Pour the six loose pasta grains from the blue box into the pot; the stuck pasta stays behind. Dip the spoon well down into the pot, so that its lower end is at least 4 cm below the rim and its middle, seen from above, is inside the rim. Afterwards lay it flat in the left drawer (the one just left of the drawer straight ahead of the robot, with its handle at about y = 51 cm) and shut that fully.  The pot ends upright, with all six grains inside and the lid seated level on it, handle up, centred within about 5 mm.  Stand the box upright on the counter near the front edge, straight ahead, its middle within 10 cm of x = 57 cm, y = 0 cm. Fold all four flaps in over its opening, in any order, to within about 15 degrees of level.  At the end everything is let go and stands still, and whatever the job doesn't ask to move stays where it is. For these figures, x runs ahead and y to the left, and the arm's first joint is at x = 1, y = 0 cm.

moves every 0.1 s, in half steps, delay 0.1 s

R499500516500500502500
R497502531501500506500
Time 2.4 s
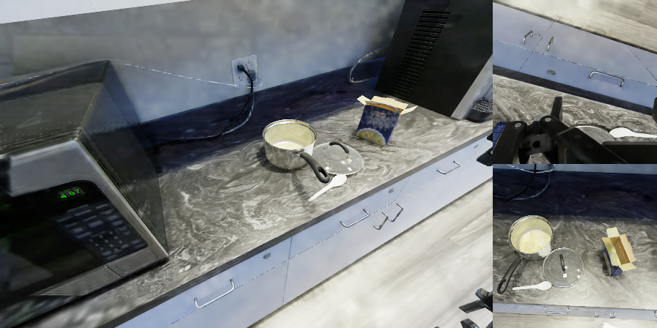C542 R607574324490599514424502435087e650467210

R495504562502500510495
R489504587503500516495
R486506604503500516500
R487508612503500516500
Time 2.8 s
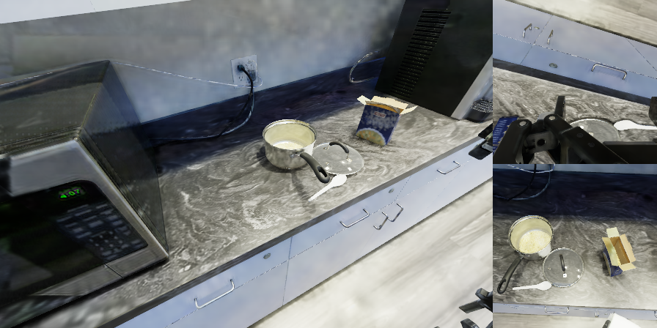C542 R607574330486598515424499435082e649466215

R488508618505500515500
R489508620505500515500
R490506595504500511500
R497504596506500511494
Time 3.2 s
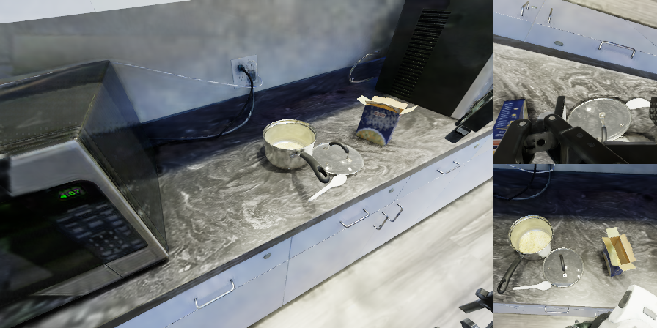C542 R606575344478596516423494436082e645465228

R501500599510500512494
R507496608513500514500
R507496586510500510500
R514496589512500508500
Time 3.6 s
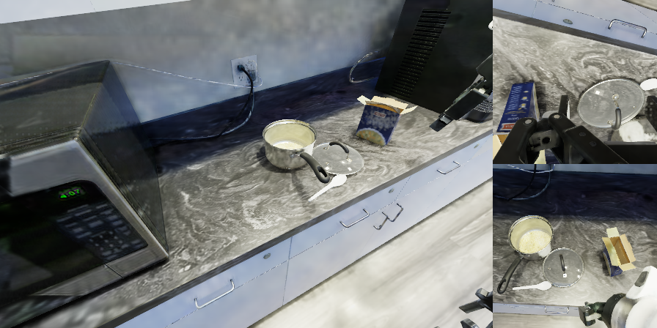C542 R606575356472594519424491436076e640465237

R519492594516500509500
R524490603518500511500
R521492586516500507500
R528494587517500507500
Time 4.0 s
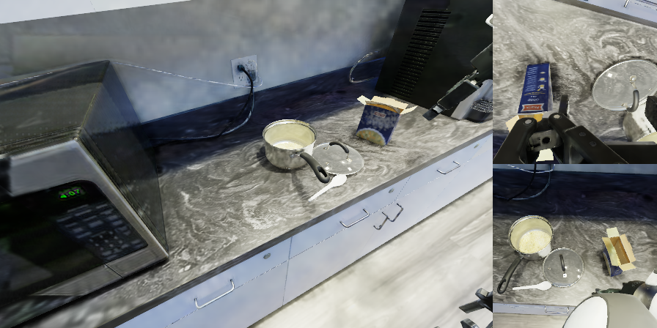C542 R609574367467591525424490436076e637466244

R530496590519502507500
R535496595522502508500
R543518594523502506500
R546540589525502506500
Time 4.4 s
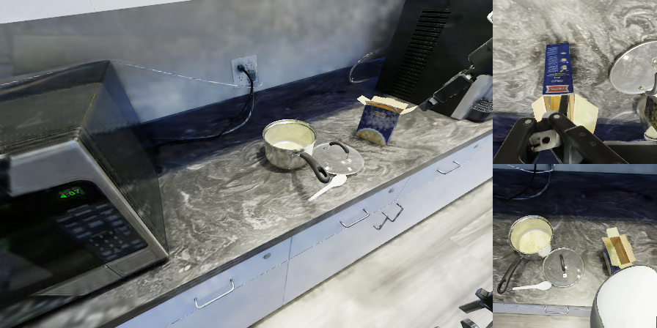C542 R613574378463587532424491436076e633468251

R536538567519502503500
R526558544514502500500
R515570528514500498500
R509580519514500498500
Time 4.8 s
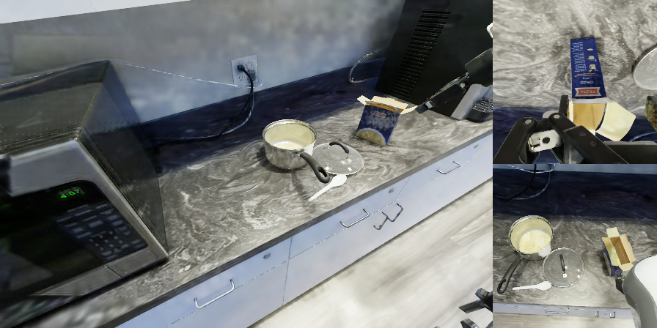C542 R618581385460583539423494436076e629471259

R509582515511500496500
R508576511509502494500
R506562511509502494500
R504546513508502497500
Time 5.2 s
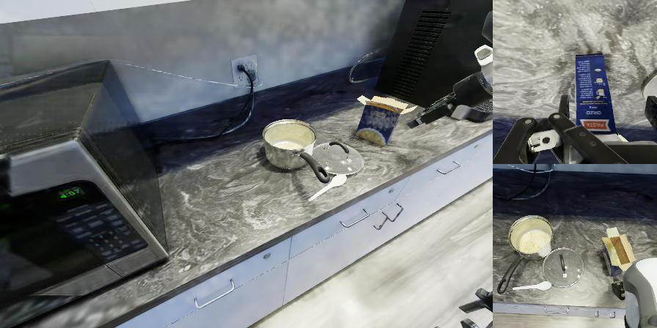C542 R618593386461582543423497436076e626474265

R504532513508500497500
R507520515508500499500
R505514519508500499500
R502510522506502499500
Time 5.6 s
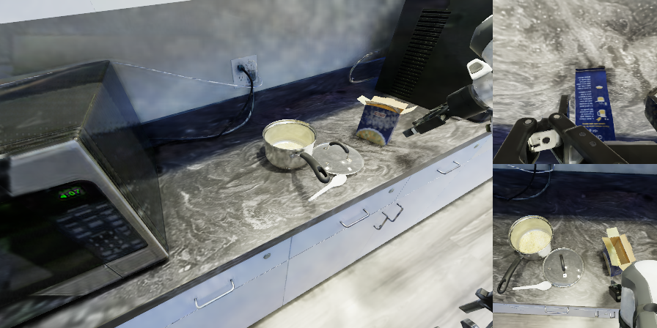C542 R618599385461581543423498436076e624476269

R500510522
R498512523
R496514523
R500510522
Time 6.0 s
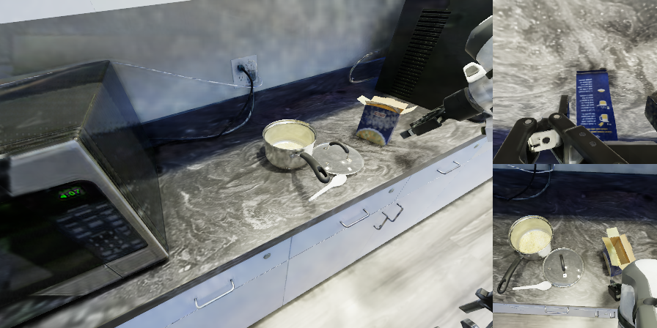C542 R617602387461581544423498436076e624478271

R503506520
R505500517506502497500
R507496515506502497500
R506494513
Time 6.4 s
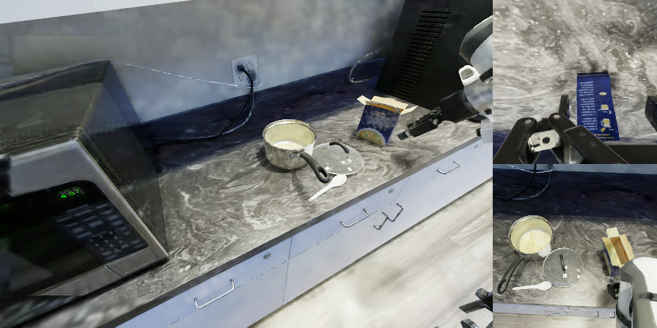C542 R616603388461581544423498436076e623479272

R504494513
R504496509
R503498506
hold
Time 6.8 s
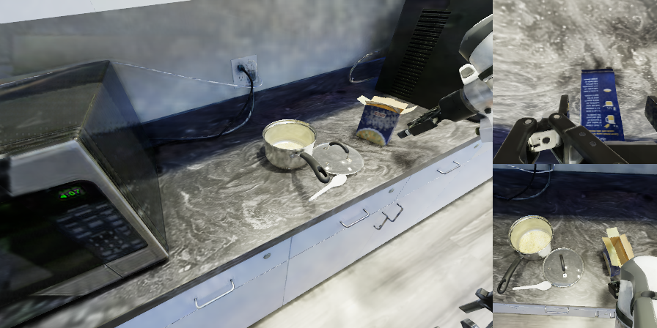C542 R617603389462581545423500436076e623479272

hold
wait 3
R495508505
R492514510
R483532519500500500493
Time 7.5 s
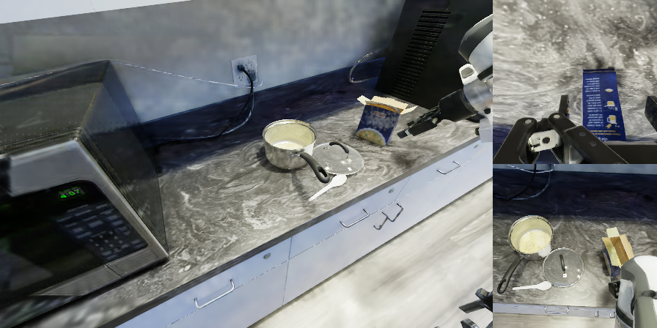C542 R617603389462580546423500437076e623479273

R478542526500500500493
R481544528500500500495
R483544529500502498496
R488536526
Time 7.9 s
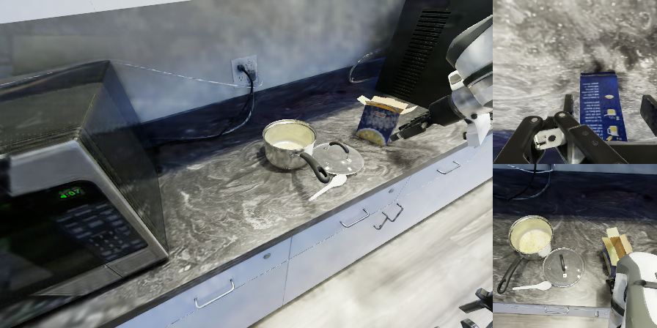C542 R614607391462580546423500437069e621482276

R490530524
R492522522
R493516519
R495512515
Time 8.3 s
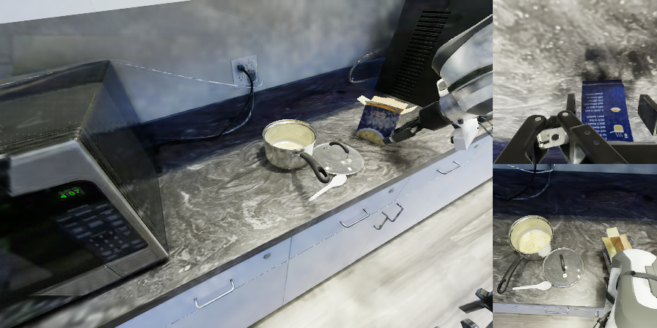C542 R612612394463581546422500437064e619486280

R495512515
R494512513
R494512513
R495508509500500500460
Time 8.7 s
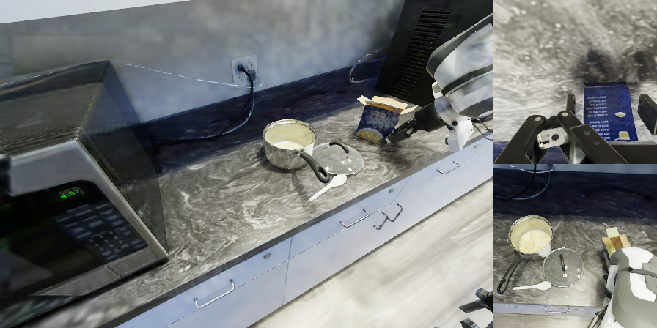C542 R611615396463581546422500437064e618488282

R499504506500500500460
R501500504500500500460
R501498504500500500460
R500496502500500500460
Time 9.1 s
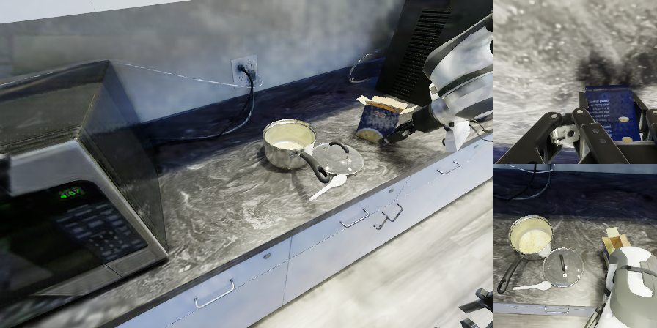C542 R610616397463581546422500437043e617489283

R500496502500500500460
R500496502500500500460
R500496502
R500496502
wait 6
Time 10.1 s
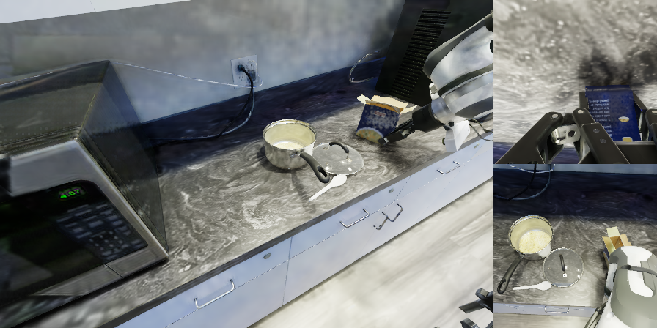C542 R610616398463581546422500437042e617489283

R500482498
R500464498
R490426500500496500490
R479390498502492498490
R457366497503482493490
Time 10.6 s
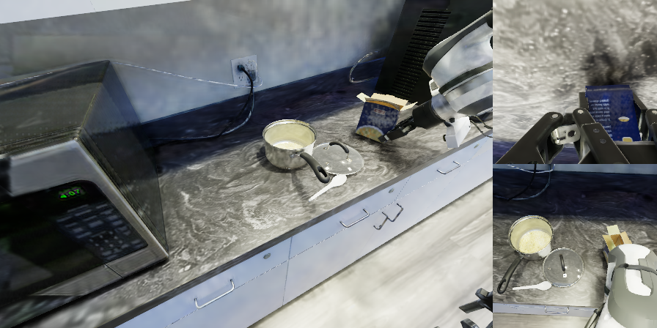C542 R610614398463581546423501437042e618489283

R435354491503474491490
R424368483500470486490
R421386477497468482490
R431416476494468477490
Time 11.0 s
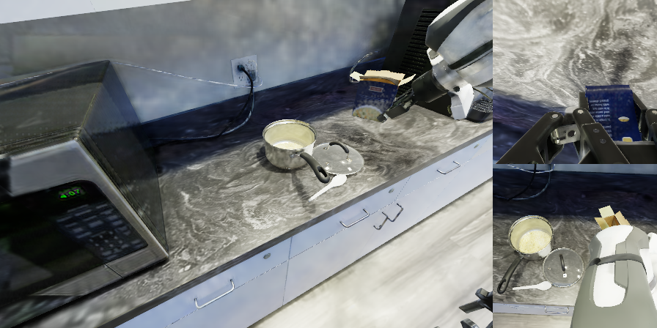C542 R602592402465583544432509428042e618481274

R439438476493468471490
R448456481494468465490
R452464482493470463490
R452466484493470461490
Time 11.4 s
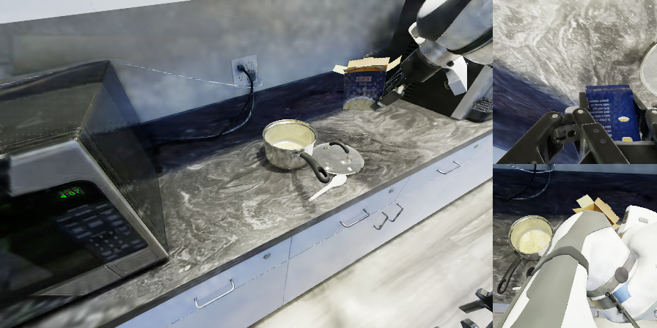C542 R593582401471587539445518418042e616478269

R453466486495472460490
R454466490495472458490
R456468494495472458490
R459470497494472456490
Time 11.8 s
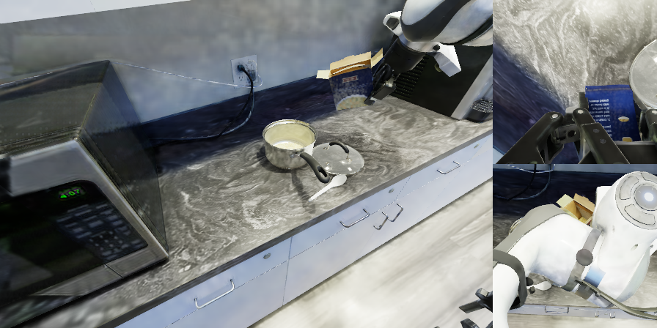C542 R585576399483592535463527411042e612478266

R460470501494474456490
R462472503496474454490
R460472505498476452490
R460474505498476452490
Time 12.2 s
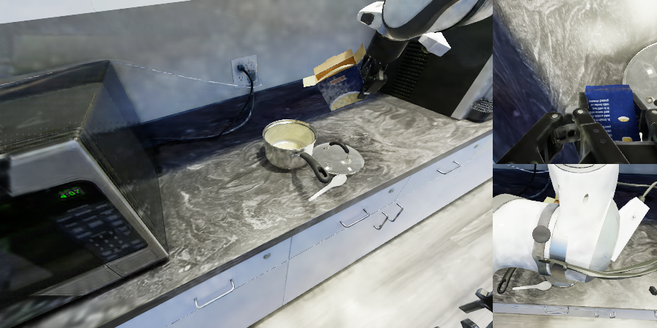C542 R576569399499594533487533406042e607480265

R460474505500478451490
R461476507501480449490
R463476507503480449490
R465478508503482451490
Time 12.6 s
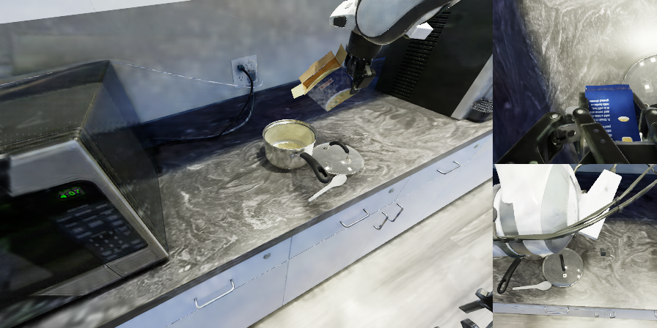C542 R569565399516592536508535407042e600483266

R471480507504486455490
R479484508503490459490
R487486506502494465490
R491486506503496471490
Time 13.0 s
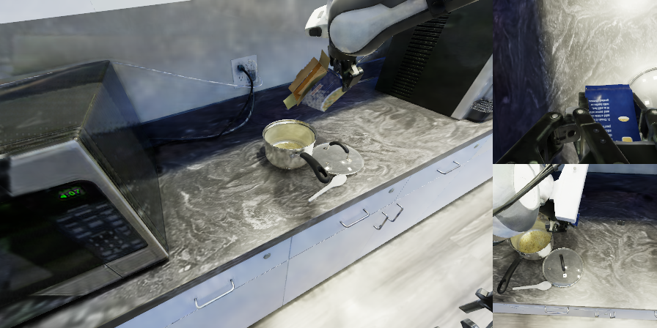C542 R562563399530587540523534409042e593488266

R495486505503496473490
R496486503502496475490
R500488500500498478490
R500488498500498480490
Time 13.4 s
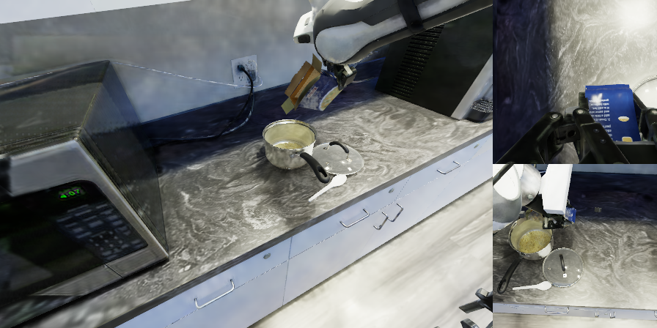C542 R560562401537582543530533411042e590491266

R500488498500498480490
R504490497499500484490
R506492497500500486490
R509492496498502490490
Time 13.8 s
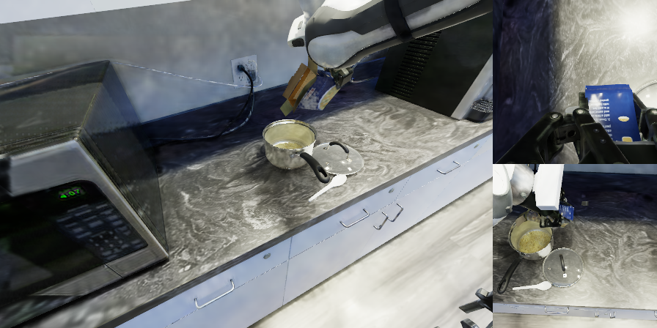C542 R558561401540580545533533412042e588493266

R513492496498502490490
R513492494499502492490
R513494494497502492490
R507496495497500492490
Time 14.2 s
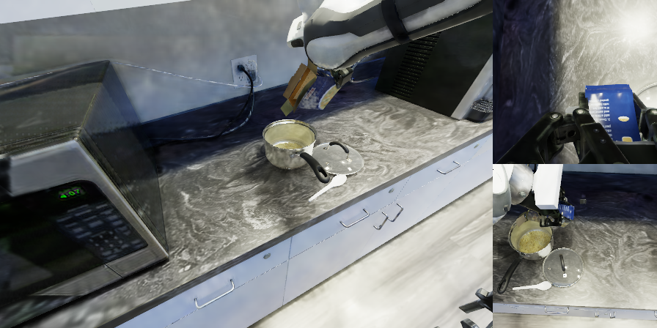C542 R558561401542579545534532412042e587493266

R503498495
hold
hold
hold
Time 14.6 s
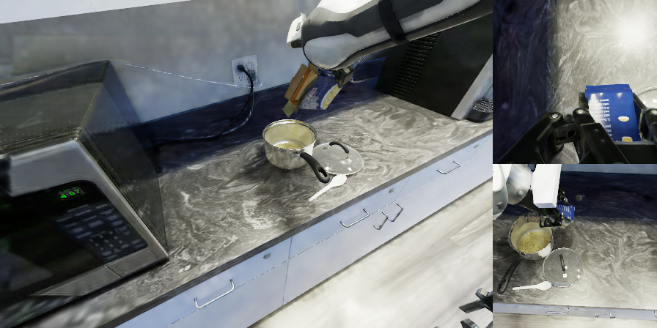C542 R559560400544578544535530411042e586494266

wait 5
R498496498504500497490
R495490497505500493490
R489478494511500482490
R482470489517502471490
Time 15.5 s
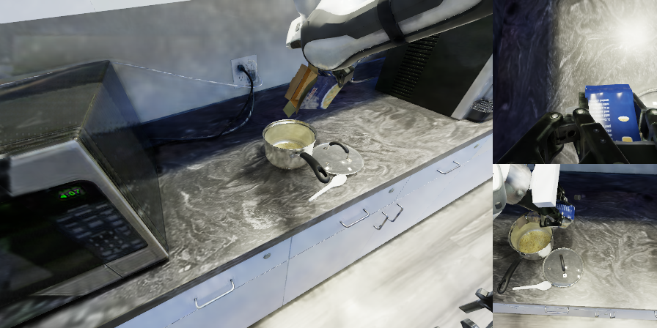C542 R559559400545577545536530412042e585494266

R476462488522504464490
R469460487525504459490
R468460489529502456490
R468460493528502454490
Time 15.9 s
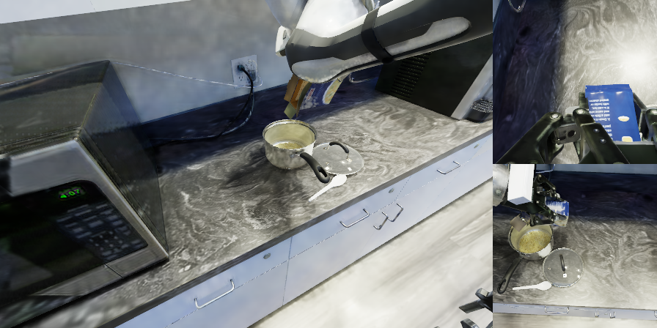C542 R556553397558564551542530414042e581497263

R468466493528502454490
R468468493529502456490
R466474492529502456490
R464478490529502458490
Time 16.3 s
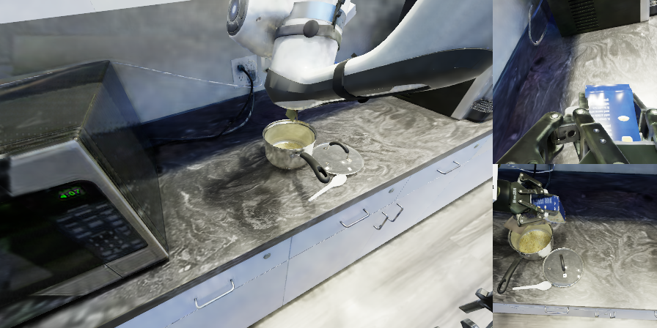C542 R551548395570543557549529418042e573504260

R461484489527502459490
R459488489527502459490
R457488489527502459490
R457490489527500459490
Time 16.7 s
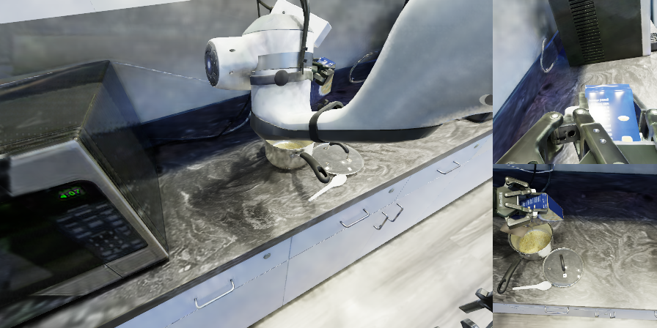C542 R545546392577521561555527421042e567514258

R457490489528500461490
R464490490524500465490
R470490491521500472490
R477490496518500476490
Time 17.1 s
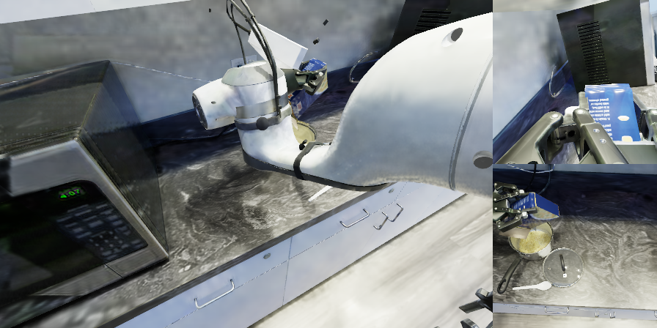C542 R538546389578500562560524424042e563525258

R481490497515500479490
R486490499513500481490
R486492499513502481490
R490492500511502482490
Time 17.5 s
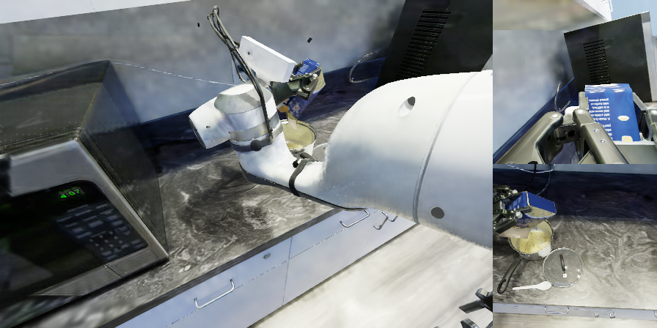C542 R535545387578490562563524426042e562531258

R490494502509502484490
R497498507506500487490
R502498510503500491490
R506498511
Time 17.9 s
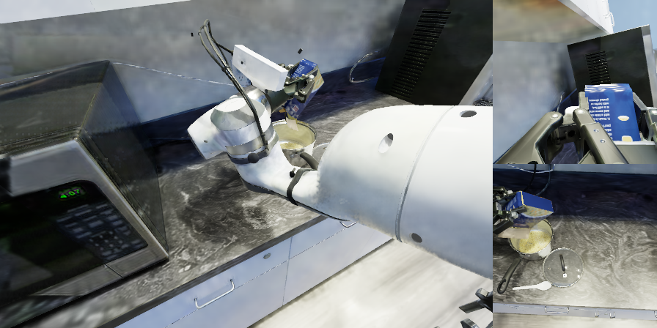C542 R532544386577481562564523427042e561536259

R508496511
R508496511
R508498511
R508500509
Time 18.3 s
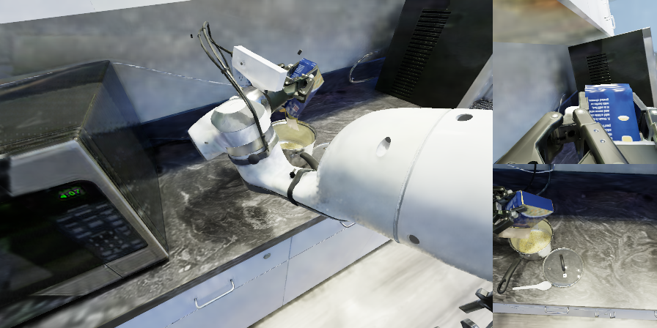C542 R533544386576480562565522427042e561536259

R505502507
R501502504
hold
hold
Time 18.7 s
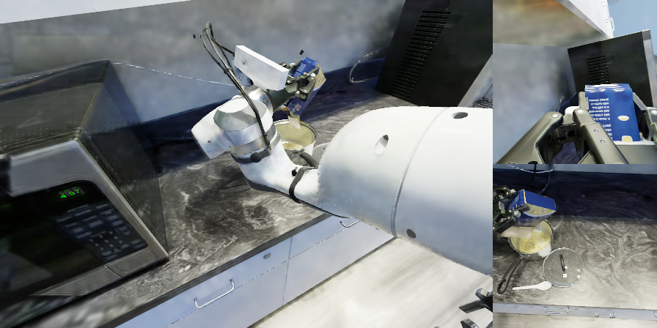C542 R534544387577479561564522427042e561536260

hold
hold
hold
hold
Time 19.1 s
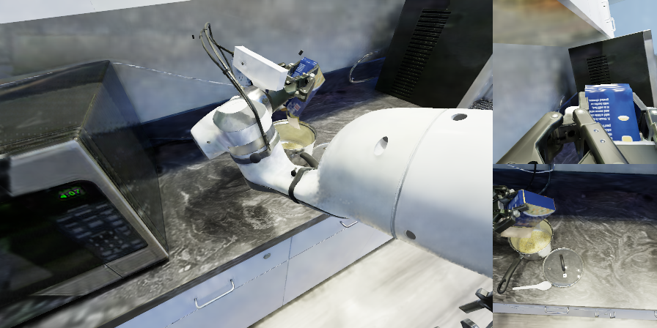C542 R533544387576479561565522427042e562536260

hold
R506498501497500505490
R513496504494500509490
R526488508483500519490
R541480511473500529490
R555484513462500539490
R565492509455500546490
R569516500452498551490
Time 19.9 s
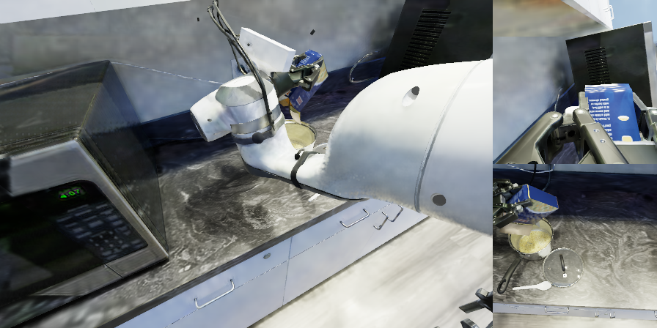C542 R537539390578490562562521425042e563528260

R568538492453498553490
R568562484453498553490
R567578476454498553490
R566586474454496553490
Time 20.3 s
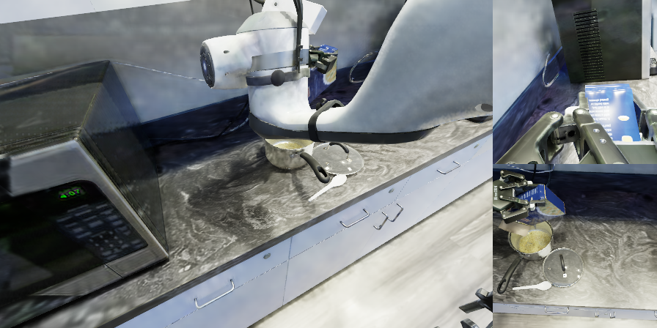C542 R547540392577518561558519421042e568512258

R566588472455496555490
R565586468455496555490
R563582466455498557490
R558580463457498556490
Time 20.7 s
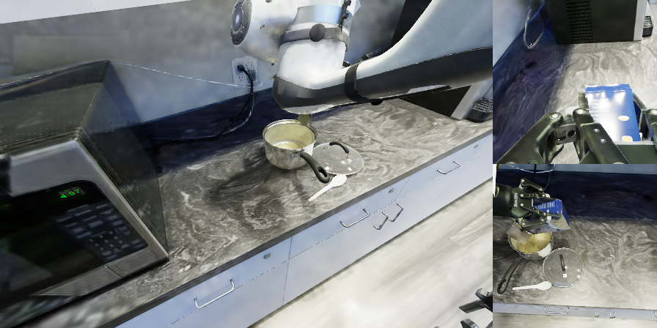C542 R557549392571544555554516417042e576499258

R555578464458498558490
R552576462459498558490
R550574463459498556490
R548572461459498556490
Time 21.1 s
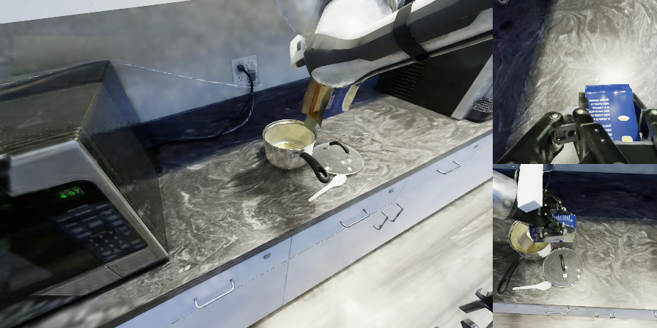C542 R567558391559568544550512414042e586490260

R546570461461498556490
R544568462463498557490
R542564464463498557490
R540562462463498557490
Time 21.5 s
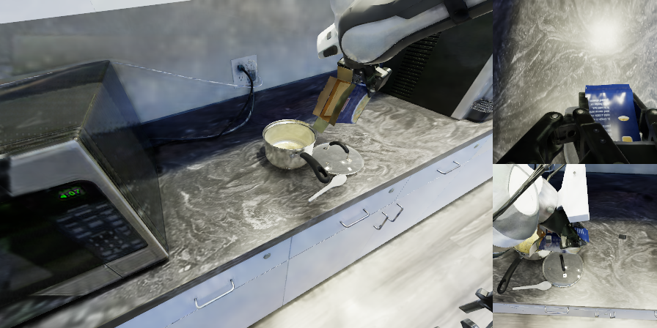C542 R577567390542586528548506412042e596484264

R538560465465498557490
R536560463467500557490
R536560463469500556490
R535562459471500556490
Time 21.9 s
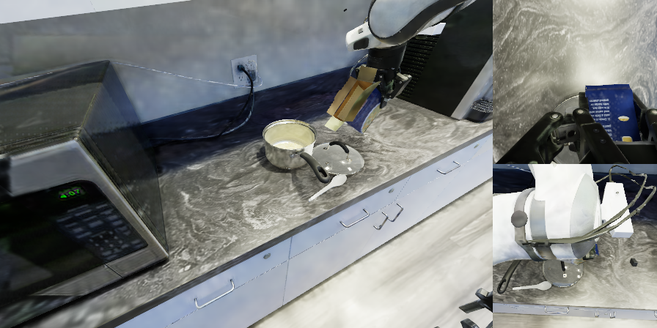C542 R586575388523597513547501412042e604482268

R535562457471500556490
R536562453473502556490
R536562449471502556490
R535562445471502556490
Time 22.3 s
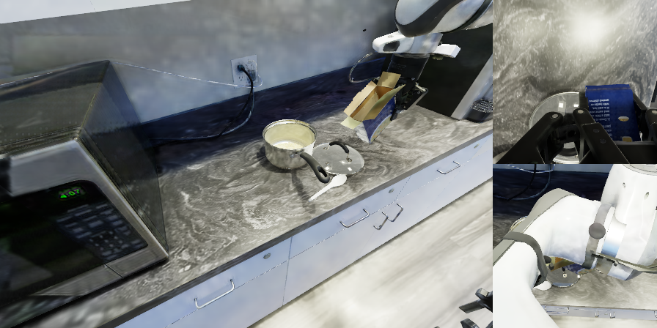C542 R596586384496600497548499412042e613483273

R535564445473502556490
R517548460481504540490
R516550463481504540490
R513552461479504544490
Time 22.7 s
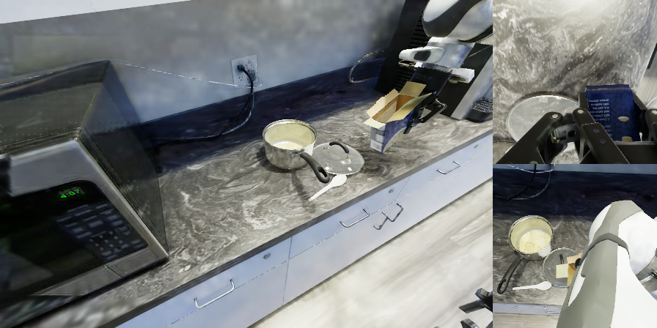C542 R605595379475596484548499412042e620484278

R502540467482504538490
R513546471484504537490
R514548475484504537490
R505554481486504533490
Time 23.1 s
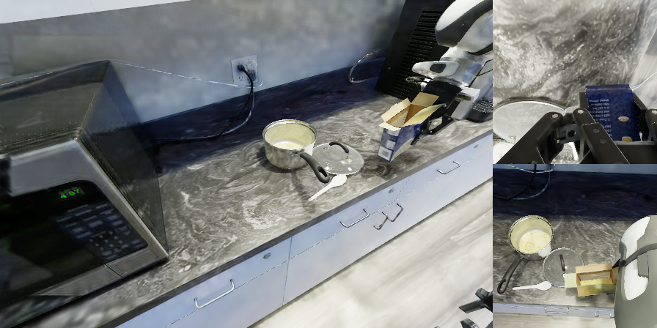C542 R610602373460589476549498413042e624488283

R502560487487504529490
R491560495492504522490
R482556499495504515490
R476540502496504511490
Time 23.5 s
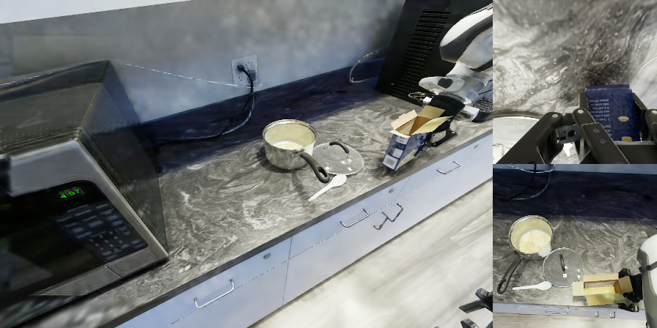C542 R614611371452583471549499413042e628493289

R476526504497506509490
R477512508499506508490
R481504507501508508490
R481502505499508508490
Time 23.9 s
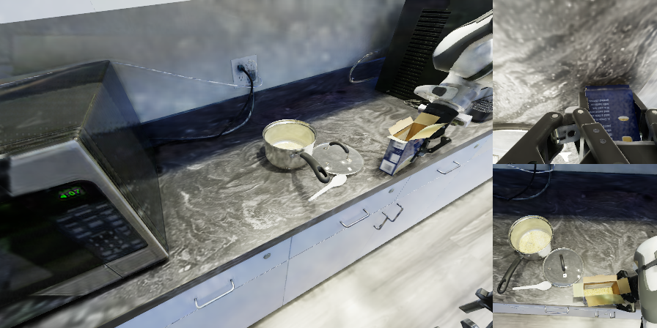C542 R613616370451582470550498414042e628496291

R483502505499508508490
R483502505499508508517
R485502505499508508517
R488502502499506506517
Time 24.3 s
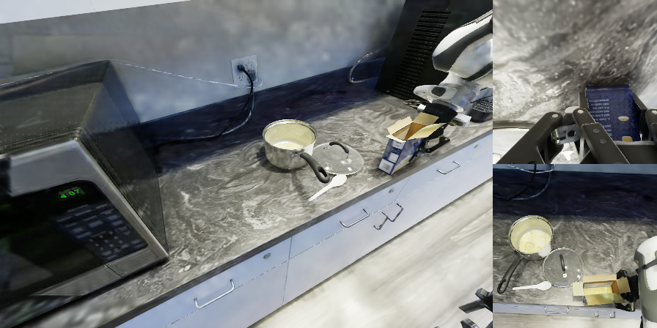C542 R612616371450581471549499413045e628496291

R494502499501502504512
R497502496
R499502496
R499502496
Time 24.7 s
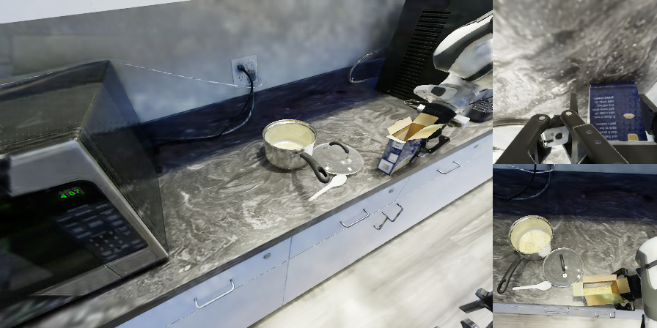C542 R611615372447580472547500412059e628496292

R499502496
R499502496
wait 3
R504494499
R508488501
R519470507
R529454513
R538438518
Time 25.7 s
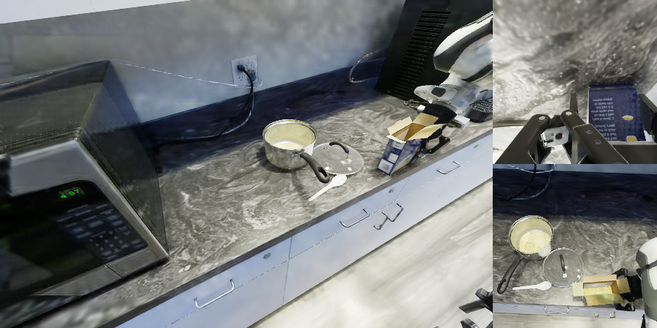C542 R611616372447580472548500412059e628496292

R542428519
R539438513
R532452509497498494500
R523470502497498494500
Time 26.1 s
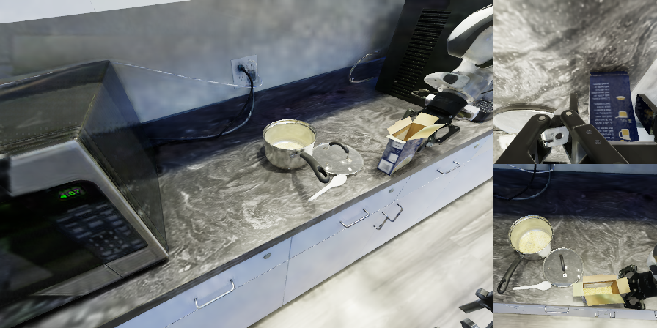C542 R616607375445579473547503412059e631495291

R514484498495498493500e509494496
R511490494495498493500
R509490494495500493500
R508490497497500492500
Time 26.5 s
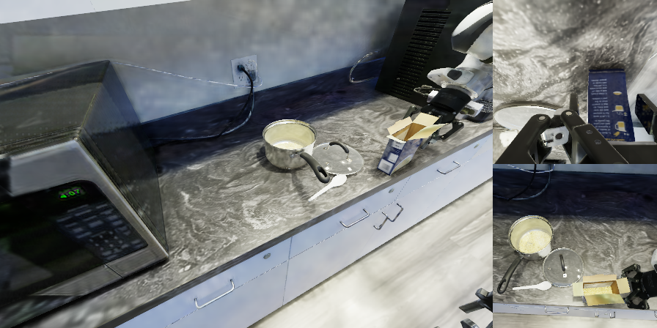C542 R617606375445579473547503412059e632495291

R508490497497500492500
R506488497497500494500
R504490499
R502494498
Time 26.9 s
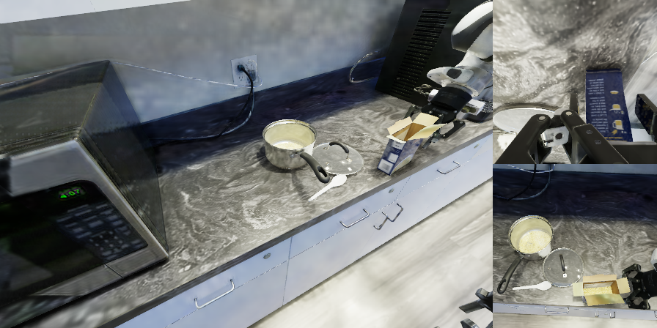C542 R618605375447580472547500412059e632495291

hold
hold
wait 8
R512500490501500496500
R525496481501498492500
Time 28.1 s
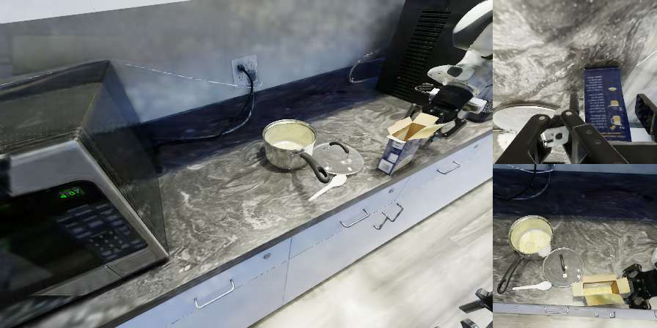C542 R618604375448580471547499412059e633494290

R547490465501496486491
R565480454504496479491
R572474447506498477493
R573470442508498474494
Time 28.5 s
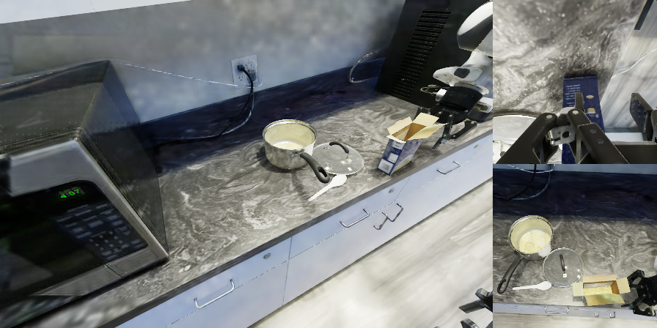C542 R623605371453582469549495413050e633493289

R570470439510496474494
R570472437510496474495
R548480451509498480500
R544480448510500478495
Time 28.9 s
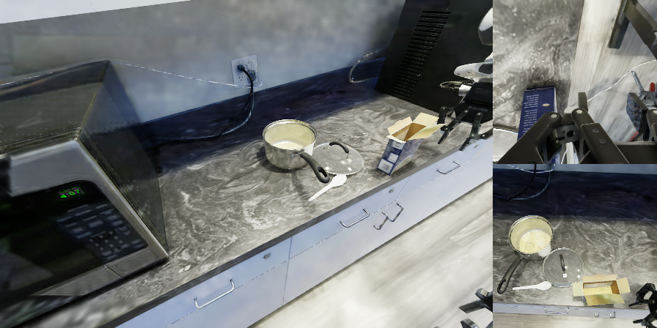C542 R635601363464588468551490415044e633485282

R546480441512498476495
R539480446512498478500
R521474437516498477500
R508472432520500476500
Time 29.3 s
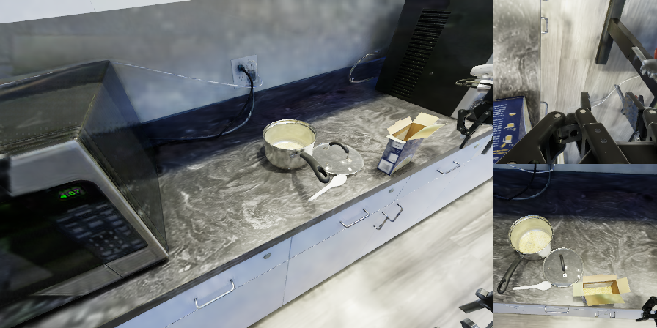C542 R643599355475592469552486416039e633479274

R479470425524500475494
R452468421529498479494
R453474439524500488495
R438476448525500492500
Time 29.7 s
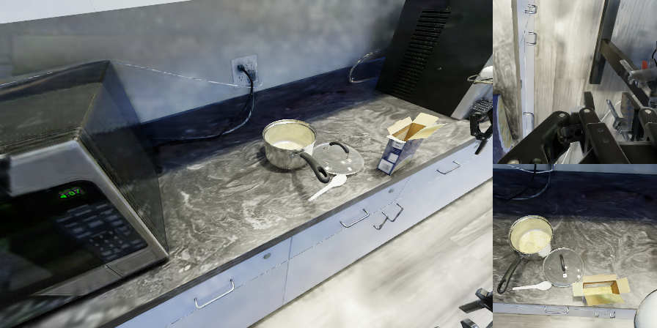C542 R642596345489597476551485415033e634471259

R433480455528500495500
R424482459529500493500
R413482456530500495500
R407480458530502495500
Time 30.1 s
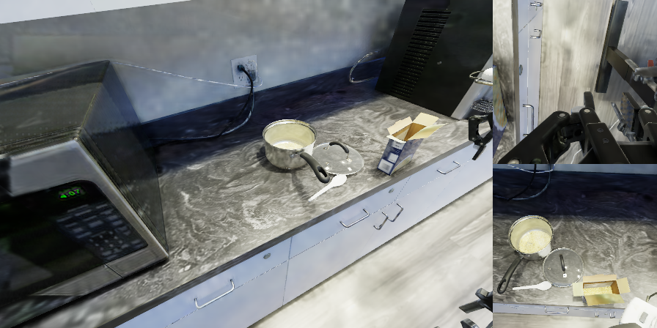C542 R633594338494599485552490415032e638466246

R407478458530502495500
R432482469524502498500
R434482469524502498500
R432482471524502498500
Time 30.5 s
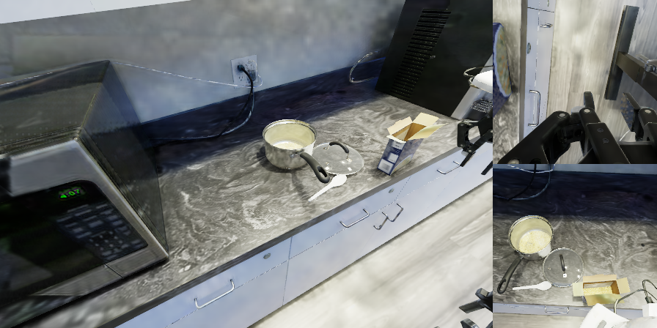C542 R620592332499600495552497415032e640465235

R421482469528502497500
R433484475522500500500
R430484472522500500500
R428482472524500498500
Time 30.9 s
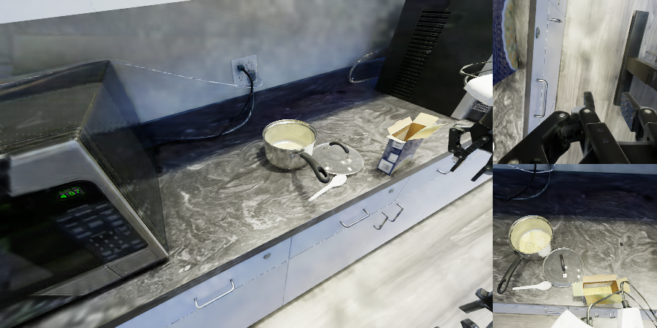C542 R610591327502600504553503415032e641464228

R419482470526502497500
R433484475522502500500
R430484474522500500500
R428482474524500500500
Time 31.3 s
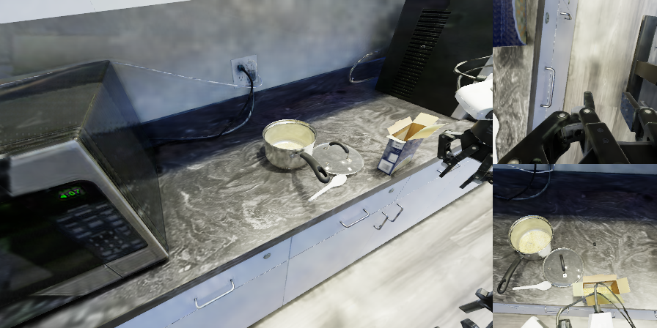C542 R600589323505599512553508416032e641464223

R416480472526500499500
R431484478520500500500
R429488476520500500500
R425490477521500502500
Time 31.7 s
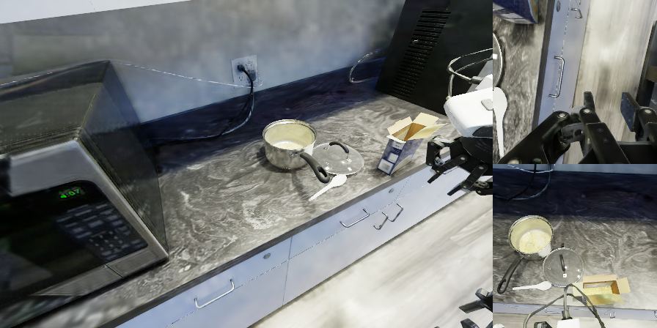C542 R589588317509597523554514417032e640465218

R414492473523500502500
R405500468521498502500
R403506466519498503500
R405512470517496503500
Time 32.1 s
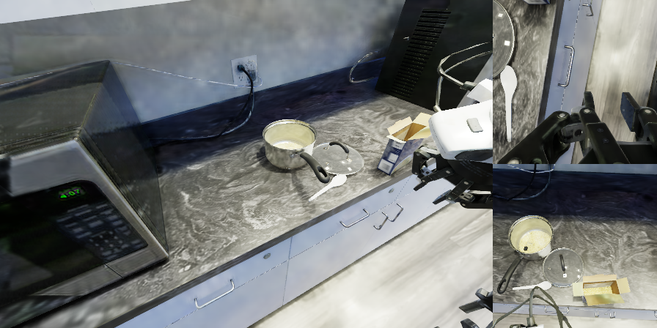C542 R579587313511595531555520419032e638465216

R404524474515496505500
R400532477512496508500
R399536481510496508500
R398544486506496509500
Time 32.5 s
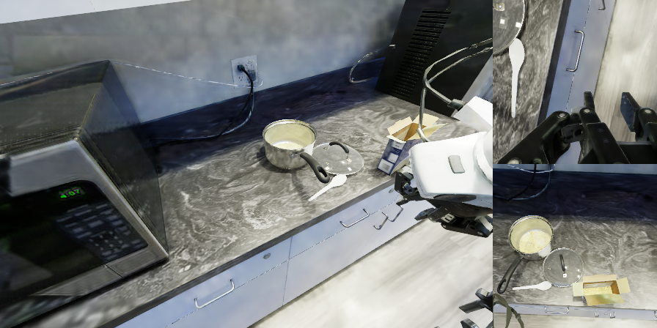C542 R567590306511591540558527423032e633465217

R396550486504494509500
R396556486502494512500
R396562486500494512500
R396568484499494514500
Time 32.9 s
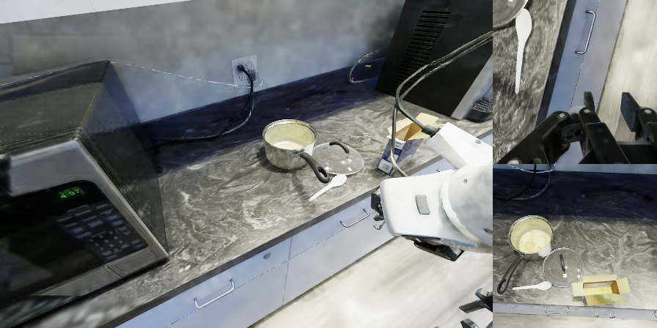C542 R556597302508589545561532427032e626465225

R395570482497494515500
R415556489494496513500
R416558486492496514500
R414560487494494513500
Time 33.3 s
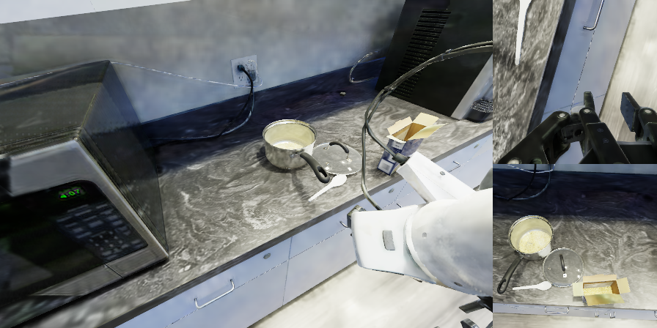C542 R545605299504588547562535430032e619466237

R407566482496494513500
R420556482496496511500
R419560480495496509500
R418560484497496509500
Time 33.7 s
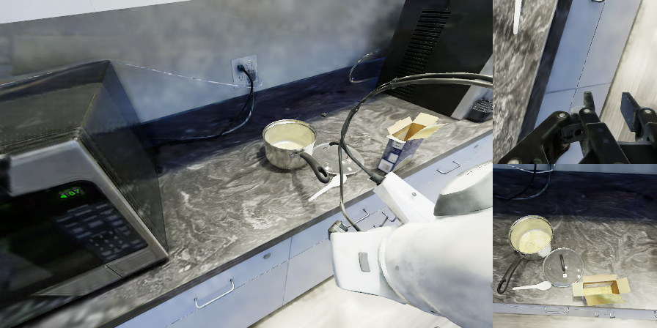C542 R537612296498588547563537432032e614469247

R412566483499496508500
R429554488499498506500
R425558489497498509500
R421560490498498513500
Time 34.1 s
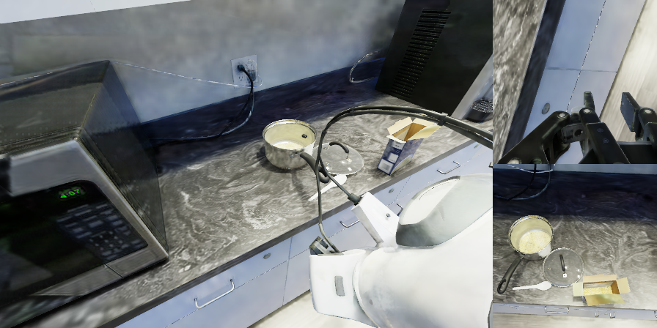C542 R527619292493588546564539434032e607475256

R417562490500498514500e430556543
R410566487501498518500e428560539
R404568485500496520500
R408562486498496521500
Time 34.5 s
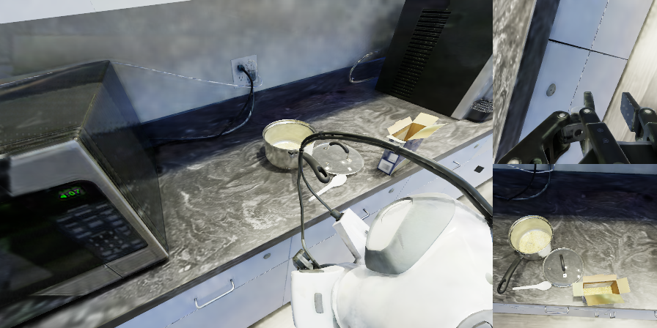C542 R517626290486587547563544436032e600481262

R405560488496498525500
R401558489497498529500
R411552489497498527500
R408552488495498531500
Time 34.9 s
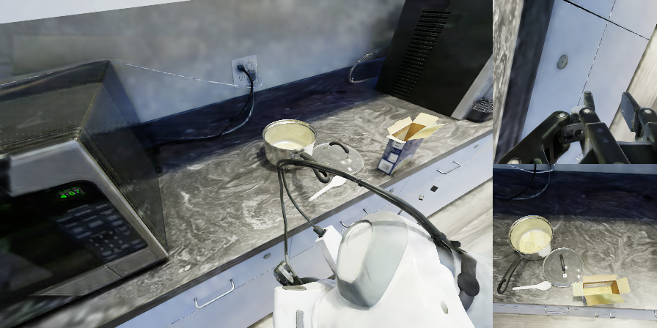C542 R505632288474584548559553439032e593488266

R405550488494500536500
R415542491493500532500
R413542491494500534500
R413540491494500536500
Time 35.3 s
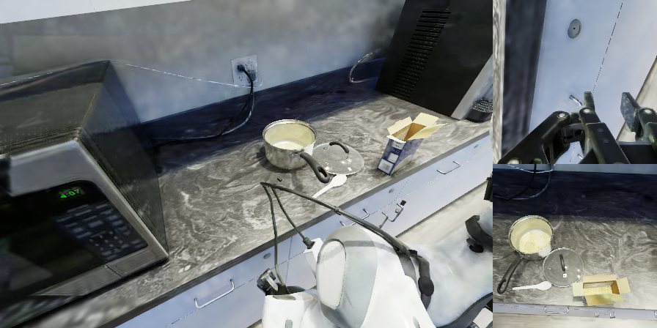C542 R493637287460579547550562439032e587496270

R417538490494500534500
R425536491495502529500
R438534493496502525500
R446530495498502521500
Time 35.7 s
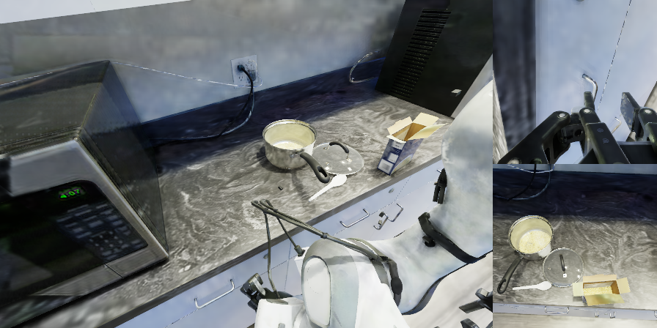C542 R482640286447572545540568438032e584503273

R457526496497502517500
R465524498497502515500
R471522499498502513500
R476520500498502511500
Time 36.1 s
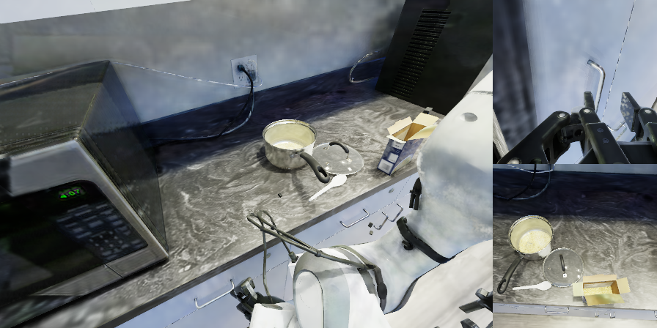C542 R477642285442568545534571438032e582507275

R478520500498502511500
R478520500498502511500
R482520499497502507500
R490520500
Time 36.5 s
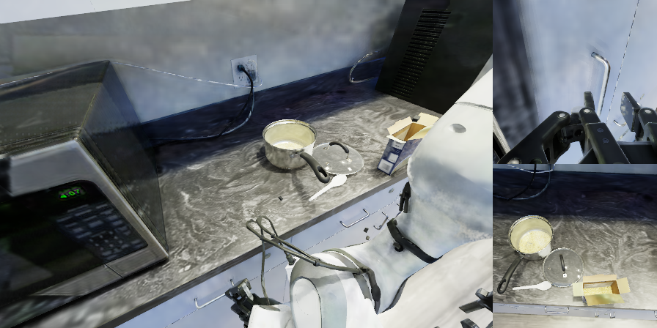C542 R473642285438564545530572438032e581510276

R494518501
R496516501
R498516502
R500516500
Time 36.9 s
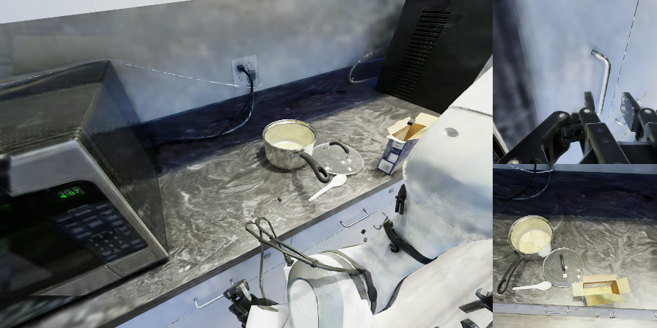C542 R472643285437564545529572437032e580511276

R500514500
R500510500
R500506502
hold
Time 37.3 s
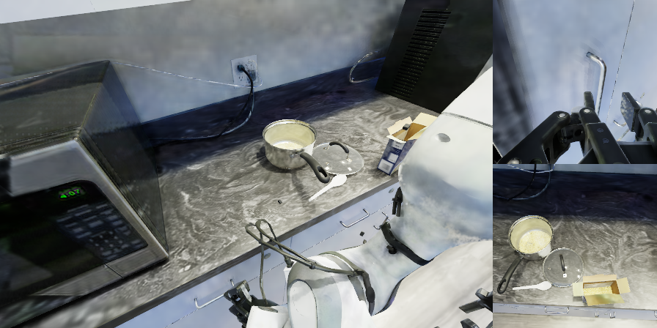C542 R472645285437564544529572437032e580512277

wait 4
R498500500
R496502503
R491510508
R486518513
R482526515
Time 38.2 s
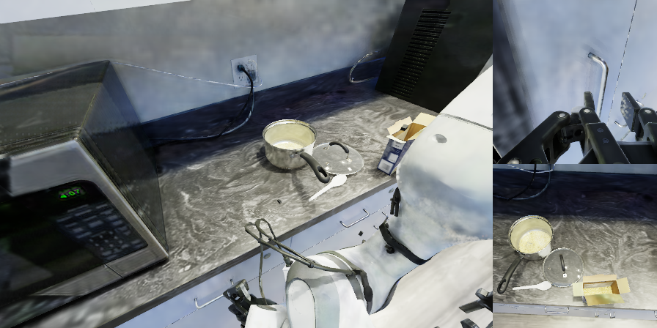C542 R472645285437564545528572437032e580513277

R479534518
R477538520
R475538519
R478532514
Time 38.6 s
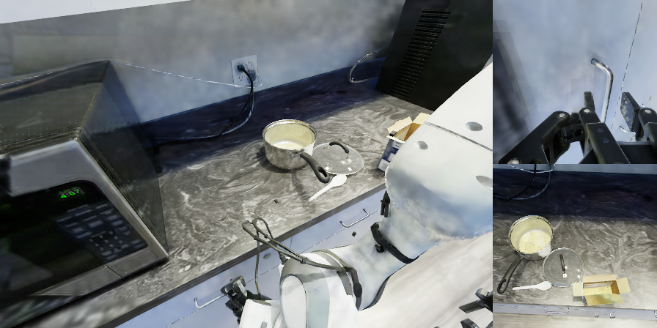C542 R469648288437563546526572436032e579517278

R483526505501494496500
R488520500501494496492
R491514495501494496492
R493510495499494496486
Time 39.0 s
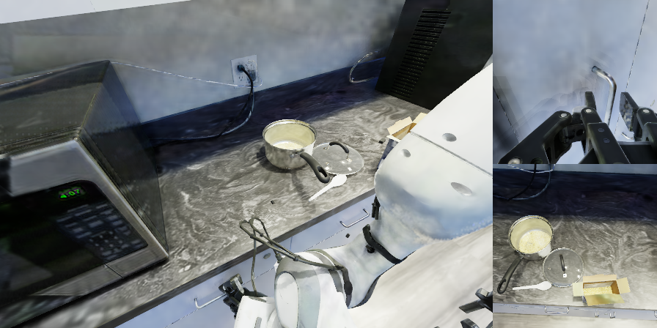C542 R467651291437563546526573436027e578521279

R495508495499494496492
R495506495499494496487e487498486
R497506494501494496494e487498484
R495504495502496498493
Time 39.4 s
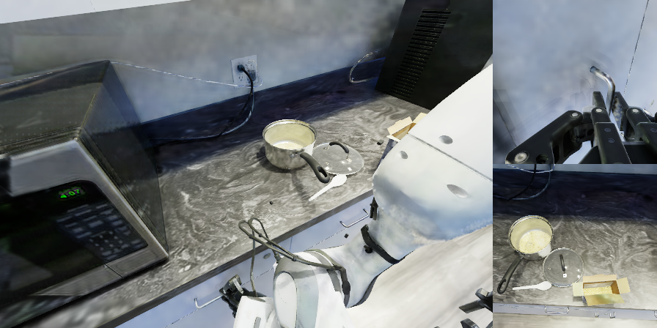C542 R467652290437563546527572436012e577522279

R495500497
hold
hold
hold
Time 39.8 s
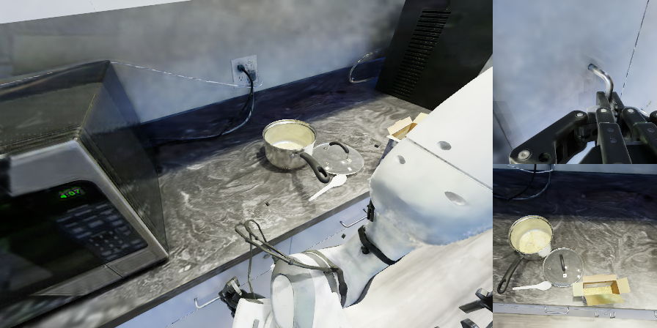C542 R466652290437563545528573438007e576522278

hold
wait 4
R502498500498500500492
R502498500498500500492
R502498500500500498492
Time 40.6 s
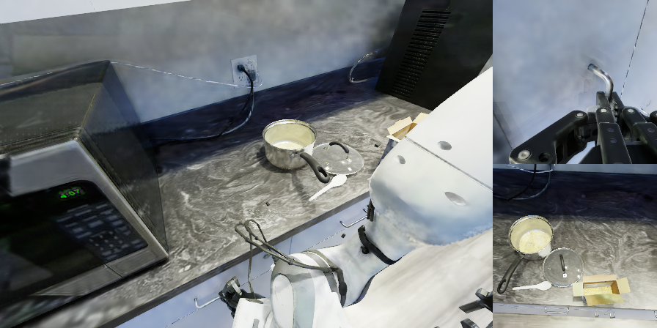C542 R466652290437563545528573437007e576522277

hold
hold
hold
hold
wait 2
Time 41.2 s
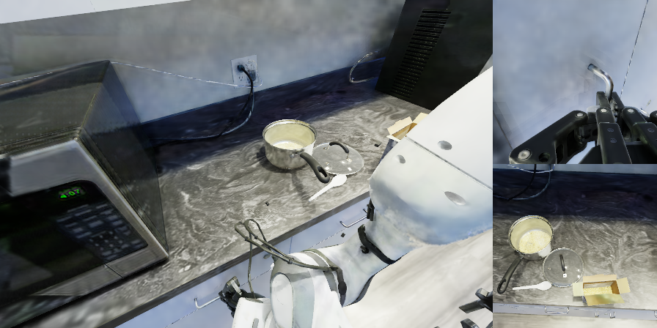C542 R466652290437563545528572437007e576522277

R505496495
R508496490
R516496475
R523496457
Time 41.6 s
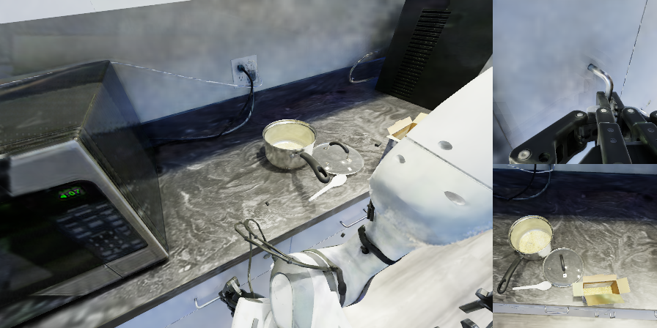C542 R466652290437564545528572437007e576521277

R535496433
R543496411
R539496422
R544496413
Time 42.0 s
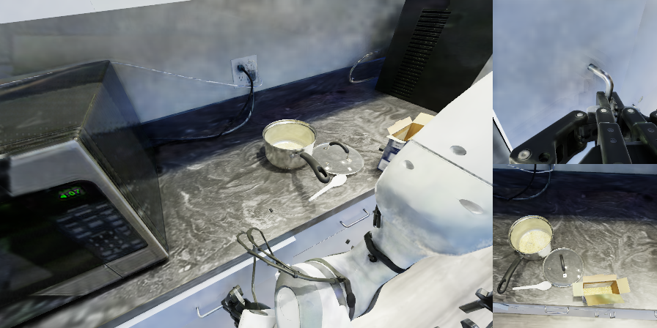C542 R469652284438564544529572437007e575519275

R545496409
R539496422
R542496415
R545496409
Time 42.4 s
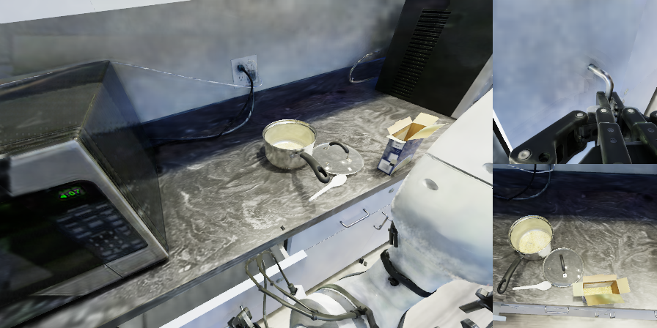C542 R474652273438565544529572437007e575516272

R541496420
R544496413e490476469
R545496409e490478465
R541496420
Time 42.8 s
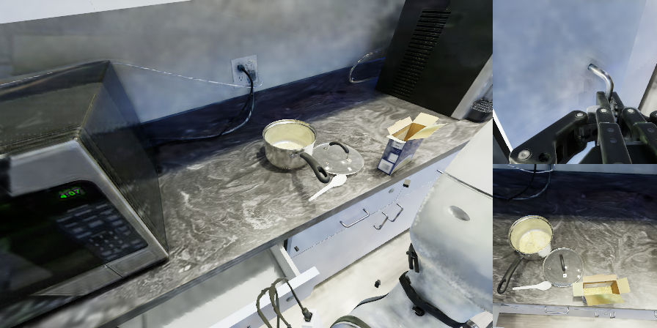C542 R478652263438565544530572437007e574513269

R544496415
R545496409
R539496422
R542496417
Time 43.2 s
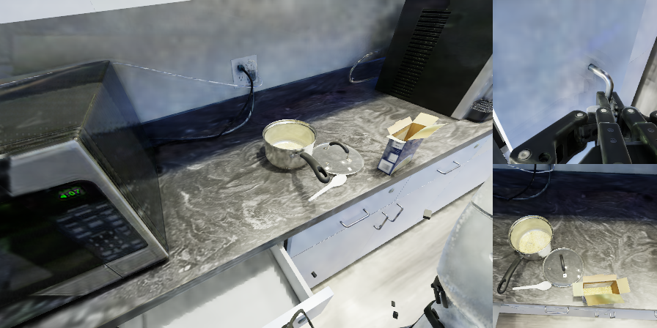C542 R483652252438565545530572437007e572511264

R542496417
R535496433
R523494457
R513494481
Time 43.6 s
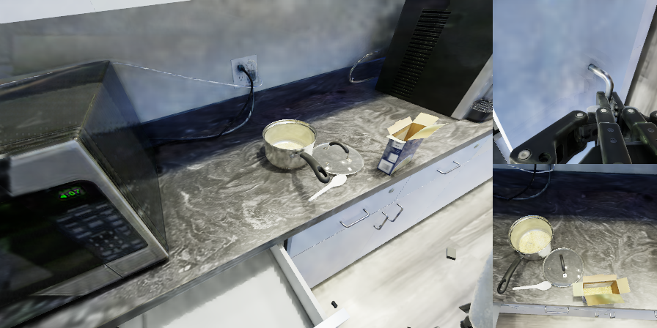C542 R487652243438565545530572437007e570510261

R504494501
R500494510
R500494510501500504516
R500494510501500504516
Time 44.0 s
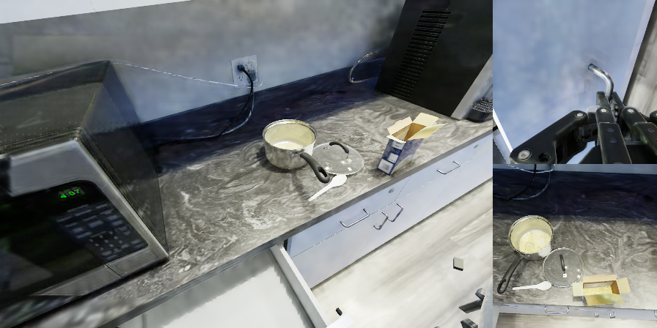C542 R488652241438565544530572437007e570510260

R500494510501500504516
R499494506501500504508
R496494503
R496494499
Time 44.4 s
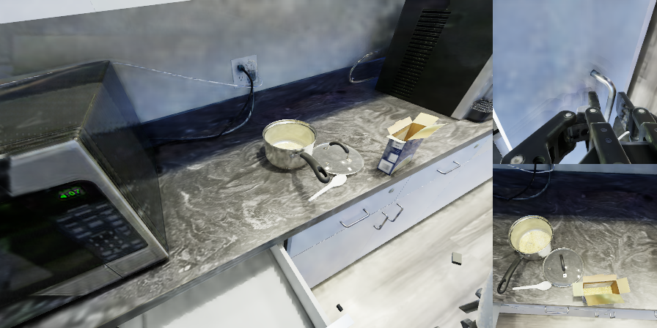C542 R489652243439565545530572437023e571510261

R493494497
R495494497
R497496496
hold
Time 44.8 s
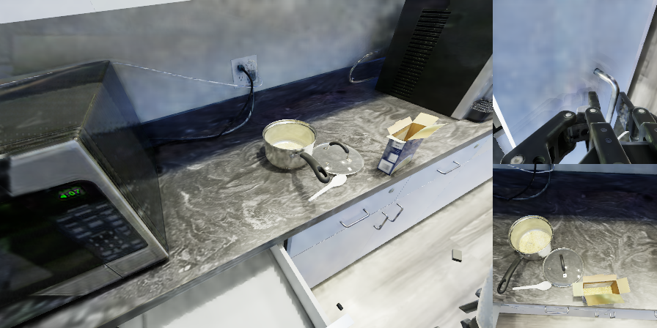C542 R488651243437564545529572437023e571510262

hold
R511492492
R522482484
R531472478
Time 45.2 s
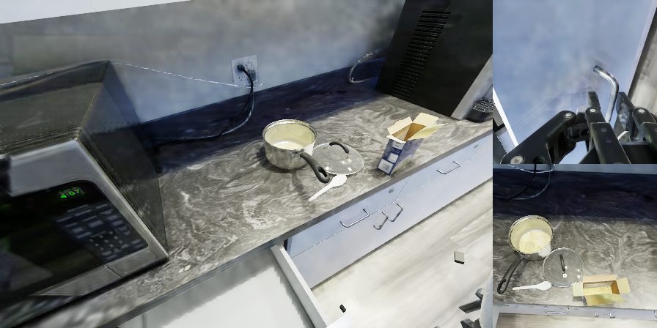C542 R489651242437564544529572437023e571509262

R537462477
R530466487
R522474498
R513484506
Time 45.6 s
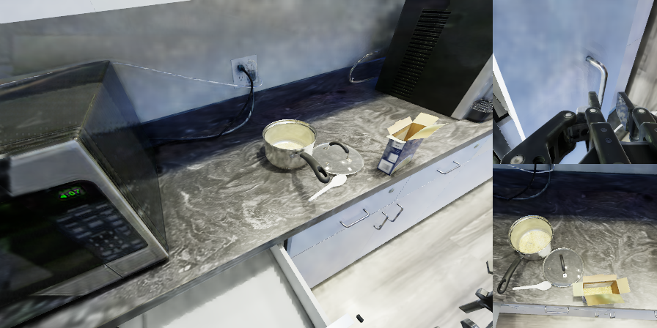C542 R492647238435563543529572437023e573506261

R510492508502506498500
R507496507502506498500
R505498503
hold
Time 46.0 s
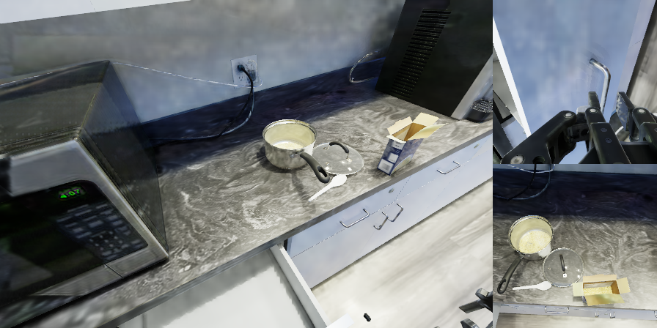C542 R493646239436563544528573437023e573505260

hold
hold
hold
hold
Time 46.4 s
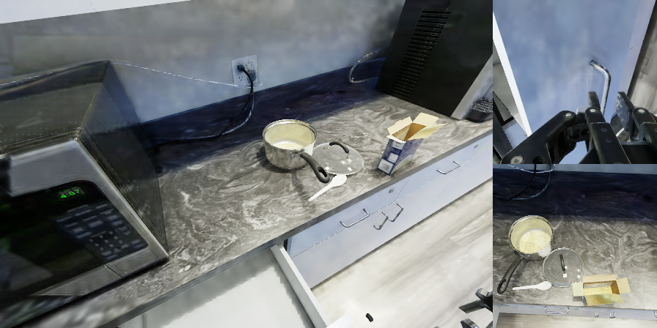C542 R494646239437563545528572437023e573504260

hold
hold
hold
hold
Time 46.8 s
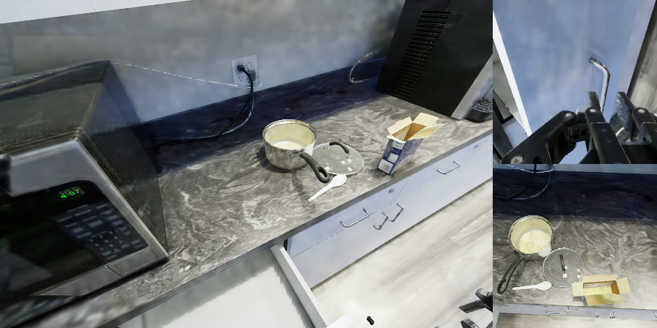C542 R494646238437563545528573437023e574504260

hold
R511490506496500499500
R524480508494500499500
R557452514486500500516
R586428517478500500516
R610406523470500501524
R619390530468500504516
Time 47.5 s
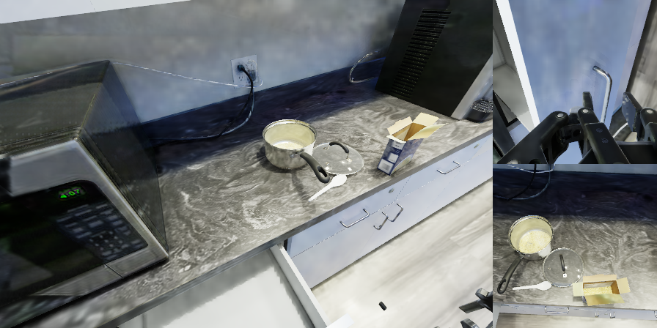C542 R500641240438566543527569433038e579497260

R611388539469506508516
R599394545471510509507
R572406550472520511510
R548418554473526511500
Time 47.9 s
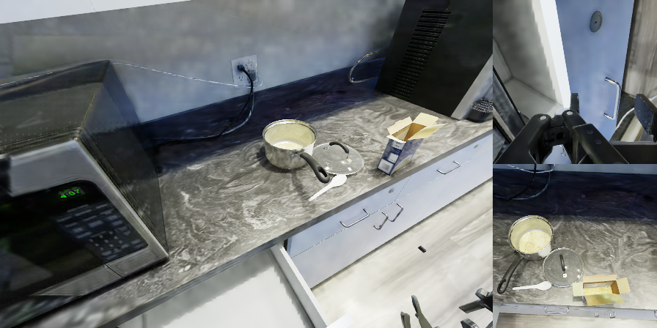C542 R514627246439571535522558422058e597481257

R521430559474534513500
R501440565472538513500
R489448567470544513500
R482452568470546511500
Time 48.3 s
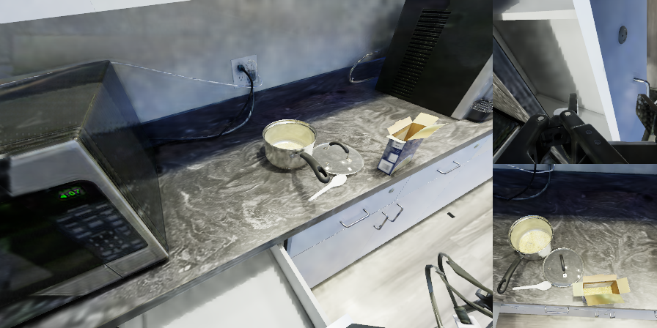C542 R518619255440571538507551414061e607473250

R476454569468548512500
R472456570468548512500
R472456572468548512500
R472458572468548514500
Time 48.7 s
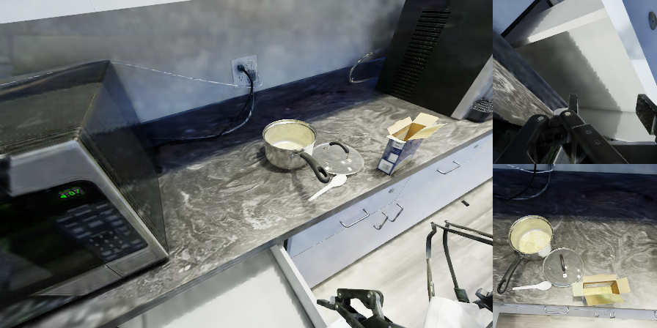C542 R516612267446573543482540410061e611471248

R472458574468546514500
R472458574468546514500
R472458574466546514500
R472458574468546514500
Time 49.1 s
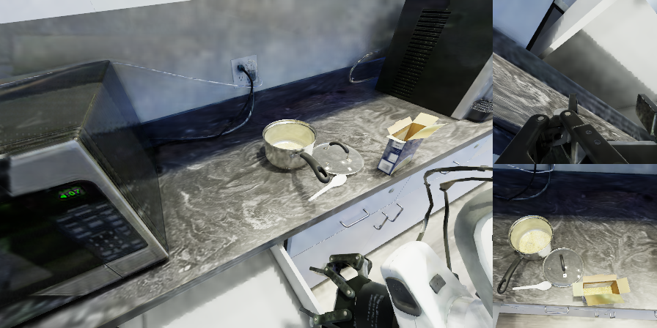C542 R513606278454575547456526414061e613470248

R473458576468544514500
R473460576470544513500
R475460576470542513500
R475462576470542513500
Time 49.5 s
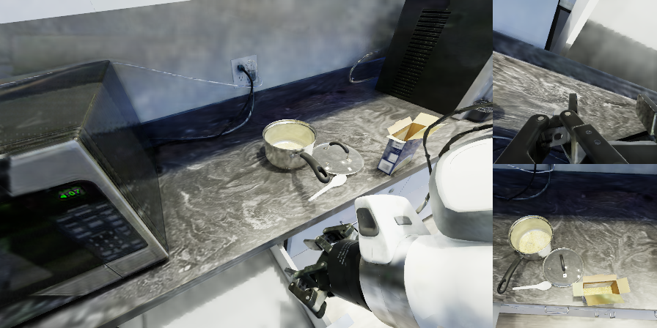C542 R510599291463580547430510429061e614470250

R481464575470542513500
R487466573470542513500
R498468569472542511500
R506470568472544511500
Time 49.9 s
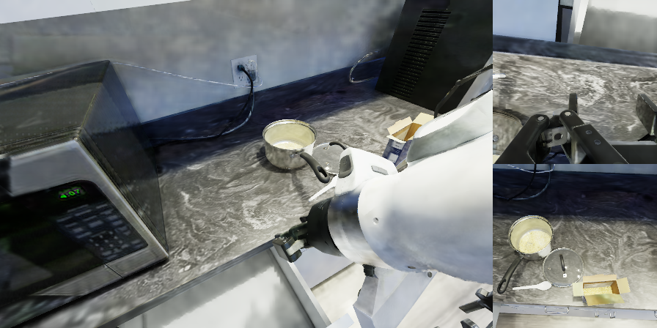C542 R509594302470584544414496448061e615470251

R519472564473544509500
R529472562475546507500
R543474559474546505500
R553474556474546505500
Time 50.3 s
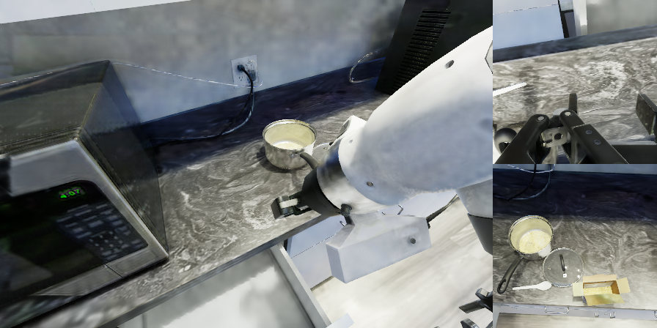C542 R512590311476589538405486473061e617470251

R560474554474546505500
R566474553476546504500
R570474551476546502500
R572476548476546502500
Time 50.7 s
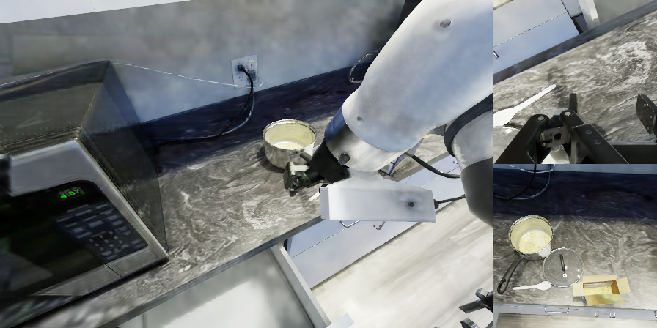C542 R521586318482594530402481500061e620468247

R572476548474546503500
R570474549474546503500
R568472551474546503500
R566472553474546503500
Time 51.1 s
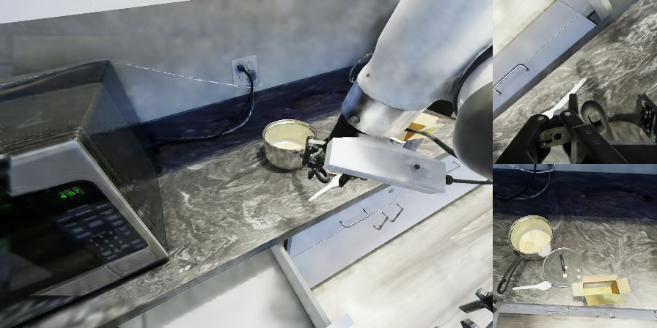C542 R530584323487597522405481524061e621467244

R567472555472546505500
R567472555472548505500
R561482556470548505500
R556490555471548507500
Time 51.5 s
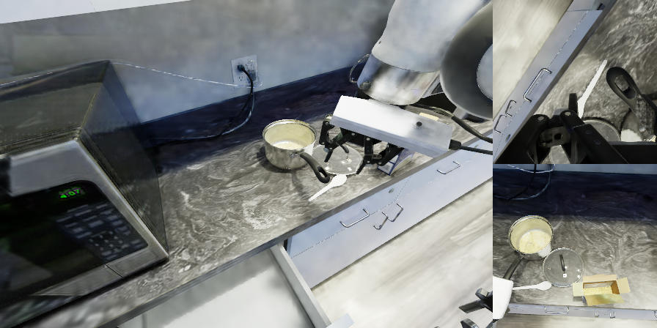C542 R542580330490599511416485552061e623467243

R540514556468544512500
R524536557464542516500
R504566556461538521500
R490586559459534523500
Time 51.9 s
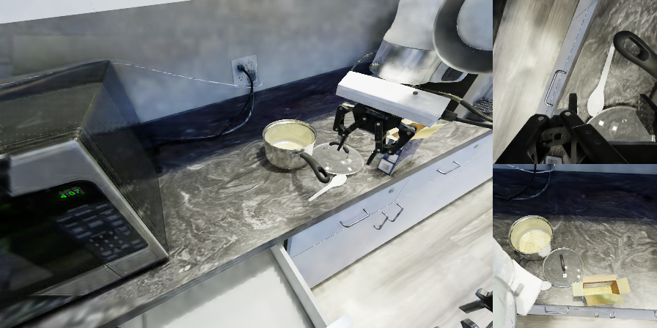C542 R550579335488599502428490569061e624467246

R483582552465526522500e517550629
R476588549467524522500e514558625
R470590548471522521500
R469580542477518518500
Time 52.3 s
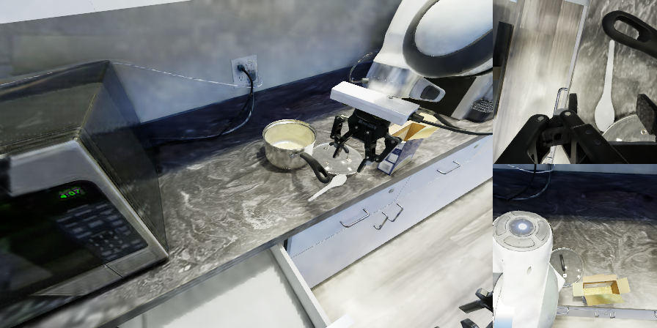C542 R550591341477597487441497581061e627473263

R465586535484514515500
R464586529490512512500
R467574522494508509500
R469568518495506507500
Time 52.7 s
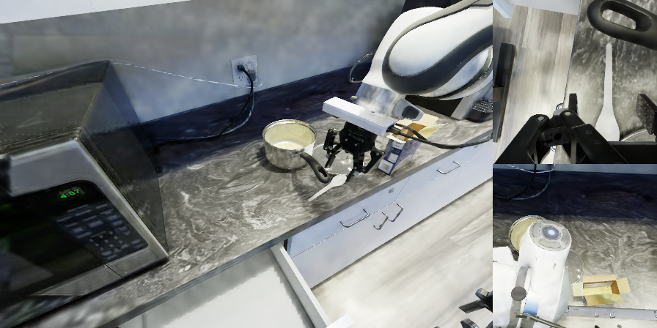C542 R547602342471594481445500584061e627479273

R473560519499506504500
R477554520501506504500
R483548519
R487542521
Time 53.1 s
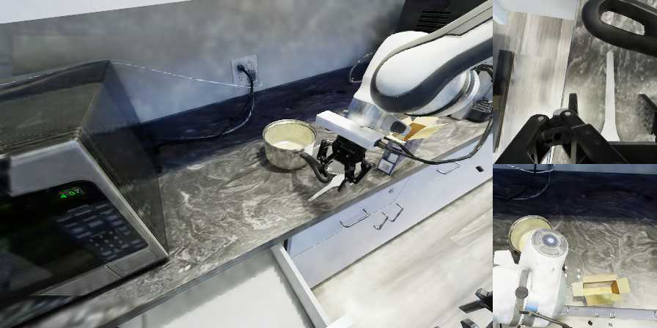C542 R543609341469593479446501584061e626482278

R491540520
R494538521
R494538521
R496534521
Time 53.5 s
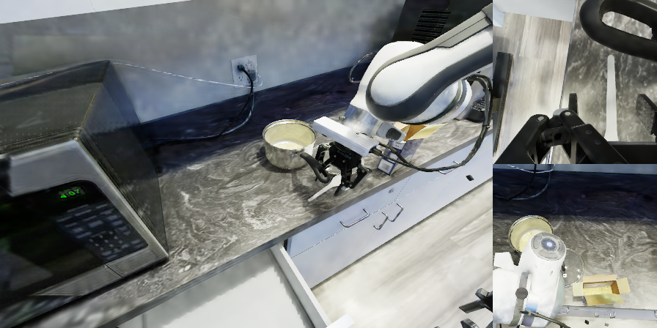C542 R542612340468592479446501584061e626484280

R496534521
R496532521
R498530523
R498526523
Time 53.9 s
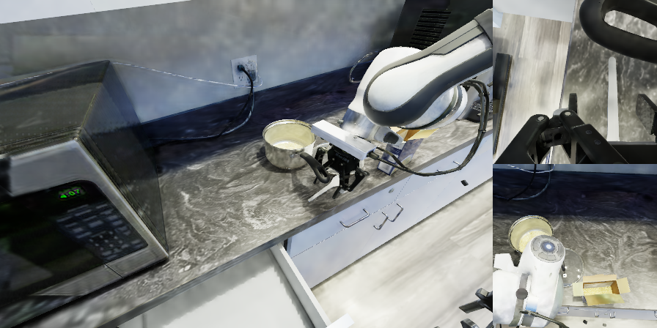C542 R541614340468592479447501585061e625485281

R500524524
R500522524
R502520524
R502520524
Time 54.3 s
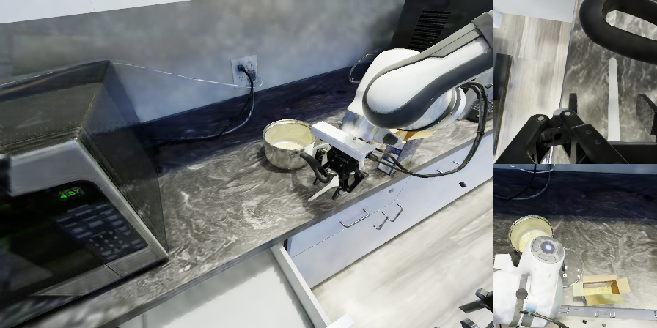C542 R541615340468592479447501585061e625486281

R500518520
R499514514
R497508509
hold
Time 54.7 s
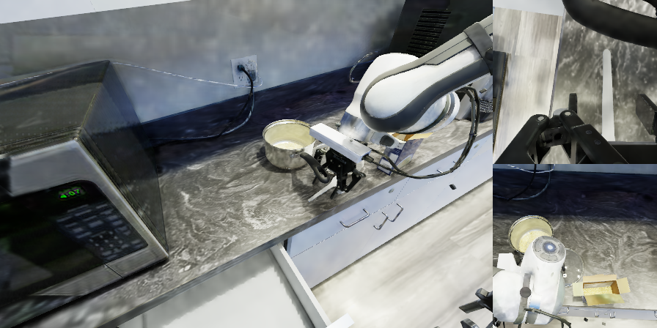C542 R541618343468593480448500585061e625487283

hold
R502494498
R504494497
R503494495
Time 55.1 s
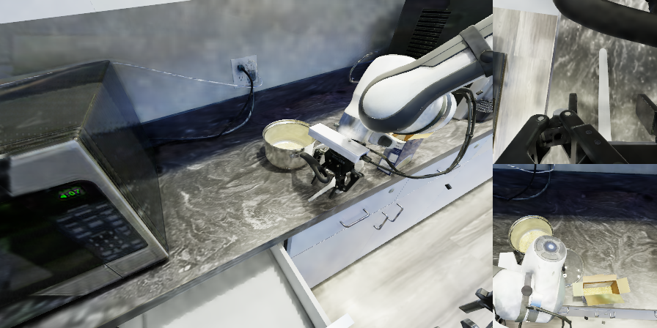C542 R540618343468593481448500585061e625488284

R503494495
R503496495
R503496495
R503496495
R503496495
R503496495500500500460
R505496495500500498460
R505498495498500498460
R505500495498500498460
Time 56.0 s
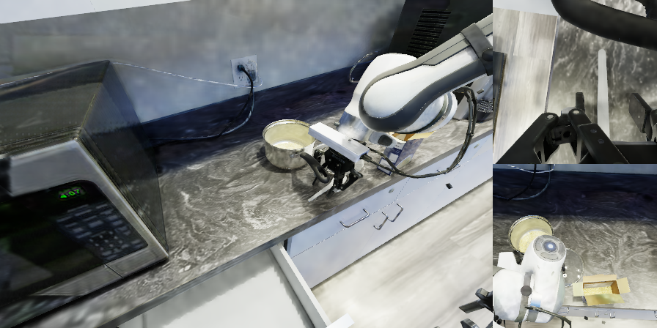C542 R540617343468593481448499585044e625488284

R503500495498500500460
R504500497498500500469
R502500498498500500478
R500500498500500500488
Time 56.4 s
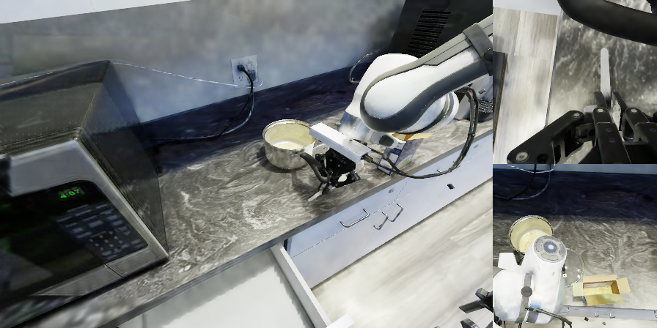C542 R541617343468593481448500585011e625488283

R498500498500498500490
R498500498500498500490
R498500498500498500490
R500500500
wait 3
R500482502
R500464502
R512430510
R524404518498500502490
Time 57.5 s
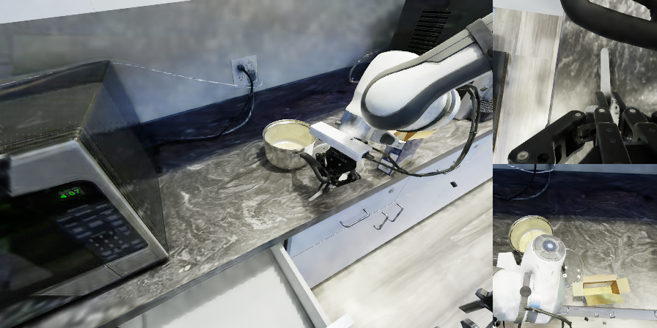C542 R541615343469593480447500585010e626486282

R553390535
R574388552497504507490
R580396561495504509490
R572404562494504511490
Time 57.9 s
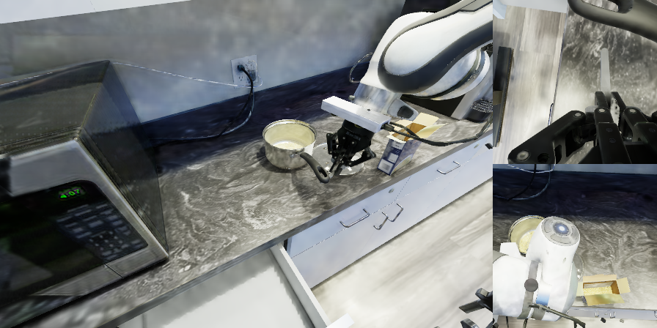C542 R550601348469593480448501585010e629481276

R535414563493504517490
R501422565490506524490
R458436562487506531490
R430448563486508535490
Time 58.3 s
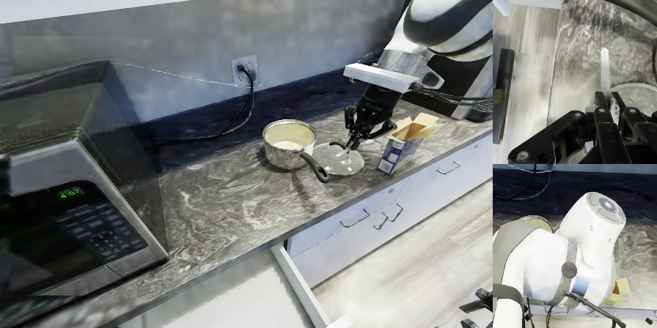C542 R558587356464591479450501587010e633479273

R425466556486506533490e501548563
R414478556484506533490e496558572
R407484557484508533490
R399486562484508535490
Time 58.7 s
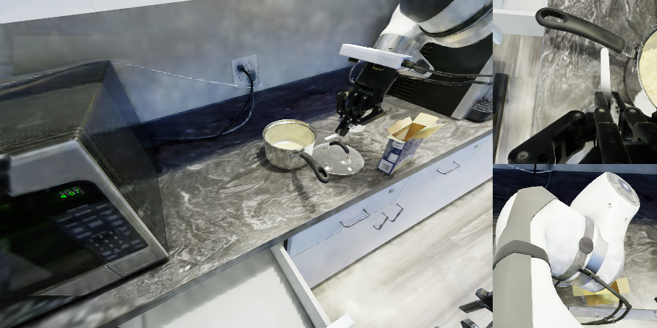C542 R550580362453585475453499588010e634482278

R420494553487506529490
R420492555487508529490
R414488556485510531490
R403482560482510534490
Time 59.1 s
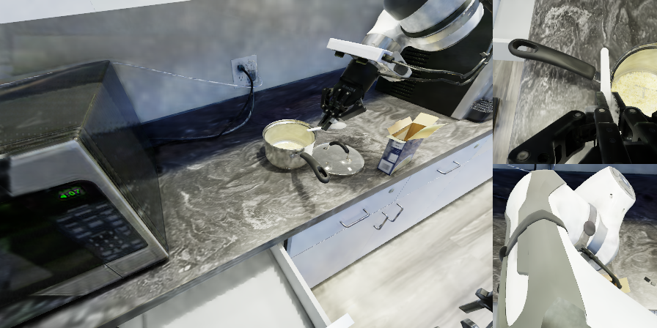C542 R539578367443577472455498589010e633488285

R422488550484508527490
R420488555484510527490
R417488557483512529490
R405482561481512532490
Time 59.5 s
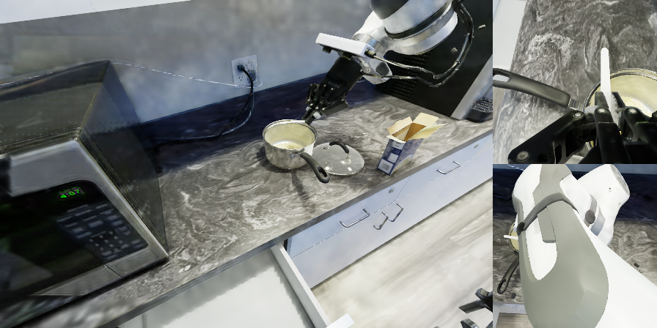C542 R529575372434569470457497590010e631496291

R426490552483510527490
R426516554484510523490
R429538555484510523490
R438542550485510519490
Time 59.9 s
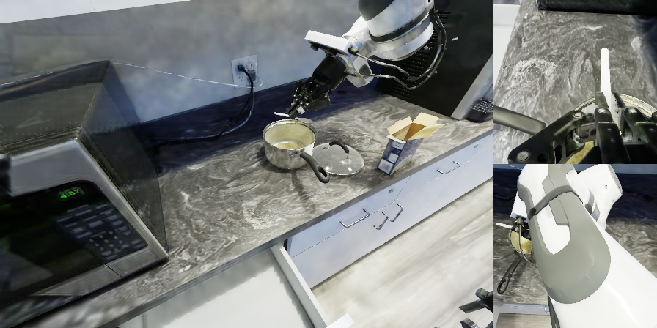C542 R519573376427560469459497591010e628504297

R459560542488508514490
R480572536490508510490
R496578533493508507490
R504578532495506507490
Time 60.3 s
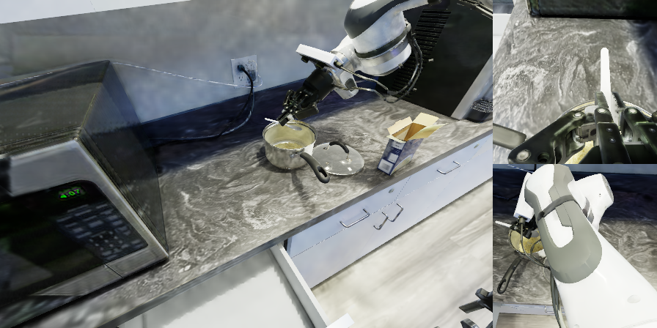C542 R513579378424556467460499592010e625512301

R505572530499506504490
R503564530499506504490
R503556528501506504490
R501550528500506502490
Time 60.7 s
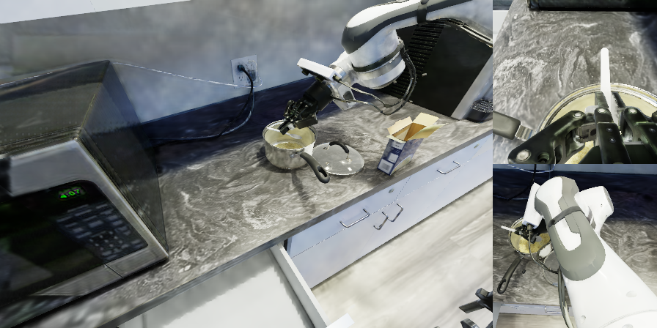C542 R515588379423554466460501592010e625517303

R501546526500506502490
R501544526500506502490
R500542524502506502490
R500542524502506502490e487524506
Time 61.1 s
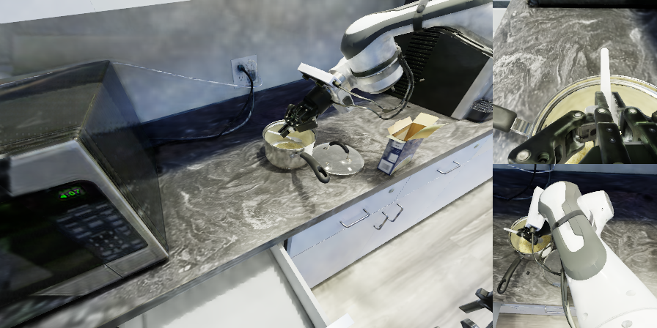C542 R515591380422553466460501592010e625519304

R500544524502506500490
R498540525502508500490
R496532521500508502490
R494526521501508504490
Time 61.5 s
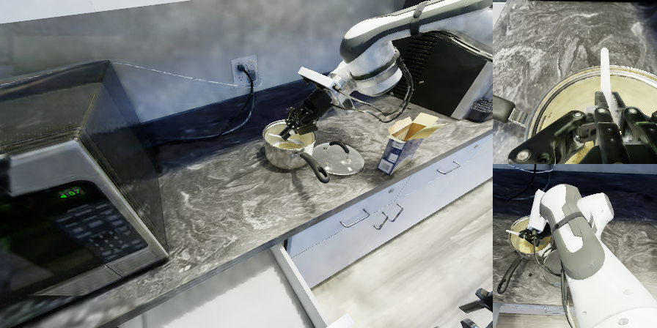C542 R516593380423554466460500592010e625520304

R494524523501508504490
R496526523501508504490
R496526523500508502490
R495524519500506502490
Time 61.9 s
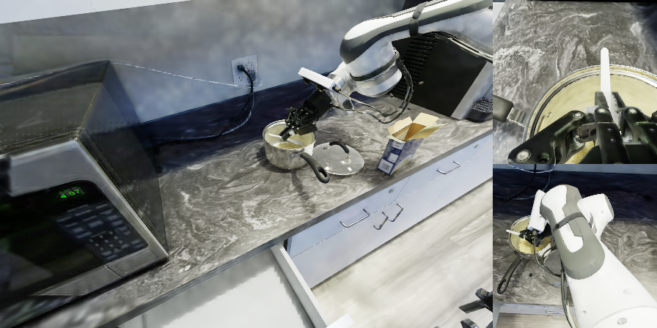C542 R516594381423554466460500592010e625520304

R494516513
R494508509
R495500505
R498496502
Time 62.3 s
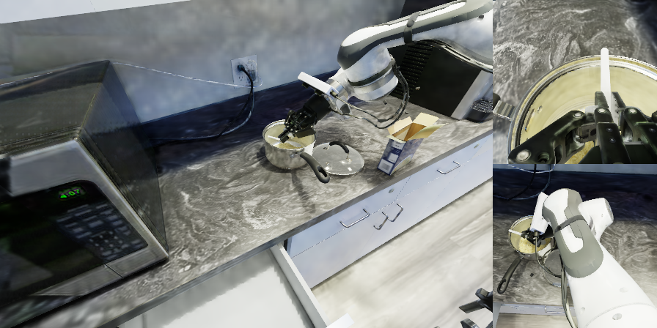C542 R515597383421553468462500593010e624523304

R502494500
R504496497
R504498497
R503500495
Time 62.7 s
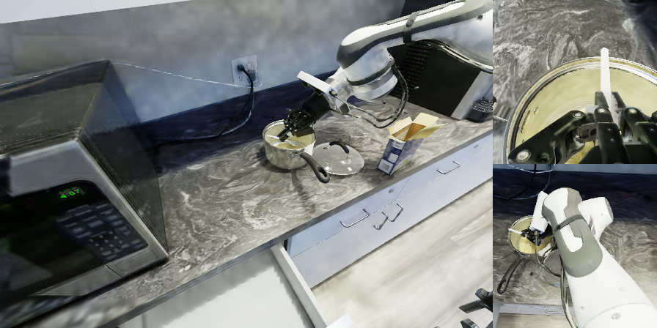C542 R515597383421553469463499593010e623523304

R503500495
R503500495
R503500495
R503500495
R501486494
R499472494
R492436491
R485400486
R480382465499498496490
R476380445499494492490
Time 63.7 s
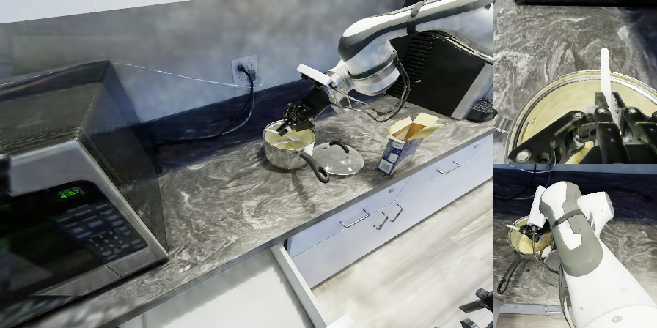C542 R513589384420553470463498593010e623520303

R477412417502490487490
R478444400503488483490
R483470391503488481490
R487494391504488479490
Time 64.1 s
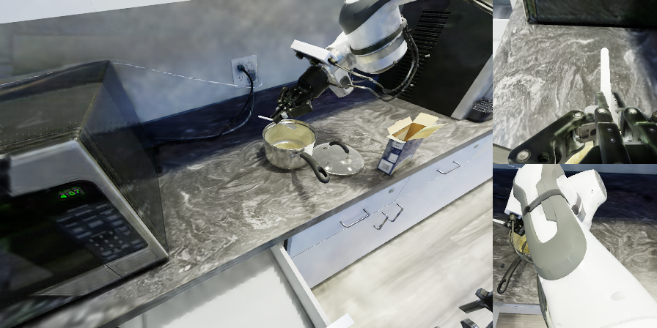C542 R508575375424556467459498591010e622509299

R489506392508490478490
R489514394510490476490
R496514421509494480490
R499518423511492480490
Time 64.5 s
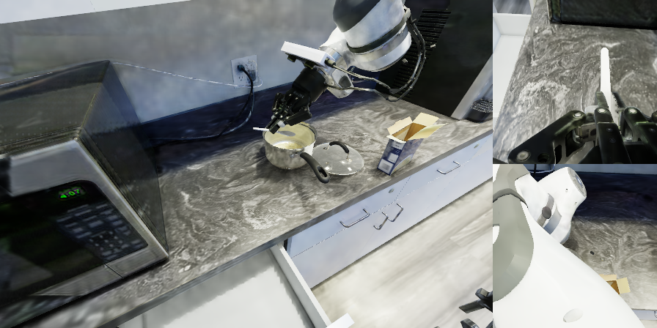C542 R504575361430561463453500589010e621500293

R500524421513492479490
R498528411512490478490
R497522427511492482490
R497522423513490481490
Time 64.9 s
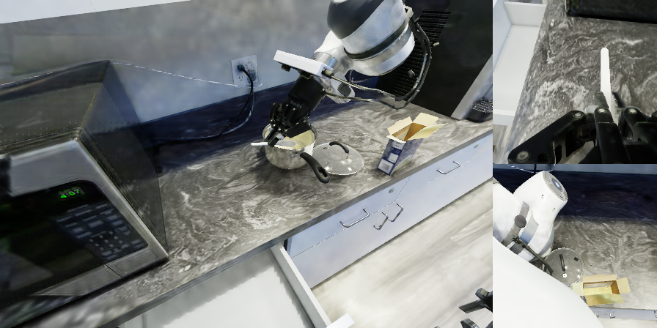C542 R503578350436567462450500586010e619495289

R496524419513490481490e481456453
R494528410515490479490e479454449
R498522429513492481490
R497524427513492481490
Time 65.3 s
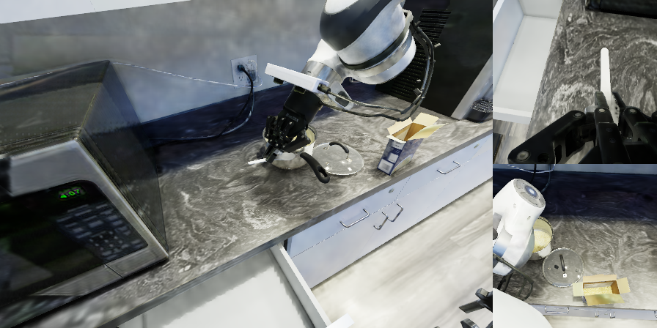C542 R501581340442571461446501584010e617491285

R501528427515490481490
R500534419515488481490
R501528437513492483490
R498530433513492483490
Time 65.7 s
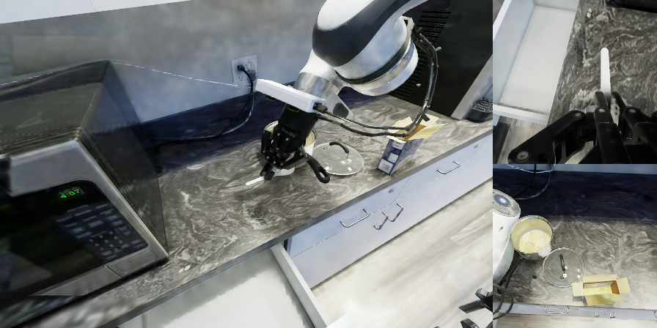C542 R498585328449577461441502581010e614487280

R498534431513490483490
R498540421515488483490
R499530439514490487490
R499534437514490487490
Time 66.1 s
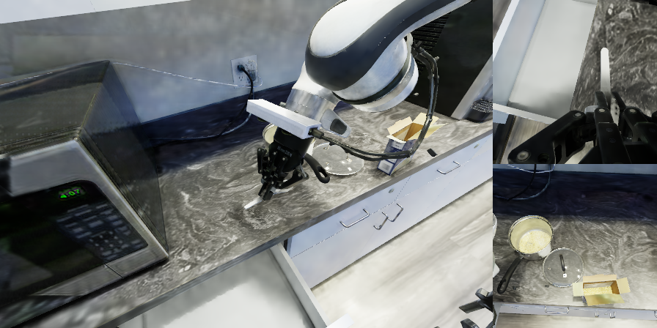C542 R497591317455581462438503578010e612486277

R499536435514490487490
R497544427516490485490
R498534441514492487490
R495536438514490489490
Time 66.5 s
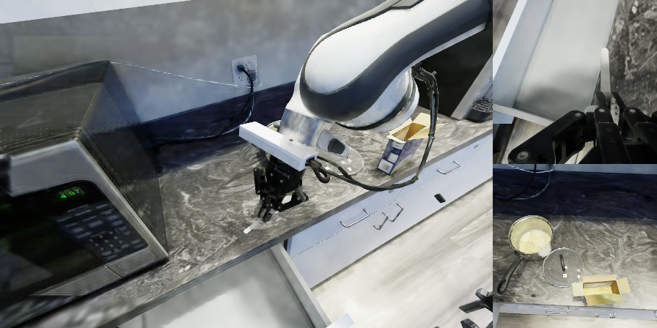C542 R496597308461584463435503576010e609485275

R497538436514490489490
R495546428514488487490
R496534444512490490490
R494540442513490492490
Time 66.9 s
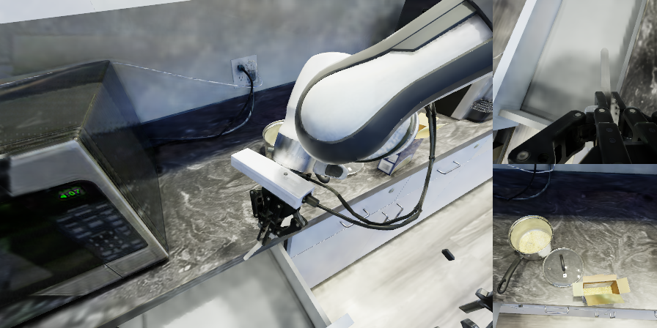C542 R495602300466587464432504574010e607485273

R492548445513490492490
R493558440513488492490
R489572437513488494490
R485580438511488494490e453526496
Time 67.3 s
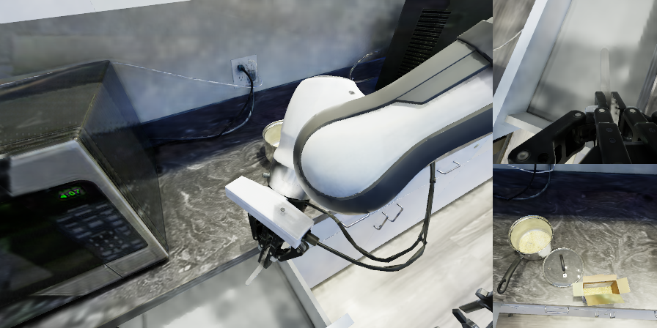C542 R495610290471590467429504570010e603485271

R484584444509488496490
R485590452508488499490
R484594458508488499490
R487598462508488501490
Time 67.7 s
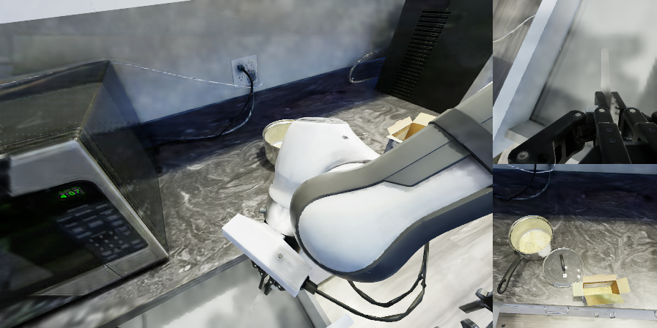C542 R495621282475592468426503568010e597489270

R485574474506490501490
R485574474505490503490
R483578475505488503490
R481584475505488503490
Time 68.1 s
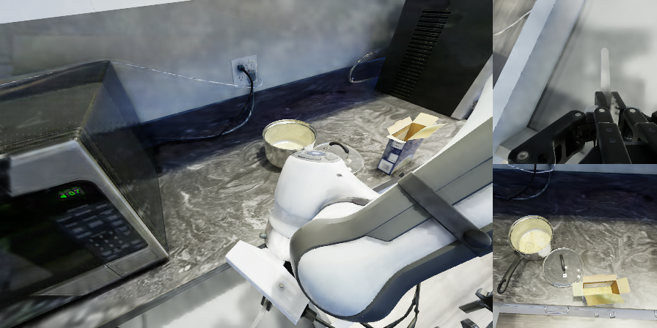C542 R495633278477592469425503566010e592494273

R479594473505486503490
R477600472505486505490
R474580478505488505490
R473576484503490506490
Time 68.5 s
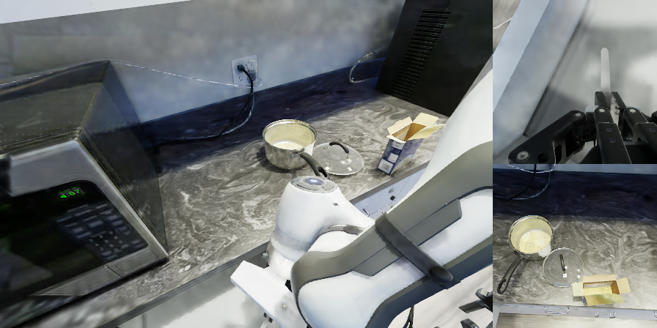C542 R496646275478593470423502564010e587501275

R474572488503490506490
R472566493503492506490e465560508
R474564492503492506490e467558506
R474552490503492504490
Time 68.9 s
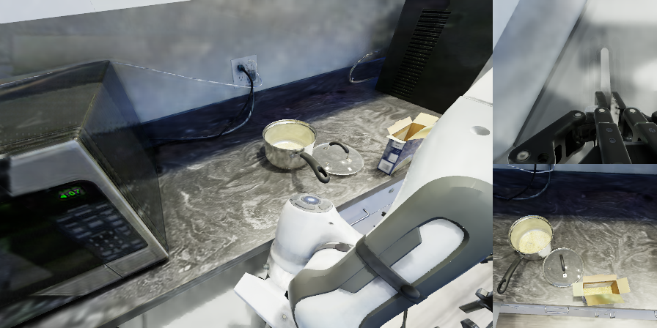C542 R496656275478593470422502563010e583508277

R472538489501494504490
R472524489501494506490
R472512489501494506490
R476508488501494506490
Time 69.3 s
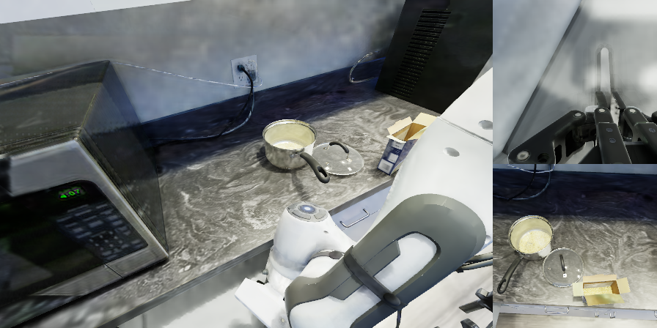C542 R496661275478593471422502563010e581512278

R478504488501496504490
R478504488501496504514
R479504485501496504514
R481506487501496504514
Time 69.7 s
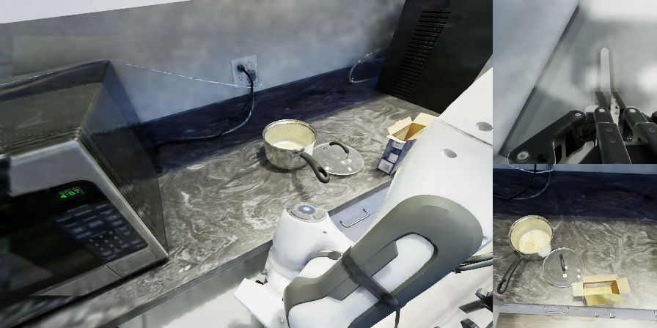C542 R495661275478593471422501562014e581513278

R486506490498496502506
R493504495
hold
hold
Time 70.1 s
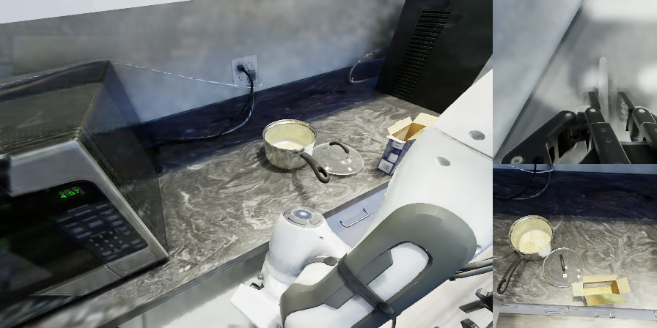C542 R493662274477593471420500561023e579514277

hold
R504498497
R504498497
R504498497
R504486497
R504476497
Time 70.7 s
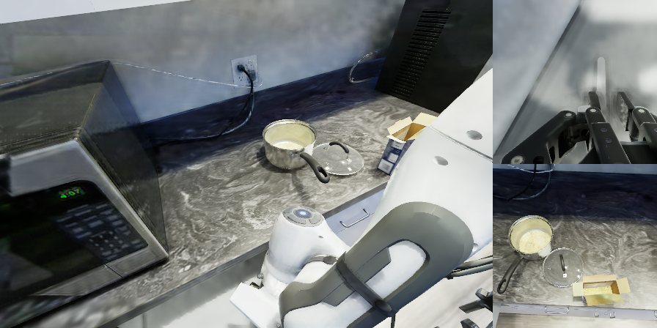C542 R492662274477593471421499561023e580514278

R504448497
R506424499
R510418498
R516420497
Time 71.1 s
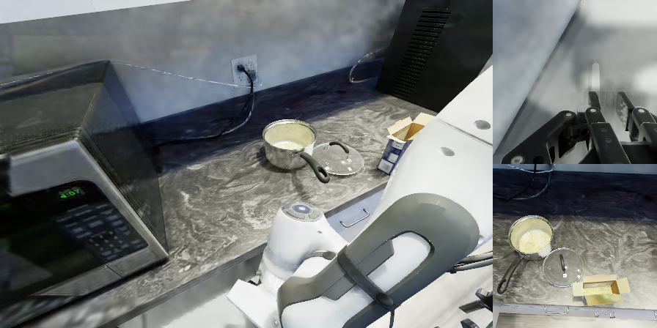C542 R491659274476592470421499561023e580513278

R524444496
R525464493
R527480493
R523486492
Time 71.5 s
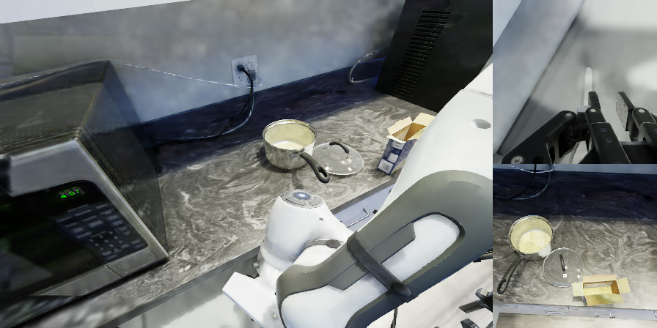C542 R490651274475592470420498560023e583508276

R521488494
R519486495
R516486497
R512488498
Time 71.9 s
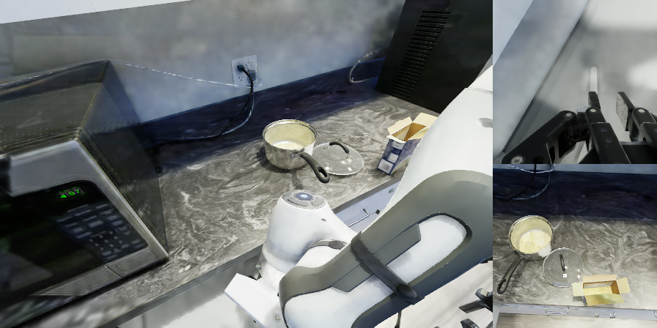C542 R491650274476592469420499560023e583506276

R508492501
R504498501
hold
R500506502
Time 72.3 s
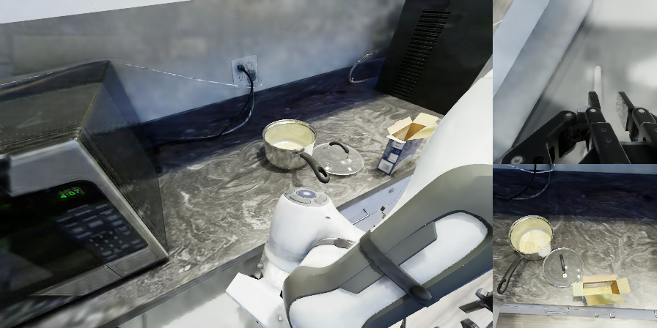C542 R493648273477593470420500560023e584504275

R498506502
R496504503
R496504501
R494504499
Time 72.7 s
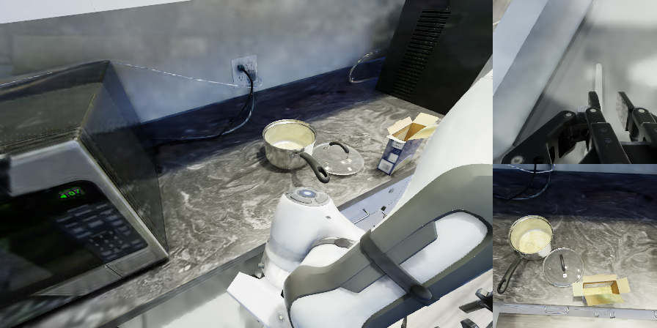C542 R493649273478593470420500560023e584504275

R494504499
R494504499
R494504499
R494504501
R494504503
R494502503
R496502503
R496504501
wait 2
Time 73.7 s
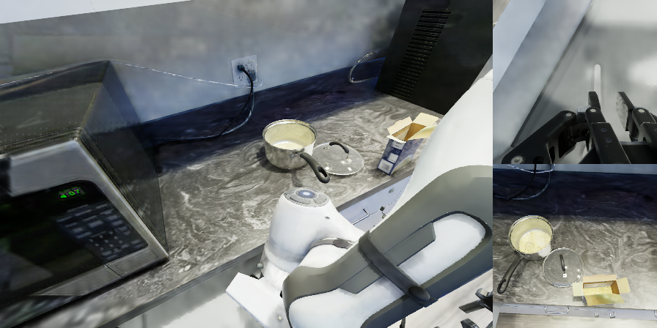C542 R493649274477593470420500561023e584504275

hold
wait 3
R510486500504498501500
R518474501506496501500
R541440503514492500488
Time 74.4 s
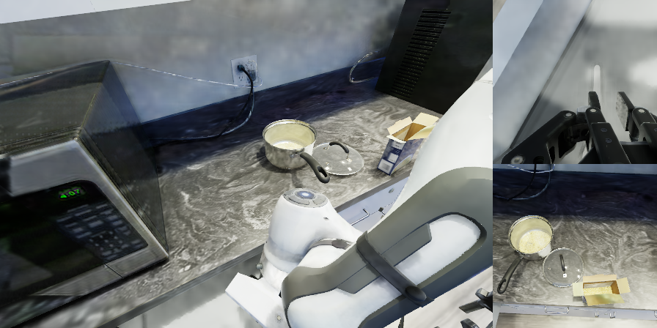C542 R492649274477593470420500561023e584505275

R564406505520486498488
R588380505528482497483
R606364504534478496491
R594396502528482497488
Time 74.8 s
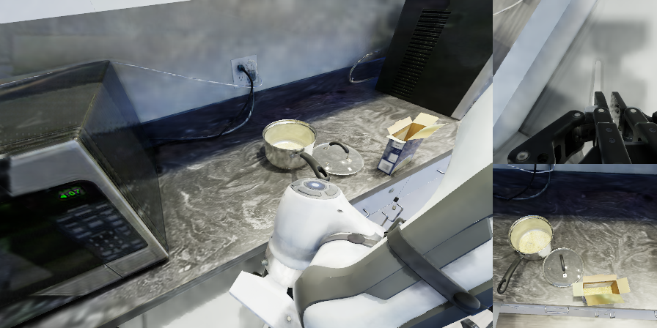C542 R496640274478594475418496556007e588496270

R603406496530482495500
R610416493533478494500
R616426488540474495500
R619430483544472496500
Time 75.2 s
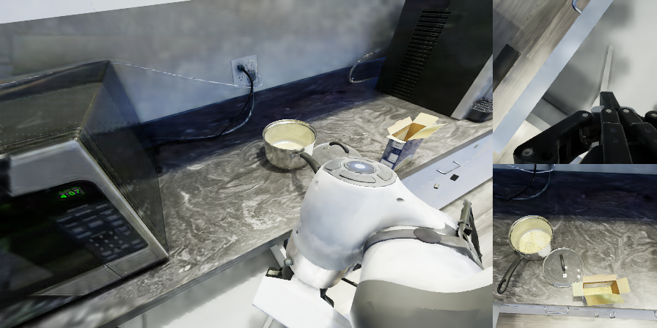C542 R507627274482597485412491547000e596482260

R595444483534480498500
R588456478532476496500
R584466479532472496500
R581480476533466494500
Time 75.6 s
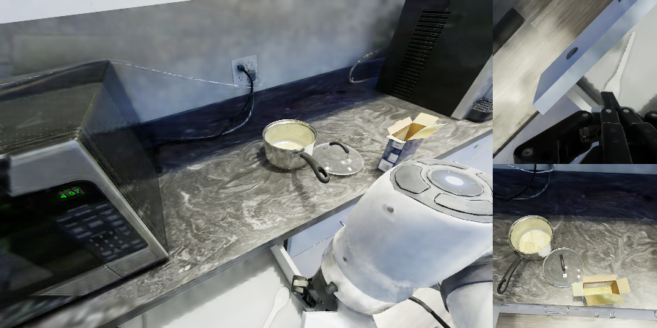C542 R519620272486599500406487533000e603474248

R577492466531462492500
R570502459527460489500
R564508458525458490500
R560512459524456488500
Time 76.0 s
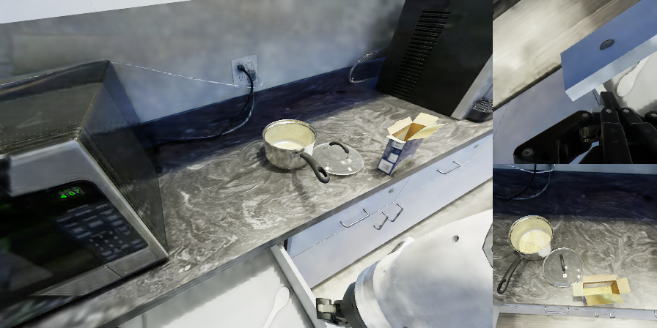C542 R528620268491599513401490512000e607471242

R560514461524456486500
R552522462526458485500
R545528466526458485500
R529540468528458485500
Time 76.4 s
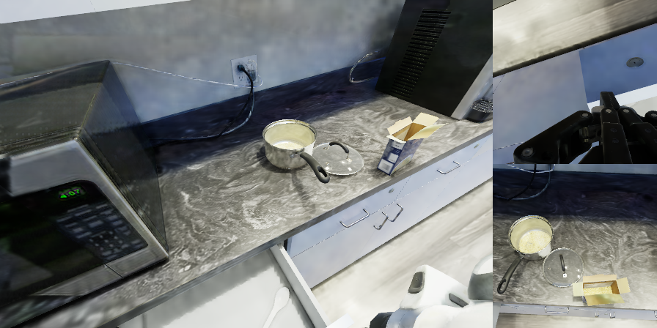C542 R534624263495597523401497488000e606471240

R517556471528458485500
R497576474530460485500
R480592477530460487500
R466594490528464487500
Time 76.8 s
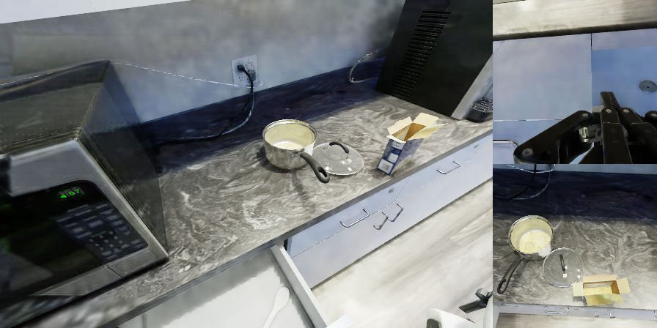C542 R537630259495593537406508468000e600473239

R460594501525468490500
R454574528517476491500
R452558551511482494500
R454536571506488497500e453542523
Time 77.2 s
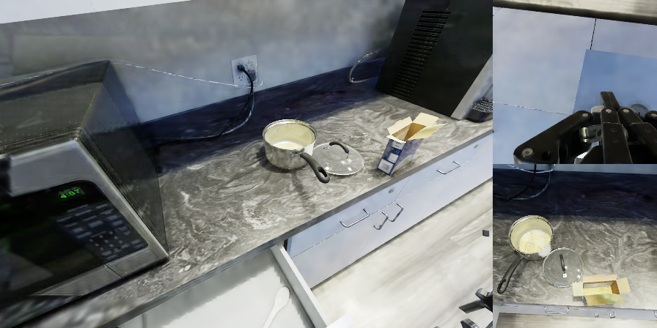C542 R532640260494587548412517457000e587481239

R456522583504492497500e468532528
R466512571502492498500
R461508578500492498500
R460508582498492498500
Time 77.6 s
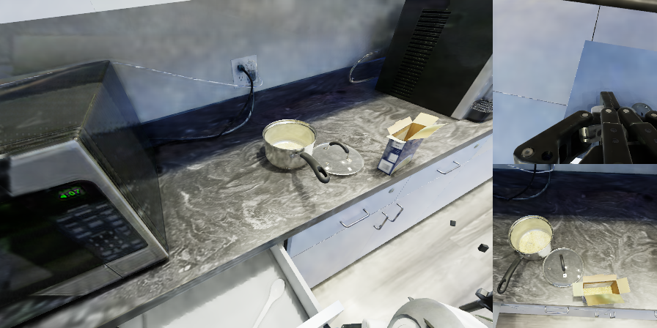C542 R527643269494586551412520456000e583485241

R466508569496492499500
R463508576496494499500
R461508580496494499500
R465508567494494499500
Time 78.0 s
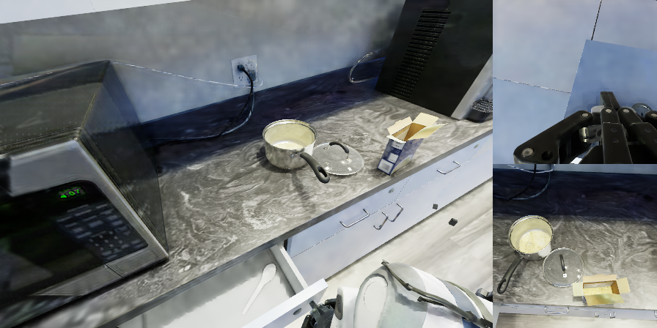C542 R521643281494585552413520456000e581488245

R462508574494494499500
R461508578494494499500
R467508565494496499500
R464508571494496499500
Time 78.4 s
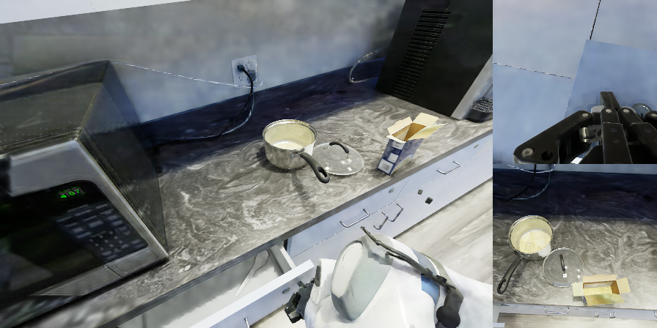C542 R517643290494585552413521455000e580490249

R462508572494496499500
R465510565494496501500
R468510560494496501500
R471510554496496501500
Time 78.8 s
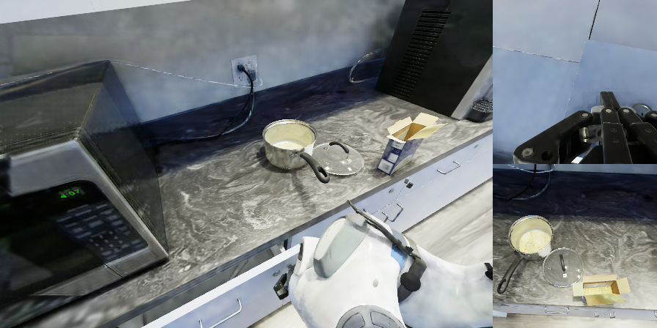C542 R512643301494585552413521455000e579494254

R475510543494496499500
R480510536494496499500
R486510523494496501500
R487510517494494501500
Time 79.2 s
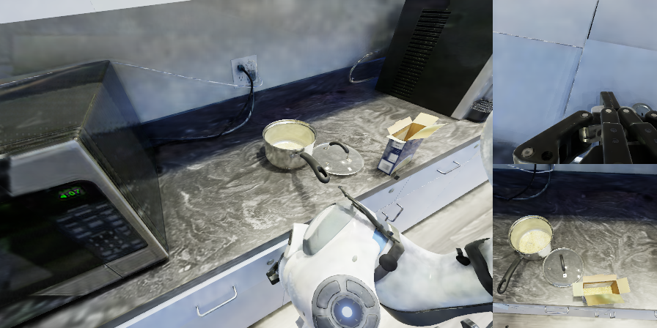C542 R509643308494585552413521456000e578496256

R488510514494494501500
R488510514494494501500
R487510517494496501500
R488510514492496501500
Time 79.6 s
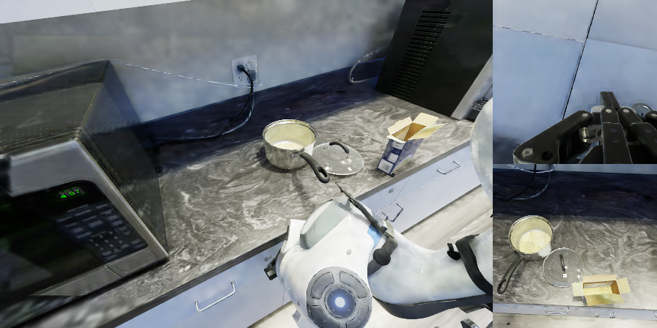C542 R508643311494585552413521455000e578497257

R490510514492496501500
R490510512492496501500
R491510508494496501500
R491508508494496501500
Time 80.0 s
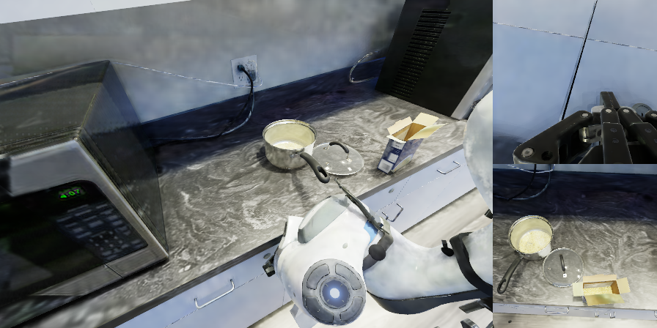C542 R507643312494585552413521456000e577497258

R491508508494494501500
R491508508494494501500
R491508508494496501500
R491508508494496501500
R491508508
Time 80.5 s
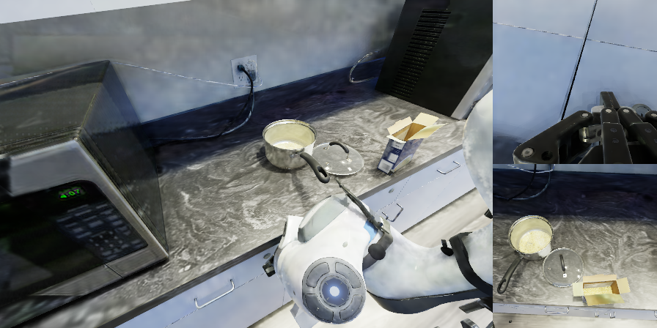C542 R507643312494586551413521455000e577497258

R491506508
R491506508
R492506510
R494506509
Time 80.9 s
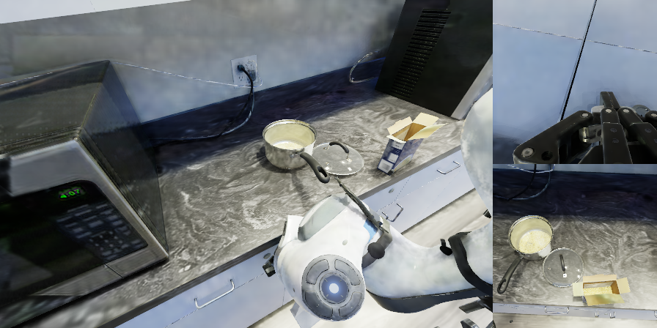C542 R507644312494586550413520454000e578498259

R494504509
R494500509
R494498509
R494498509
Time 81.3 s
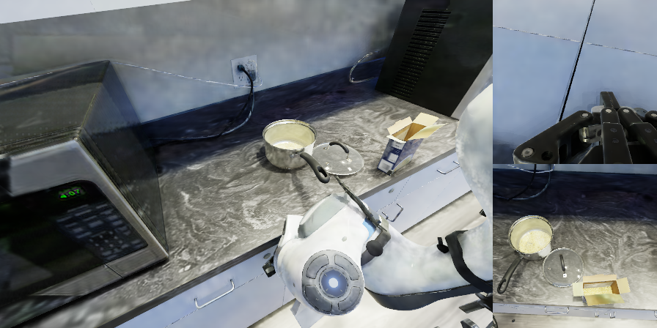C542 R507645312493587549414519453000e578498259

R495496509
R495496509
R500496498
R506496487
R519496460
R531494432
R535494425
R546476417502500500514
R557452419
R558408449502500498512
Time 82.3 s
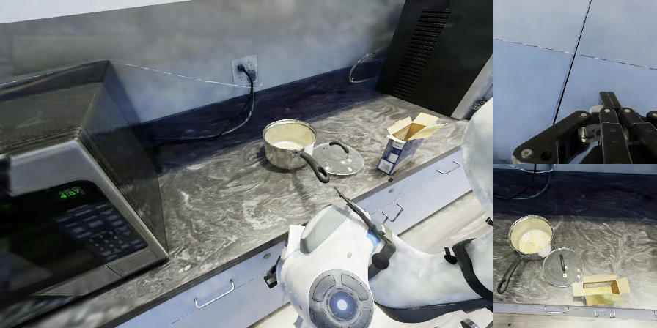C542 R507646306492587548414519452002e577498258

R559374475501500496500
R557346502499500494511
R558334516499500492511
R560332520499498492519
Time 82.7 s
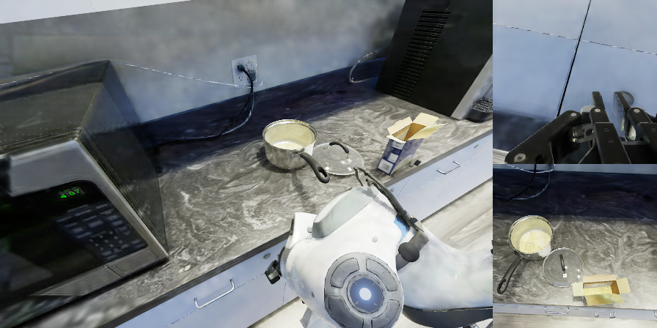C542 R508631307491587548414517452020e585488254

R562338517498498490511
R560342518498498490521
R556342520498498490512
R560354516496496489520
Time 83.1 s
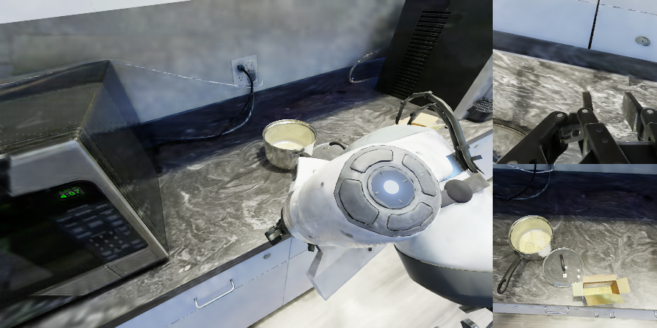C542 R510610314491588547415518451036e597478252

R561364514496496489512
R571378520494496489514
R576390529492498491507
R587406544490498492506
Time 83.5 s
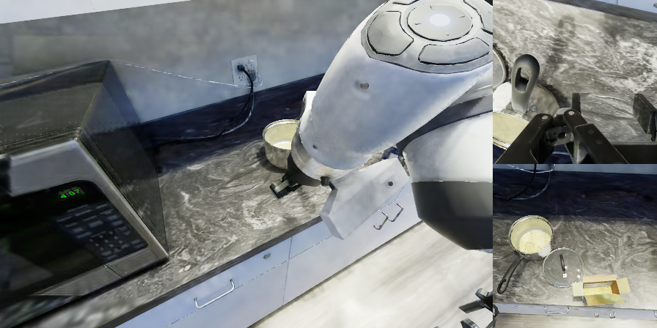C542 R514585325491589546416518449058e610471247

R593420555488496492500
R592444551489496494500
R589464543487496494500
R581480534487498494500
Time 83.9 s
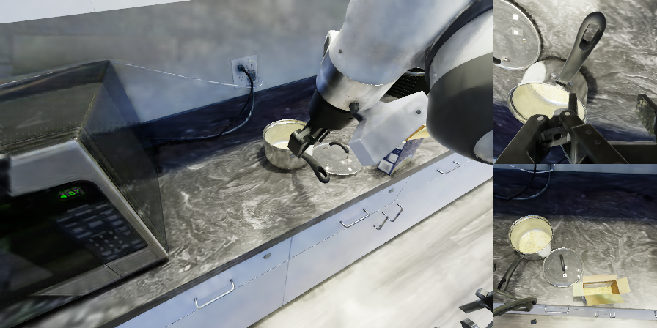C542 R525571339491590542417517446061e617468245

R578494527485498495500
R576502525485496495500
R578508527485496497500
R558512506487498496500
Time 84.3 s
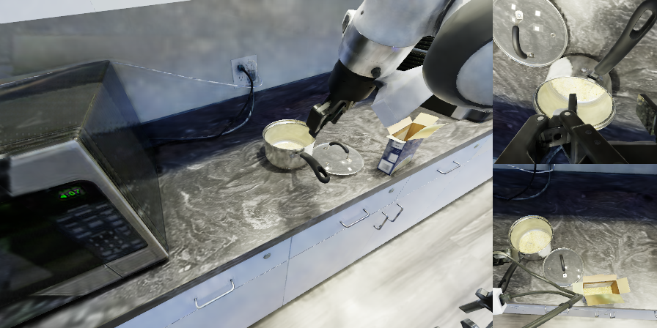C542 R535567350490592538418514444061e620468246

R556518506487498496500
R554524509485496497500
R562530519483496497500
R551530511485496497500
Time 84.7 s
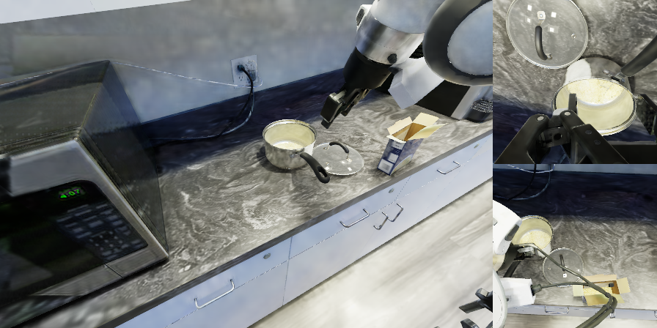C542 R544567358488593535419512442061e621468248

R551538515486496499500
R547546514484496499500
R552552521482496499500
R538544509486496499500
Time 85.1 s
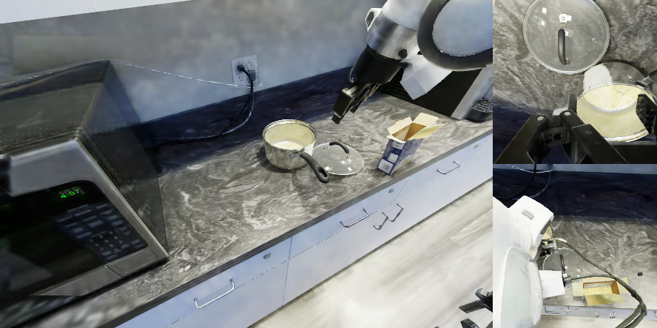C542 R553570365487594531420508440061e621469251

R536554510486496499500
R534562508484494501500
R537570512482494501500
R533584514484494501500
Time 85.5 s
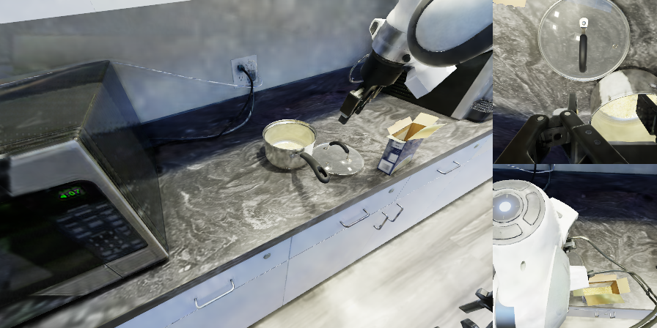C542 R559575371486595527421506439061e620471256

R525594514486496500500
R508578501488496500500
R489578496490498502500
R478574490494498501500
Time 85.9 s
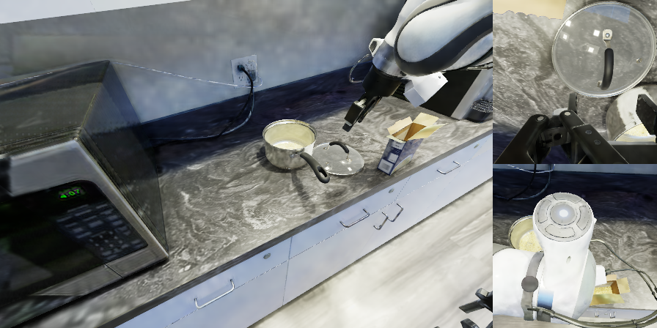C542 R567587378485596522423502437061e618475264

R475562484
R475560482
R476554480
R478550481
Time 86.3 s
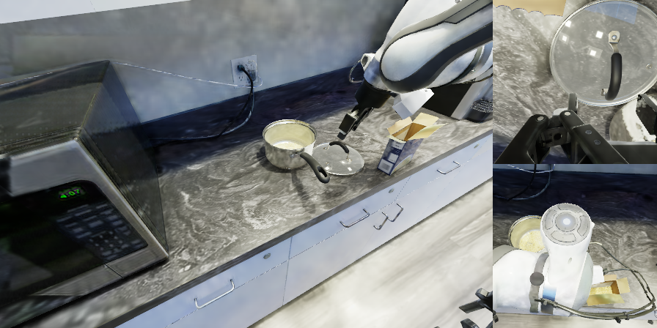C542 R565595380485597521423502436061e615479269

R482538479
R484534476
R484530476
R483530475
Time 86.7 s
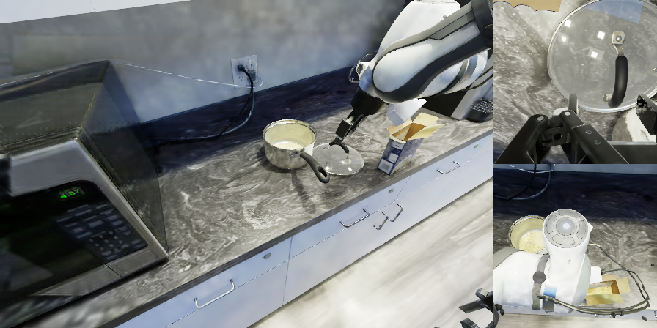C542 R565599381485597521423502436061e614481272

R483530475
R483528473
R483528473
R483528473
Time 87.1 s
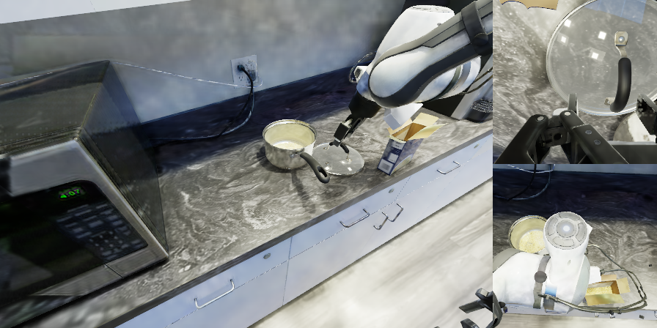C542 R564602381485597521423502436061e613482273

R485522472
R485518472
R487514472
R487510470
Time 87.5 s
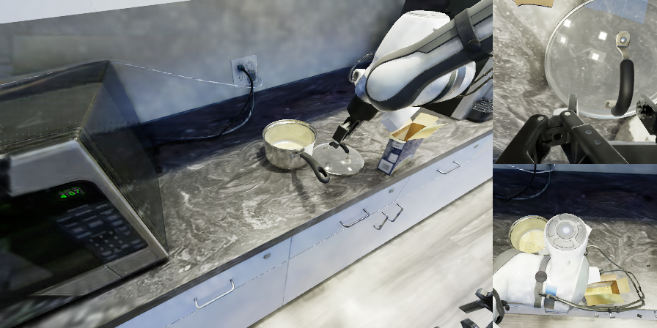C542 R564604382485597521423502436061e613483274

R487510470
R486510468
R489510470
R495508474
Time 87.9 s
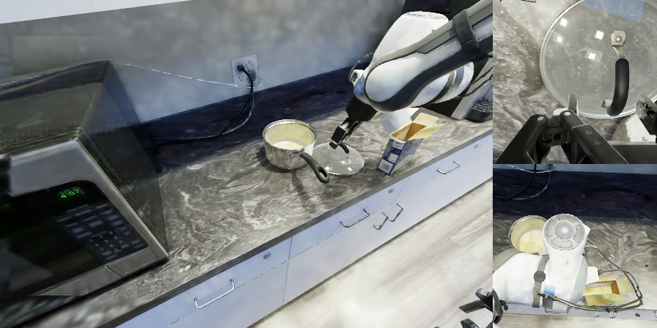C542 R562604381484597521423501436061e612483274

R501504482
R504498489
R503494493
R501492496
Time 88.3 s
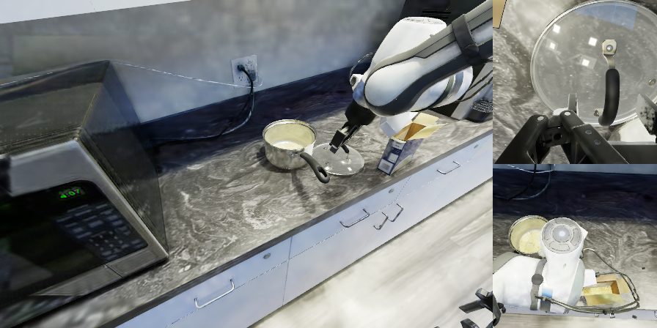C542 R562606378484597519424500435061e612483274

R502492498
R502494498
R502496498
hold
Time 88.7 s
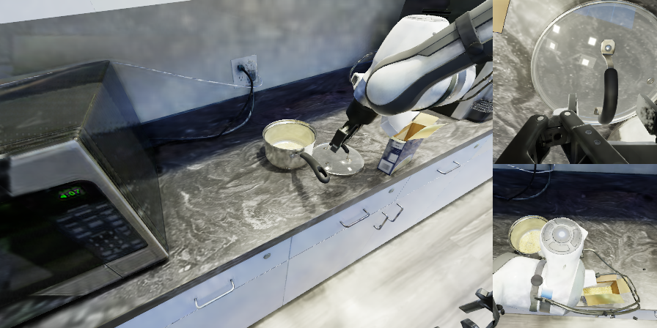C542 R562605378484597519423500436061e613483274

hold
hold
hold
hold
R500502502500500500460
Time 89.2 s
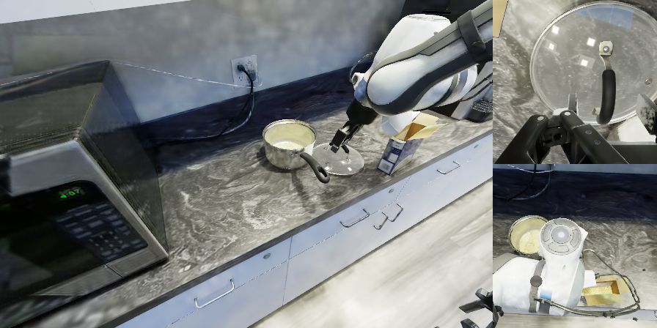C542 R562605378484597519423500436061e613482273

R500502502500500500460
R500502502500500500460
R500502502500500500460
R500502502500500500460
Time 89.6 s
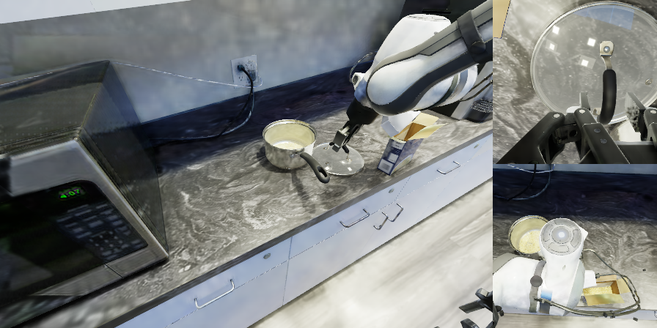C542 R562605378484597519423500436035e613482273

R498502502500500500469
R498502502500500500478
R498502502500500500486
R498502502500500500486
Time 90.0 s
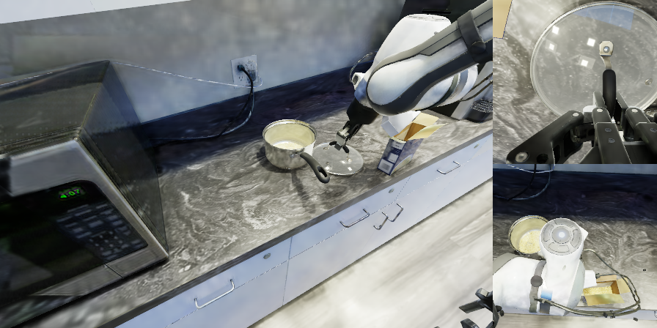C542 R562605378484597519423500436013e613482273

R498502502500500500486
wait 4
R505498505
R509496506
R523490514
R536484522
R543458525
R541430525
R535392536498506500490
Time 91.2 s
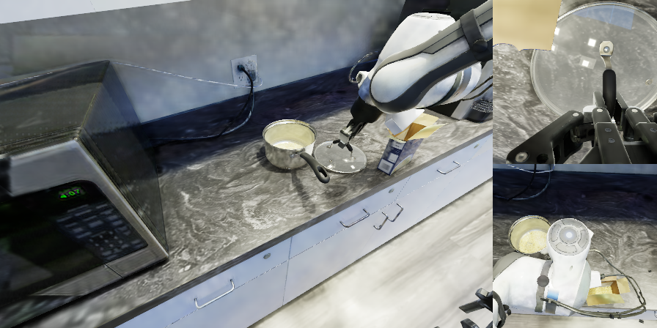C542 R566604380485597520422501438013e614482273

R528362544498514500490
R524346553498522500490
R520344555498530498490
R512366545497536496490
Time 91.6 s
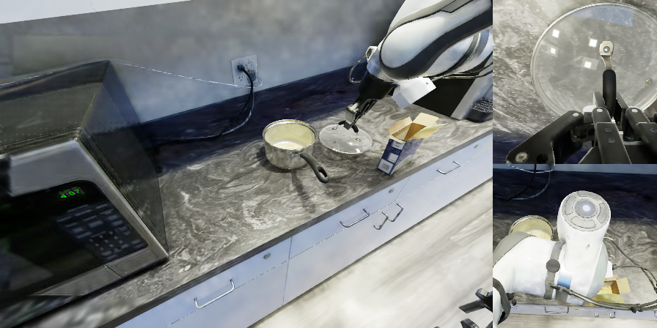C542 R570589388485596522417499444013e616480271

R504388534497540496490
R484416515497544496490
R470436501497546494490
R448456491497542492490
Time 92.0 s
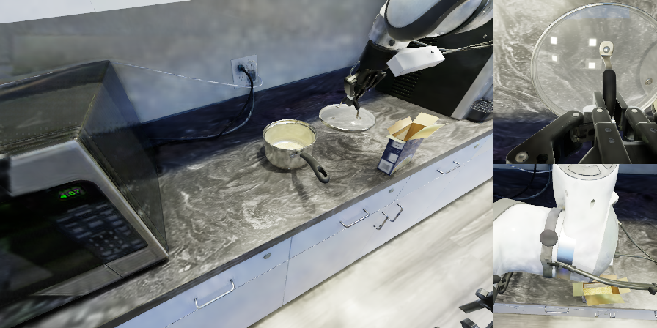C542 R569574393489596524407498463013e616479270

R431468488498538490490
R442476494499528492490
R439486499498522490490
R440492503498520488490
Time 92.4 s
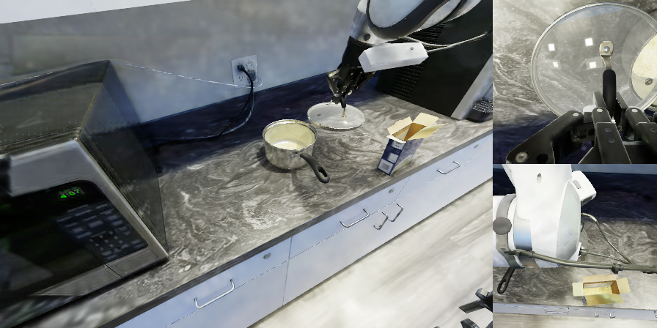C542 R557571390494597525402499479013e611480269

R434492504500520488490
R450490507500514488490
R444490506500514488490
R442490506500514488490
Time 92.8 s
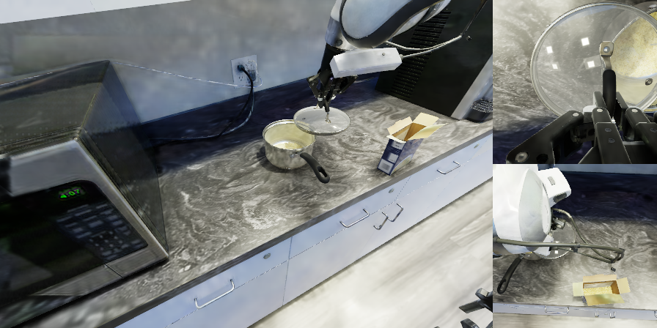C542 R547572388498597524401501487013e606483270

R436488507502516487490
R449488509502514487490
R455488508502512487490
R463488511502512489490
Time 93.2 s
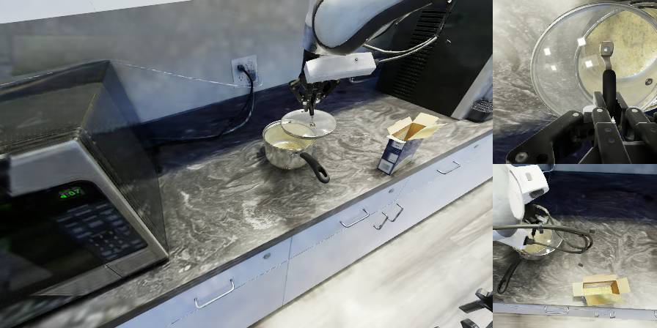C542 R535574386502597524400504493013e600488272

R470486513502512489490
R476484512502510489490e463538511
R482484511500510490490
R486484511501508492490
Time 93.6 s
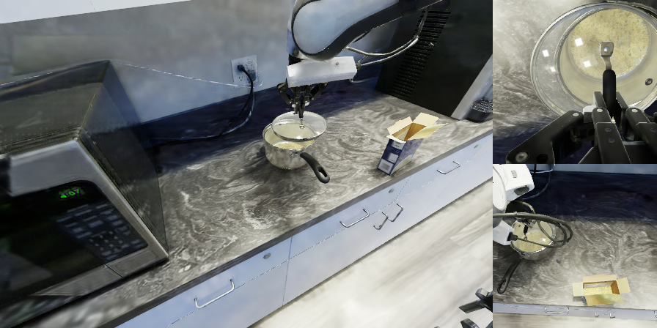C542 R528574385505597524400506497013e595492273

R489484508499506494490
R493484507499506494490
R495484507499506494490
R495484505497506496490
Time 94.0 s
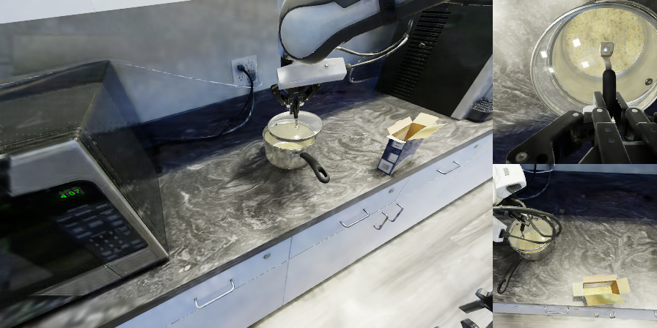C542 R525574386508596525400508499013e592495273

R492486503497506496490
R497486505497506496490
R501486504497506496490
R505484505497504496490
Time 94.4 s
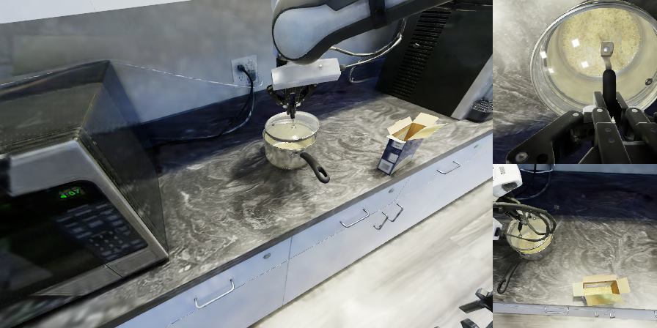C542 R523575385509596525400509501013e590497274

R509484505
R511484504
R511484502
R509486503
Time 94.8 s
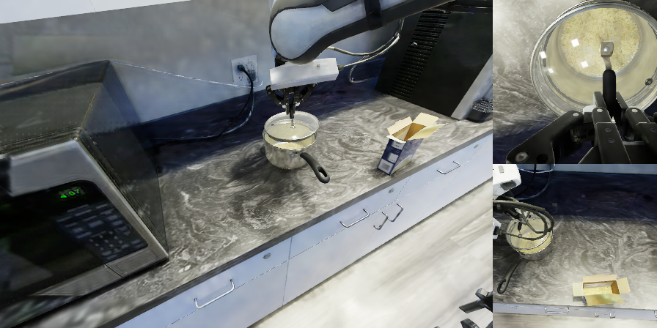C542 R523574386510596525400510501013e590498275

R505490503
R502496502
hold
R500504500
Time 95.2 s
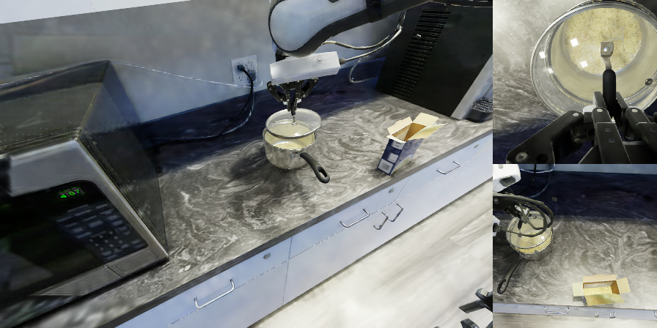C542 R523572386511596524401511502013e590498275

hold
hold
hold
hold
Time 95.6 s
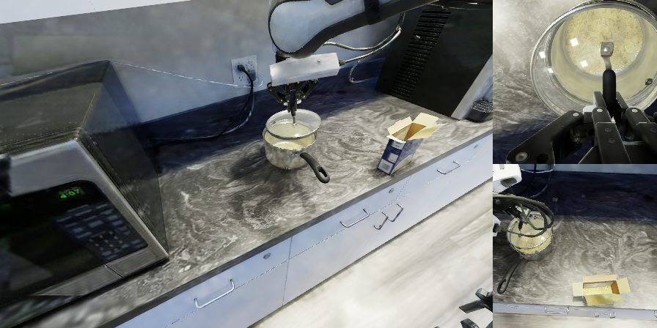C542 R524573386511597524401511502013e589498275

hold
R500502500
R500506502
R501516504
R501526506
R499534506
R497536509
R494530509
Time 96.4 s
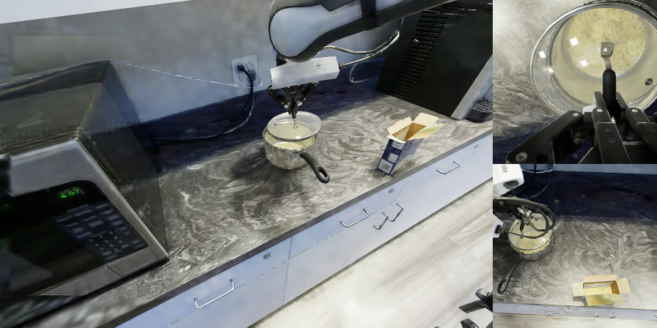C542 R524576386512597523401511503013e589499276

R489524508
R487520508
R487516506
R483514509
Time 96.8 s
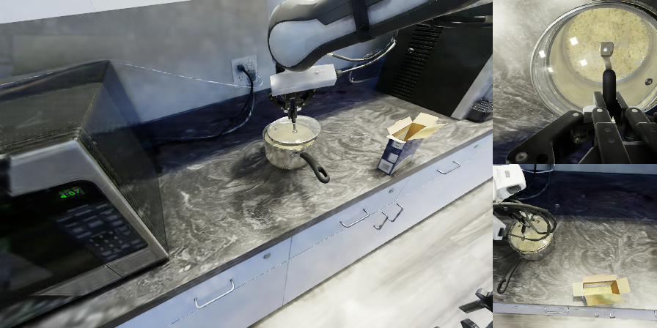C542 R524579387512597522401512503013e589501276

R481512509
R479510510
R479508510
R483504509
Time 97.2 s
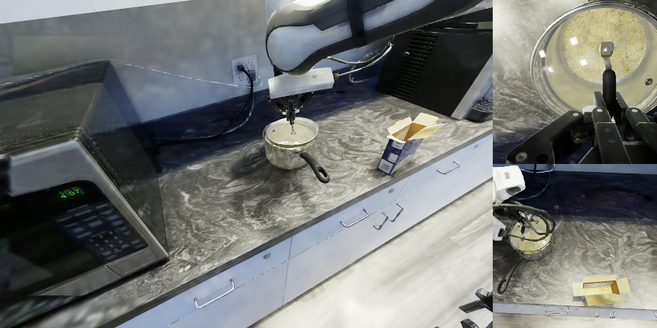C542 R523581387512597522401512502013e588502277

R487504508
R491502508
R493502505
R493502505
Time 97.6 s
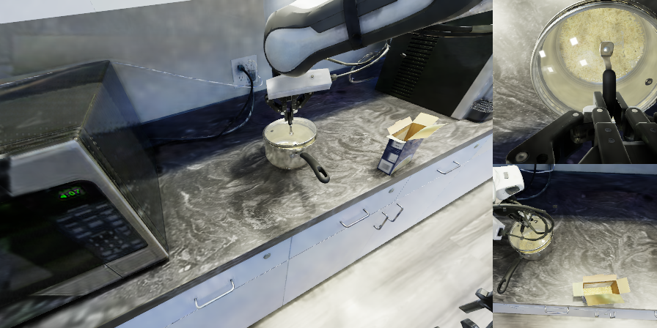C542 R522581387512597523401511502013e588503277

R495502505
R495502505
R496502503
hold
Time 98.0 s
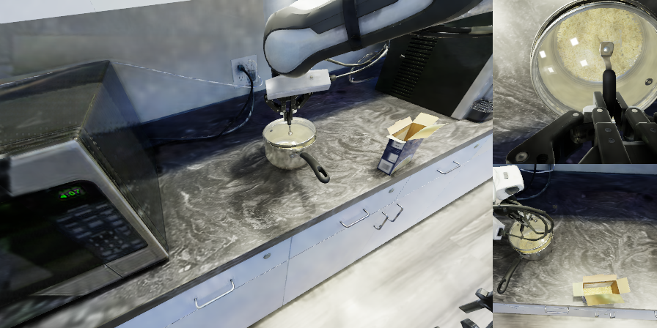C542 R521581387511597523401511502013e587503277

hold
hold
hold
hold
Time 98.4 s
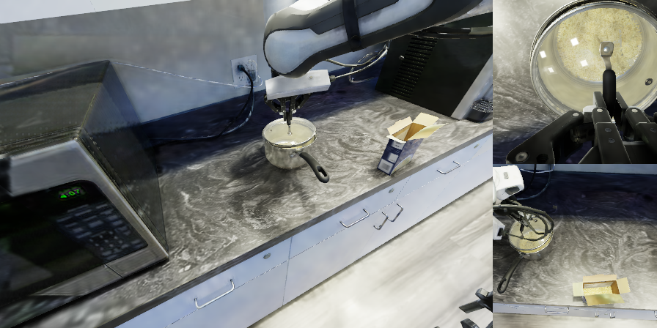C542 R521581388510597524401510502013e587503277

hold
hold
R502500500500500500526
R502500500500500500526
R502500500500500500526
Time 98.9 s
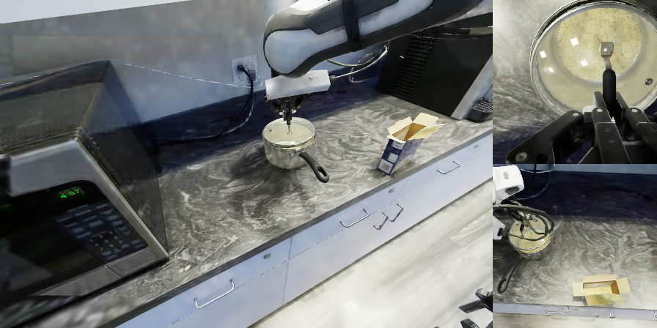C542 R521581388510597524401510502017e587503277

R502502498500500500518
R503504493500500498509
R505504493
R505504493
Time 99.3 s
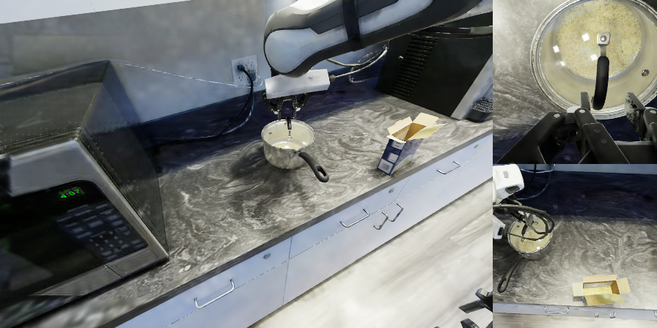C542 R520580389510596525400509502040e588503277

R505504495
R505504495
R505504495
R505502495
R504500497
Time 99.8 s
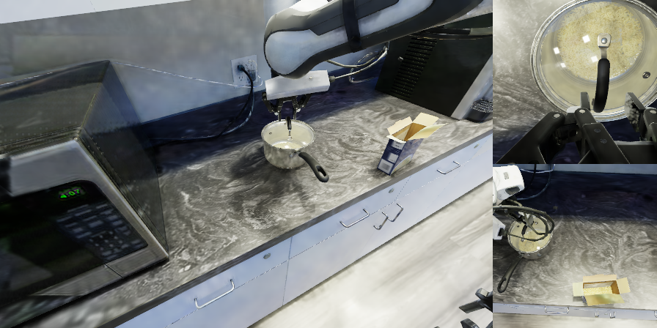C542 R521581388510597524400510502040e588503277

R501484496
R501470494
R500438486
R498412478
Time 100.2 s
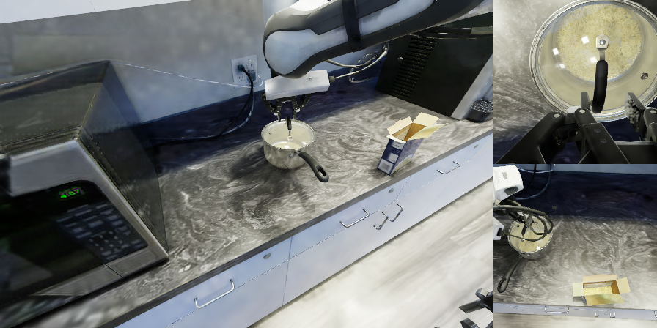C542 R520580388510596525400509502040e588502277

R500410476
R500420480
R504450487
R505476495
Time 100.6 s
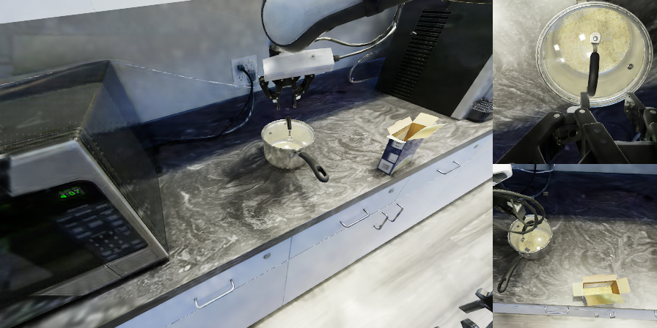C542 R519569385509596525400509502040e589499274

R506494501
R507500503
R507498503
R507498503
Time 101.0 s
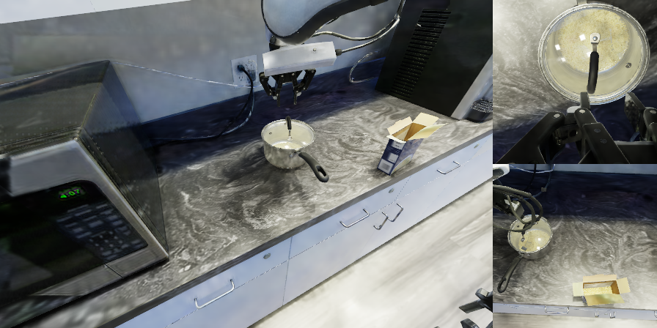C542 R519567384509597525400509502040e589498274

R503498504
R501498506
R499498506
R497502507
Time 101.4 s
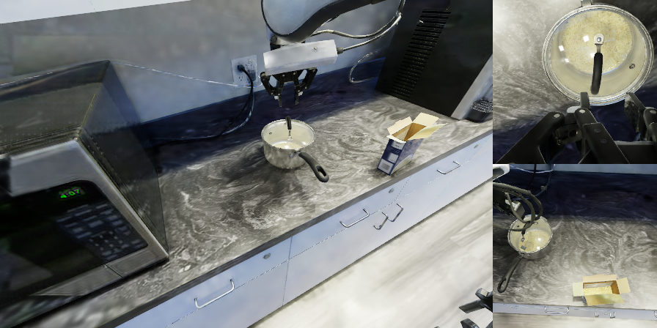C542 R520566384510597524401510502040e589498274

R497502505
R496504503
hold
hold
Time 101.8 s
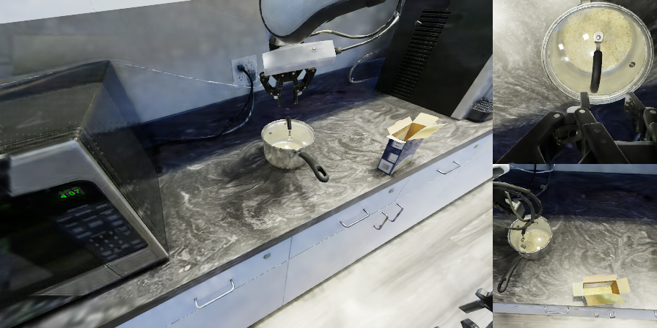C542 R520567384511596524401510502040e589499274

hold
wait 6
R509502494502506500504
R517504491504510497500
R537510481509524496517
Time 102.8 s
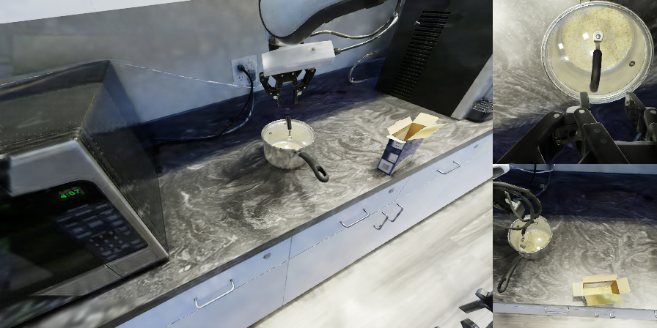C542 R520567385511596525401511504042e588499274

R554518470513534494514
R570522459517540493522
R579524452519544495514
R586528444522544496517
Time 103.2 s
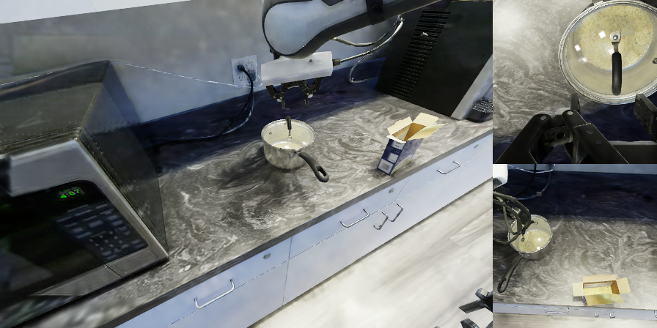C542 R526569383521593528404515522061e588496271

R591530441522544498511
R570524449516530501500
R572528447516528501500
R574530446516530501500
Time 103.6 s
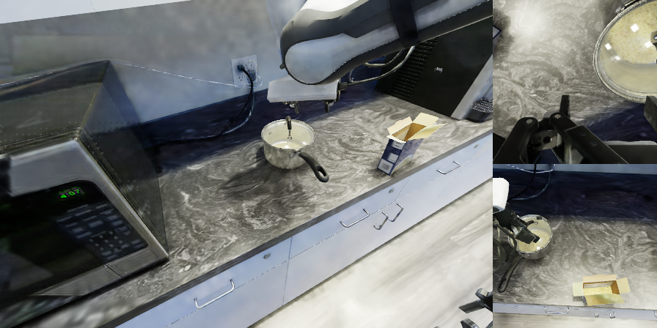C542 R537572378532589532411517542075e589490264

R568528449516526501500
R570532447517526503500
R574534446519528503500
R566530450517526503500
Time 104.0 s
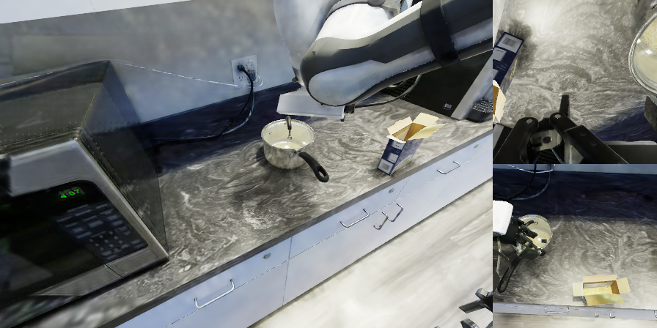C542 R547576374540585534419515557075e591485259

R570534447517526503500
R571534445517528503500
R562532450515524503500
R566534448517526503500
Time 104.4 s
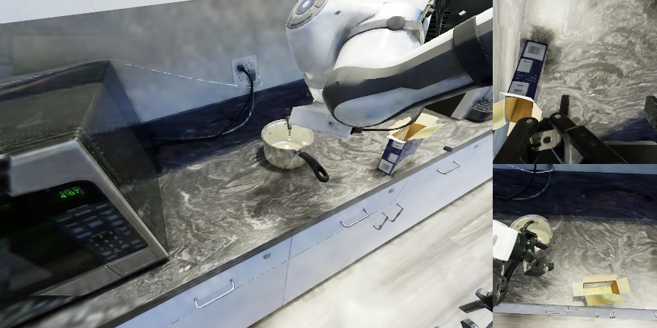C542 R560580368550580535432511573075e593482255

R568536447517526503500
R562534450515524503500
R561546453513518504500
R561554457511514504500
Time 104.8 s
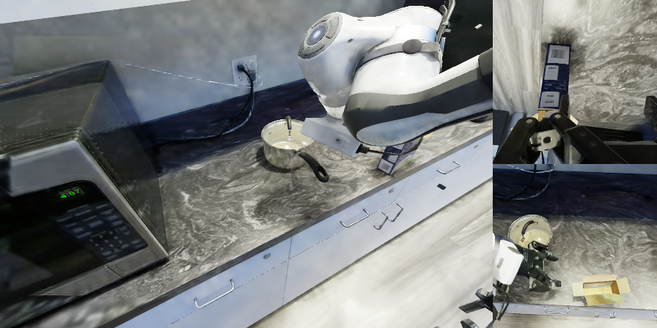C542 R570585363557575533445505583075e594480253

R558560461509510505500
R553566466505506507500
R544566472503502508500
R535560478501498508500
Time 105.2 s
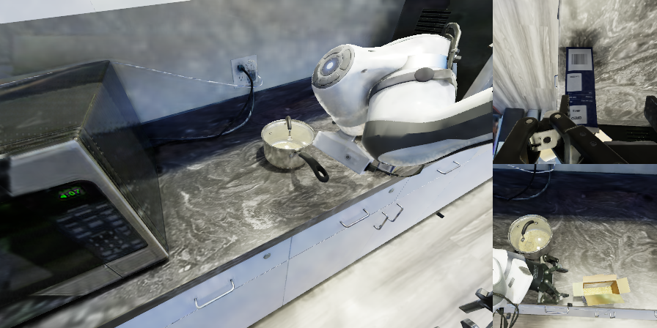C542 R580593359561572533451502587075e595480253

R525554481499496506500
R520548486499496506500
R512540490499496506500
R508536497501496506500
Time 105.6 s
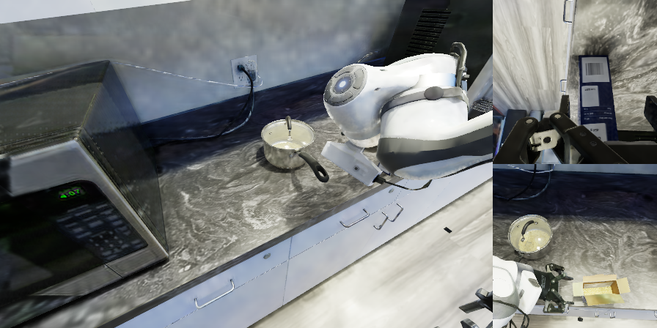C542 R585599357561572532452501588075e595480253

R506532501499496506500
R507532503499496506500
R507532503499496506500
R507532505499496506500
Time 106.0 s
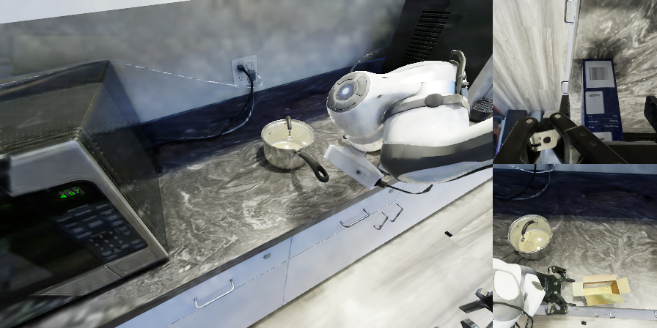C542 R587601357561572532452501588075e594480253

R507532503499494506500
R502526502499494506500
R500522500499496506500
R496518499499496506500
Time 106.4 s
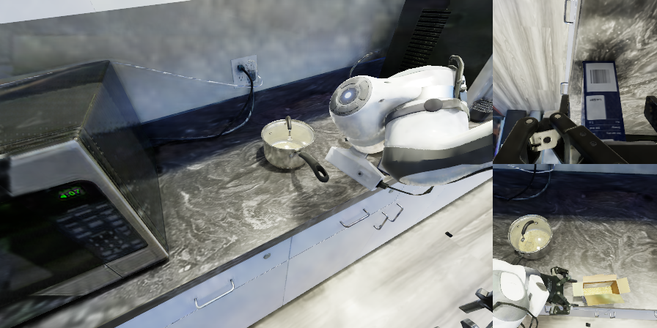C542 R588603358561572532452501588075e594481254

R494518499499496506500
R494516499499496506500
R494516499499496506500
R495514497499496506500
R497512496
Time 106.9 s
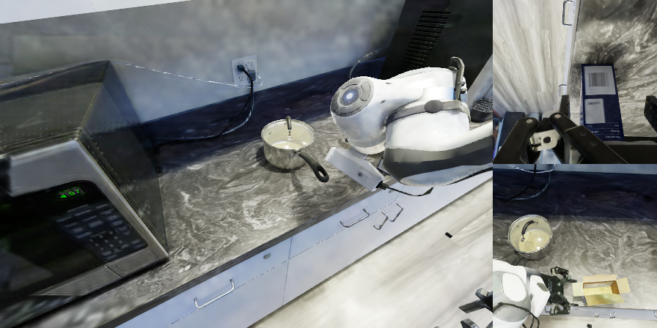C542 R588604358560573533451501587075e594481254

R499506496
R497502496
R497498496
R498496498
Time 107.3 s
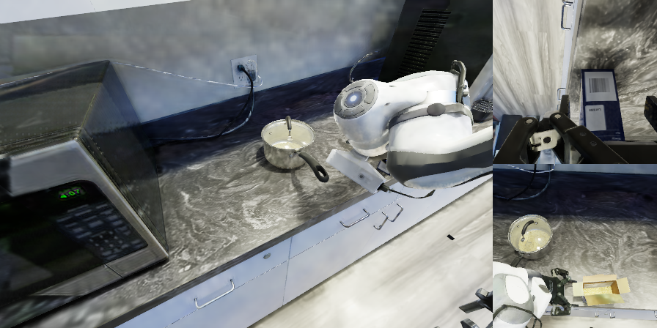C542 R588606358559574533450500587075e594481255

R500496498
R500496498
R500496498
R500496498
R502496498
hold
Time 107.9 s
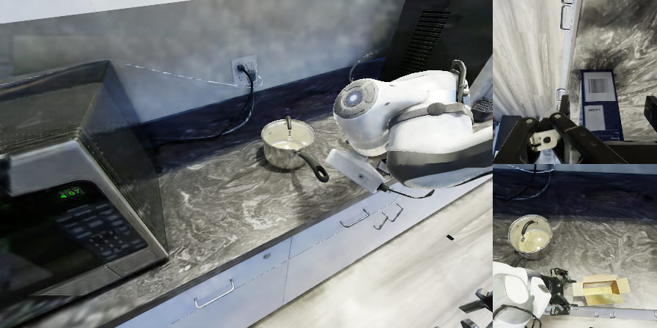C542 R588605358558574534450500587075e594481255

hold
hold
hold
hold
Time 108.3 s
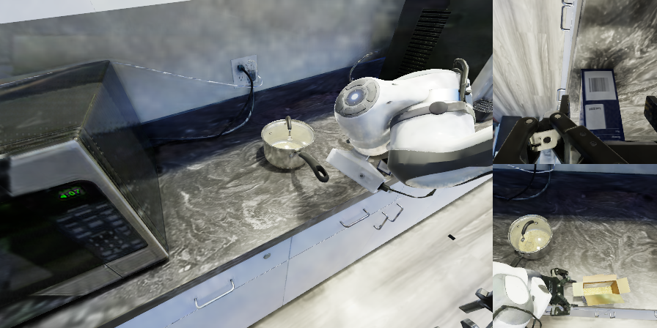C542 R588605357558574534450500587075e595481255

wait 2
R505504503
R509510505
R521524513500498500494
R527534517500498500494
R528538519
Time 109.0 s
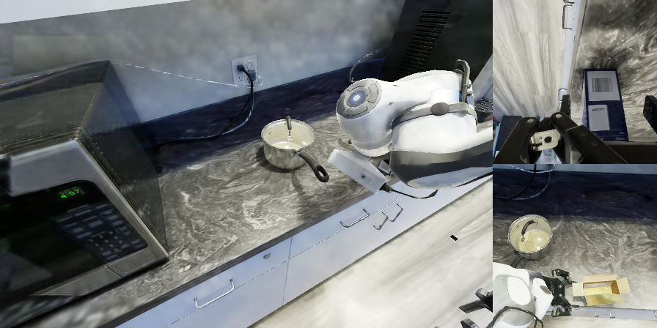C542 R589606357558574533450500587071e595481255

R526540522502496500500
R520536521
R516532522
R514528520
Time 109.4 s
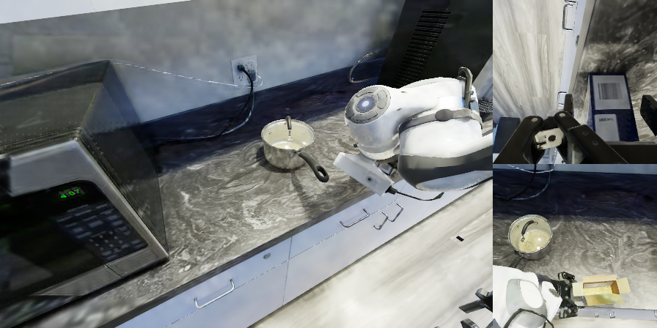C542 R593610358557575533449500586069e595481257

R514526520
R512522520
R512520520504498497495
R512520520504498497495
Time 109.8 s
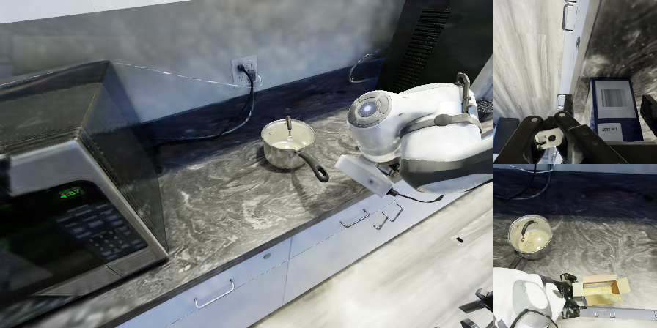C542 R595613359557575534449501586068e594483258

R509518519
R507516517502498500460
R505512517502498500460
R505510515502498500460
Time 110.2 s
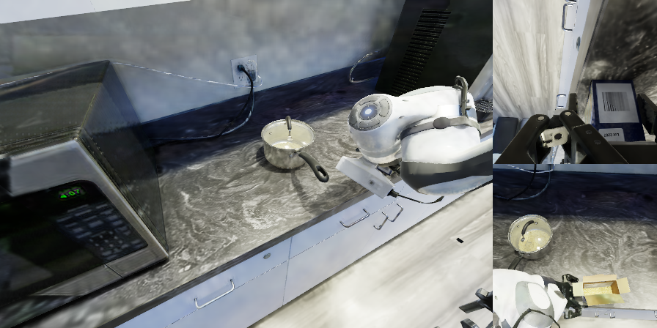C542 R596614360557575534448501586056e593483259

R505508515502498498460
R504508513502500498460
R504508513502500498460
R504508513502500498460
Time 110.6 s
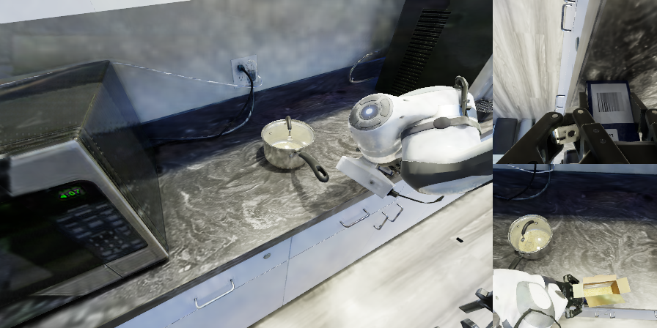C542 R596614360557575534448500586042e593484259

R504508511
R502508510
R500500500500500500490
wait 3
R500484500
R500466500
R493436497500494500490
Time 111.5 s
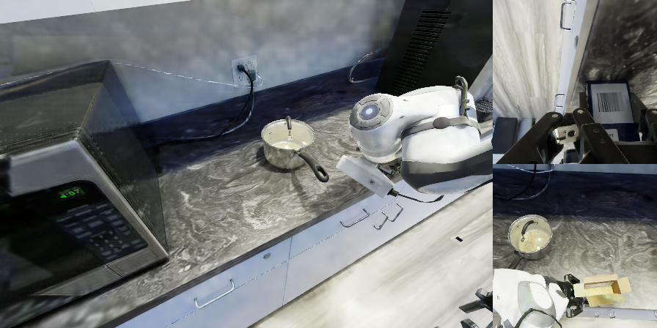C542 R597614361557574534448500586042e593483259

R483408493500488500490
R460396483500474500490
R449396466498464500490
R441416452496456501490
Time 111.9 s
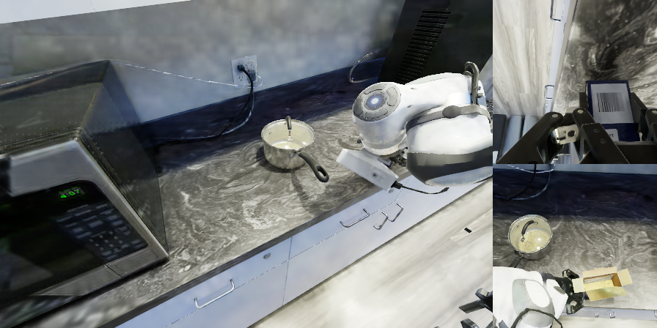C542 R593606363554573541442498581042e596480256

R439438444496452501490
R435458444494450501490
R434472447494450503490
R430484451494450501490
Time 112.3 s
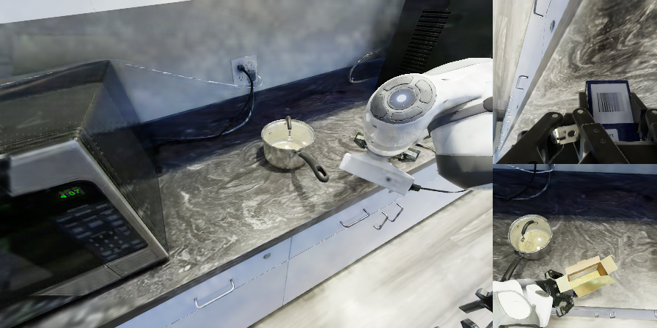C542 R583599359544573552424499565042e604474251

R427490454496450501490
R430510458496454501490
R432528461498460500490
R448530471498470500490
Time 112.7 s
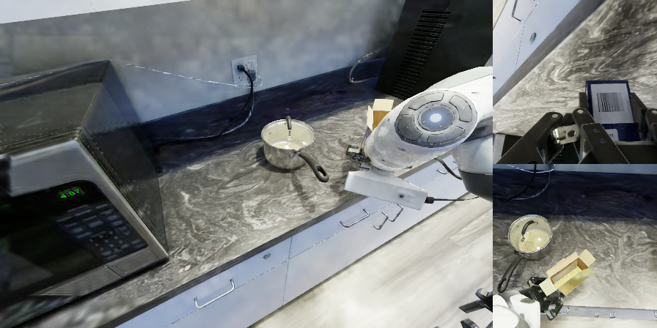C542 R573602353529575560410500544042e606473249

R464536482500482500490
R477542494502492500490
R484542501
R485540505
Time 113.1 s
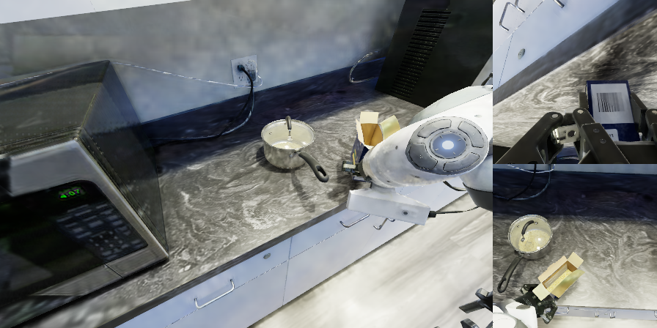C542 R569609349523576561406501534042e602475249

R484528511
R482514515
R480502516
R482500513
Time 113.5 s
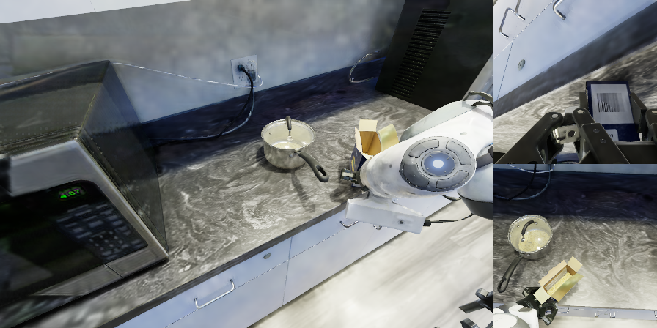C542 R570614348523576561406501534042e598477251

R484500511
R484500511
R484500511504500501517
R486500511502500502517
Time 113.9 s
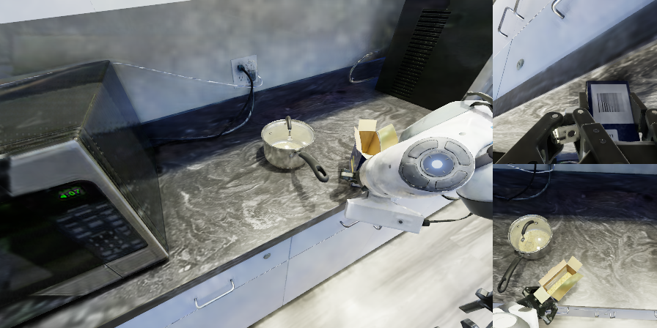C542 R569614349523575562406501534042e597478251

R487500506502500500517
R492500503500500500512
hold
R506494499
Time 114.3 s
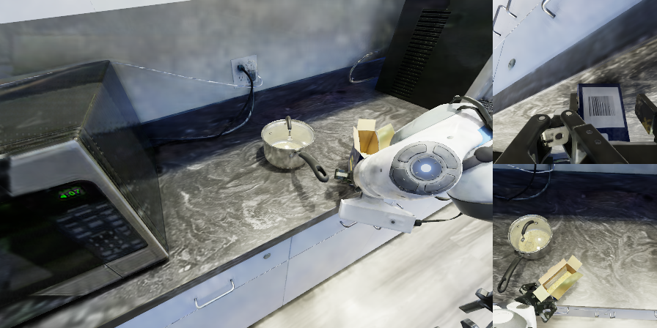C542 R566615350523575563406500534059e595479251

R508492497
R505494495
R503494493
R503494493
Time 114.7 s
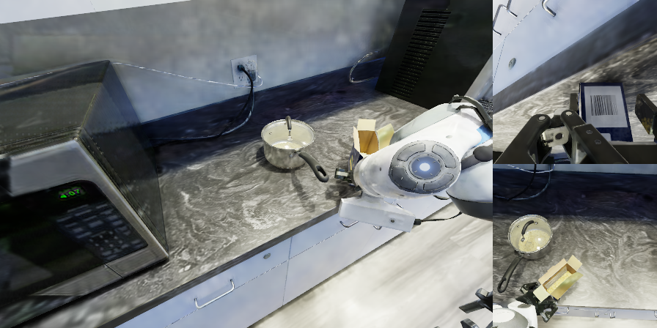C542 R567615351523574563406500534059e595479252

R503494493
R503494493
R504492489
R503488485
R497474474
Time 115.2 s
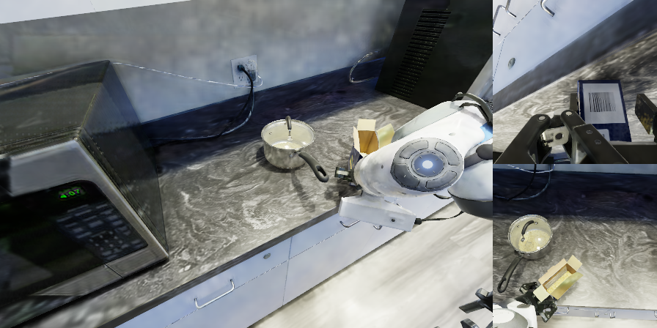C542 R567614350522575562406499534059e596478251

R493460463
R490448455
R491442449
R494452456
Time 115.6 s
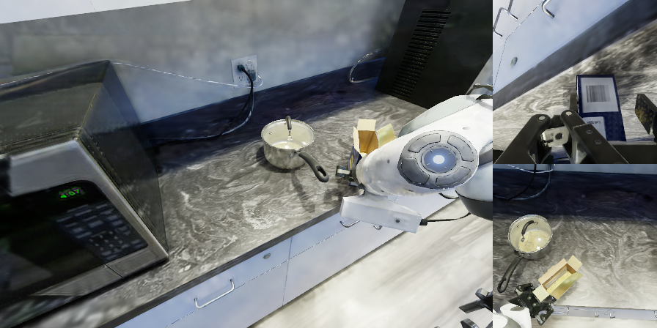C542 R565610346522575562406499534059e601475249

R500462464
R506478477
R510490486
R509496492
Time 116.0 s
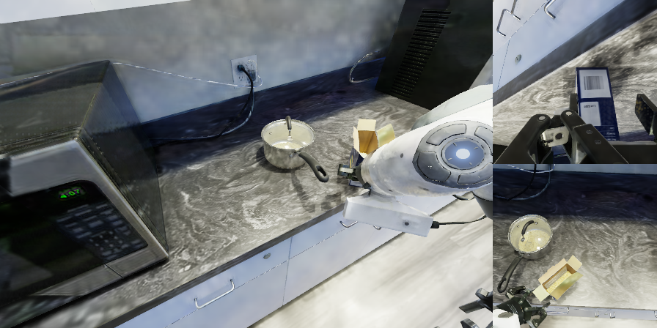C542 R563604342521576562406498534059e607472246

R508498497
R506498499
R506498499
R504498497
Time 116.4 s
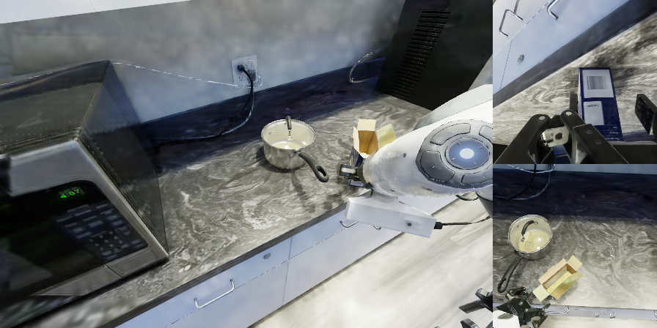C542 R564604341522576562406499534059e608471246

hold
hold
hold
hold
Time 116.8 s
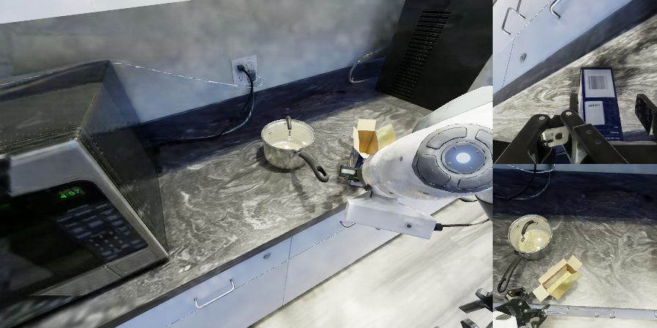C542 R564604341523575562406500534059e608471246

hold
hold
hold
hold
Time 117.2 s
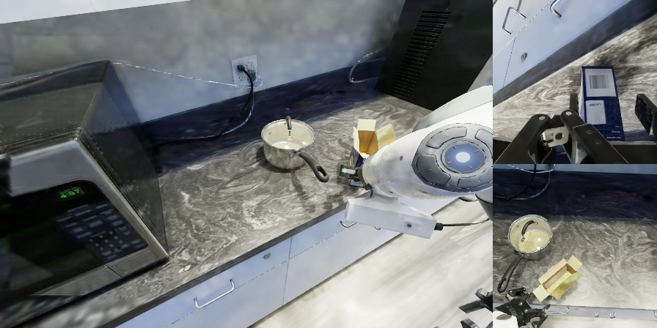C542 R564604341523575562406500535059e608471246

hold
R498500500500498500493
R498498500500498500493
R497476496500498500473
R498454490502500500478
R497432484502500500460
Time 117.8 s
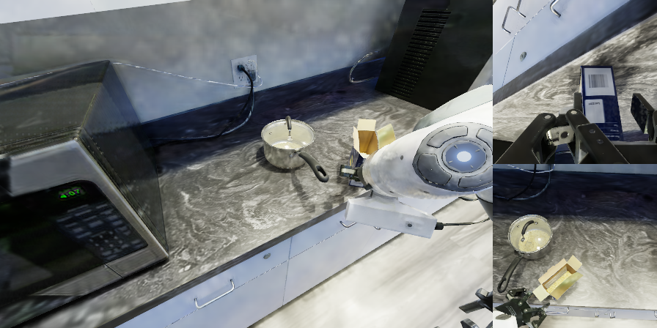C542 R564603341523575562406501534048e609471245

R498422476500500502465
R500424480496500503464
R504428487492500503473
R508436499487500504482
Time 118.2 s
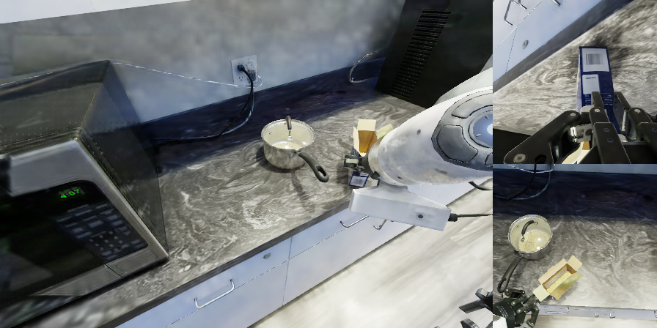C542 R563593339523575562406500534012e618468243

R510440508483500507491
R514448522477500508500
R516452534475500508500
R517454548472500511500
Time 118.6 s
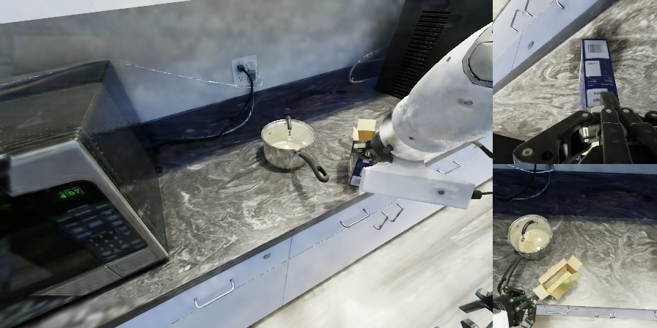C542 R565585339520582554406501534000e627466242

R512456557472500513500
R508472555470500513500
R504486554472500513500
R501500551472500511500
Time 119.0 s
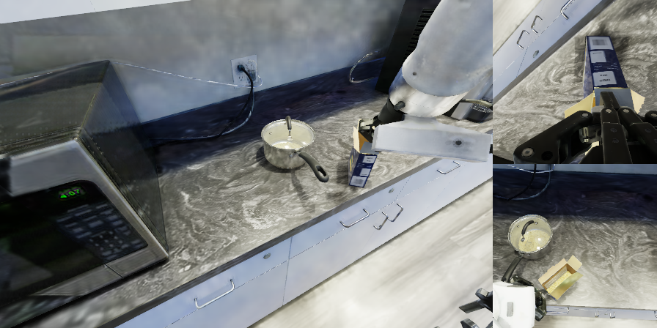C542 R568580343514592538406501534000e630466243

R502508555473500509500
R502514557473500507500
R505516560474502505500
R504522558482502501500
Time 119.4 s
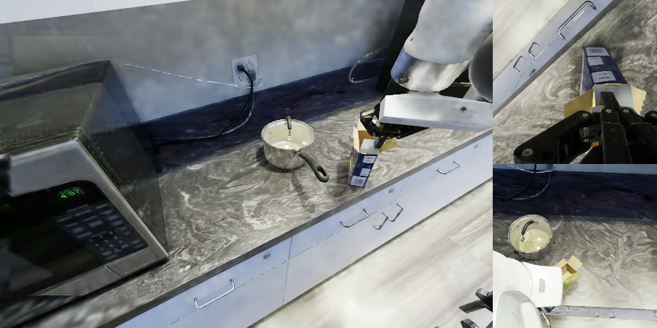C542 R568580346506597522406498533000e628466244

R504528554487502498500
R502530546495502495500
R501528538499502492500
R500520533501502492500
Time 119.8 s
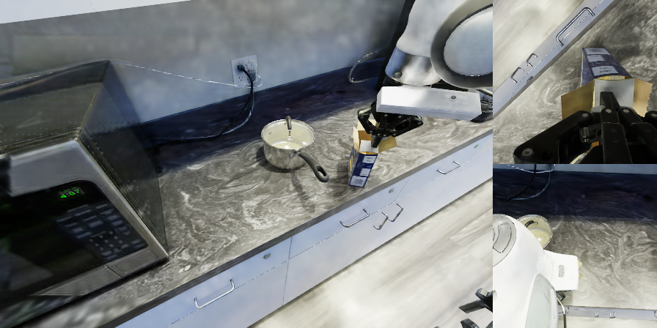C542 R570584350502599512406498533000e620468247

R497512529503502493500
R497504527499504496500
R498498525496506499500
R498460525484510503500
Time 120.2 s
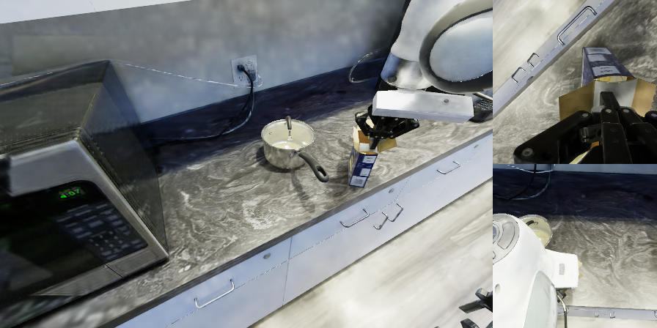C542 R570586351503599512406499533000e617469248

R500426524474514505500
R503416542471522507500
R507422562470528505500
R517462584476532502500
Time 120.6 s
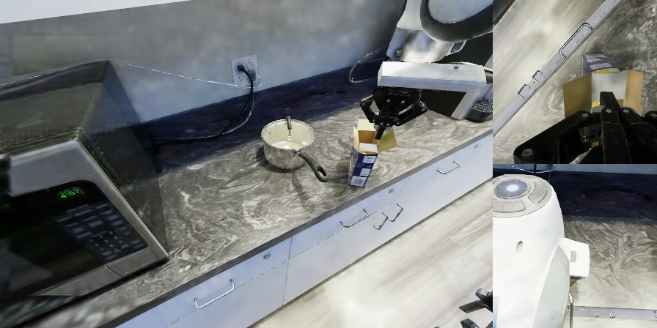C542 R570576351497600497408498540000e617470250

R522502604481534495500
R523532608484530491500
R522544612483532487500
R523544616483534487500
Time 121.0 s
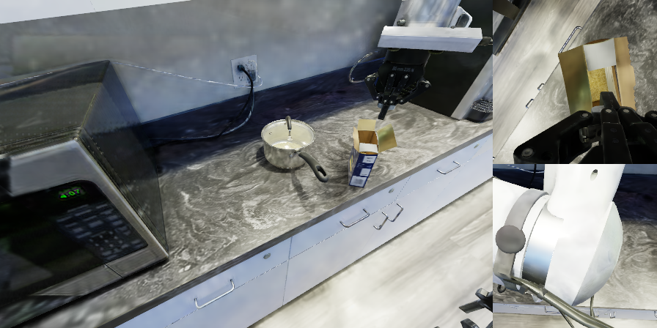C542 R574570361491599487416499554000e611474257

R518536600486530488500
R520530604488528488500
R523526606490526490500
R518522592492522489500
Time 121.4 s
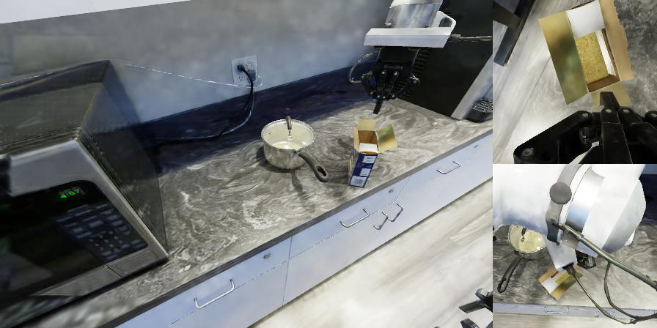C542 R578573373490598481423505564000e604483269

R518532588494516491500
R517540582494512491500
R505566550496510491500
R498590521496508491500
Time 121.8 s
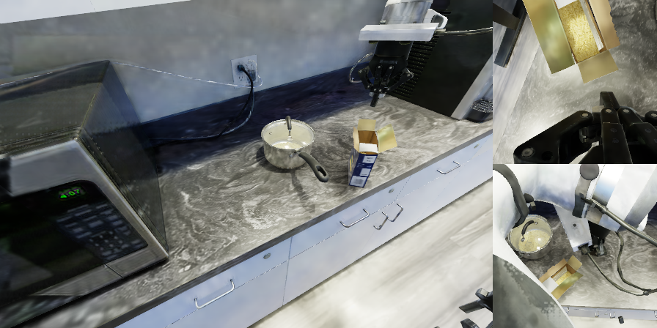C542 R581573382490598480426506567000e603490278

R492588503497508492500
R489586496499508494500
R491582494501508496500
R491546485503508495500
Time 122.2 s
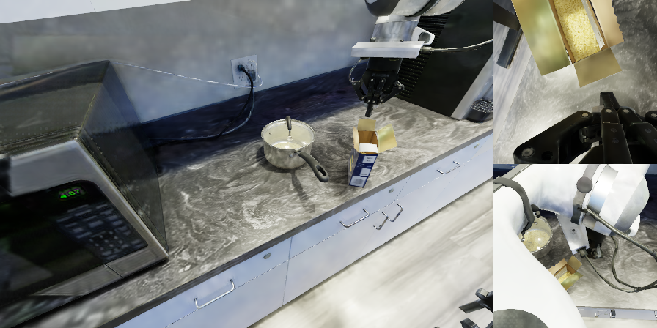C542 R580582383492597478426509567000e601494280

R490514477503508495500
R491488471503508495500
R492474467505508495500
R497480462513508492500
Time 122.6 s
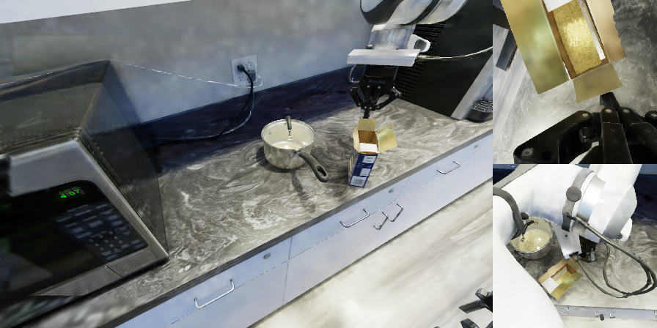C542 R577584379491597478426509567000e600492278

R501494457518508489500
R500510451526508485500
R499518449527508483500
R502522455526508485500
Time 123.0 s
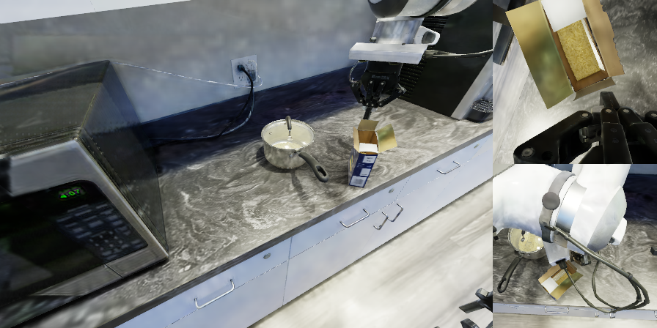C542 R575580375494599487427505568000e601485269

R504524463520508488500
R510524474517508491500
R513522481515506491500
R514520489513506492500
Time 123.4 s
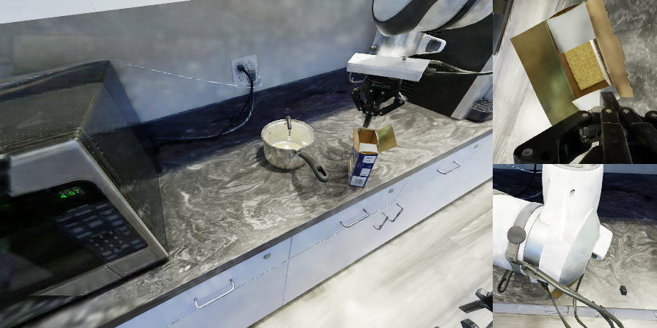C542 R573582369497600495427502569000e602479261

R511522492511506492500
R509522496509506494500
R508520501507506495500
R511514506507506493500
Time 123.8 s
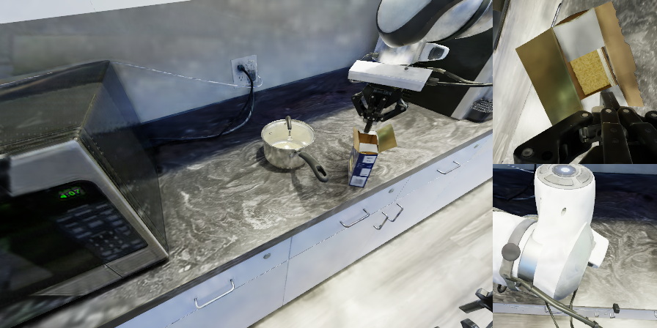C542 R573584367498600497427500569000e603478259

R510508508507506493500
R508506511507506495500
R508506511507506495500
R508506511507506495500
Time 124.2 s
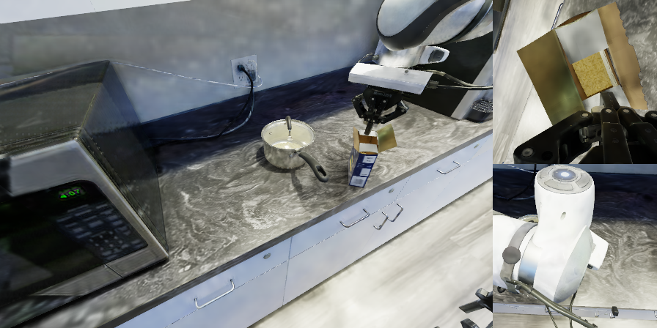C542 R573585366498600498427500569000e603478258

R505506507505504495500
R503504504503504495500
hold
hold
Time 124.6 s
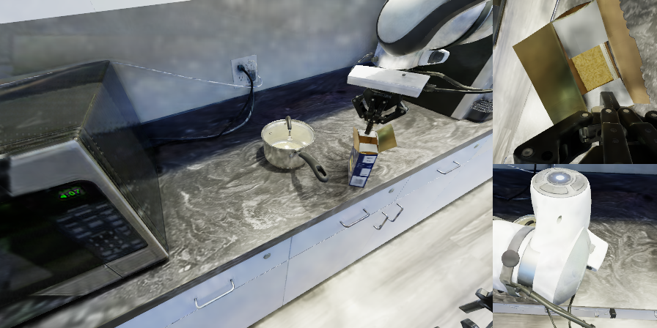C542 R574586367501600500429500571000e603478258

hold
hold
hold
R500482498
R497464496
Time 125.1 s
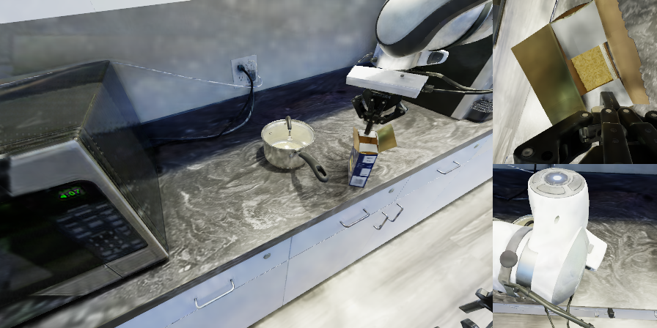C542 R574586367501600501429500571000e603477258

R482454489494496489500
R466450480488492478500
R446458469482490465500
R431472467480488455500
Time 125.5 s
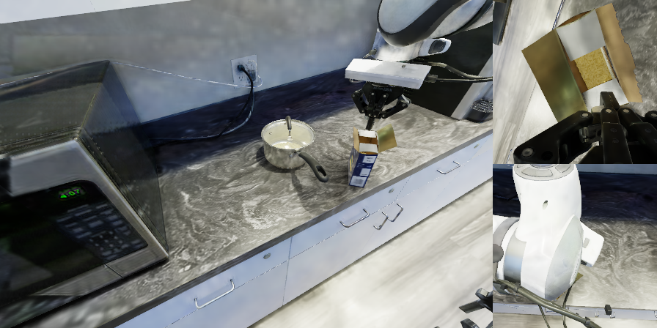C542 R572580365506600499428505569000e603477257

R419488490482490458500
R411502516487492464500
R428512529491496471500
R447532536492498479500
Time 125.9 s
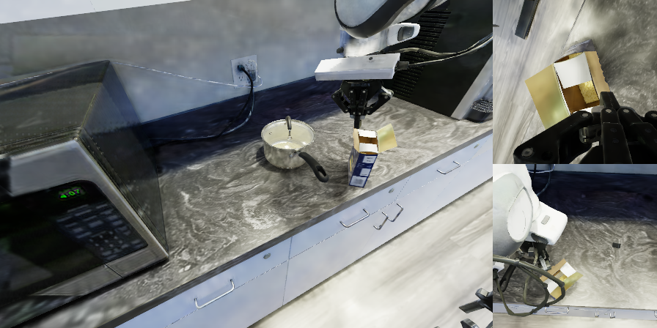C542 R560575361521598493426520564000e595482259

R464550535494500487500
R490572522493500493500
R507588507493500495500
R512586500494500499500
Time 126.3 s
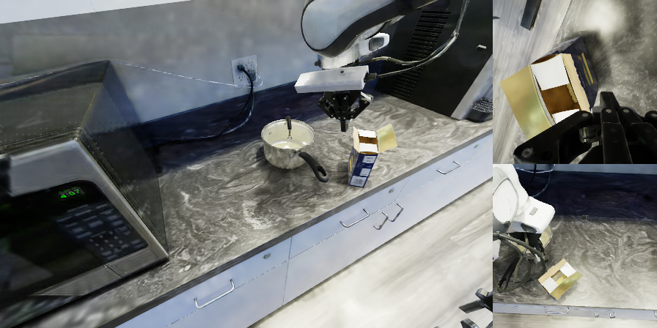C542 R556581364528596492428526564000e588490263

R511574496
R511560492494500503500
R512524488495500505500
R512492488495498505500
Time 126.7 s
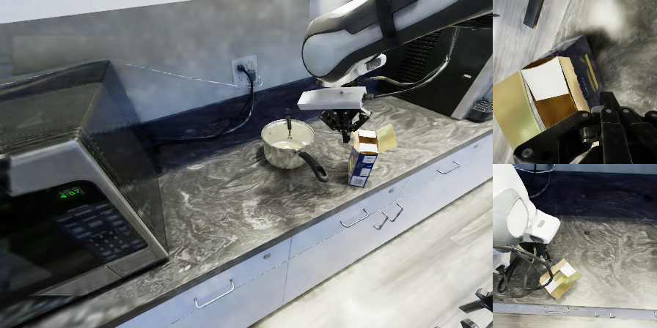C542 R560589364530595492429528564000e587492264

R514474487495498509500
R520464484498498511500
R525468479501496518500
R526474477505496526500
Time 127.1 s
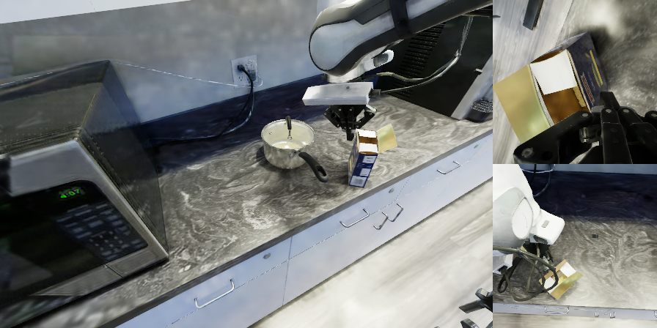C542 R562587364528596492429526565000e589489263

R528486473506494535500
R527492469507494541500
R524502465505496540500
R522508464505496538500
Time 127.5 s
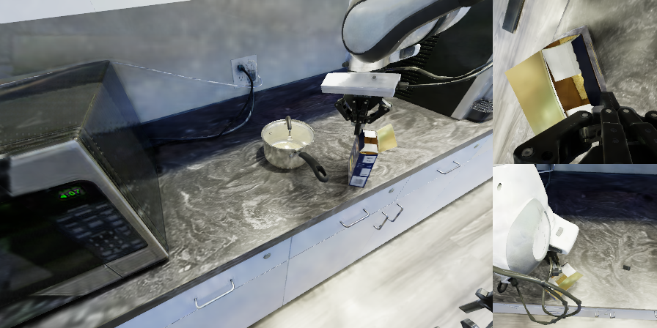C542 R566583364514599498425512565000e598481259

R516516467501496526500
R513522471499496518500
R504518479498498511500
R498514488499498508500
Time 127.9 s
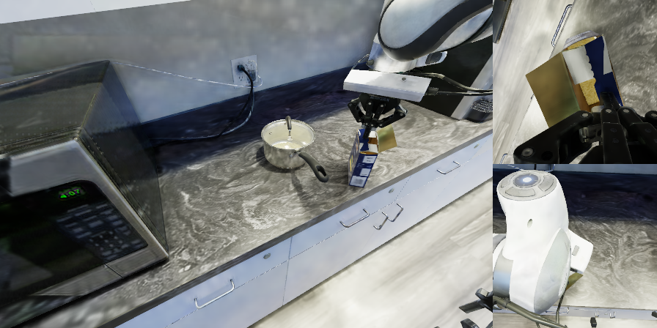C542 R570585361503600500424502565000e606475255

R495494493499498506500
R495476497499498506500
R509446492500498512500
R525424490503498516500
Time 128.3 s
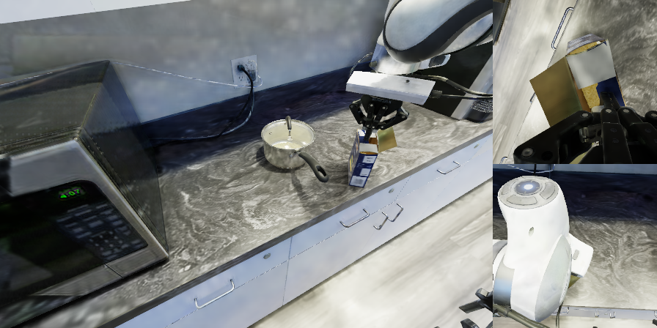C542 R570585360502600501424501565000e607474255

R553430476504498522500
R577444464505498526500
R589462454505496530500
R573480455505496526500
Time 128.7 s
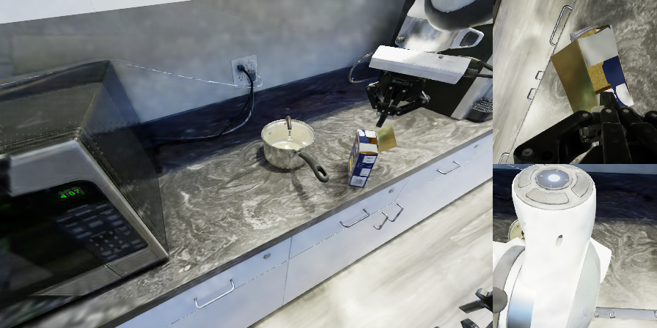C542 R577575360493600505425492566000e619469250

R573492453502494520500
R574500457502496514500
R567504468502496510500
R538532483501496506500
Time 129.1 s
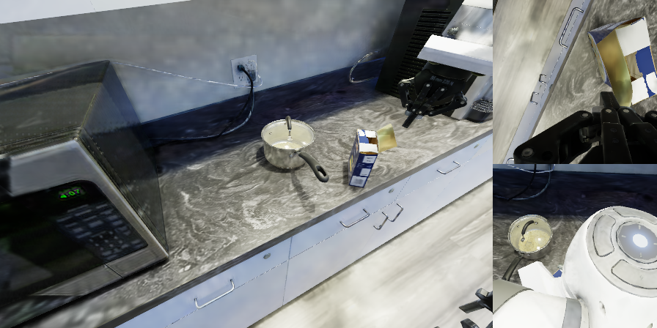C542 R588573353485599506426484565000e635466244

R508558497
R495560507
R483572517
R480578526
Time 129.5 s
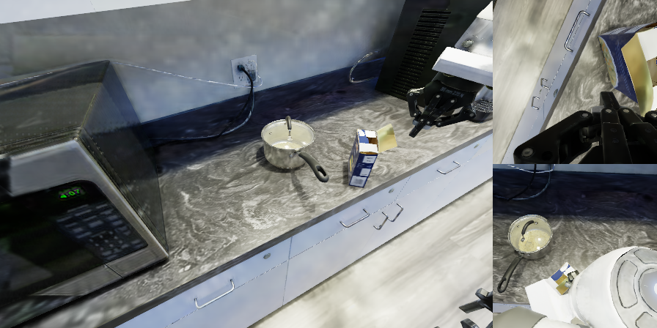C542 R590578350481598506425482564000e638466243

R473544533
R470508538
R463478543
R457460544499502496500
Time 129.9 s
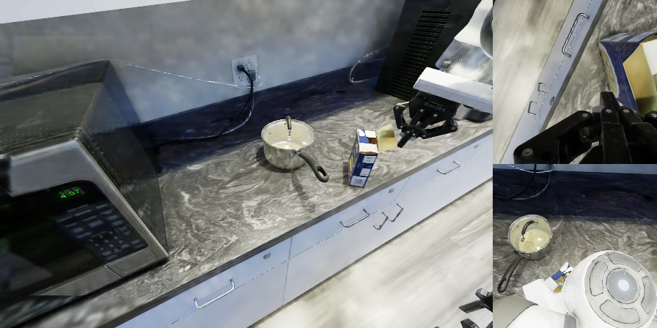C542 R585585351482598506424482563000e631466246

R452464541494504491500
R449472535491504483500
R447494536487504474500
R448514538486502468500
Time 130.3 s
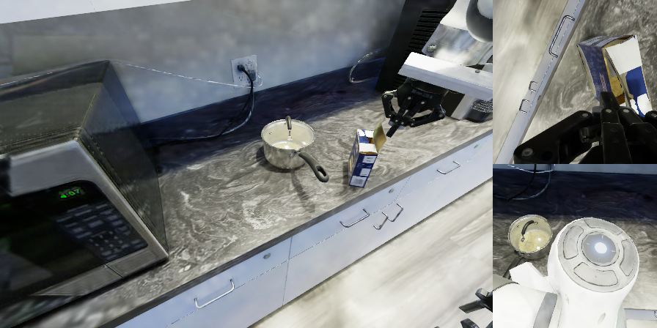C542 R578579354484598506424484563000e626467247

R458536538488502468500
R466550538491502471500
R480550534492502479500
R486542527494504487500
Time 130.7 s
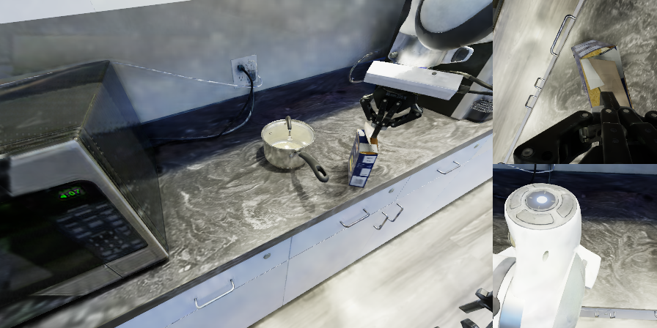C542 R571582357496600503423495563000e615470251

R494524521495504493500
R495512517493504497500
R497492515494504499500
R498478511494504499500
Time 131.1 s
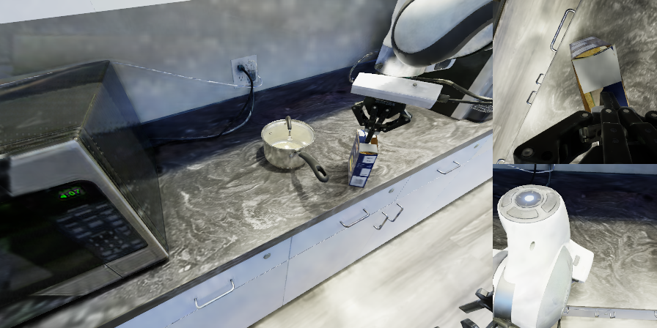C542 R570585358500600503423498563000e609473253

R498446511494502499500
R499418508494502499500
R501414506494502499500
R504420501
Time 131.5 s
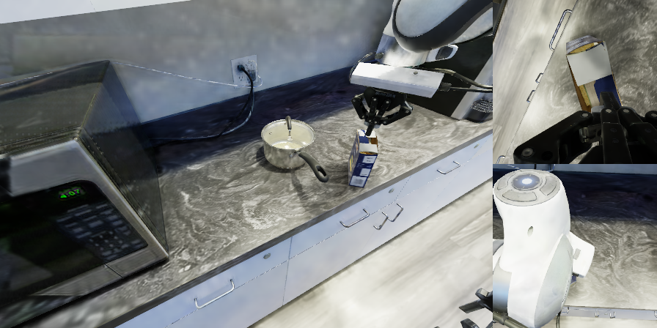C542 R569579360499600502423498564000e610472253

R506446497
R506472497495502497500
R506488497495500495500
R506496497495500495500
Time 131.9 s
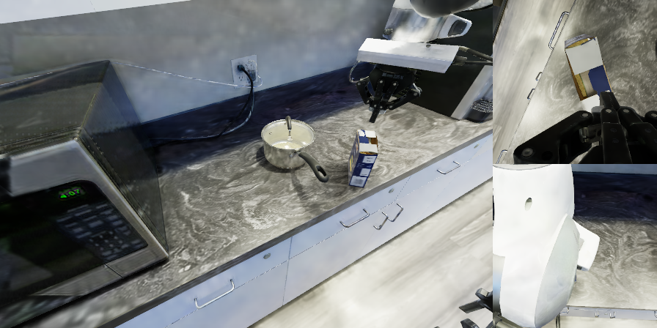C542 R569571360498600502423497564000e614471251

R506498497495500495500
R506498497495500495500
R504496501497500494500
R503496506
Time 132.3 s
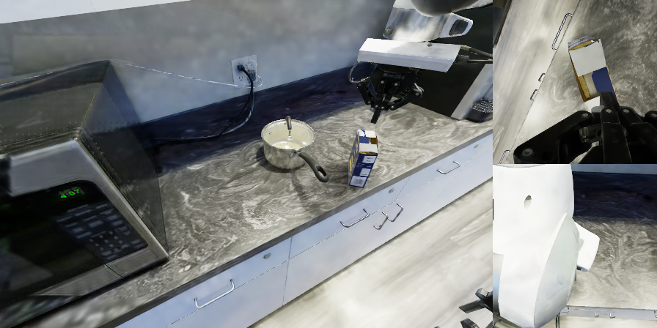C542 R570571359498600500423498564000e614471251

R501500508
R499504506
R499506504
R498504502
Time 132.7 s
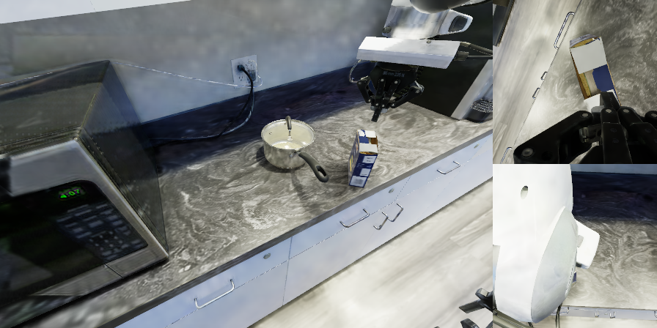C542 R570571359500600500423500564000e613471252

hold
hold
hold
hold
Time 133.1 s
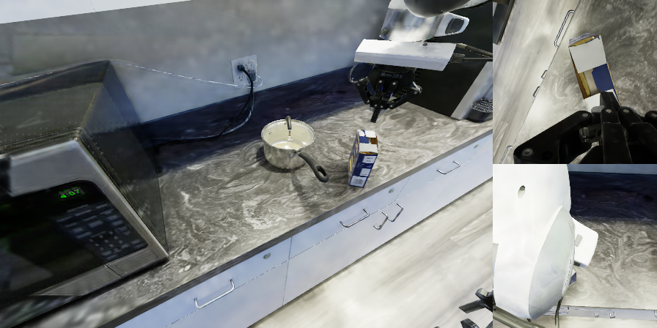C542 R570571360501600500423501564000e612472252

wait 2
R499498496498500502540
R499498496498500502540
R499498496498500502540
R500498498500500502540
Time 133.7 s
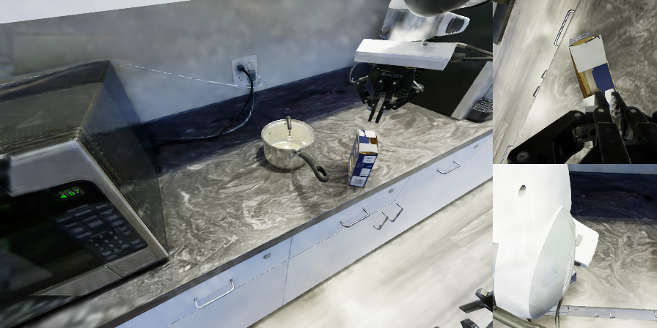C542 R570571360501600500423501564015e612472252

R498498498500500502540
R498498498500500502531
R498498498500500502522
R500500498500500502514
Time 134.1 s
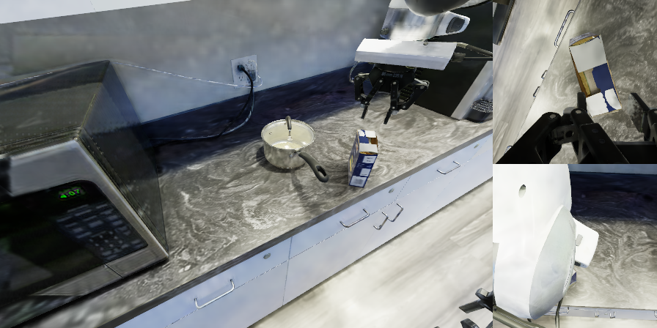C542 R570571360501600500423501564050e612472252

R500500498500500502505
hold
R500504498
R500504498
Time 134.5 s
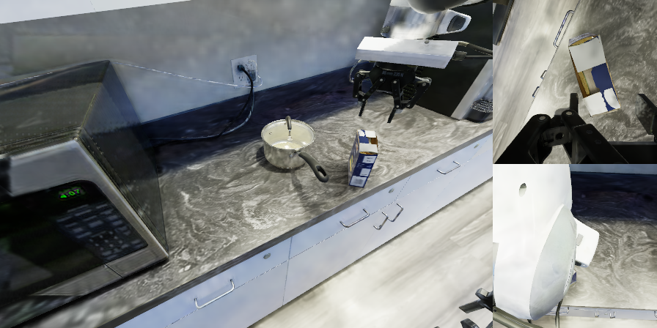C542 R570571360501600500423500564059e612471252

R500504498
R500504498
hold
hold
hold
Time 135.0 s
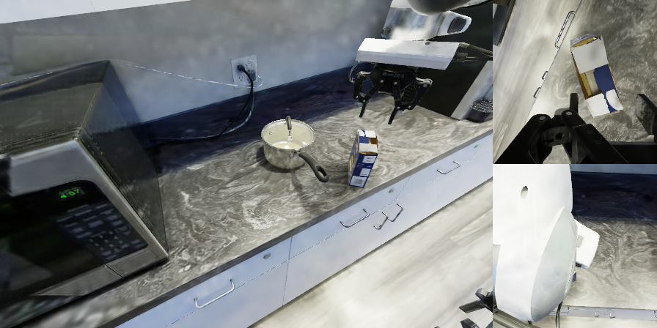C542 R570571359501600500423501564059e612471252

R496500503
R496500503
R496500503
hold
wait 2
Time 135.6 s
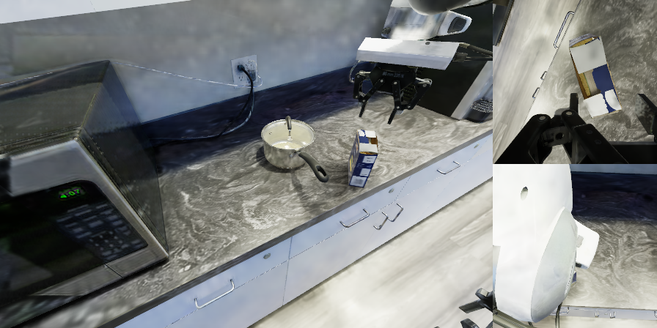C542 R570571359500600500423500564059e612471252

hold
hold
hold
hold
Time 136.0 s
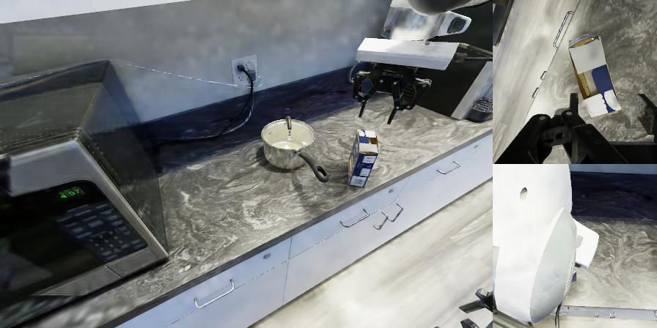C542 R570571360500600500423500564059e612471252

hold
hold
hold
hold
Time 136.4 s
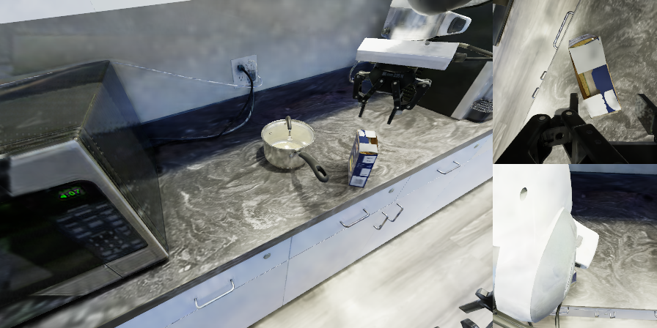C542 R570571360500600500423500564059e612471252

hold
hold
hold
hold
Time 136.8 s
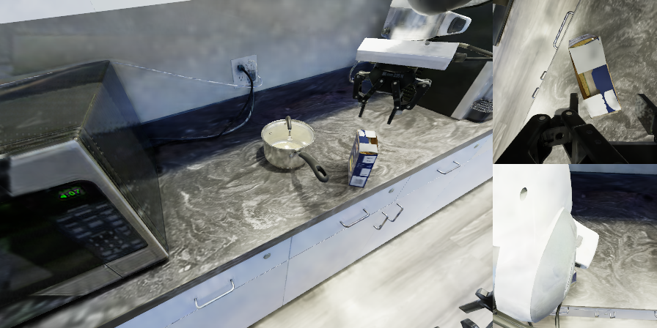C542 R570571360500600500423500564059e612471252

done
